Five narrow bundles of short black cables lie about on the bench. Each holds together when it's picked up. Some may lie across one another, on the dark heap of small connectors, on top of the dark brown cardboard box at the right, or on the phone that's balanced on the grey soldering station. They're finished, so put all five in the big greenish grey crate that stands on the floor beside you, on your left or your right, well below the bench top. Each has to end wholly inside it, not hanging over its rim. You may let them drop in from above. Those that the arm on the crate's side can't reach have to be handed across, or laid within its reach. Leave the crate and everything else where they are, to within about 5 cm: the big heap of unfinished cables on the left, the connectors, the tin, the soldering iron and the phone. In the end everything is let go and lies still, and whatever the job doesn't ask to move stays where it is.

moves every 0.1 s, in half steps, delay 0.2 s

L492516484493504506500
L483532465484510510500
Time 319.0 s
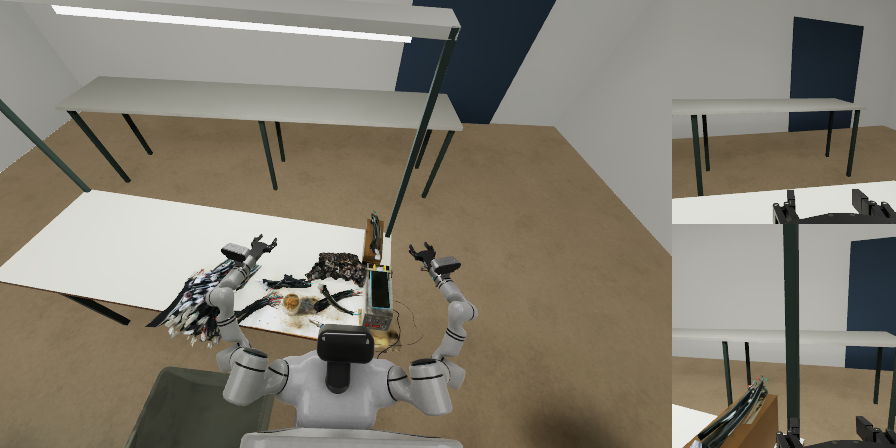C552 R596727400480525595598500521064e598742285 L435729408531526591595496469064e424743296

L471548443472516520500
L466554432466520527500
L468552426461526535500
L473552420458528536500
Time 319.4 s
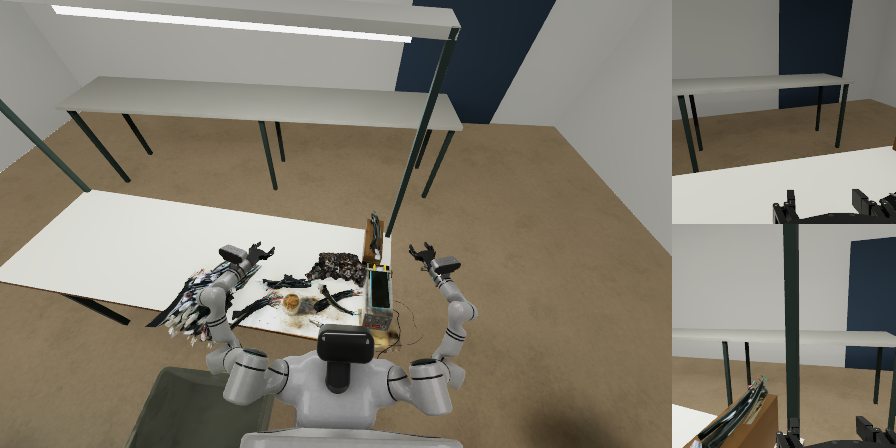C552 R596727400480525595598500521064e598742285 L433736401536538585592499462064e418740295

L478544421458530538500
L482542424458530538500
L484538423461530539500
L484536423461530539500
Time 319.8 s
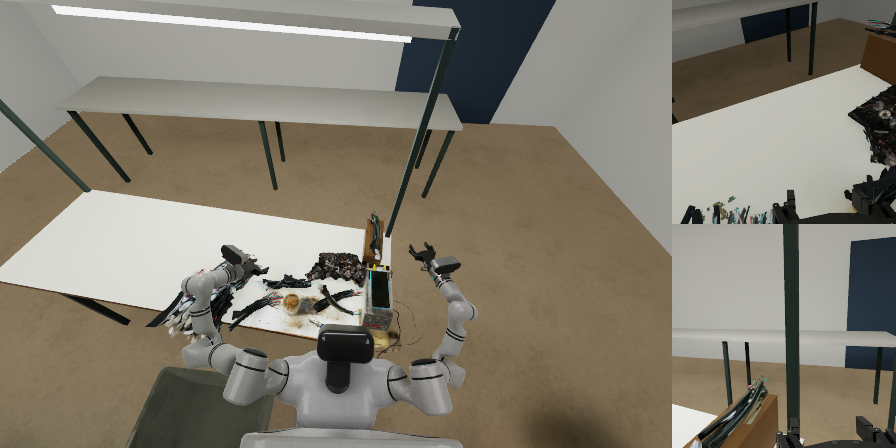C552 R596727400480525595598500521064e598742285 L428748385537570561582506443064e404726297

L484538422459528540500
L486538421461528539500
L484538422464526536500e493454520
L484538422467524533500e491460513
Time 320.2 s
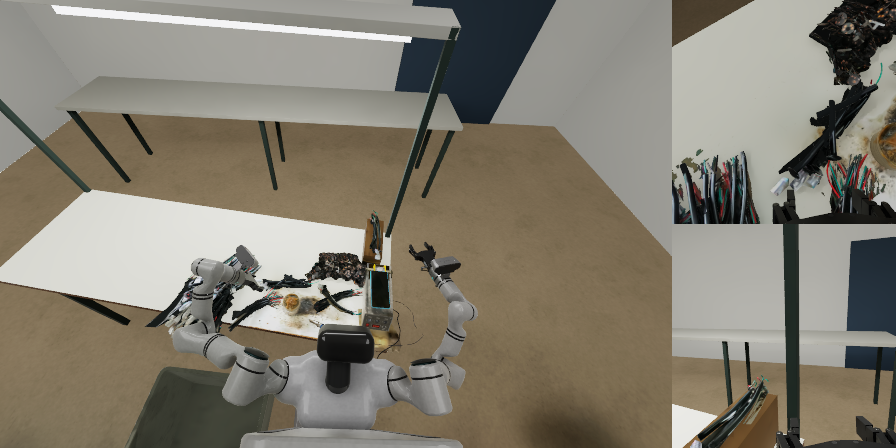C552 R596727400480525595598500521064e598742285 L425758366521594525564506423064e400713305

L486530438475518525500
L491524451484512519500
L495512474492506510500
L500504492e493486496
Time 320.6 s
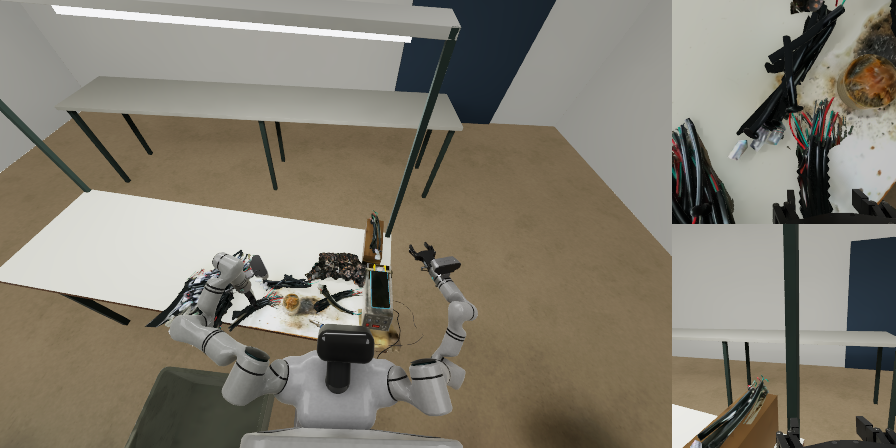C552 R596727400480525595598500521064e598742285 L422766351503600502551501414064e399707308

Le493484496
hold
hold
hold
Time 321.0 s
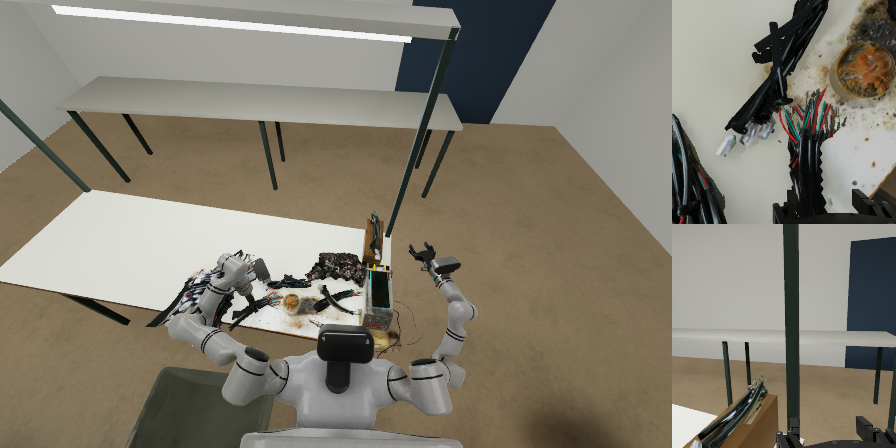C552 R596727400480525595598500521064e598742285 L422767349500600500549500413064e399706308

L493522506500492500500
L488540511500486500500
L487542507499486498500
L495522503499492498500e491492490
L498520499e492488492
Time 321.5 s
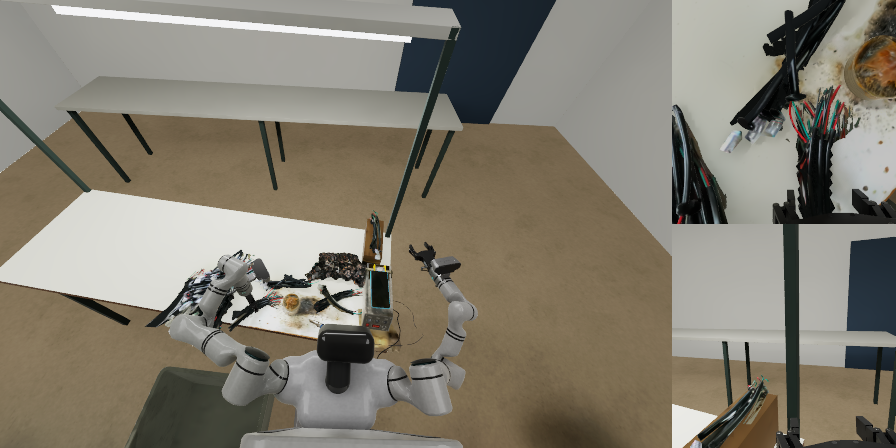C552 R596727400480525595598500521064e598742285 L421771350500600500554500416064e399708307

L498520501
L498522499
L498520499
L498518499
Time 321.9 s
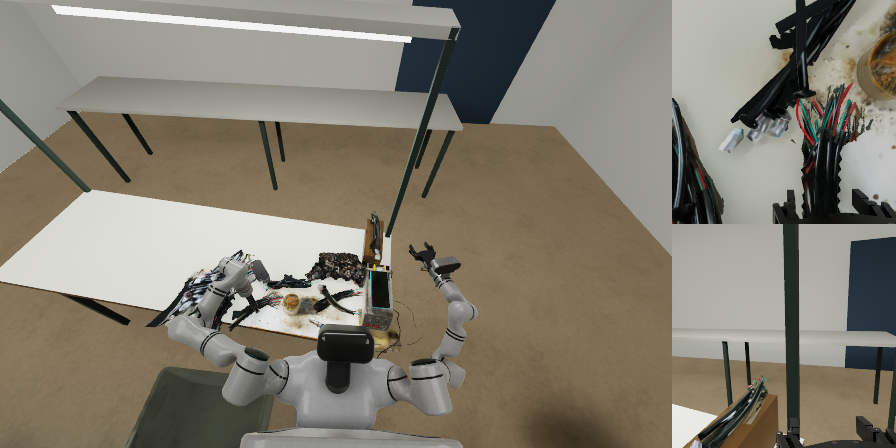C552 R596727400480525595598500521064e598742285 L420776351500600500556500417064e398708306

L499516498
L499516498
L499516498
L499512498500500500460
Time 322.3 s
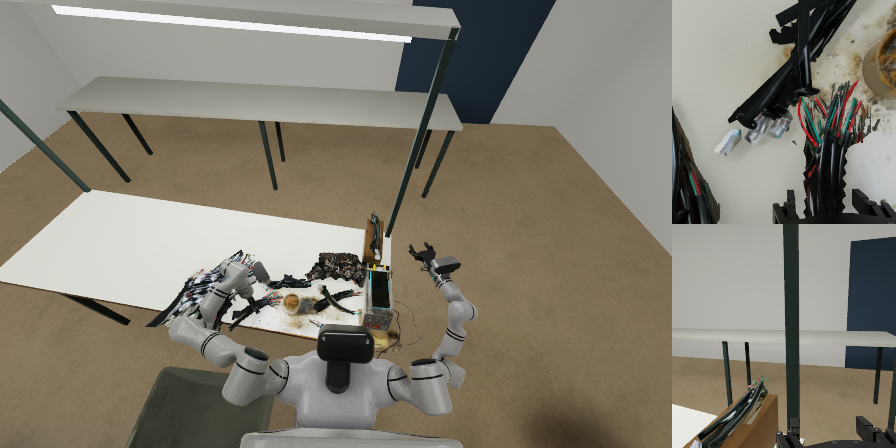C552 R596727400480525595598500521064e598742285 L420779351500600500556500417064e398710305

L499506498500500500460
L499502498500500500460
L499502498500500500464
L499502498500500500464
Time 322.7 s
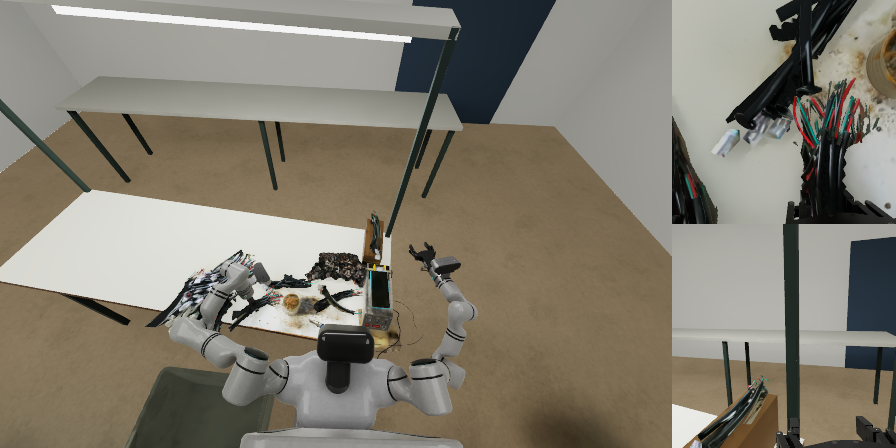C552 R596727400480525595598500521064e598742285 L420780351500600500556500417036e398711305

L499502498500500500464
L499474498
L499446498
L509408494498502501490
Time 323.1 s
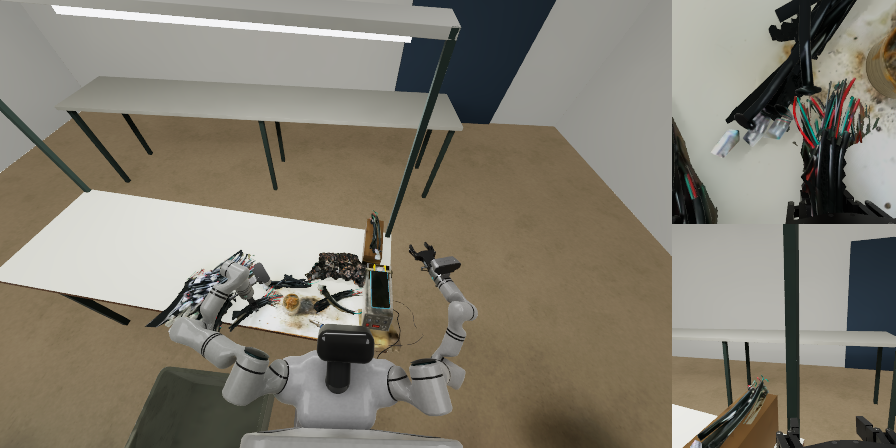C552 R596727400480525595598500521064e598742285 L420780351501600500556500417037e398709305

L516386483496504499490
L526378464496506499490
L530382447496504499490e488406501
L508398428493506498490e473404468
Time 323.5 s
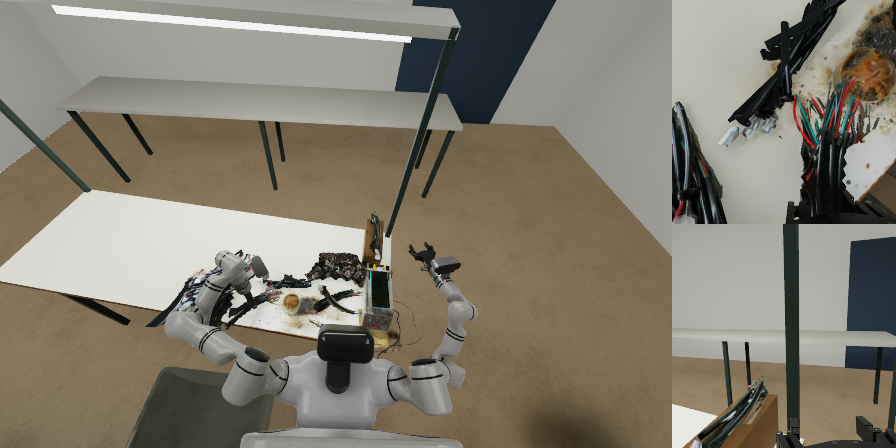C552 R596727400480525595598500521064e598742285 L423761347502600497556497417037e397700308

L482408416496506499490
L450430401494504502490
L430446396494504502490
L412464393492502502490e471454373
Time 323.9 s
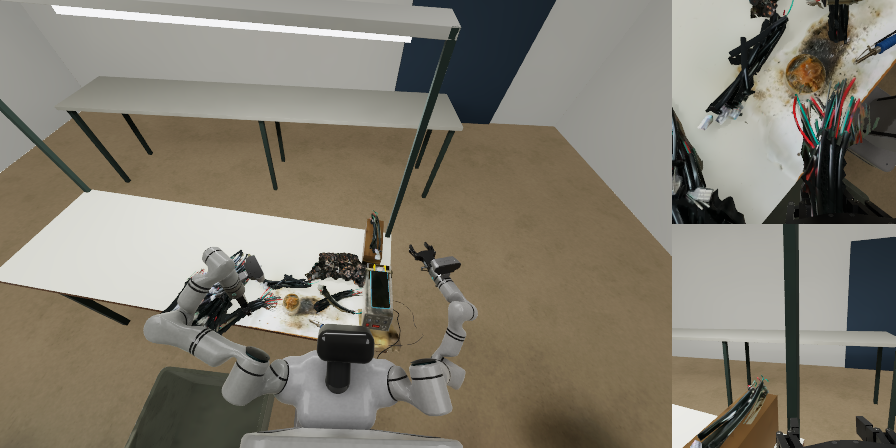C552 R596727400480525595598500521064e598742285 L424741332504600493552492415037e393685301

L408478392492502500490e482464368
L404492391492500502490
L406504390492500502490
L410526393494498502490e515506382
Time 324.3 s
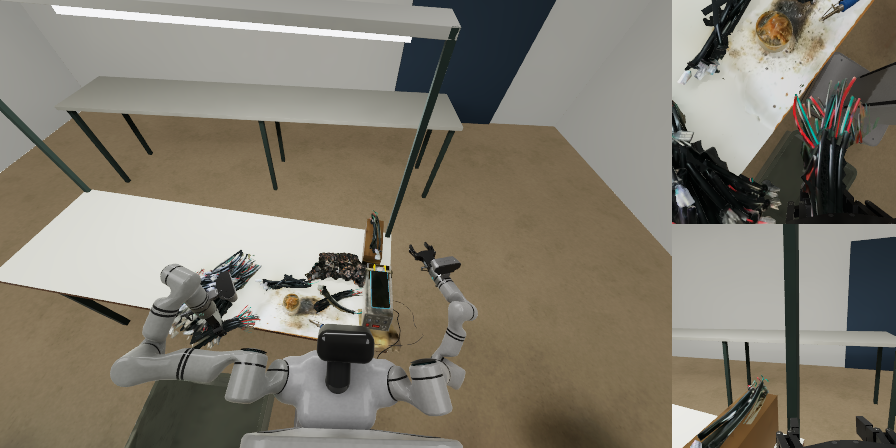C552 R596727400480525595598500521064e598742285 L407734311504599491546490412037e388679278

L415542394494498502490e521522391
L427568403496500501490
L438586413
L448604429501500502490
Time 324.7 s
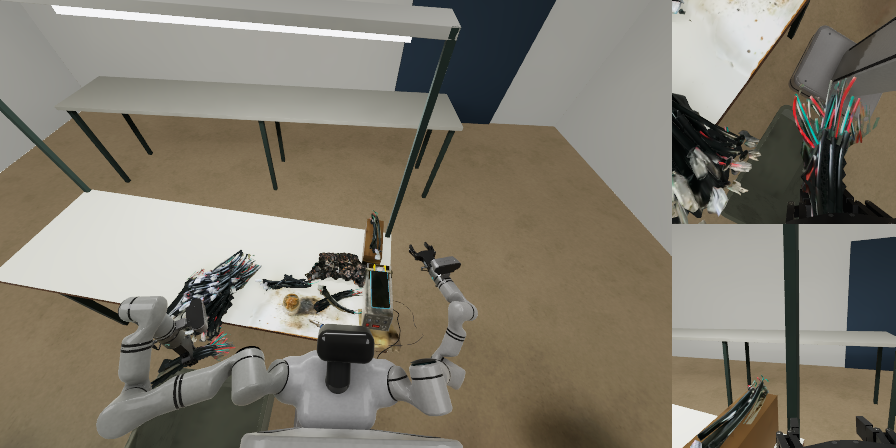C552 R596727400480525595598500521064e598742285 L388740291502599487543488410037e391682255

L457614437501502502490e540536430
L461618446502504501490e540532440
L459618446501502504490
L461622454503502505490
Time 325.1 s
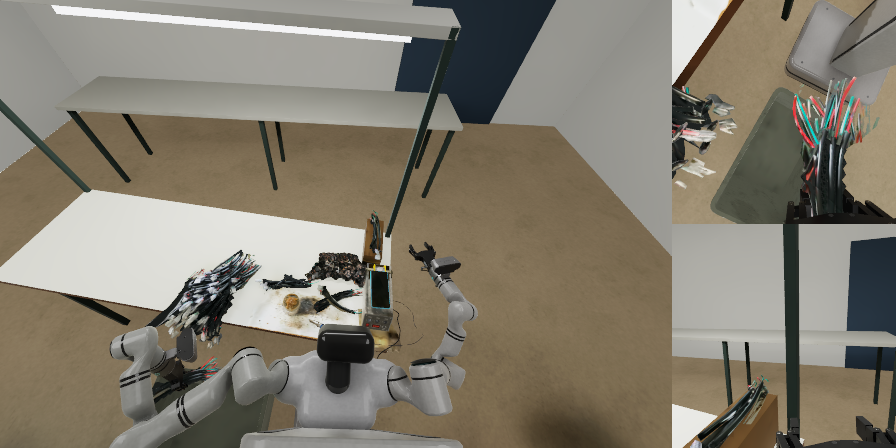C552 R596727400480525595598500521064e598742285 L379759278501599488540488409037e396693242

L463622460505502505490
L463624460505502505490
L462624464507502504490
L462624466507502504490
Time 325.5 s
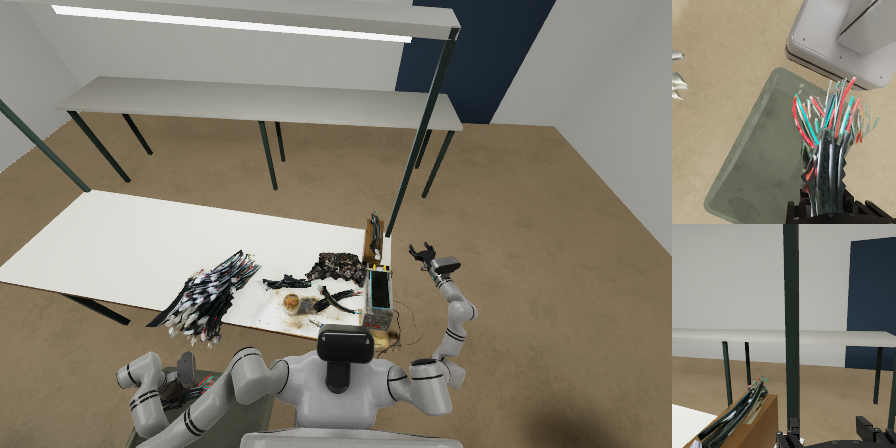C552 R596727400480525595598500521064e598742285 L370784268497599489537491408037e404704235

L461624469507502504490
L462618473507502504490
L465610476507502504490
L473586484505502505490
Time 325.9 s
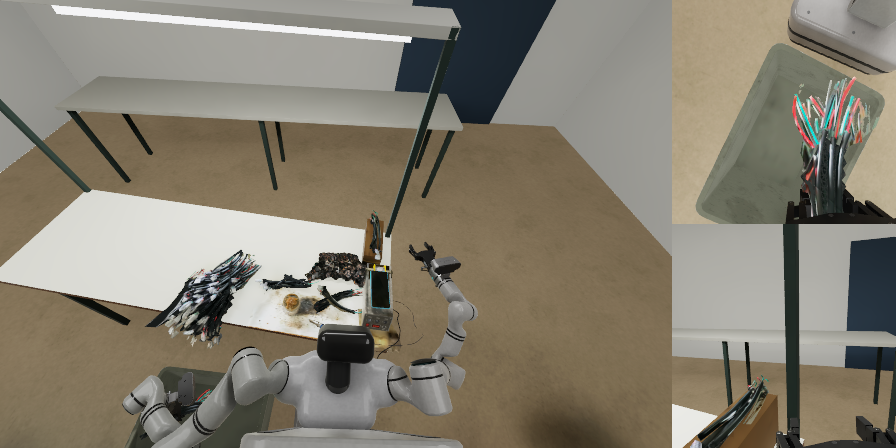C552 R596727400480525595598500521064e598742285 L361809259493600494535496406037e409716235

L480566493
L488534503
L496508509
L496498507502500501528
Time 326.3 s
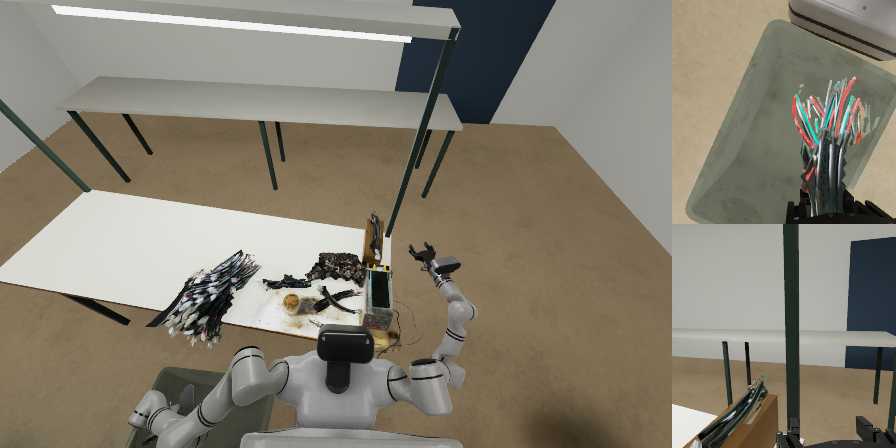C552 R596727400480525595598500521064e598742285 L355829254490599496533500406037e409724243

L497500505502500501528
L499500502502500501524
L500500500500500500507
hold
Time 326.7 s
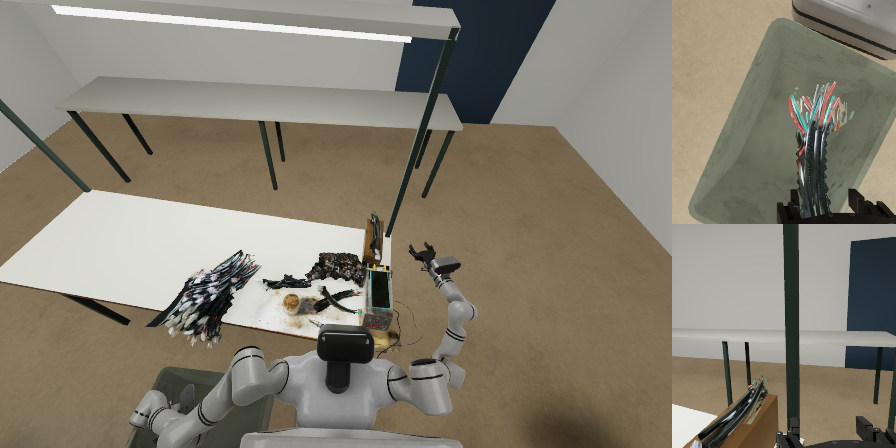C552 R596727400480525595598500521064e598742285 L354829255490599498533501406060e409725244

hold
hold
hold
hold
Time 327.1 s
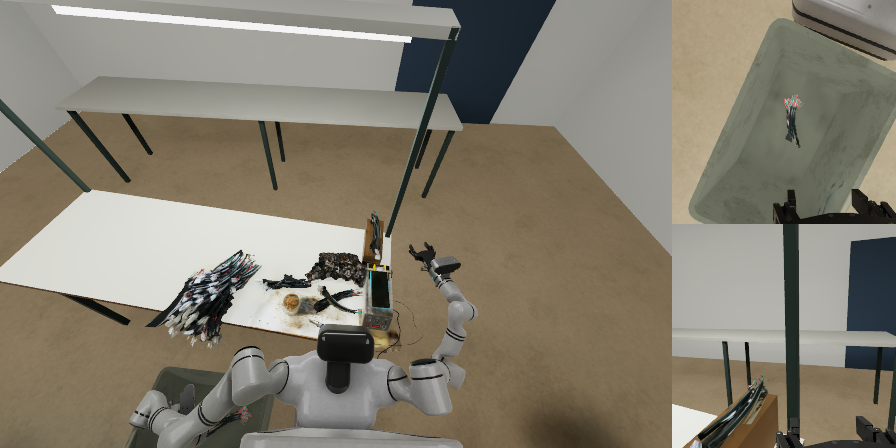C552 R596727400480525595598500521064e598742285 L355829255490599498533501406063e409725243

hold
hold
L520480507498502494500
L541458514497502488500
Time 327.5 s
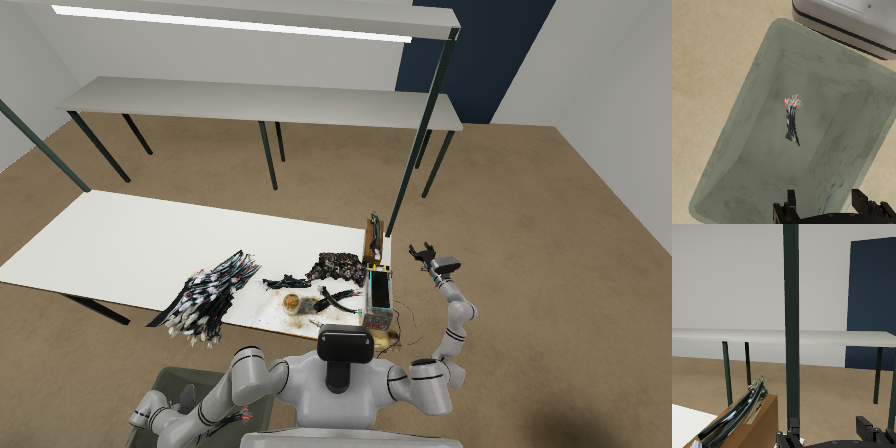C552 R596727400480525595598500521064e598742285 L354829255490599498533501406063e409725243

L562432517495504483500
L578416521493506479500
L584404528492508477500
L587400531493508475500
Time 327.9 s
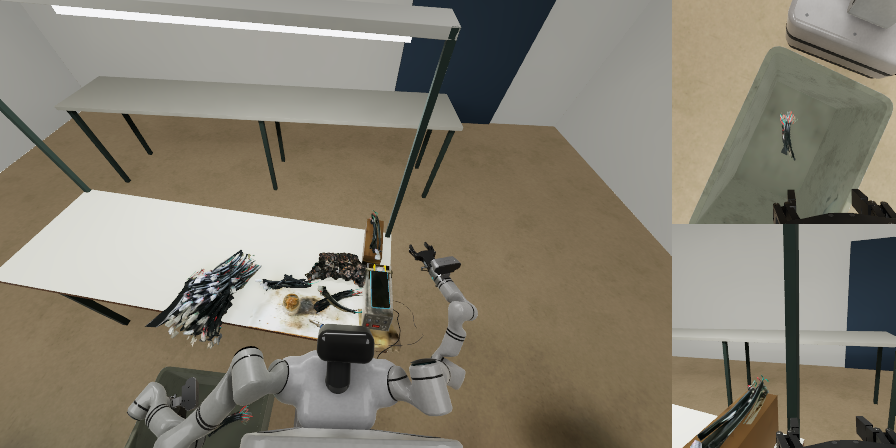C552 R596727400480525595598500521064e598742285 L362821259497600496532497405063e409721240

L583398534494508477500
L582398539494510479500
L582396545497510480500
L578396548497510482500
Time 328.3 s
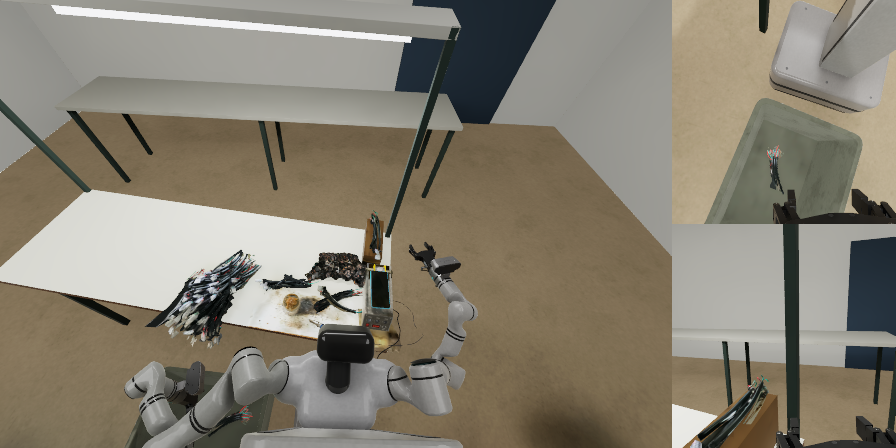C552 R596727400480525595598500521064e598742285 L383798267516598491525487404063e405712237

L575400557500512484500
L570400564501512487500
L562406579502512491500
L557412591502514493500e450434571
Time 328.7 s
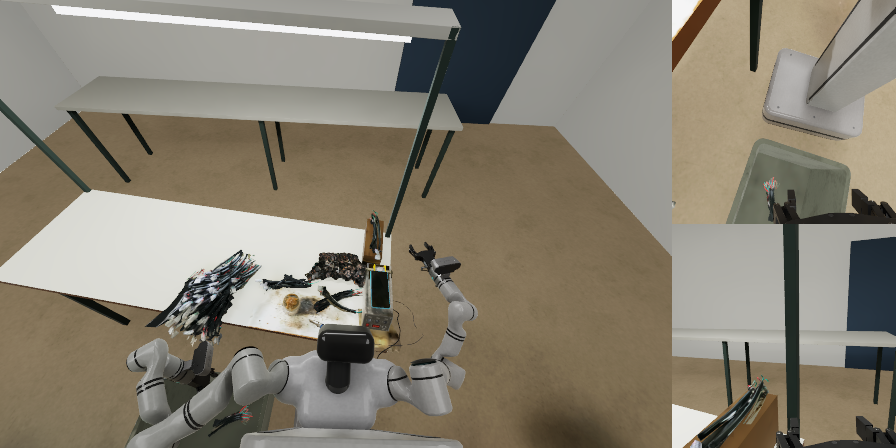C552 R596727400480525595598500521064e598742285 L399777278528595488518483403063e399705242

L547428610505514497500e451428589
L539440620506514498500
L542460632507512502500
L545476635510512506500
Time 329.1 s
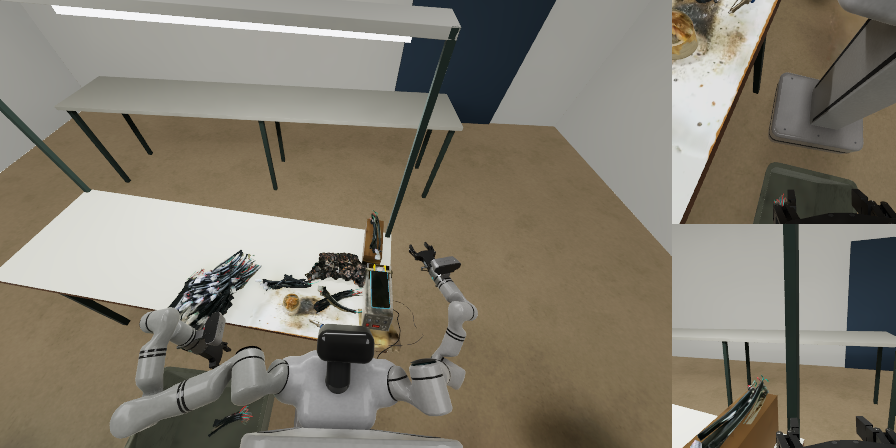C552 R596727400480525595598500521064e598742285 L410761298532594487511483402063e390695258

L552490635510514508500e498482627
L555500634511512510500e513490631
L560504635512512513500
L564510634512512513500
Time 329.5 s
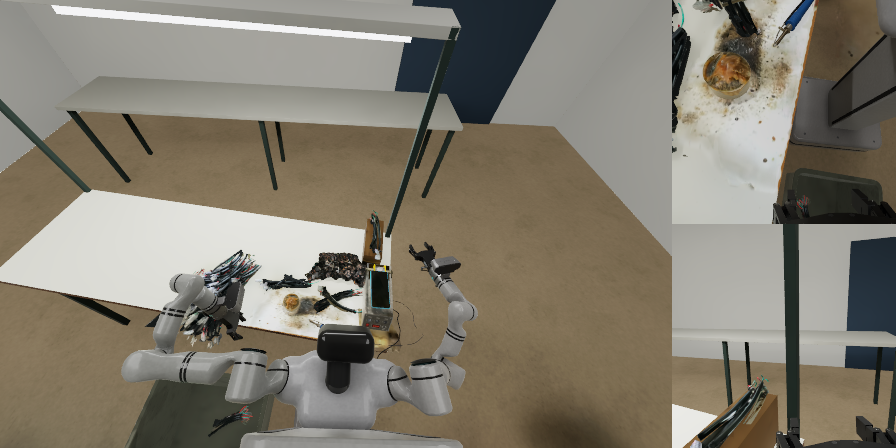C552 R596727400480525595598500521064e598742285 L420758324527596489506487401063e388691283

L568514633512512515500
L567516631511512518500
L566516626509512518500
L564516620509510518500
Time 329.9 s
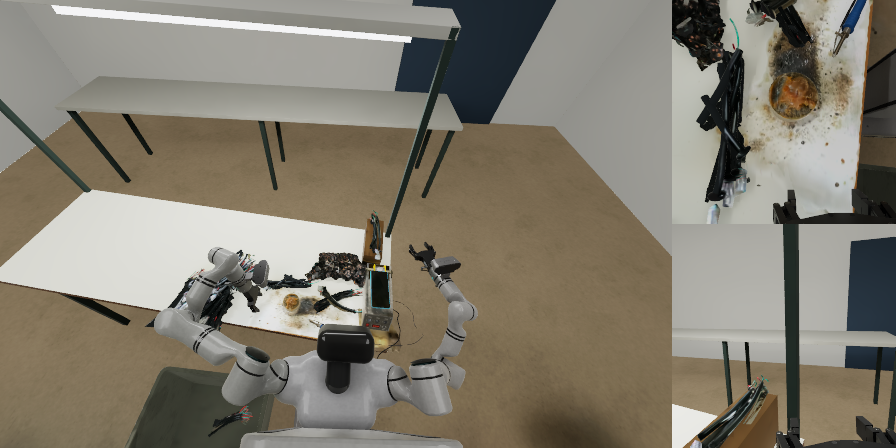C552 R596727400480525595598500521064e598742285 L429760347516599494502493400063e395692306

L551514594508508514500
L541510570505506511500
L521506534502504506500
L515500509
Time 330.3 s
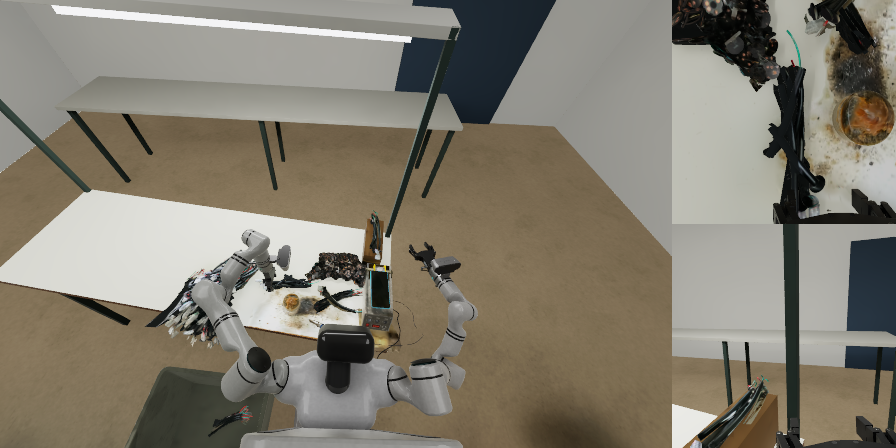C552 R596727400480525595598500521064e598742285 L440764372502600499497499400063e414692327

hold
hold
L504522501
L505544503
L502552501
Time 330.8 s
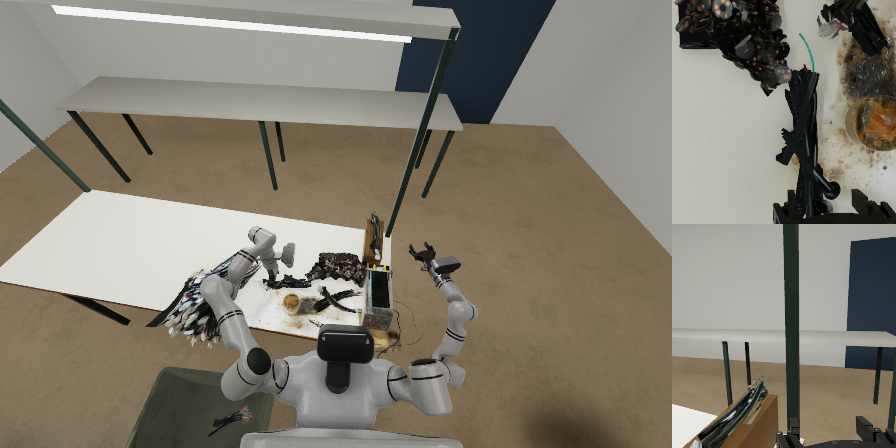C552 R596727400480525595598500521064e598742285 L442764375500600500495500400064e418692330

L502544499
L502536499
L501522498
L499518498
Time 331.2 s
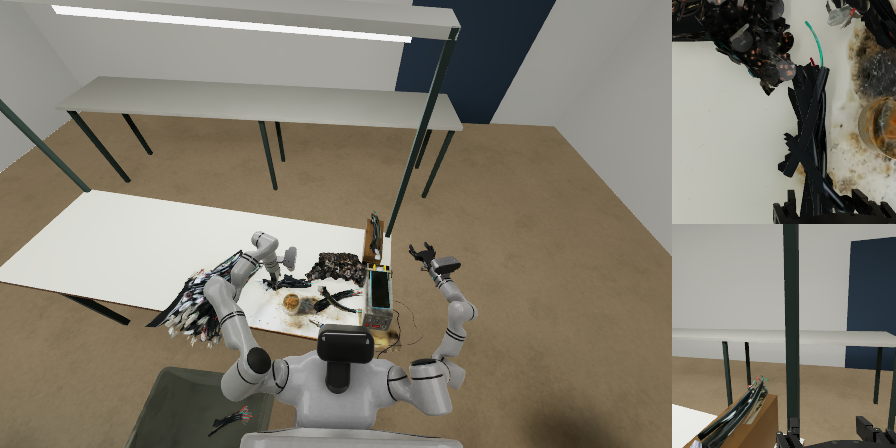C552 R596727400480525595598500521064e598742285 L443773376500600500495500400064e419697330

L500518500
L499520498
L499518498
L499518498
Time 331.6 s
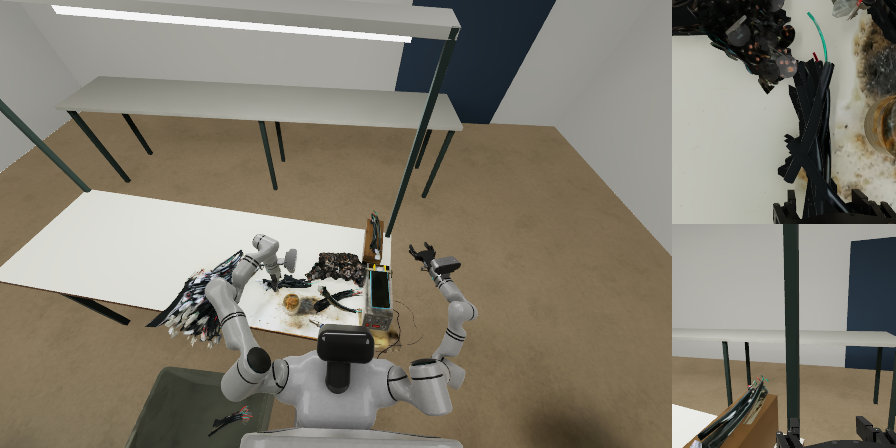C552 R596727400480525595598500521064e598742285 L443777376500600500495500400064e419699330

L499518498
L501514498
L499508498500500500460
L499506498500500500460
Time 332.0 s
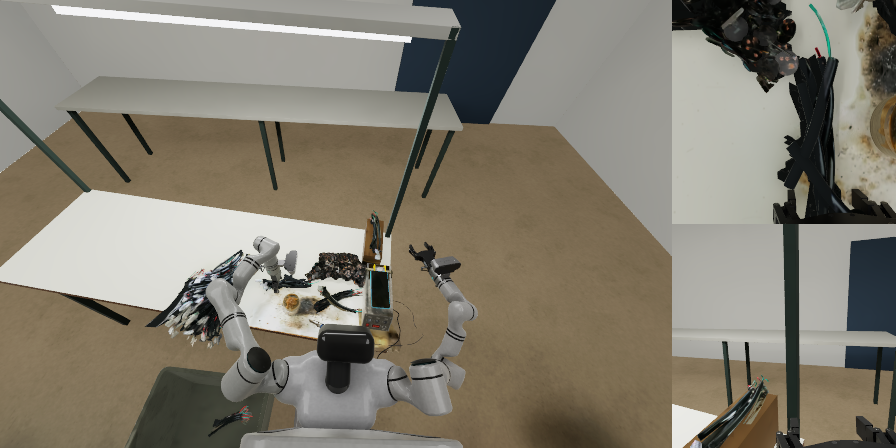C552 R596727400480525595598500521064e598742285 L443780376500600500495500400064e419700330

L499504498500500500460
L499502498500500500468
L501502498500500500475
L501502498500500500475
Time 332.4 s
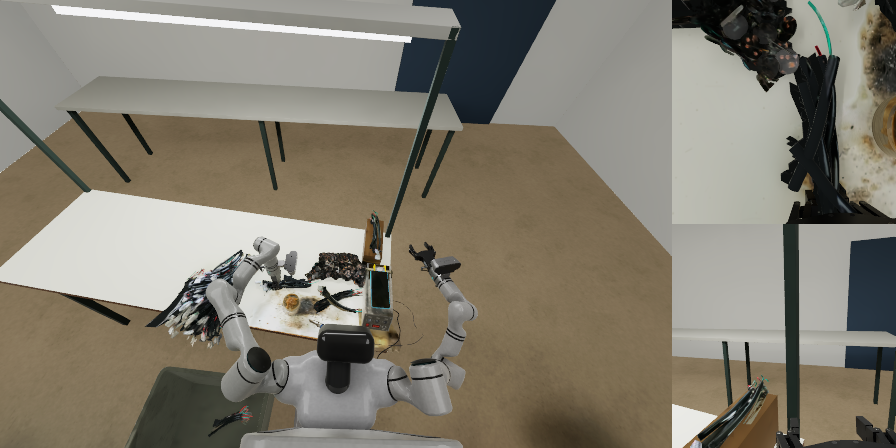C552 R596727400480525595598500521064e598742285 L443780376500600500495500400026e419701329

L499502498498500501475
hold
hold
hold
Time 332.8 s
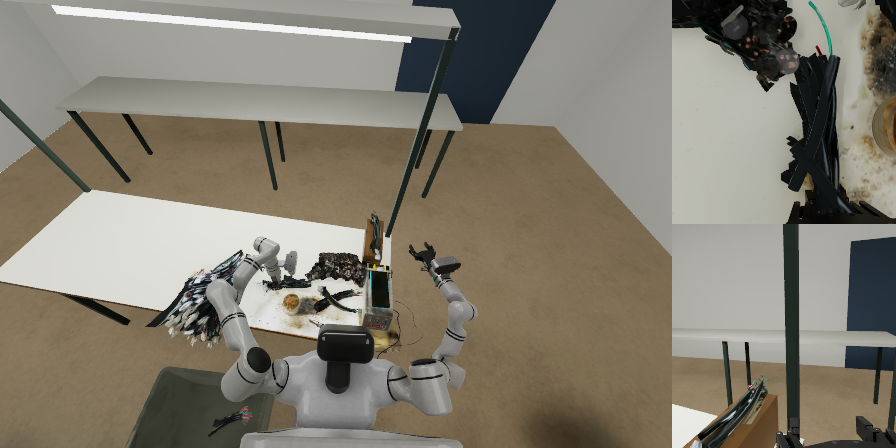C552 R596727400480525595598500521064e598742285 L443780376500600500495500400026e419701329

hold
L499474498
L499448496
L495410489
L489390474
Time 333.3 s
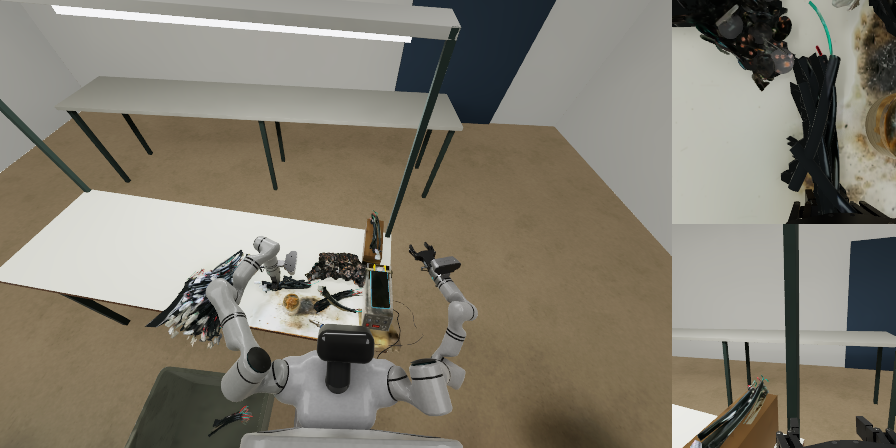C552 R596727400480525595598500521064e598742285 L442780375500600499495499400026e419700330

L474386449501500498490
L464392431
L449406416498498501490
L446414411
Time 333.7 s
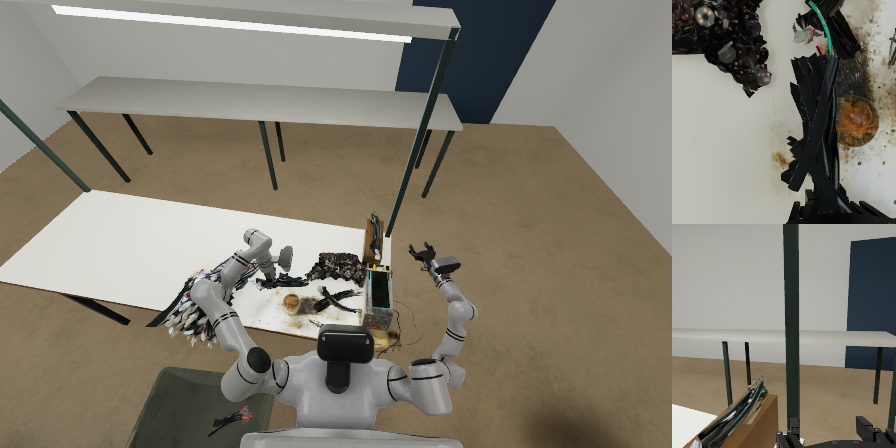C552 R596727400480525595598500521064e598742285 L440757366501600499494499400026e411690325

L438426404
L431434400500498500490e438430396
L422450398e445426376
L419458401501494502490
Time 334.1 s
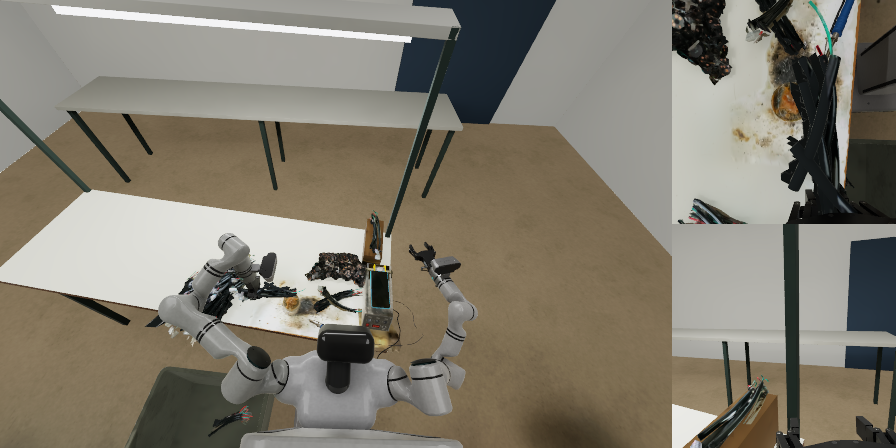C552 R596727400480525595598500521064e598742285 L431742349502600498494498400026e400682314

L411474397497494505490
L407484396497494505490
L404496393495494503490e489500377
L406506392495494503490e495522386
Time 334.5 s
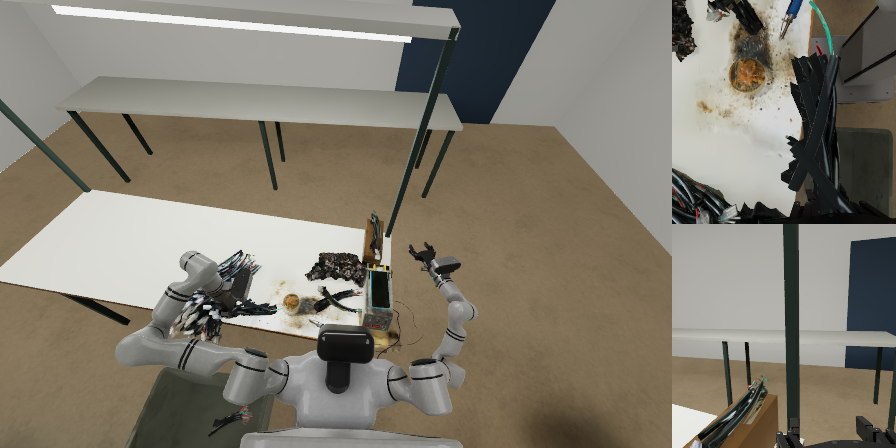C552 R596727400480525595598500521064e598742285 L416734329502600498494498400026e391670288

L408516392495494503490
L410522393497494503490
L418534397499494502490
L422544398499494502490e530534399
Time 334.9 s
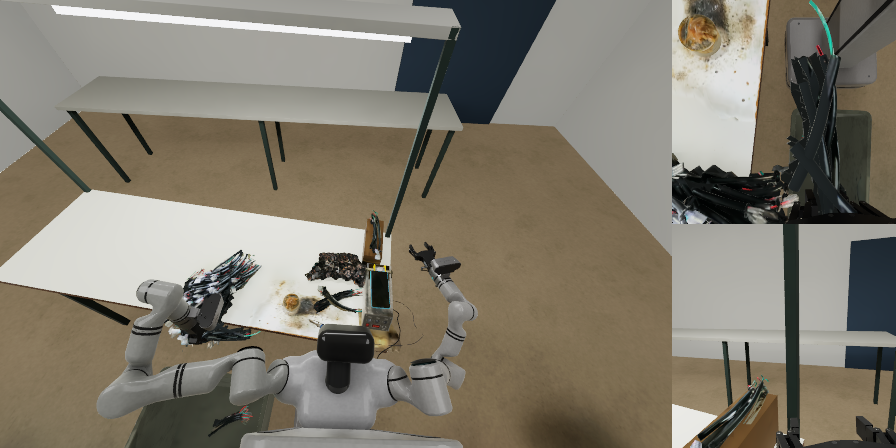C552 R596727400480525595598500521064e598742285 L394734305498600496494496400026e389676263

L429566411499494504490e537528404
L433584418500492506490
L444600434501494504490
L446608444502494506490
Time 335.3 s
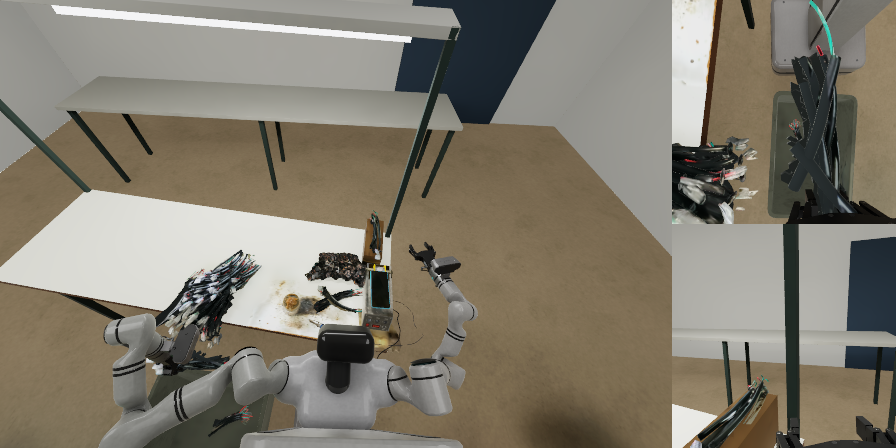C552 R596727400480525595598500521064e598742285 L378746286495600495495494400026e394686246

L449612453502496506490e535548460
L449614455502496506490e531548469
L448614458502498508490
L451616461502498508490
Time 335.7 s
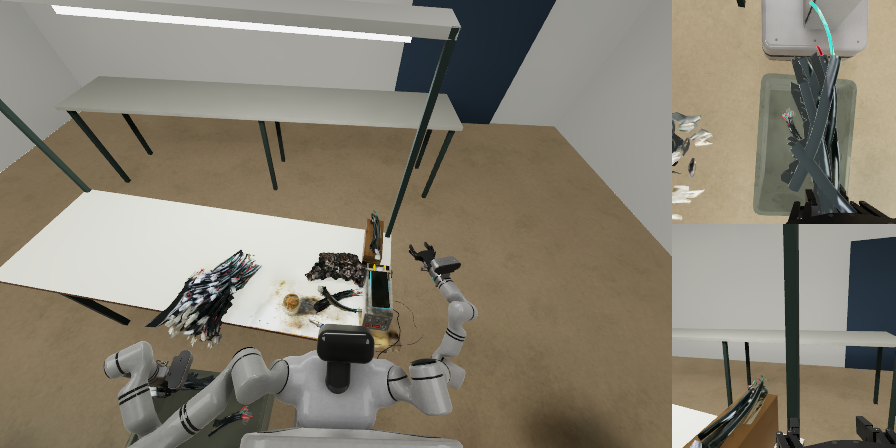C552 R596727400480525595598500521064e598742285 L367768274491599494497494400026e401698236

L452618467504498507490
L451618469504498507490
L451618469502498506490
L451618471502498508490
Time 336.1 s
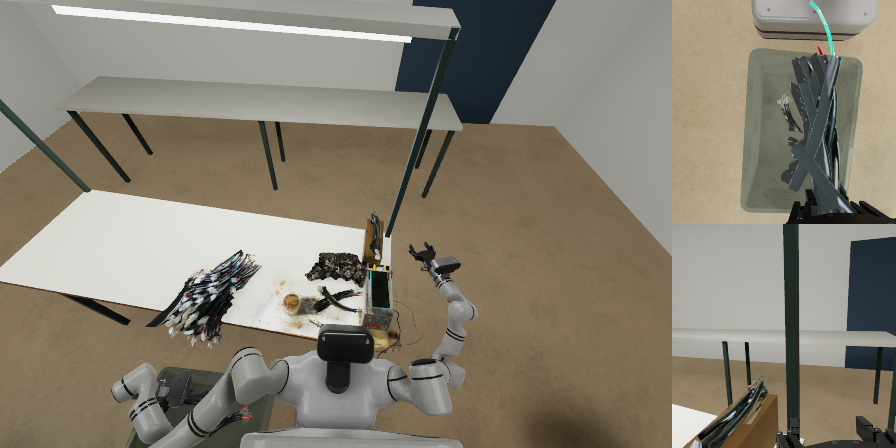C552 R596727400480525595598500521064e598742285 L358789266487599495497495400026e406708234

L455610477502498508490
L459606478502498506490
L464582489
L472562497503500503490
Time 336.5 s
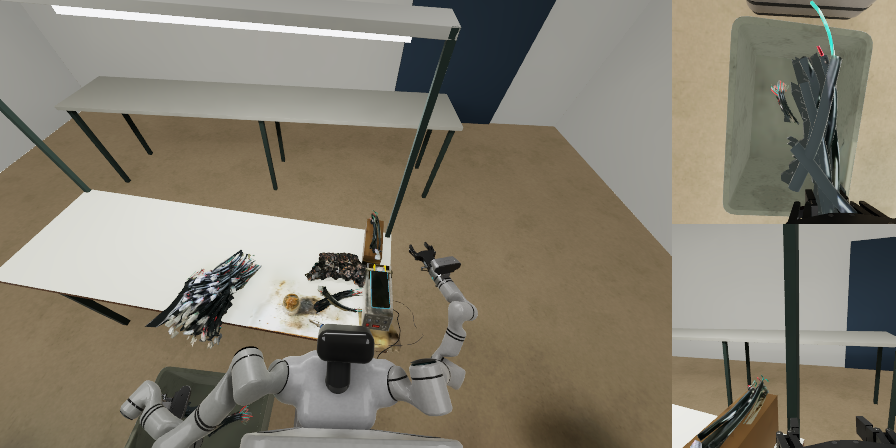C552 R596727400480525595598500521064e598742285 L348814258482598495499495400026e408720239

L483530506
L494506510
L494498508502500501539
L495498505501500502539
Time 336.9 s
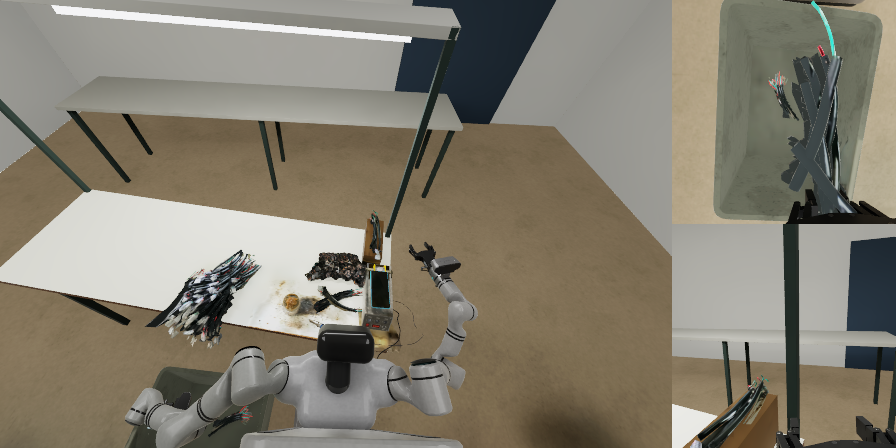C552 R596727400480525595598500521064e598742285 L343827254481598495499495400026e406725247

L497500503501500502533
L499500502500500500513
hold
L497498505
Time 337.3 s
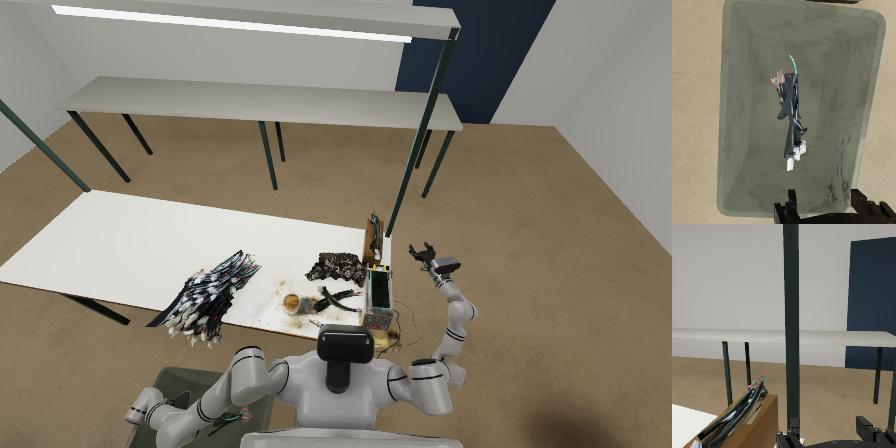C552 R596727400480525595598500521064e598742285 L343827255480598496499496400063e406725247

L497498503
hold
hold
hold
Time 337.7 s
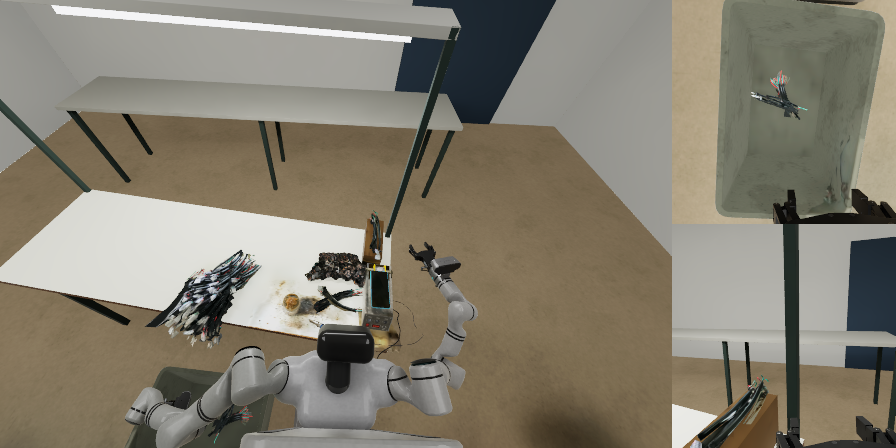C552 R596727400480525595598500521064e598742285 L343827255480598496499496400063e406725247

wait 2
L518480506499502496500
L536460513496504493500
L559434512493508487500
L574418514489510482500
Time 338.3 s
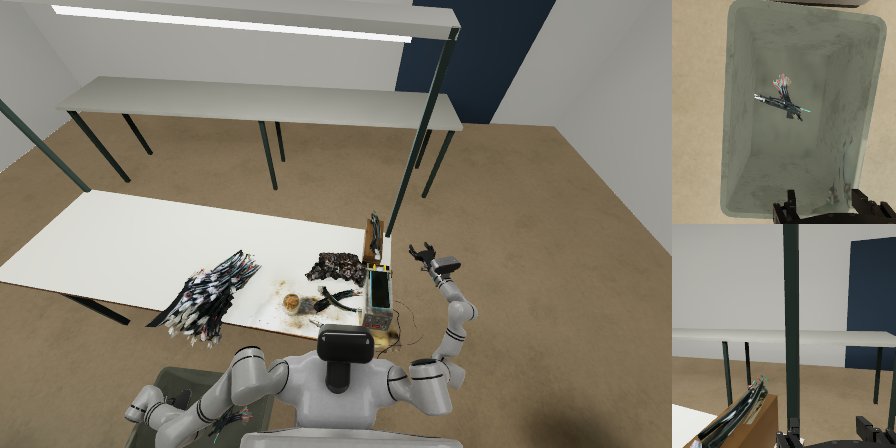C552 R596727400480525595598500521064e598742285 L345824258482598496499496400063e406724245

L581406518489512480500
L585402524491512480500
L583400526491512480500
L582400530491514480500
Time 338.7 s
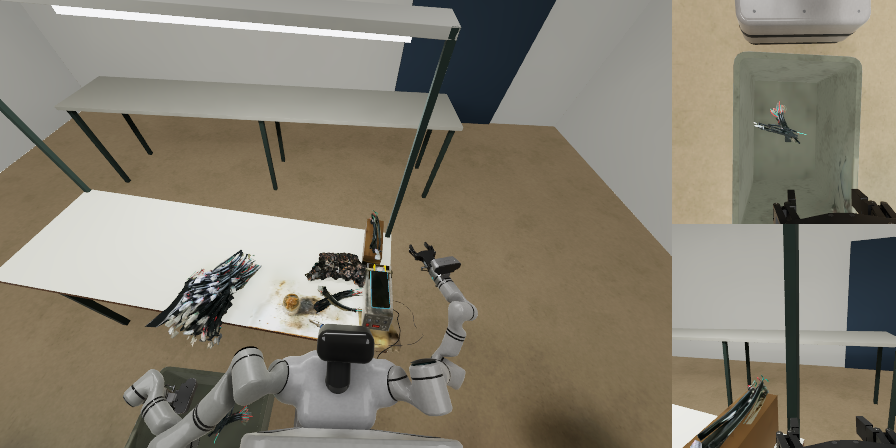C552 R596727400480525595598500521064e598742285 L361807264494599492491491401063e406716239

L580402537493516479500
L580404539493516481500
L581406549494518483500
L580408554495518481500
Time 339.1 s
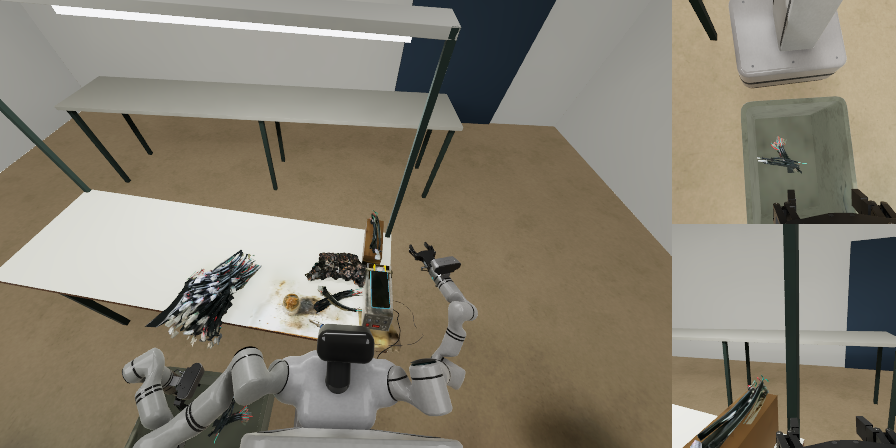C552 R596727400480525595598500521064e598742285 L378786271508599486480488403063e401708240

L579414564497518482500
L579418573498518484500e458436562
L578434585500520485500e460432576
L575444592499520488500
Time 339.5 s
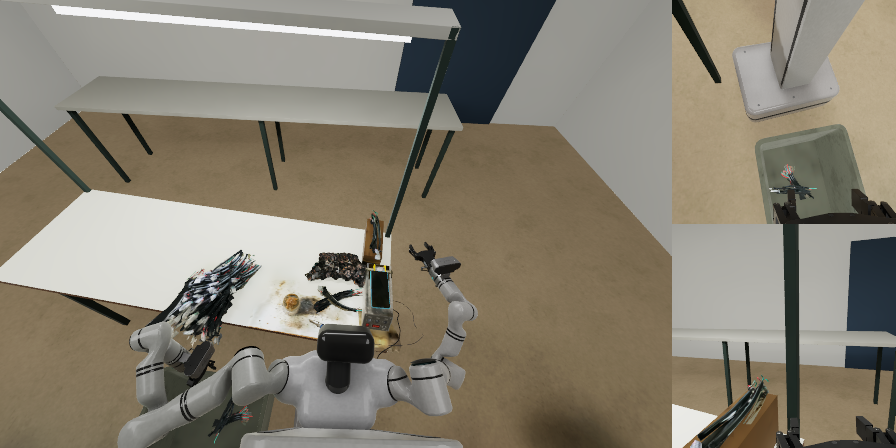C552 R596727400480525595598500521064e598742285 L396768283520596482468489406063e394701250

L581464599501520489500
L587478604504520491500
L597490597506520490500e495480609
L605492593506520492500e506484610
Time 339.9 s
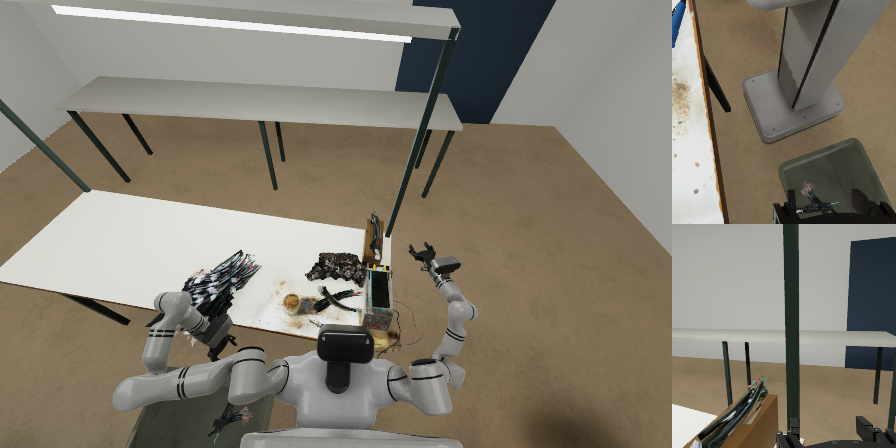C552 R596727400480525595598500521064e598742285 L413759302526594479457492410063e388693269

L608494582505518495500
L618496579507520494500
L624498571507520496500
L625500569508520498500
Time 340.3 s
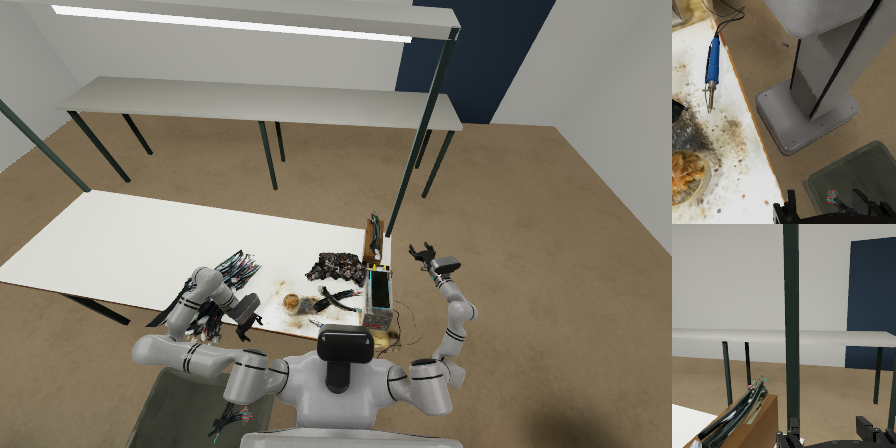C552 R596727400480525595598500521064e598742285 L434758320528593478446496416063e390693292

L626502563508520498491
L627504560508518500491
L630506555509518502494
L633506550507518504500
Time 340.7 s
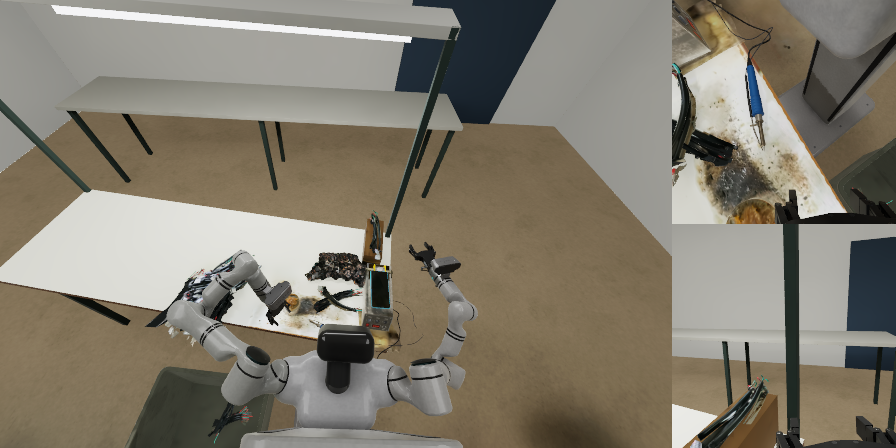C552 R596727400480525595598500521064e598742285 L456758332527594478438500422061e400696313

L634510546508516506500
L633512544508516506500
L626512540506514507500
L621514535506514509500
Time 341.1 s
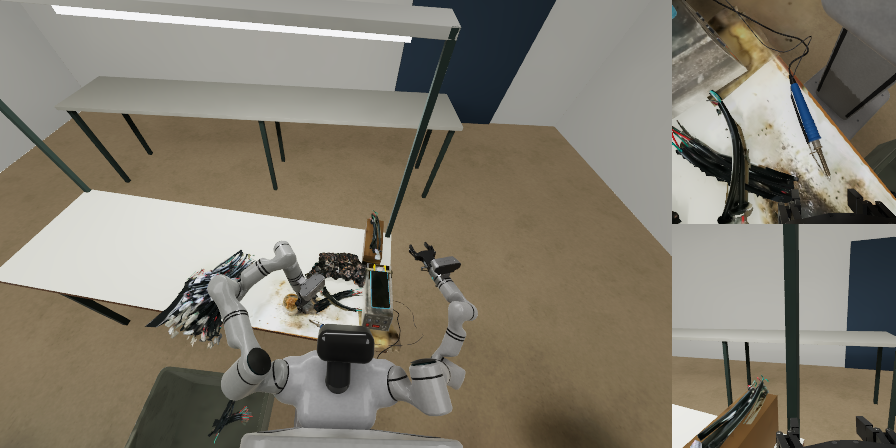C552 R596727400480525595598500521064e598742285 L485760344521596481430501429055e425696333

L595512523506512507500
L574510514503508505500
L535508507
L512504499
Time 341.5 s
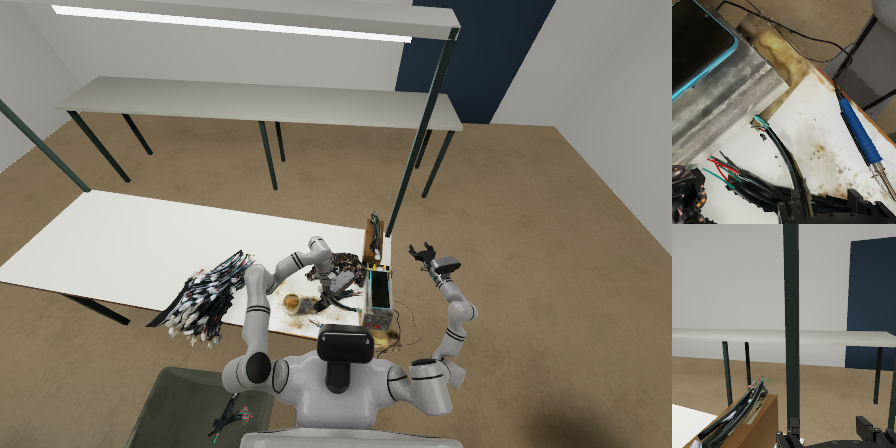C552 R596727400480525595598500521064e598742285 L507762351515597484425501434055e449693339

hold
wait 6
L504510501500488500491
L508518500500476500491
L508522500500472500494
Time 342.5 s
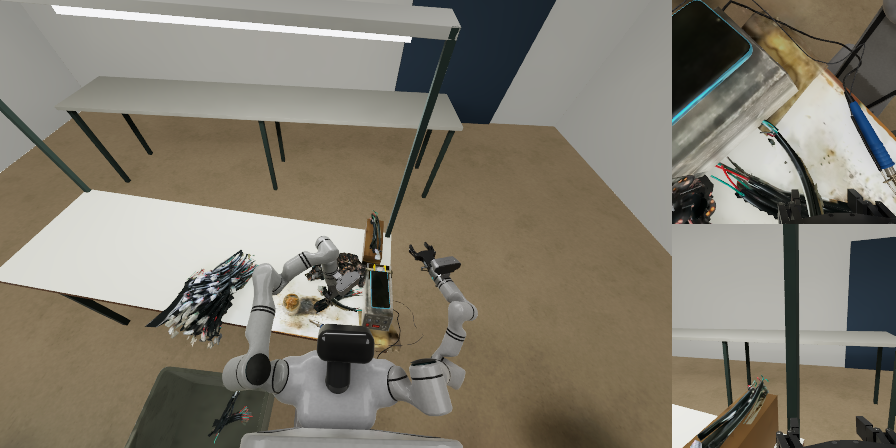C552 R596727400480525595598500521064e598742285 L510763352514598484425500434053e454693339

L508522500500472500500
L508522500500474500500
L510522499500474500500
L508528498500486500500
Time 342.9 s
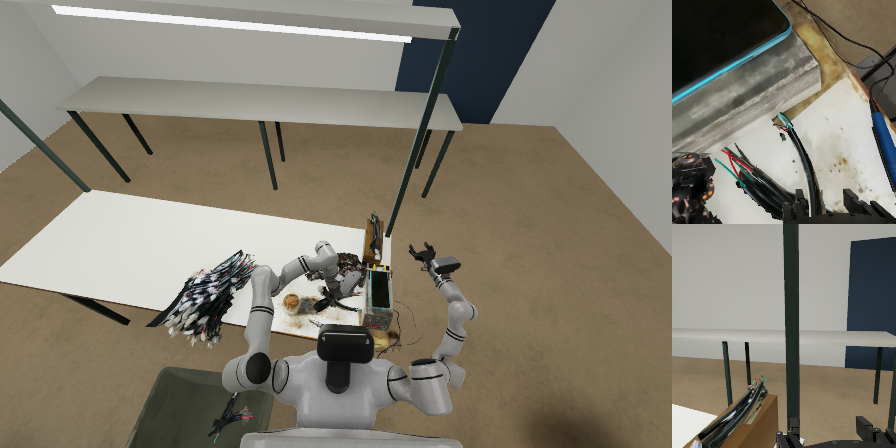C552 R596727400480525595598500521064e598742285 L511767352516598487440499420046e452696339

L507532496
L507532496
L506518498
L504514499
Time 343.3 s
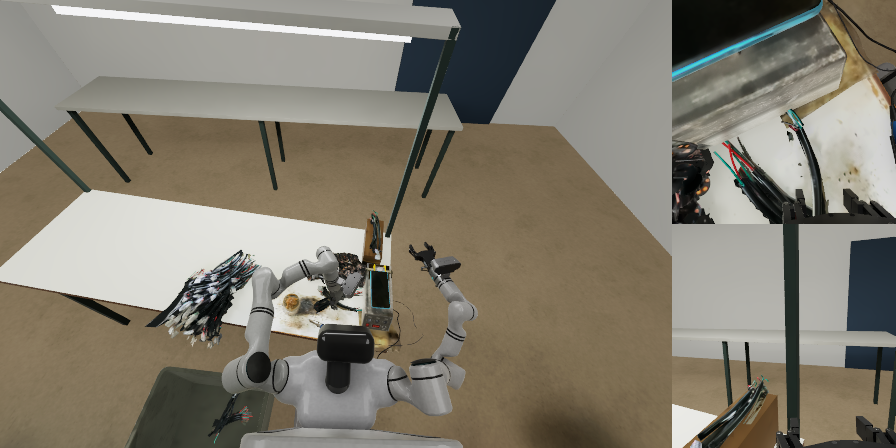C552 R596727400480525595598500521064e598742285 L513773351517598489447499415046e452699338

L504514499
L504516499
L504514499
L504514499
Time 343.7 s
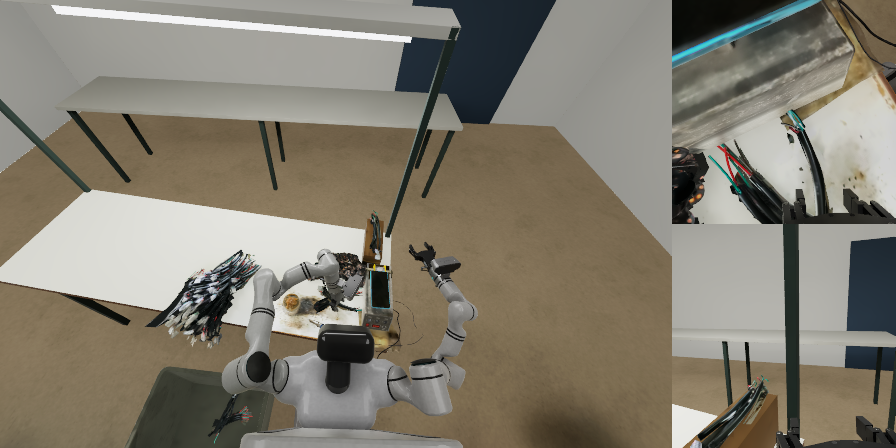C552 R596727400480525595598500521064e598742285 L513776351517598489447499415046e452701338

L502516499
L502512499
L502506499500498500460
L502502501501498498460
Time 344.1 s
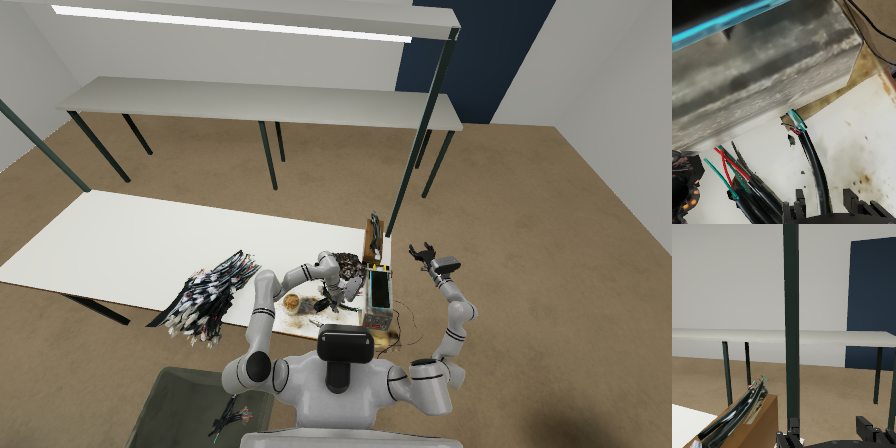C552 R596727400480525595598500521064e598742285 L514779351517598489447499415046e453703337

L501500502501500498467
L499500502500500500486
L498500501500498500486
L498500501500500500486
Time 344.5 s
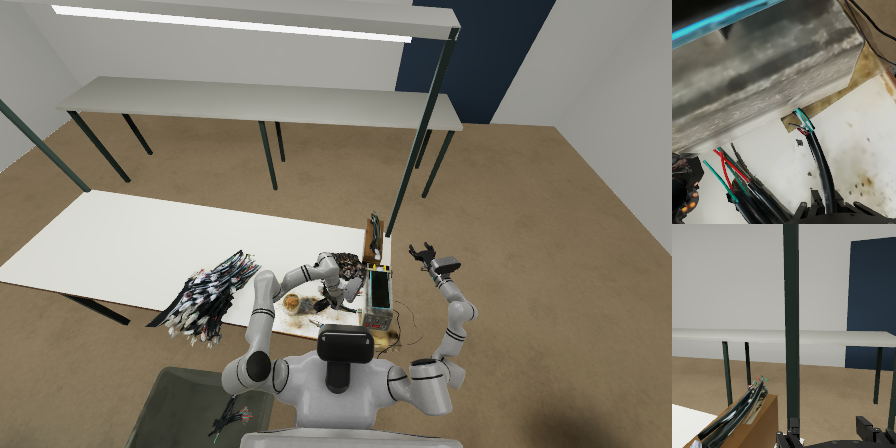C552 R596727400480525595598500521064e598742285 L514780350518598489447500415015e452704337

hold
hold
hold
hold
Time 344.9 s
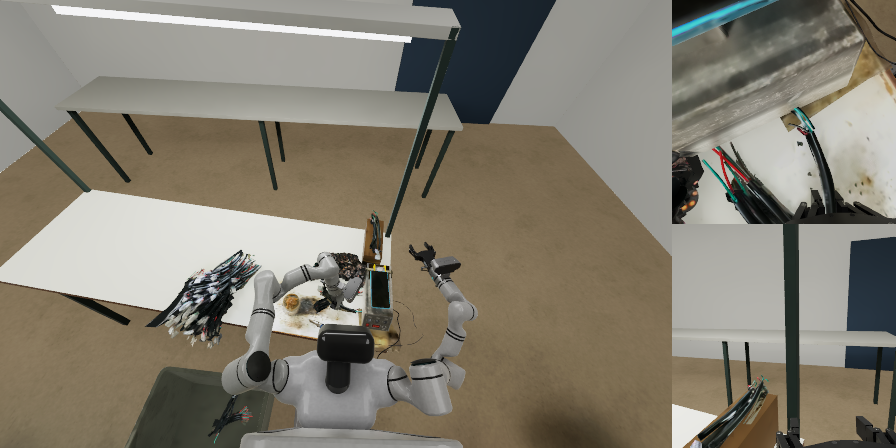C552 R596727400480525595598500521064e598742285 L514780350518598489447500415014e452704337

L490472501
L480446501
L454426497498500494490
L428418494497500488490
L392434491494498483490
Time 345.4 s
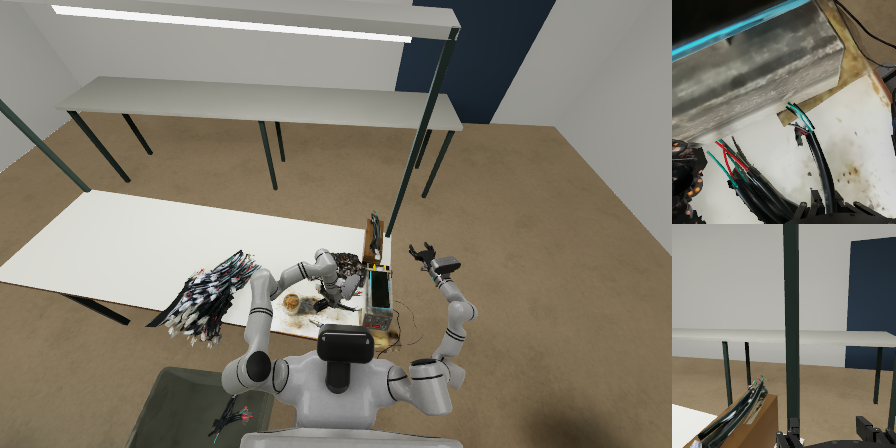C552 R596727400480525595598500521064e598742285 L511773350518598489447500415014e447701337

L376448484492498477490
L364462479491496480490
L366466477491496480490
L364470471491496480490
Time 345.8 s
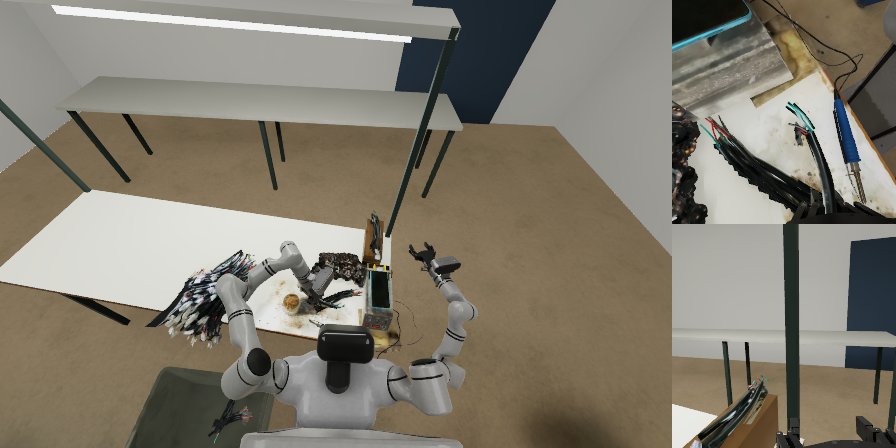C552 R596727400480525595598500521064e598742285 L490759347531594484446504416014e424699332

L366474469491496480490e410508416
L367478464491496482490e427502418
L369480457492496484490
L378480443493496487490
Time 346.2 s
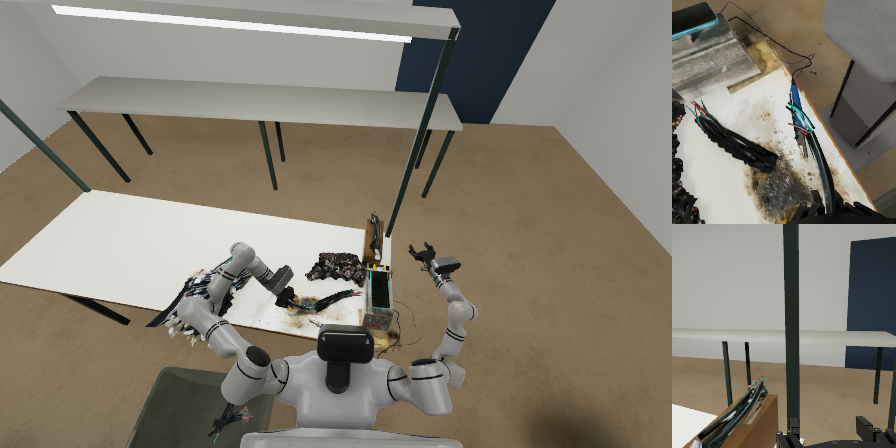C552 R596727400480525595598500521064e598742285 L462753342545587479447507416014e403699315

L387482430493496489490
L415486404493498489490
L441490383494498491490e460466384
L468494368494500493490e470456367
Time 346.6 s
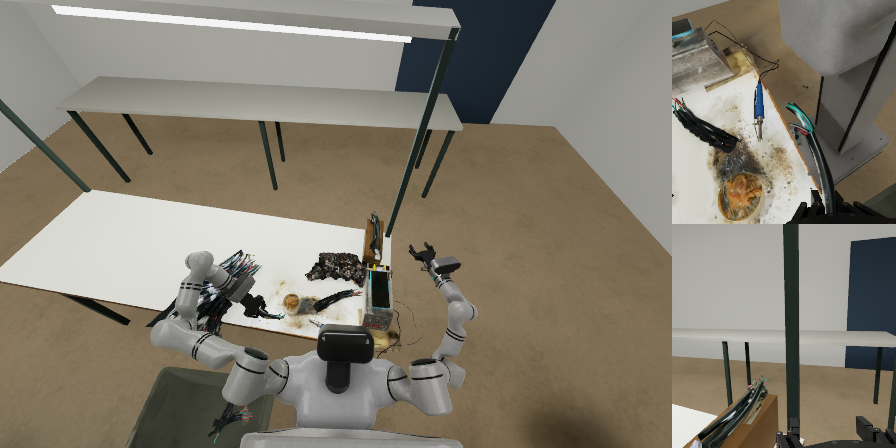C552 R596727400480525595598500521064e598742285 L438749329553581476448509415014e392697298

L481494364495496497490
L487504361496498499490
L484514359
L471534371497498505490
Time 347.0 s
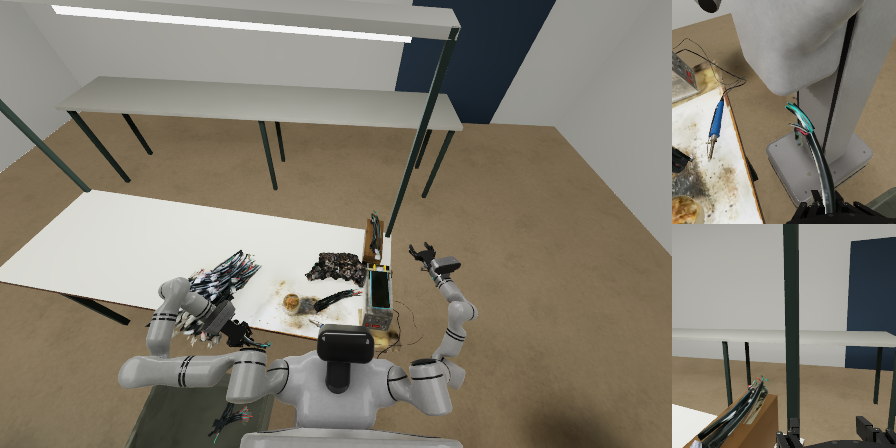C552 R596727400480525595598500521064e598742285 L431748302556579474448509415014e387691273

L458550379498498507490e539486387
L442566397500496508490e539490409
L429576411499494513490
L420586430500496515490
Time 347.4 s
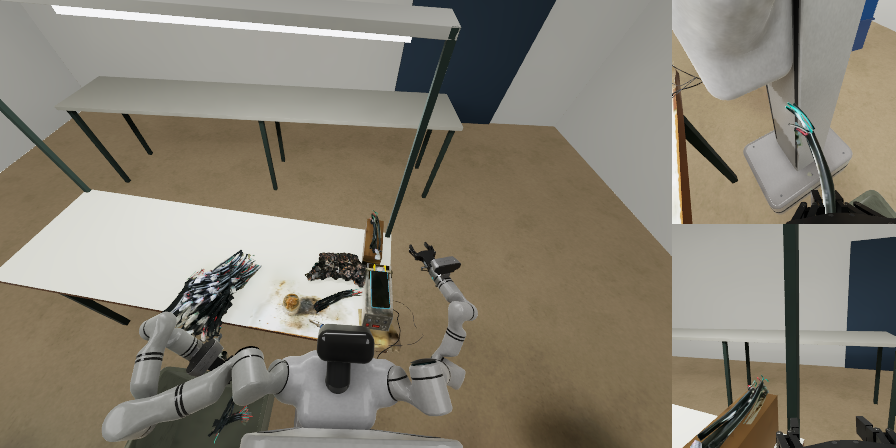C552 R596727400480525595598500521064e598742285 L424756277552581473446507416014e392689249

L417590443502498516490
L413594458505498517490
L410594465505498519490
L407596475506498523490
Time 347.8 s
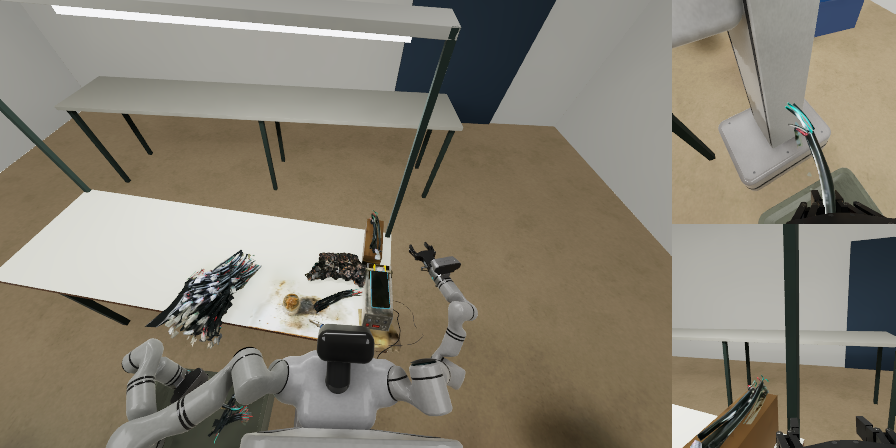C552 R596727400480525595598500521064e598742285 L406774262543586474446501416014e397693240

L408596480506498523490
L407598485508500525490
L405598492509500527490
L405598493509500527490
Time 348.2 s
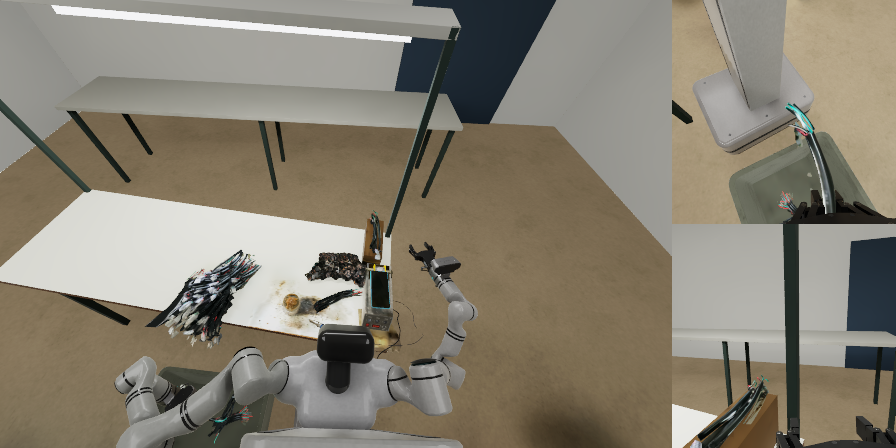C552 R596727400480525595598500521064e598742285 L386794256528593477447495415014e399701240

L406598497509500527490
L411594500509500527490
L417588505509500527490
L436570508507500521490
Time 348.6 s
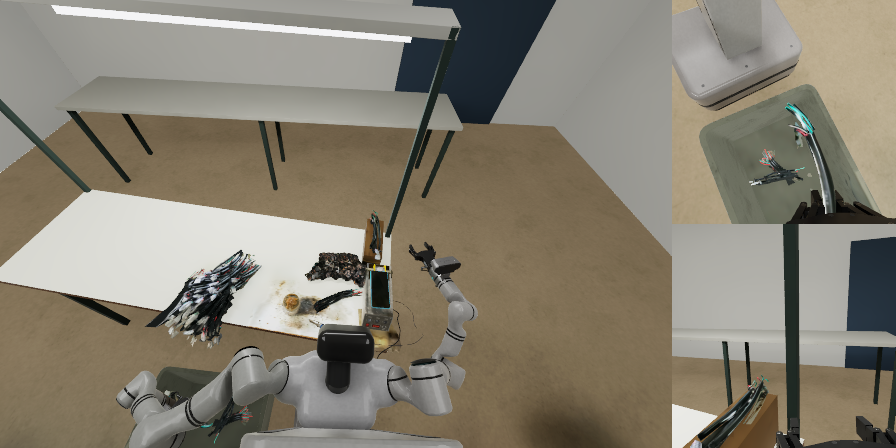C552 R596727400480525595598500521064e598742285 L368811253511598482448490415014e400710243

L451556509506500515490
L475530508504500507490
L495508512
L500502508502500499540
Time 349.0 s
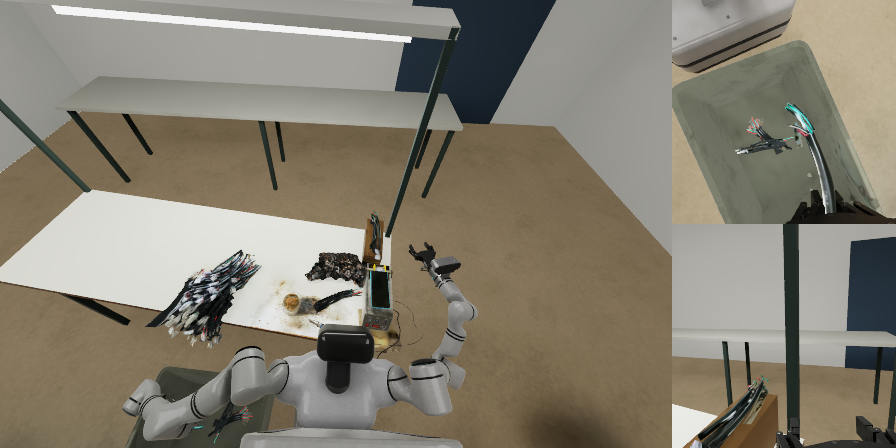C552 R596727400480525595598500521064e598742285 L353826252495599486450485415014e400719250

L500502506502500499540
L500502506502500499540
L500500508502500499523
L501500504500500500510
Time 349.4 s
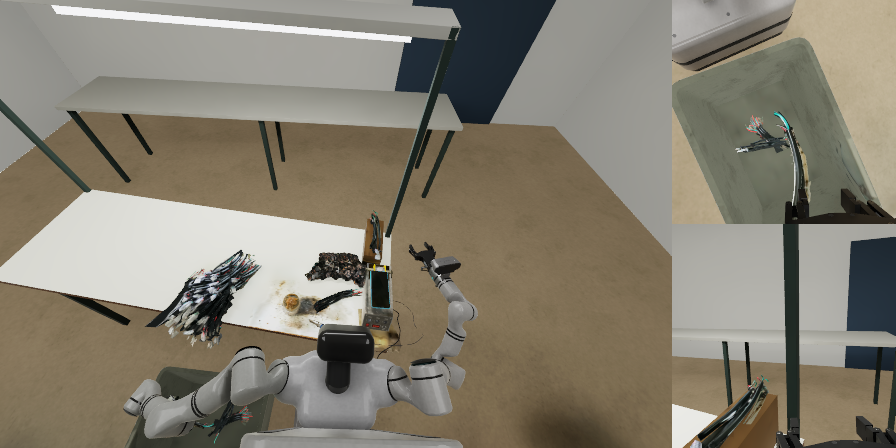C552 R596727400480525595598500521064e598742285 L352827253495599486450485414048e400719251

hold
hold
hold
hold
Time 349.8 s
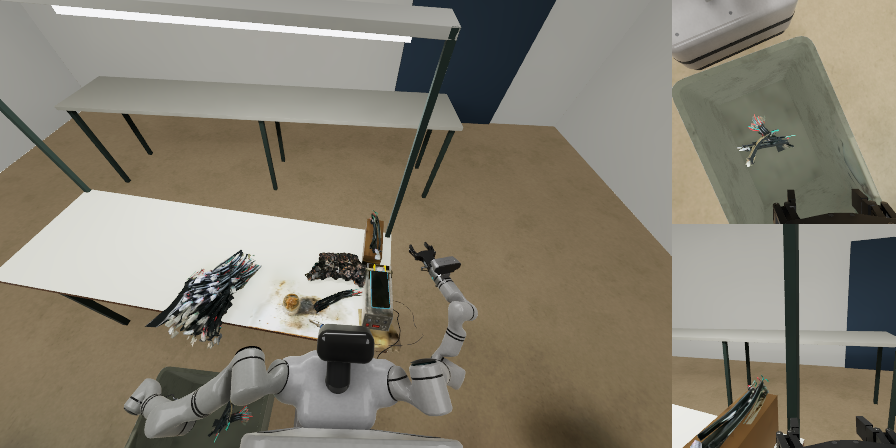C552 R596727400480525595598500521064e598742285 L352827254495599487451486414064e400719251

hold
hold
hold
hold
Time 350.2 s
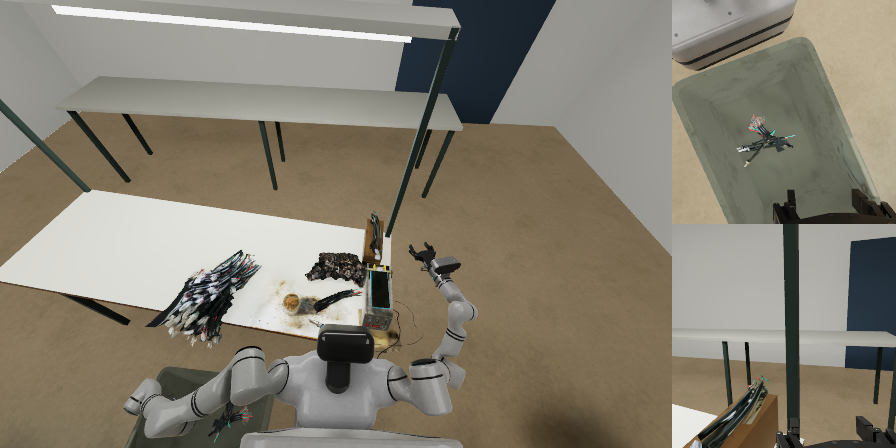C552 R596727400480525595598500521064e598742285 L352827254495599487450486414064e400719251

L517480508499498498500
L533462516497496497500
L552436518494494493500
L566418522493492489500
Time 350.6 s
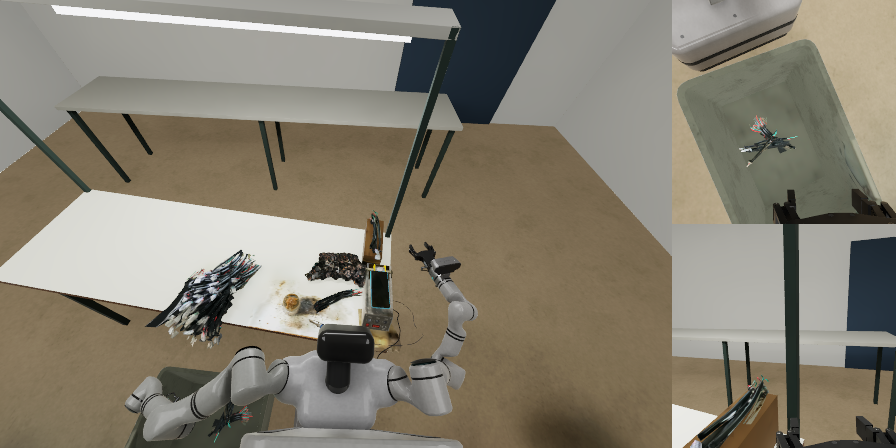C552 R596727400480525595598500521064e598742285 L355825256496599486452486413064e400717249

L571406527493492487500
L573400533493490489500
L574400537493488489500
L574400539493486489500
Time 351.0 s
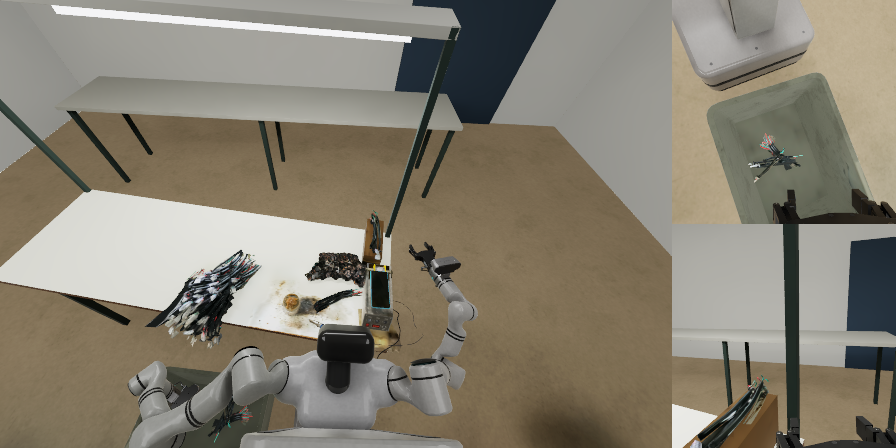C552 R596727400480525595598500521064e598742285 L369808262505598482457486411064e400708242

L572400546494486491500
L570402548494488491500
L570406554496488491500
L568406563496486493500
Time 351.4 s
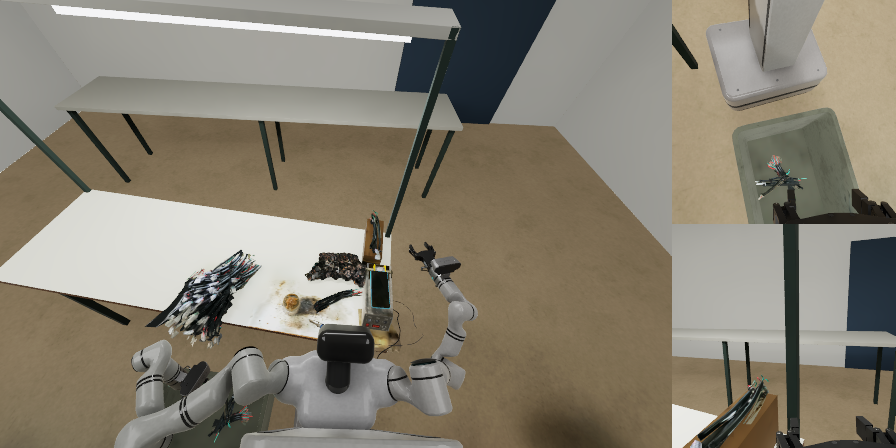C552 R596727400480525595598500521064e598742285 L385787271514597479467484407064e397699243

L567412574497486495500
L566418580497486495500e471470565
L567430592498486494500
L569442600499488496500
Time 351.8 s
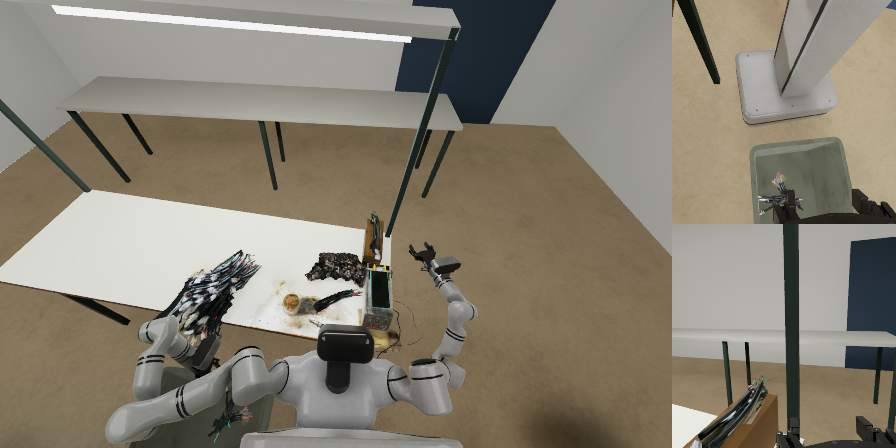C552 R596727400480525595598500521064e598742285 L398771282521595477478482404064e392692250

L575458605501488498500
L579468608502486499500
L587480606504486501500e497486600
L593486604506488500500e505494600
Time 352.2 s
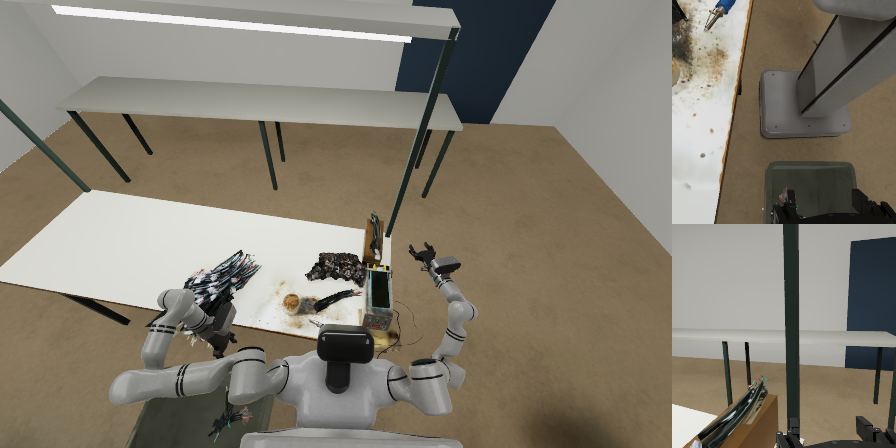C552 R596727400480525595598500521064e598742285 L412759301526594478491480402064e387688267

L599492596506488500500
L605496595506486500500
L609502587507488502500
L614506582507488502500
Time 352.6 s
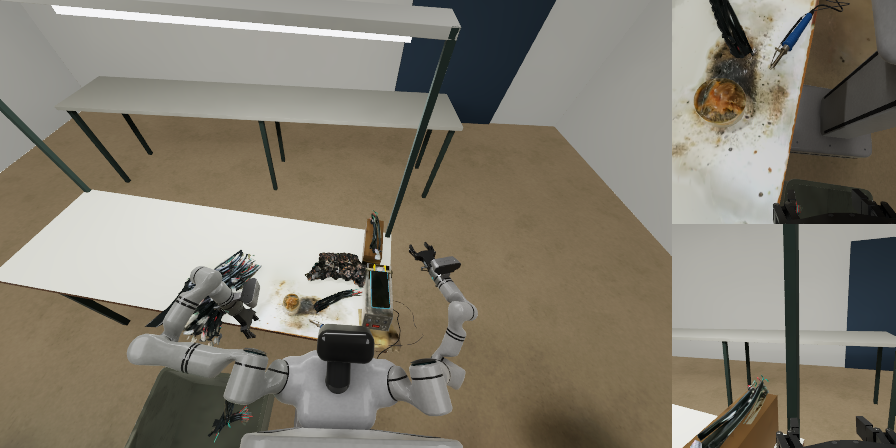C552 R596727400480525595598500521064e598742285 L433757323528595484507481402064e389688290

L620510574509490504500
L621512570509490504500
L624512565509490504500
L627514560509490504500
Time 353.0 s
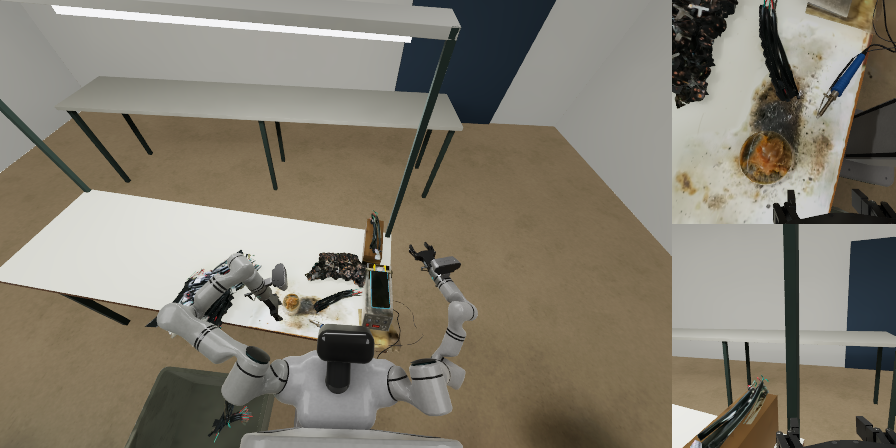C552 R596727400480525595598500521064e598742285 L455759339525596490520485403064e398691311

L629516553510492506500
L632518548510492506500e617520575
L626518540510494506500e619518560
L618520532508496506500
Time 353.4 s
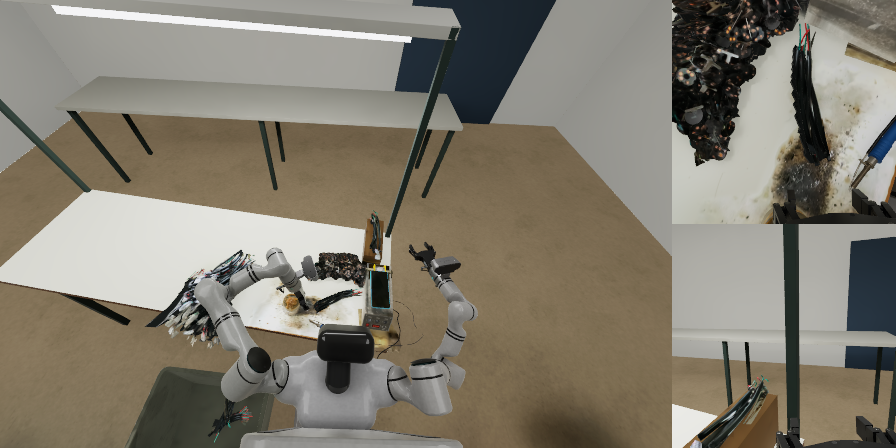C552 R596727400480525595598500521064e598742285 L480763352521598499531492405064e417693329

L595516523507498504500
L576512515507498504500
L539506506
L516500500
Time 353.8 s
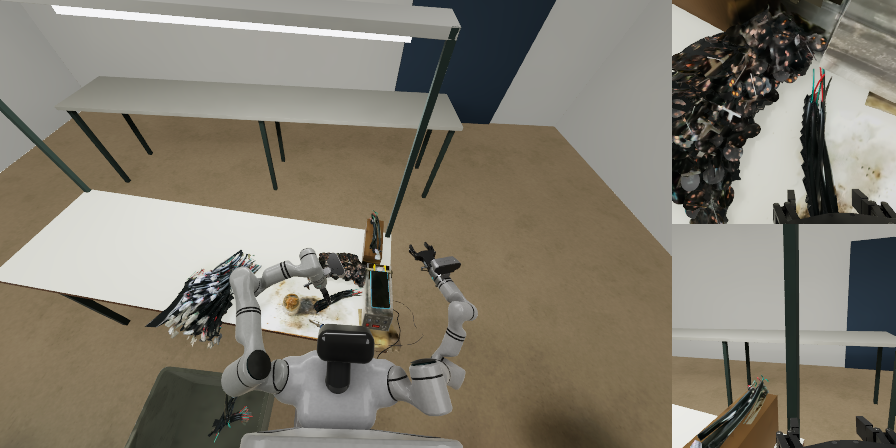C552 R596727400480525595598500521064e598742285 L499766358517598505536498407064e436695337

hold
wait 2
L504520501500496500500
L507538502500492500500
L506542500498492499500
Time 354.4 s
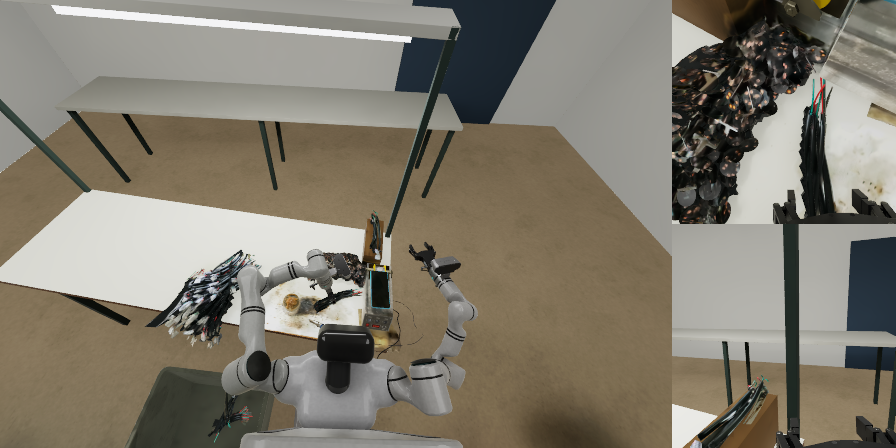C552 R596727400480525595598500521064e598742285 L504767359516599506536500407064e441695338

L504522499
L504518499
L504520501
L504522501
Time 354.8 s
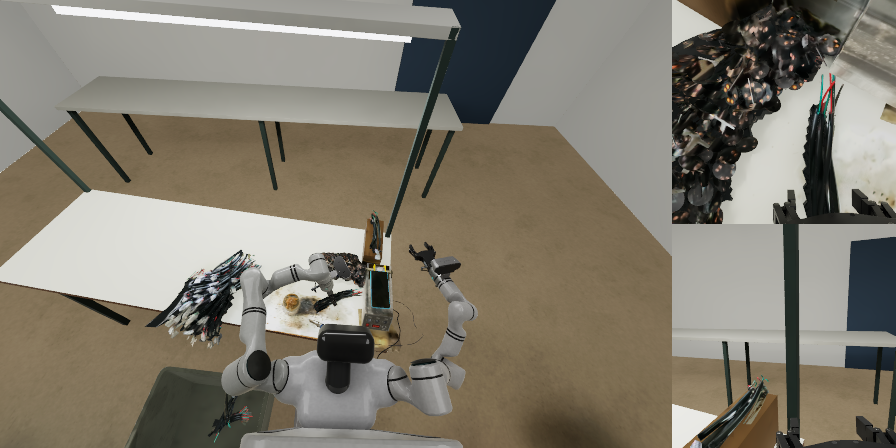C552 R596727400480525595598500521064e598742285 L505774359516599507541500409064e442699338

L504518501
L504516499
L502516499
L502516501
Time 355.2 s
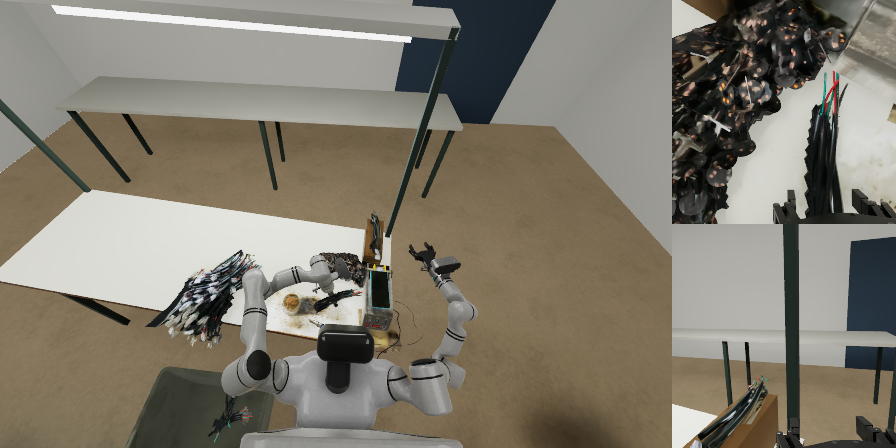C552 R596727400480525595598500521064e598742285 L506778360516599507541500409064e443701338

L502512501
L502508499500500500460
L500504500500500500460
L498500499500500500460
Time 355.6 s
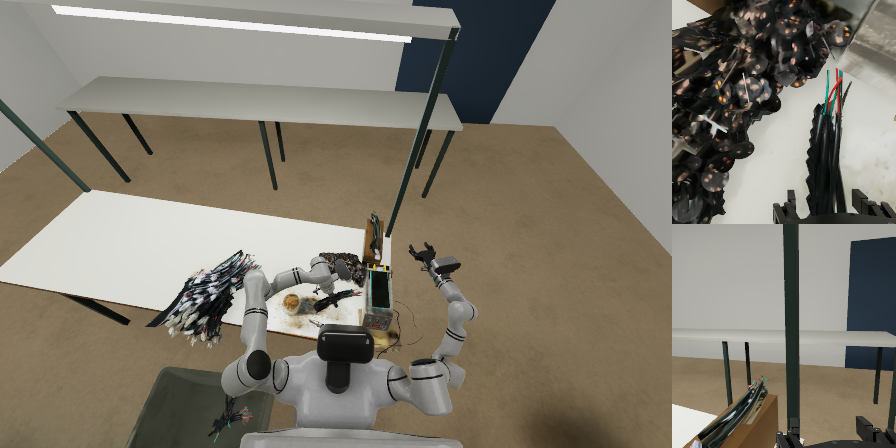C552 R596727400480525595598500521064e598742285 L506780360516598507541500409058e444702337

L500498500500500500464
L500498500500498500464
L500498500500498500464
hold
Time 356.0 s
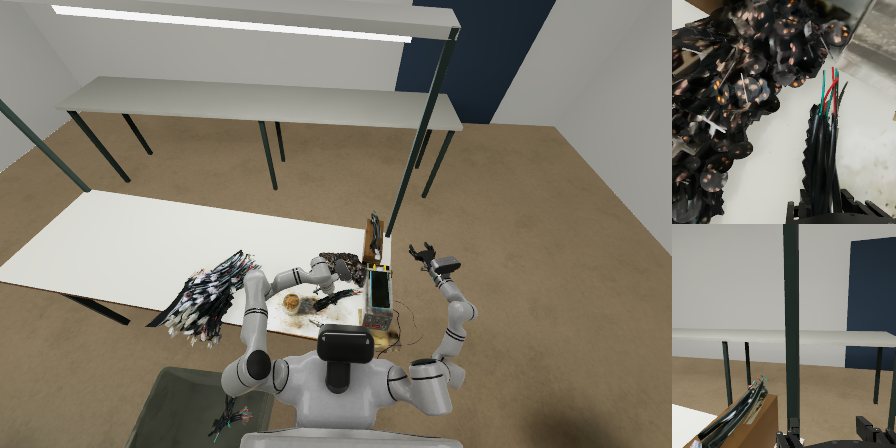C552 R596727400480525595598500521064e598742285 L506780360516599507540500409037e444702337

hold
L489474499
L481448499
L455426495499500496490
L432420486498500492490
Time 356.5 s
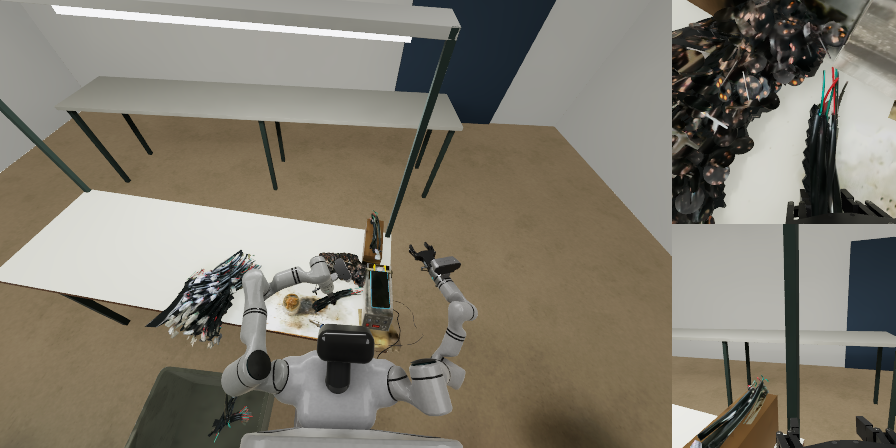C552 R596727400480525595598500521064e598742285 L505777359516599506541500409037e441700337

L397434477495498487490
L380448469491498482490
L366464462490496484490
L369472457490496484490
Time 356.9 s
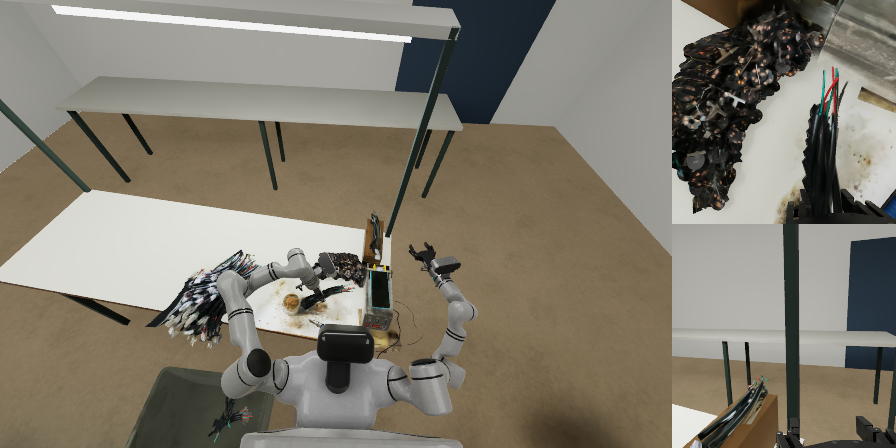C552 R596727400480525595598500521064e598742285 L491761355524597504538494408037e424695332

L371478447490496486490e394510395
L373480440490496486490e412508391
L382484425489498488490
L386484420489496490490
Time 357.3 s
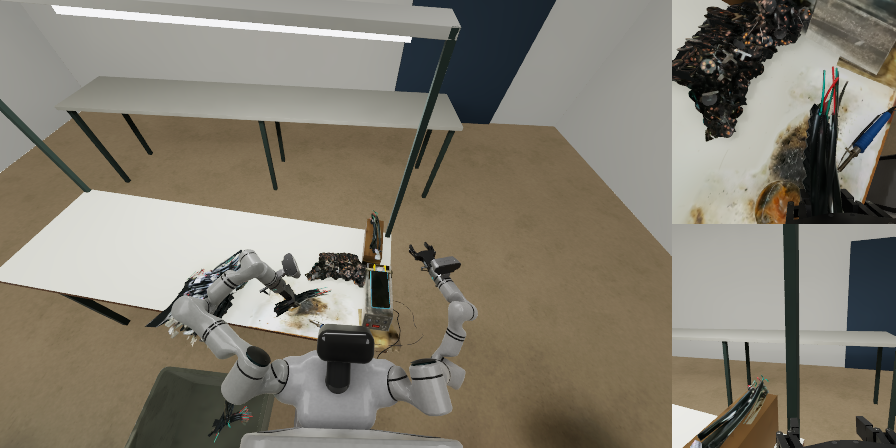C552 R596727400480525595598500521064e598742285 L465755346536593498536484408037e400695313

L396490409490498492490
L400498400490498494490
L408508392491498496490
L413516388491498498490
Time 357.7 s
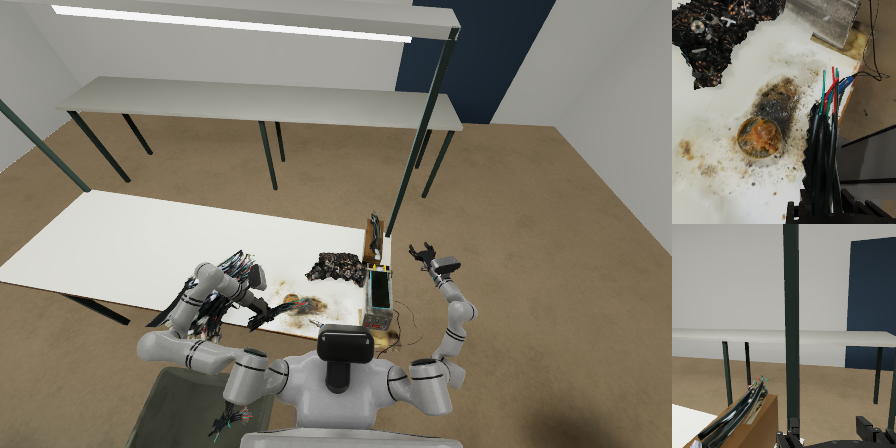C552 R596727400480525595598500521064e598742285 L443751329542590493532478408037e389694290

L420528389492500500490
L423536388494498502490
L424544391495498505490
L424550391496498507490
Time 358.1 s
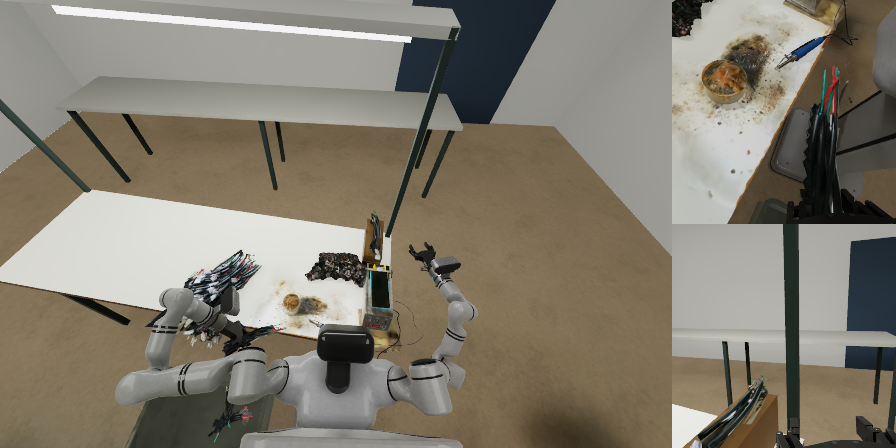C552 R596727400480525595598500521064e598742285 L425755308543590489530475408037e388694267

L423558400496498509490e531494413
L422562405497498511490e532490426
L418568414498498515490
L419572420500498516490
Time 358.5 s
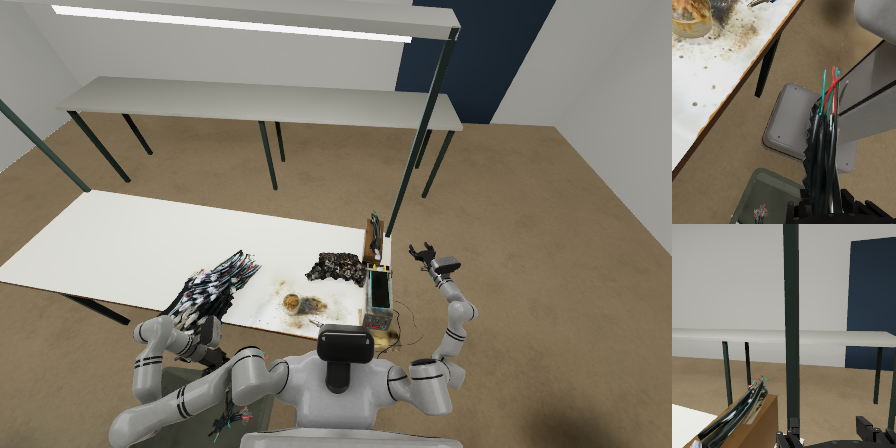C552 R596727400480525595598500521064e598742285 L409766287537592487529476407037e393696248

L416578429501498518490
L414580431501496520490
R484506519488502503500 L411582442504498522490
R466512538478506504500 L411584444504500524490
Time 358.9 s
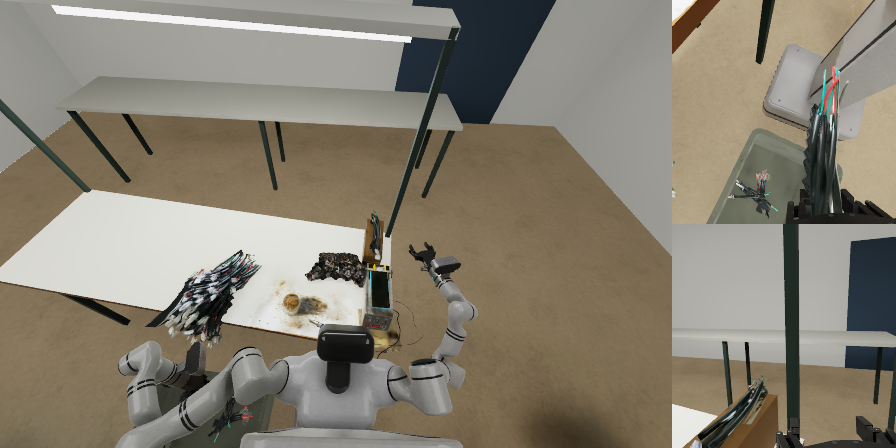C552 R596727400480525595598500521064e598742285 L393779273526596487530479407037e399698239

R437510551463508499500 L410588455505500526490
R421514554451512500500 L410588457505498526490
R404502543449514495500 L409588466505498526490
R392504530446514491500 L408590470505500528490
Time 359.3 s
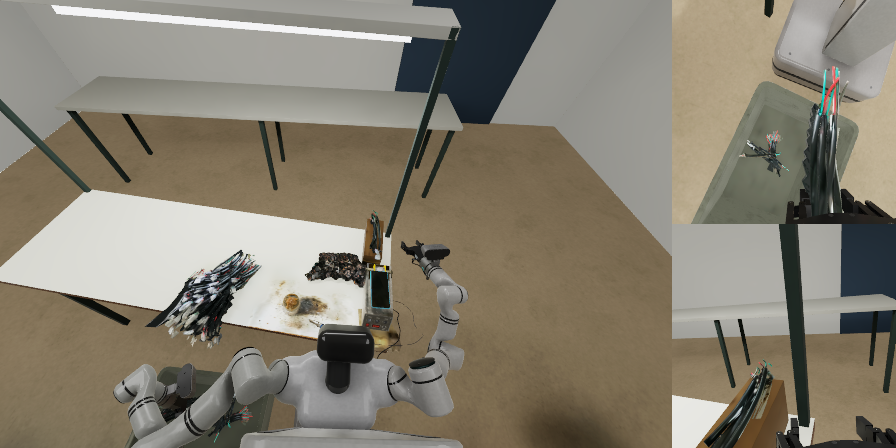C552 R587732407484546588599509513064e597734300 L371798261506599491532489406037e404706235

R385498519453512487500 L412586479507500527490
R383496512459514486500 L419582482507500525490
R403498509474510488500 L437566489505500519490
R419496506487504489500 L455552495504498514490
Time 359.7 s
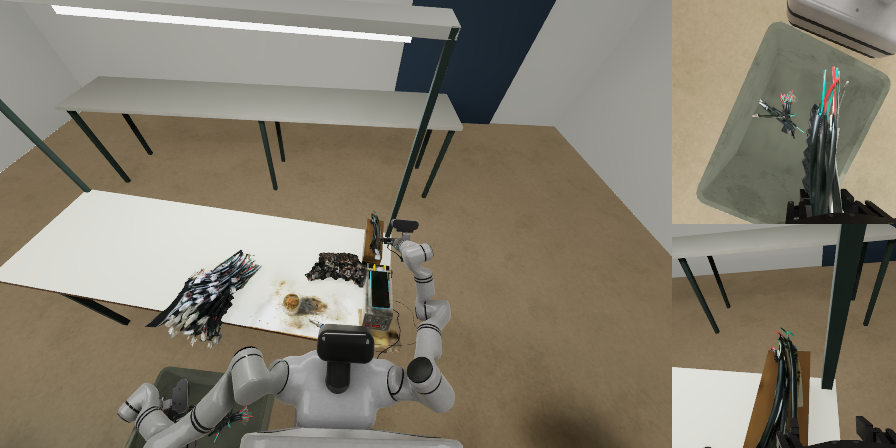C552 R569735412495573568600507500064e587714324 L353814255488599494532498405037e406714237

R459502502492504494500 L477526500502498508490
R482496501 L495508503
L500502500502500499528
L501502498500500500528
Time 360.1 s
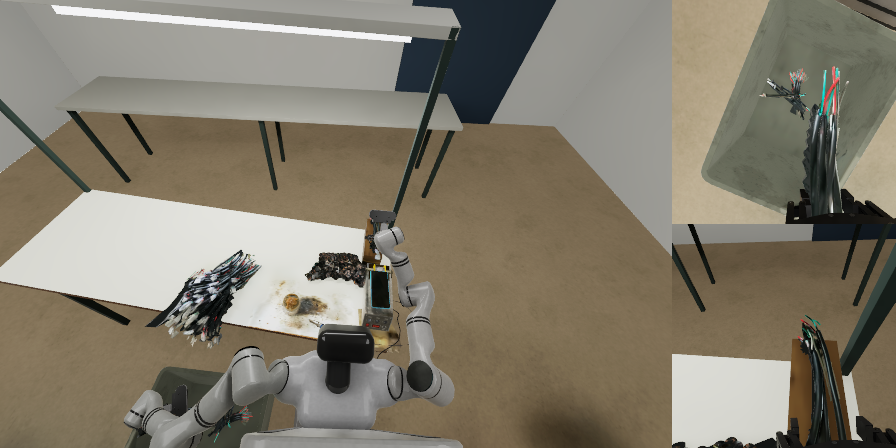C552 R553735414504582557600500494064e571701332 L343824254478597496533504406037e406721242

Re510496499 L500502500500498500524
Re510496499 L502502499500500500507
hold
hold
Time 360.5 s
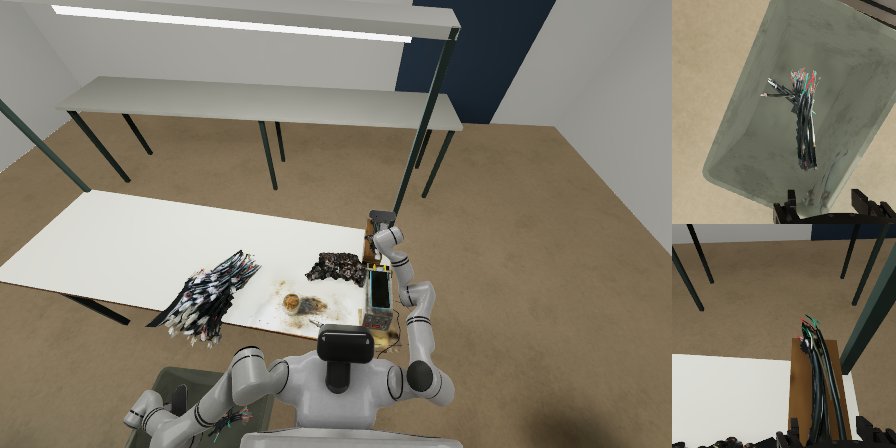C552 R553735414504582557600500493064e571701332 L343824254478597496532504406063e406721242

hold
hold
hold
hold
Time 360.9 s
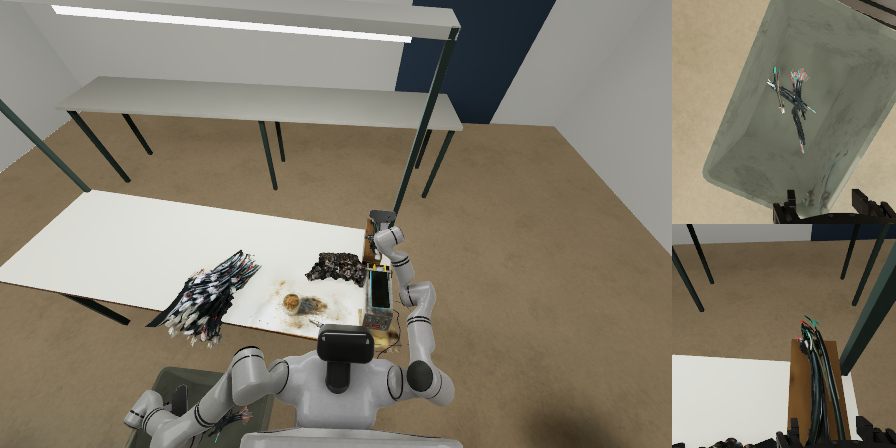C552 R553735414504582557600500493064e572701332 L343824254478597496532504405064e407721242

hold
hold
hold
R510518514 L517478508499498498500
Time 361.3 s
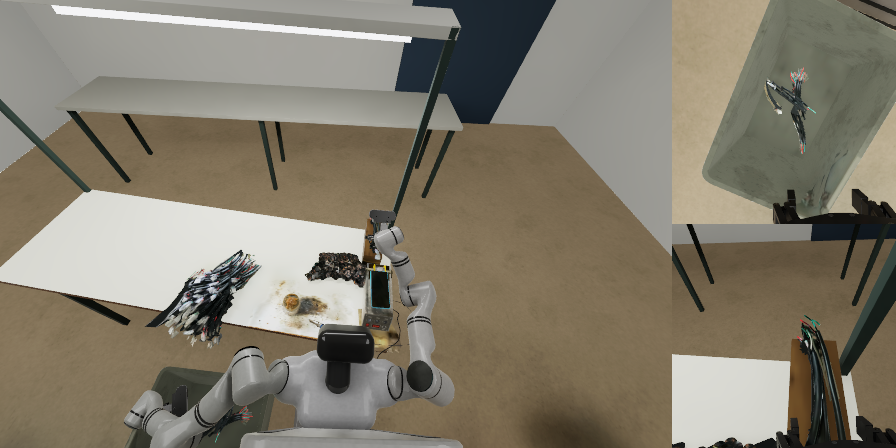C552 R553735414504582557600500493064e572701332 L343824253478597496532504405064e407721242

R518534528500504500500 L531454515500494494500
R518544530 L548426517497492490500
R508544529500504500500 L561406519497488488500
R504536522 L569396526496486486500
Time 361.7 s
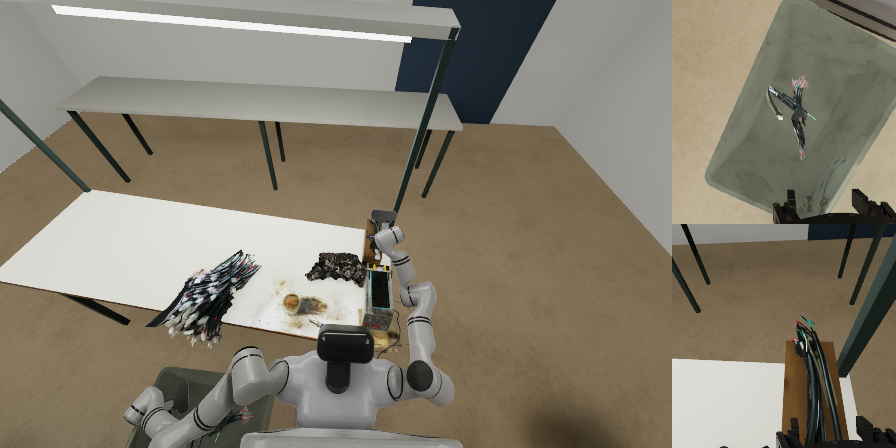C552 R556740417505582557600500491064e572701332 L348818257481598496536503407064e407717238

R500528516 L571392525495484487500
R498520517 L571390533494484485500
R496520516 L573392535496484485500
R495514512 L575394541496484485500
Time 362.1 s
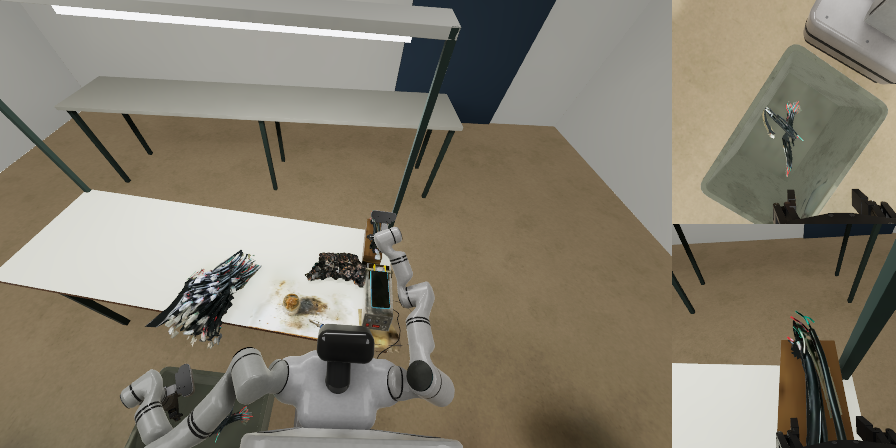C552 R557747422506582557599500489064e571703332 L363797263492599493547498412064e407706233

R496512507 L576396538495482483500
R495504505500498500460 L574396545495482483500
R496500501500498500460e506494500 L577398548495480483500
R493502498500498500460e508496500 L577402559495480483500e466454544
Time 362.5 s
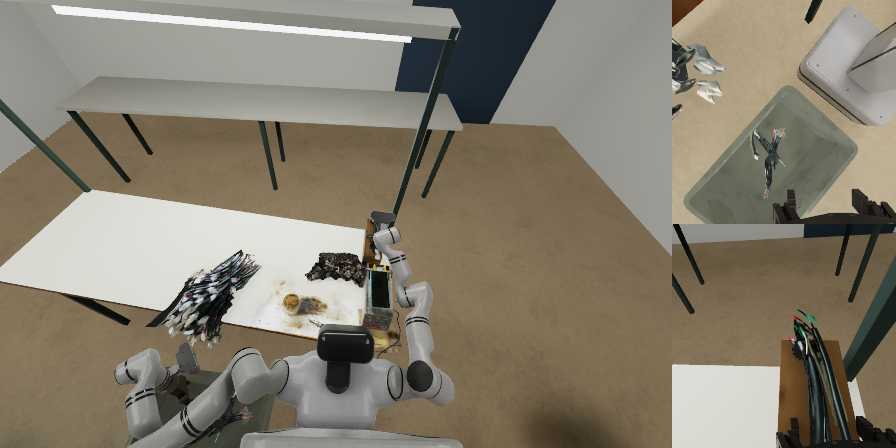C552 R558749424506582557599500489059e570702332 L380775272506599491560489420064e402696235

R498502499500500500465 L578406561495482483500
R498502499500500500465 L578412569495482483500
R498502499500500500465 L579418575495480483500
L578426587498480484500e480430565
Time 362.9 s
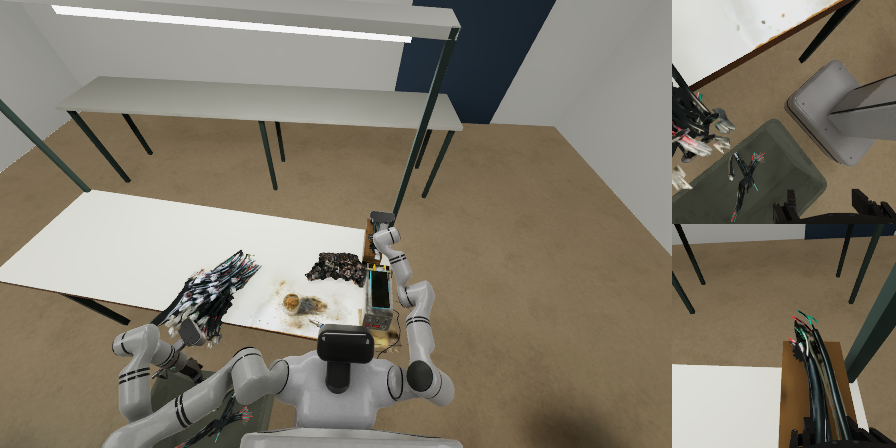C552 R557749424506582557599500490036e571702332 L394758282519598490570479431064e396687242

L580436593498482484500e486428568
R498474499 L579448597496478485500
R497448497 L578454604498478484500
R483426492500500506490 L581460607498480484500
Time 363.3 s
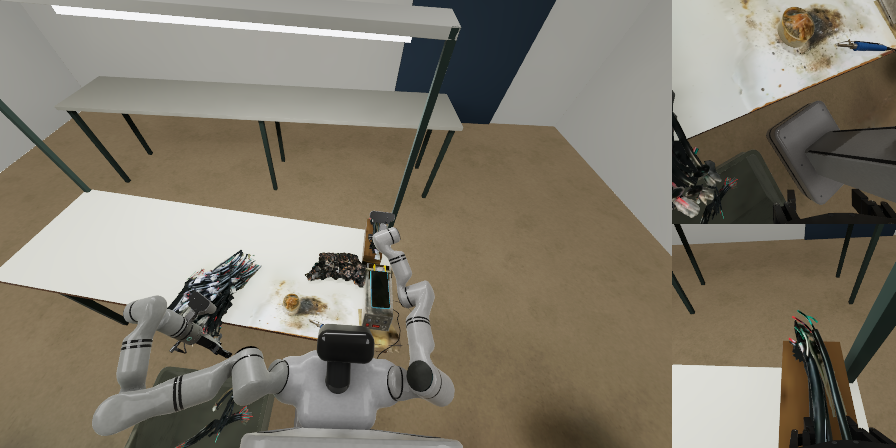C552 R557749424506582557599500490036e571701332 L414742301536593492578466447064e391674257

R469420485499500513490 L584464608498480486500
R441436464498500525490 L586464610500480485500
R418452447494500534490 L588464609500480485500
R409476437493500543490 L590466609501480487500
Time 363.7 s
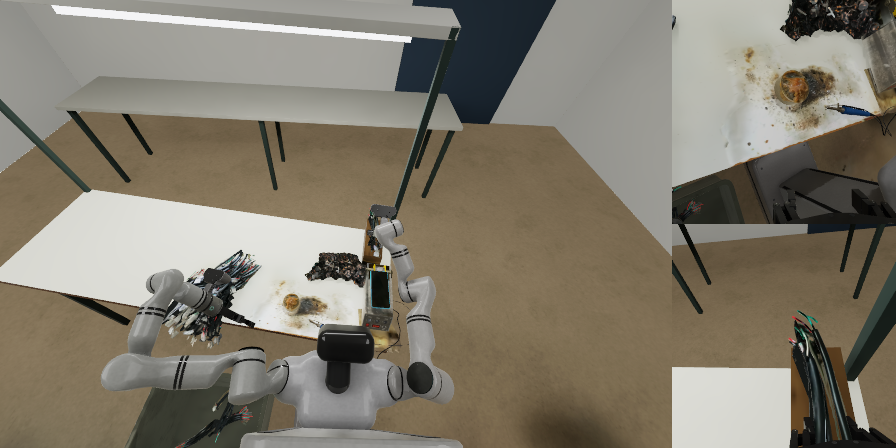C552 R554739421502583555599504490036e570695333 L429736320546588495581455462064e391667271

R404486432492502550490 L596468609502480485500e504532588
R405498428493502551490 L598470607502482485500e509538591
R405504428495500551490 L597472603500484485500
R411514426496500547490 L599472603501484487500
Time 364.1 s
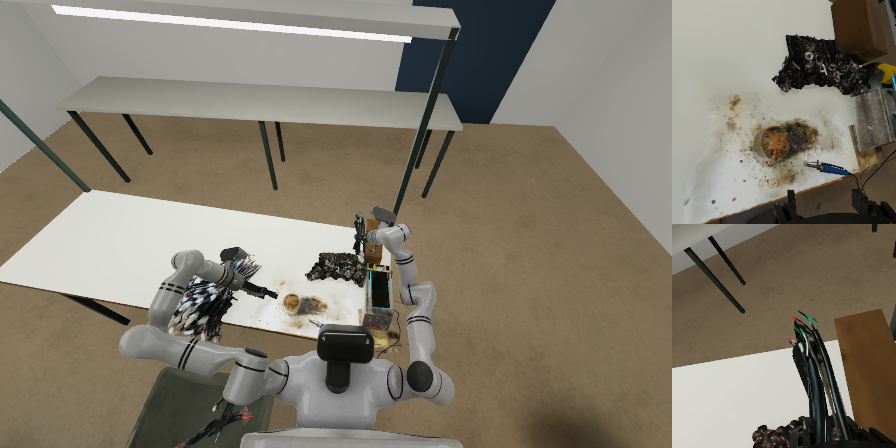C552 R532731407473581552591539487036e571702332 L449730344556582504581445481064e392670291

R417522426495500543490 L601472602501482487500
R433522439497498530490 L602474600501484489500
R451518453499500521490 L602476598501484489500
R473508476501500510490 L605480595501484489500
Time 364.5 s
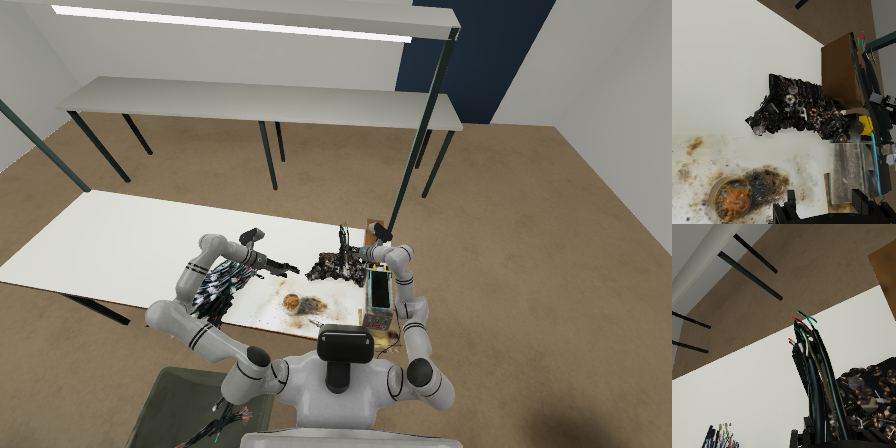C552 R517732394451571550576563485036e570717327 L465725363562578511578438492064e397674306

R492504494 L607486594499484490500
Re517496502 L606498584500488492500
R499498502e521494503 L604510574500490494500
R503494503 L581522551501492496500
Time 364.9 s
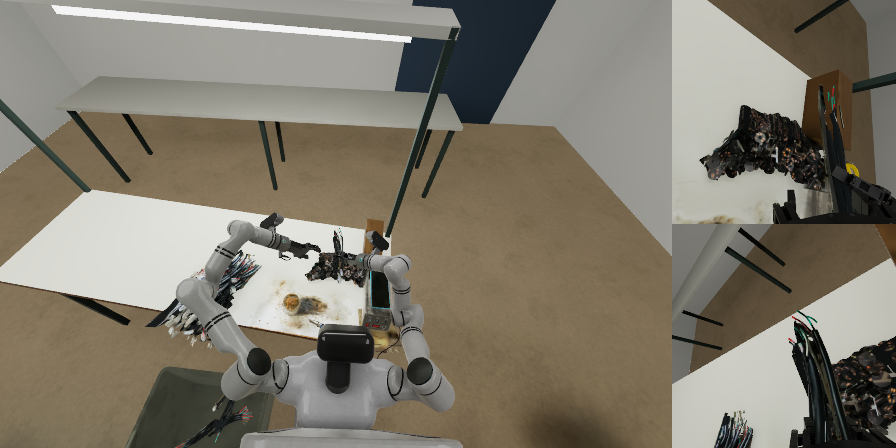C552 R510735388444567549570569484036e568724323 L488722386566573520573432505064e411677324

R503494503 L564528531501496498500
L531518515e522520515
L511504503e510512506
hold
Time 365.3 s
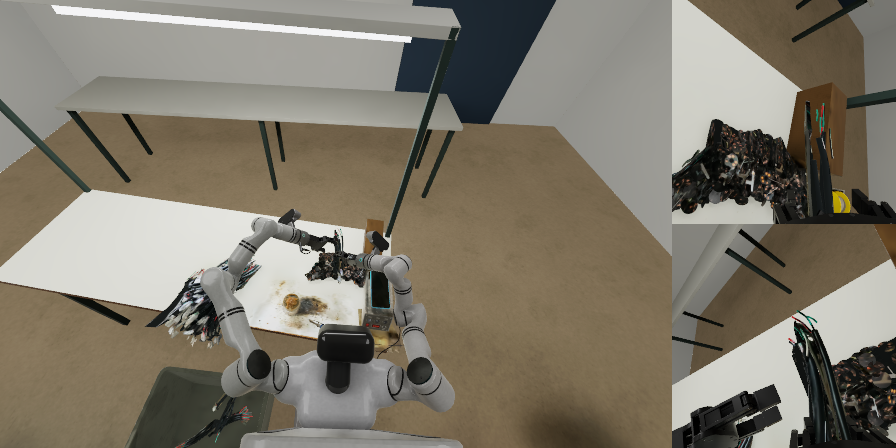C552 R510735388444567549570570484036e570724323 L502727395567571524571430508064e422680332

hold
hold
hold
L516512506
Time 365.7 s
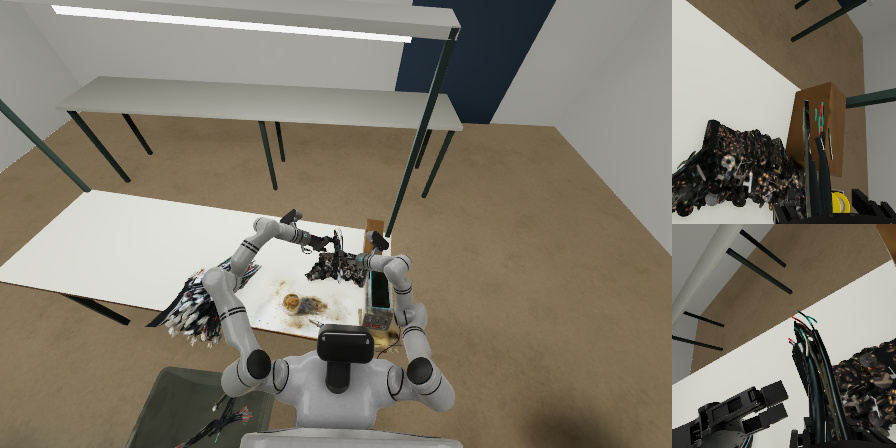C552 R510735388444567549570570485036e570724323 L503727396567571524571430508064e423682332

L532524512
L544536511
L547542513
L538534511
L529524507
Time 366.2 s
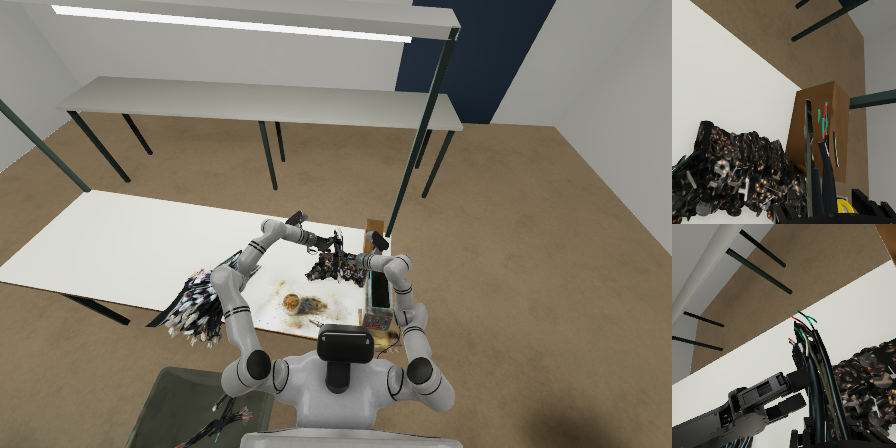C552 R510735388444567549570570485036e570724323 L509732398566571524571430509064e427684334

L516510504500500500460
L506504500500500500460
L502500501500500500460
L502500499500500500468
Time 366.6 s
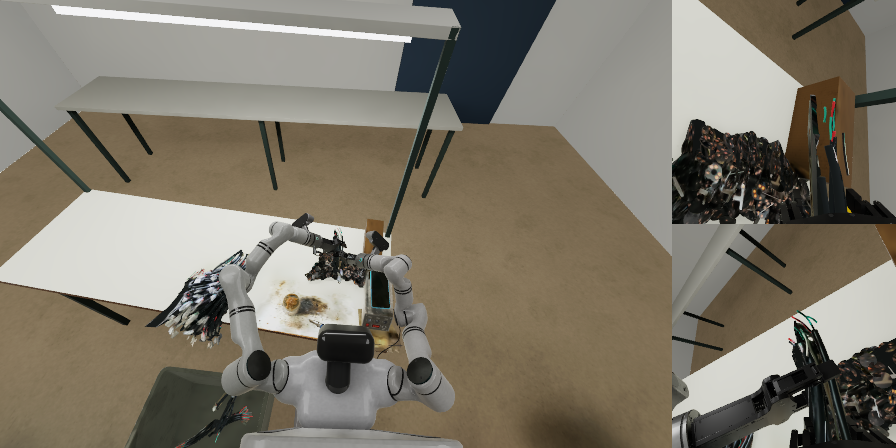C552 R510735388444567549570570485036e570724323 L514737399567571523571430509042e431687336

L502500499500500500476
L500500500500500500476
R500500500500500500529 L500500500500500500476
R500500500500500500529
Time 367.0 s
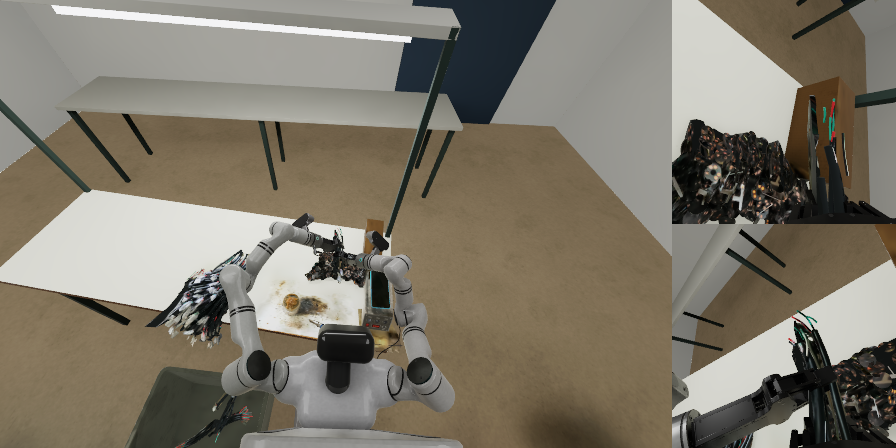C552 R510735388444567549570570484036e570724323 L514737399567571524571430509025e431687336

R502498499500500500525
R503496497498500501507
R520478482
R534460471
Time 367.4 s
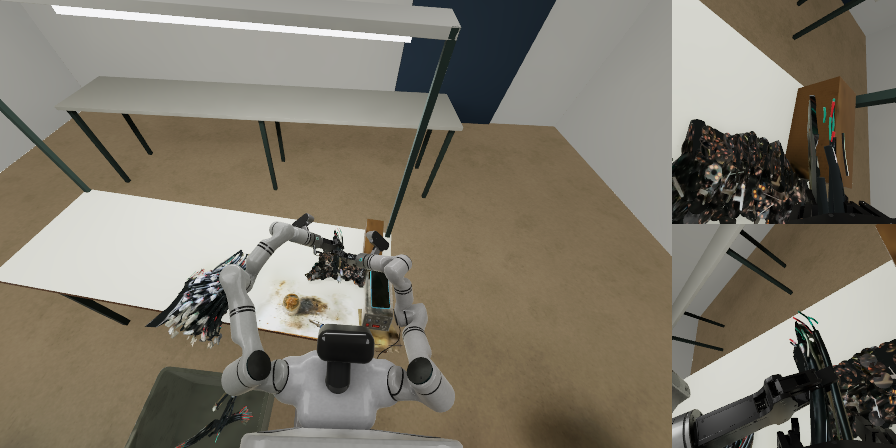C552 R510735388444567549570570485063e570724323 L514737399566571523571430509025e431687336

R551438458e545462515 L475490490
R563426447e560448517 L449482480
R561434455 L412484465499496496490
R547448467 L392490449497494495490
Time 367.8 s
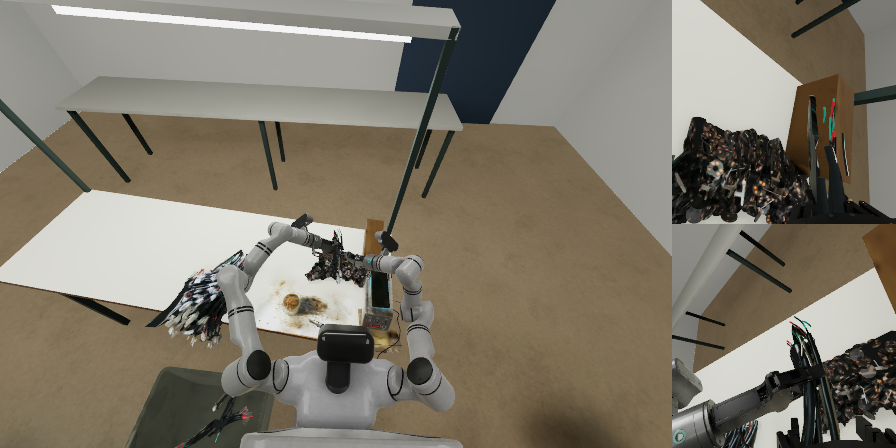C552 R518725380443567548569570483064e576719325 L511736397567571523571430509025e427686334

R524474481 L375502439492488494490
R509492494e540482494 L374506429492486492490
R502500499e545486490 L375512423490486492490
R507500502 L379514422490486494490e421512392
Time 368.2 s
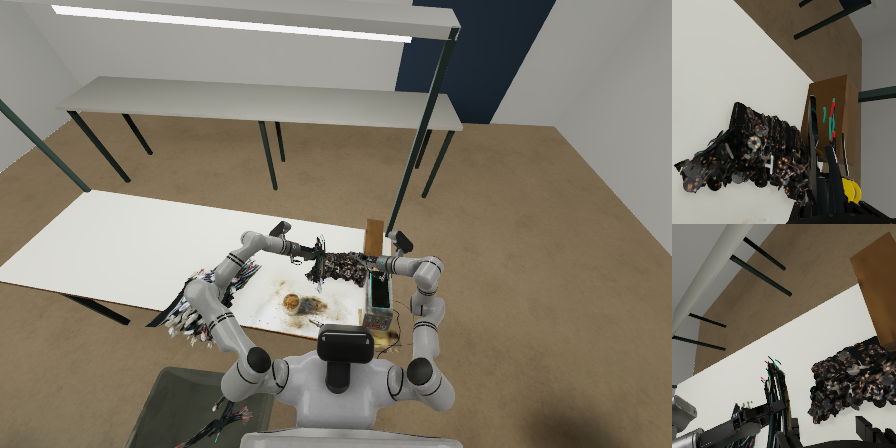C552 R525716374444567549570570484064e583712327 L491734385570568523567427513025e408687322

R504500501 L383516415489486497490e436508387
L387520407487488497490
Re527488493 L392520402485486500490
Re533486491 L395518399485486500490
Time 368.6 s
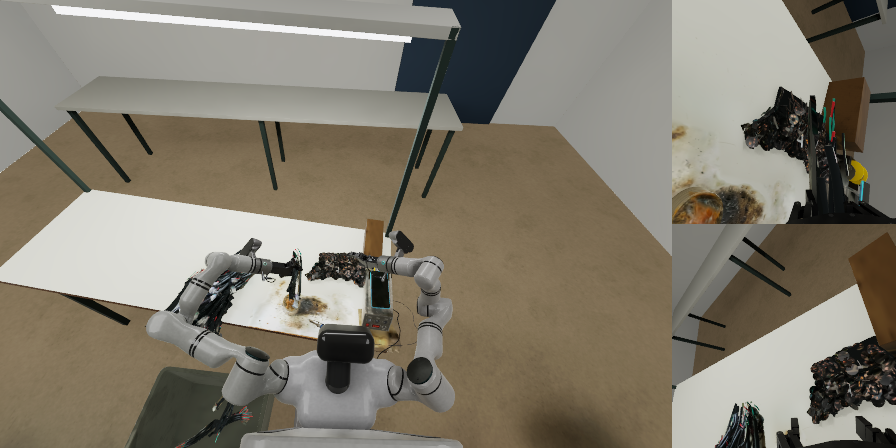C552 R526716374444567549570570484064e587710326 L468735368571566525562425523025e392688299

R505500503 L402516393486486502490
L407518390484486502490
L414518382483486505490
L419518380483486506490
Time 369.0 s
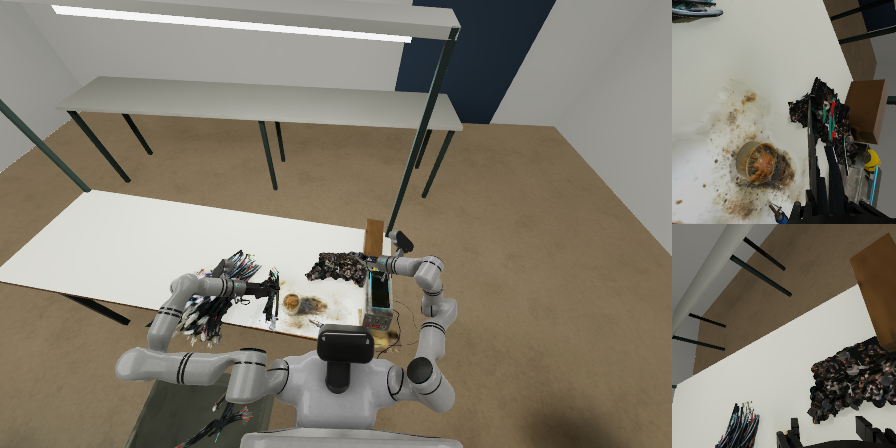C552 R526716375444567549570570484064e590709325 L450737351569567526560426532025e387684278

Re523490492 L428518374483486506490
Re523490492 L433520371484486508490e537494395
R504500501 L443522366484486510490e548500397
L449526367485486512490
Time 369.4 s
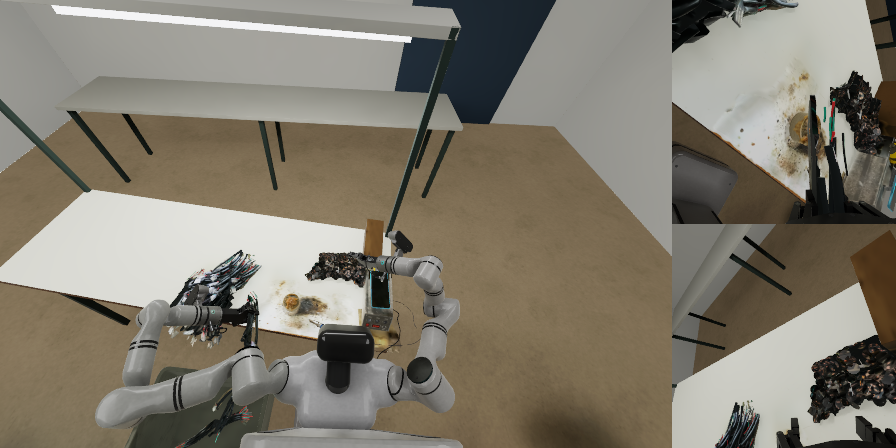C552 R525716374444567549570570484064e592708325 L434740327564573524559433544025e391679255

L455532367485484512490
L459538366485484514490
L453552376486486516490
L446566386486486518490
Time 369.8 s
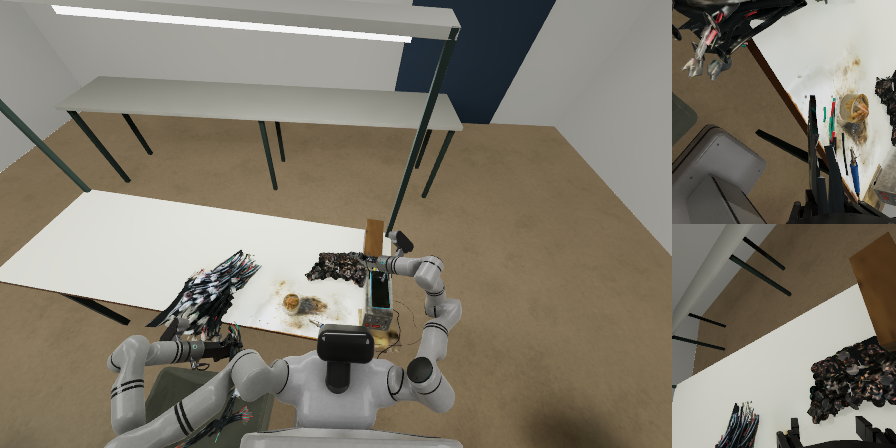C552 R526716375444567549570570484064e593708324 L423744301555580522561443555025e402678236

L434580405489484519490
L428586422489486519490
L418592439490486523490
L415596450490488523490e508556492
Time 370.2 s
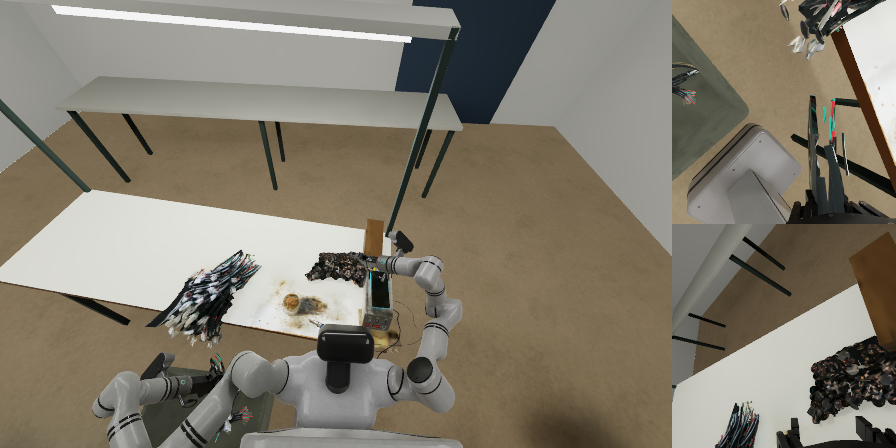C552 R526716375444567549570570484064e593707324 L410760276540590519562458567025e413682224

L412598463492488525490e501562498
Re510494497 L412600471494488524490
Re510494497 L409600476494488526490
L406600481494490526490
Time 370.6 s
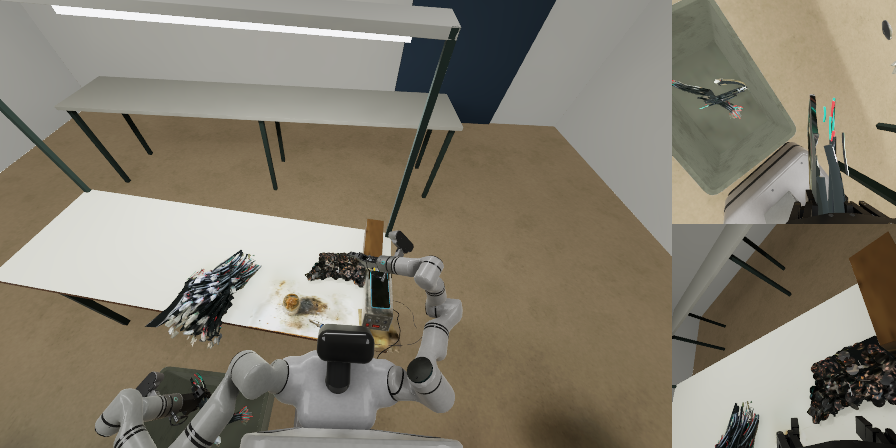C552 R525716374444567549570570484064e594707324 L392780266522596515561474575025e415692223

L405598485494490526490
L406598489495490528490
L407598493497490528490
L408600495499490527490
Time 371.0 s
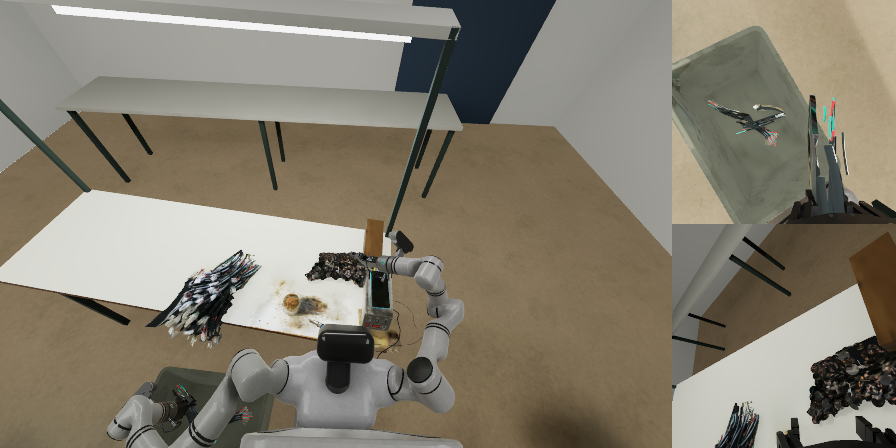C552 R526716374444567549570570484064e594707324 L374798261504599512559488580025e413702225

L411594498500492525490
L416590501500492523490
L435572504499494519490
L454554508500498515490
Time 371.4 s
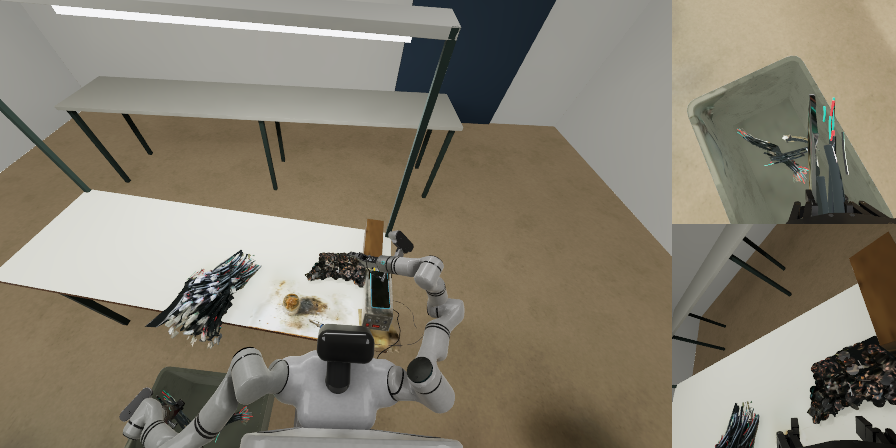C552 R526716375444567549570570484064e595707324 L351820258481598509553502585025e412716233

L476528504502500506490
L495508503
L499500504500498500540
L498500501498500501540
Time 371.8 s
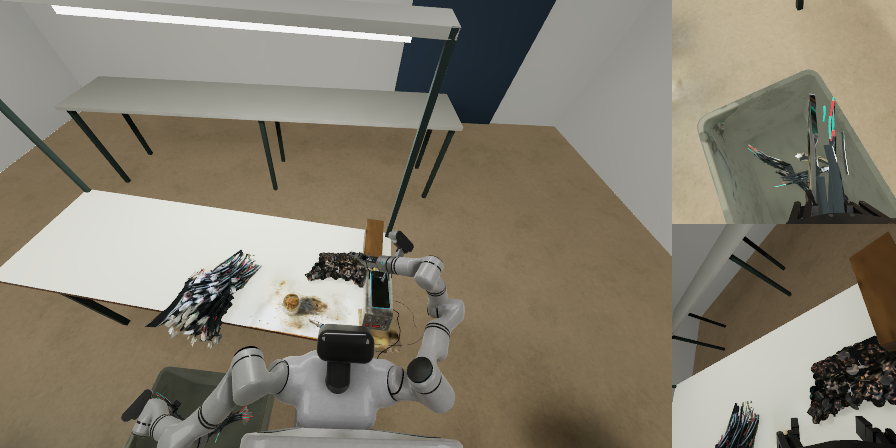C552 R526716375444567549570570484064e595707324 L343829259473596509551506586025e410724241

L500500500498502501534
L499500498500502500514
hold
hold
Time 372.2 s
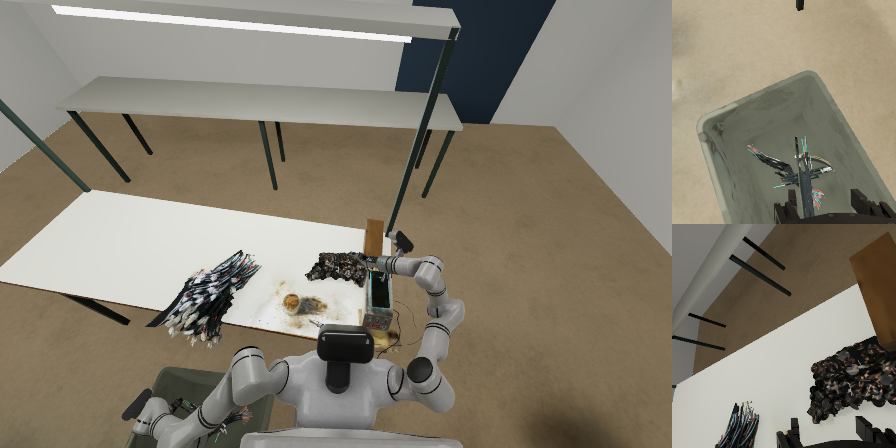C552 R526716375444567549570570484064e595707324 L343829259473596509551506586062e410724241

hold
hold
hold
hold
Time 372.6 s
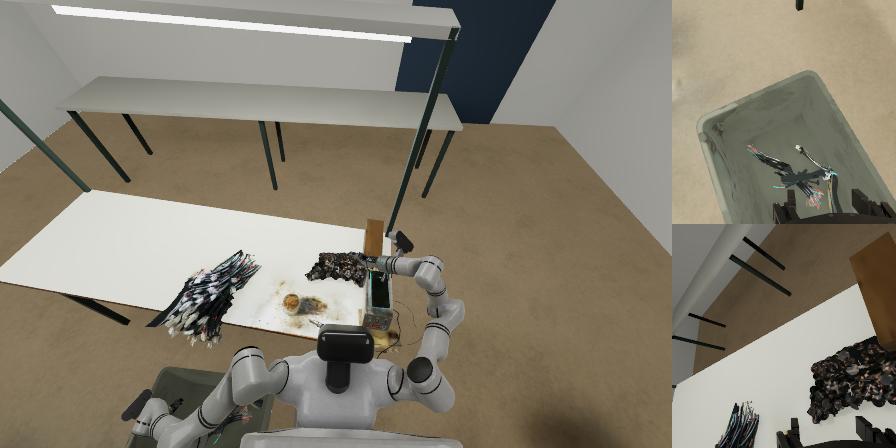C552 R526716375444567549570570484064e595707324 L343829259473596509551506586064e410724241

hold
hold
L500478500
L500456500
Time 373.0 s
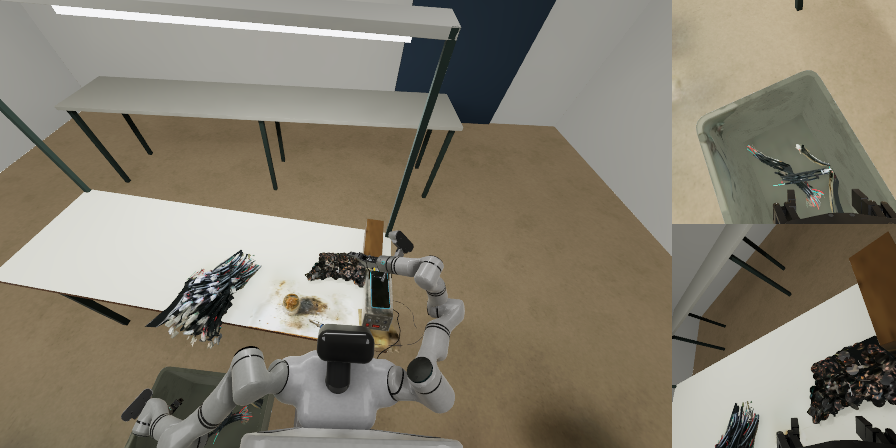C552 R526716375444567549570570484064e595707324 L343829259473596509551506586064e410723240

L497428495
L500412492
L495404489
L497406488
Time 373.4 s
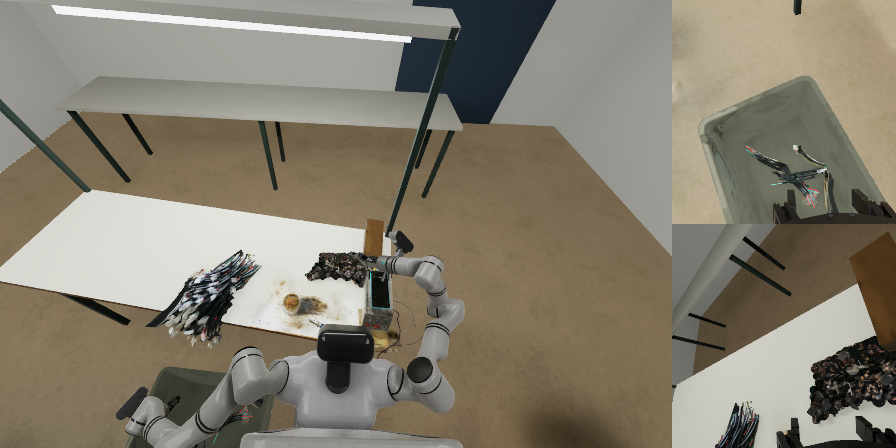C552 R526716375444567549570570484064e595707324 L344818260474596510551505586064e410718236

L498424492
L498442494
L501472496
L499490498
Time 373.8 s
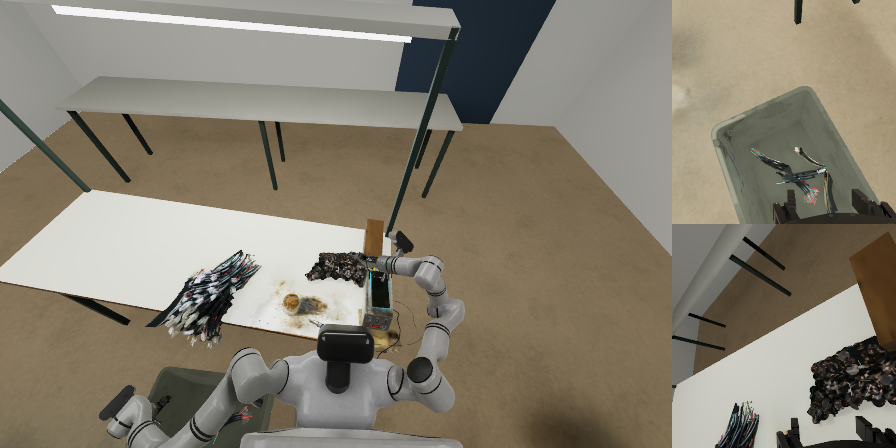C552 R526716375444567549570570484064e595707324 L343801259473596509551506586064e410708230

hold
hold
hold
hold
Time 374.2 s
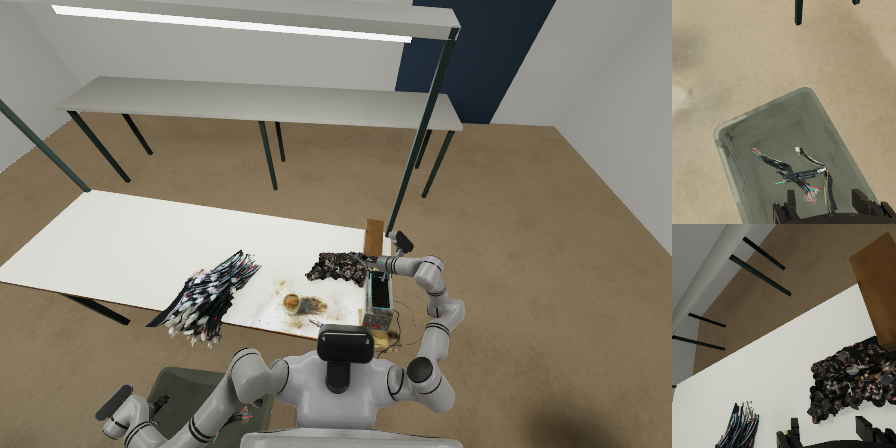C552 R526716375444567549570570484064e595707324 L343799259473596509551506586064e410706229

hold
hold
hold
hold
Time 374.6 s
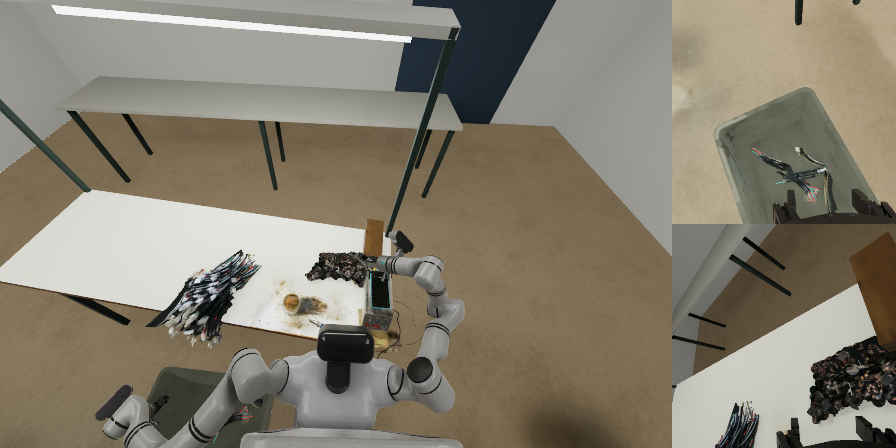C552 R526716375444567549570570484064e595707324 L343799259473596509551506586064e410706229

hold
hold
hold
hold
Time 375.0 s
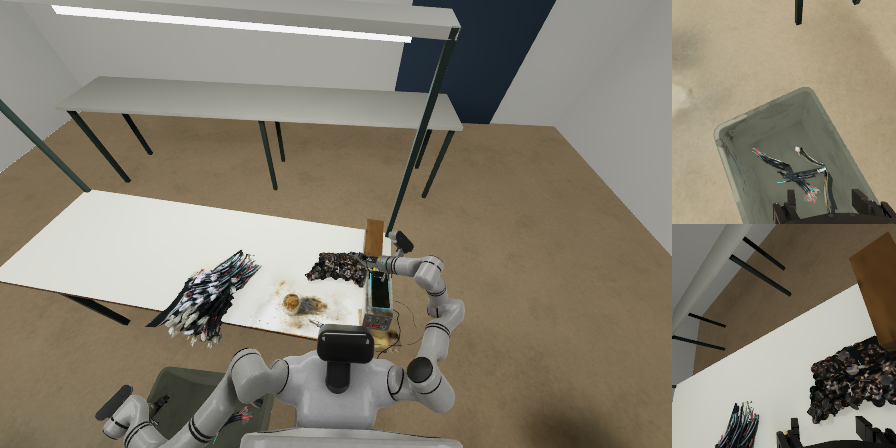C552 R526716375444567549570570484064e595707324 L343799259473596509551506586064e410706229

hold
hold
hold
hold
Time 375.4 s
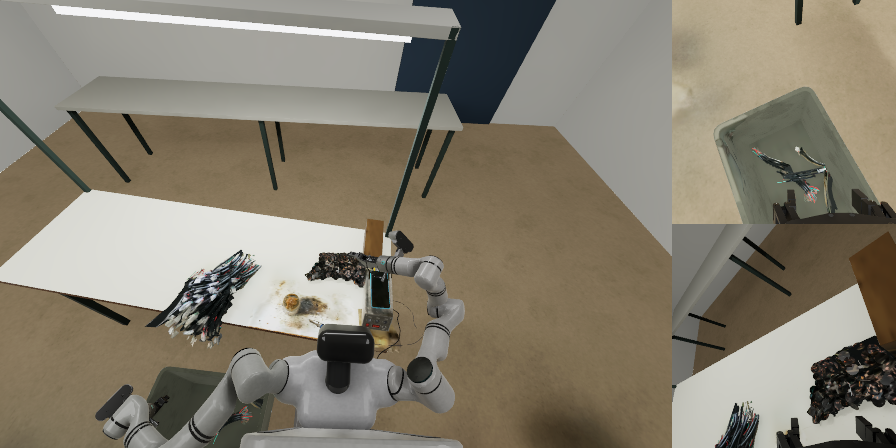C552 R526716375444567549570570484064e595707324 L343799259473596509551506586064e410706229

done
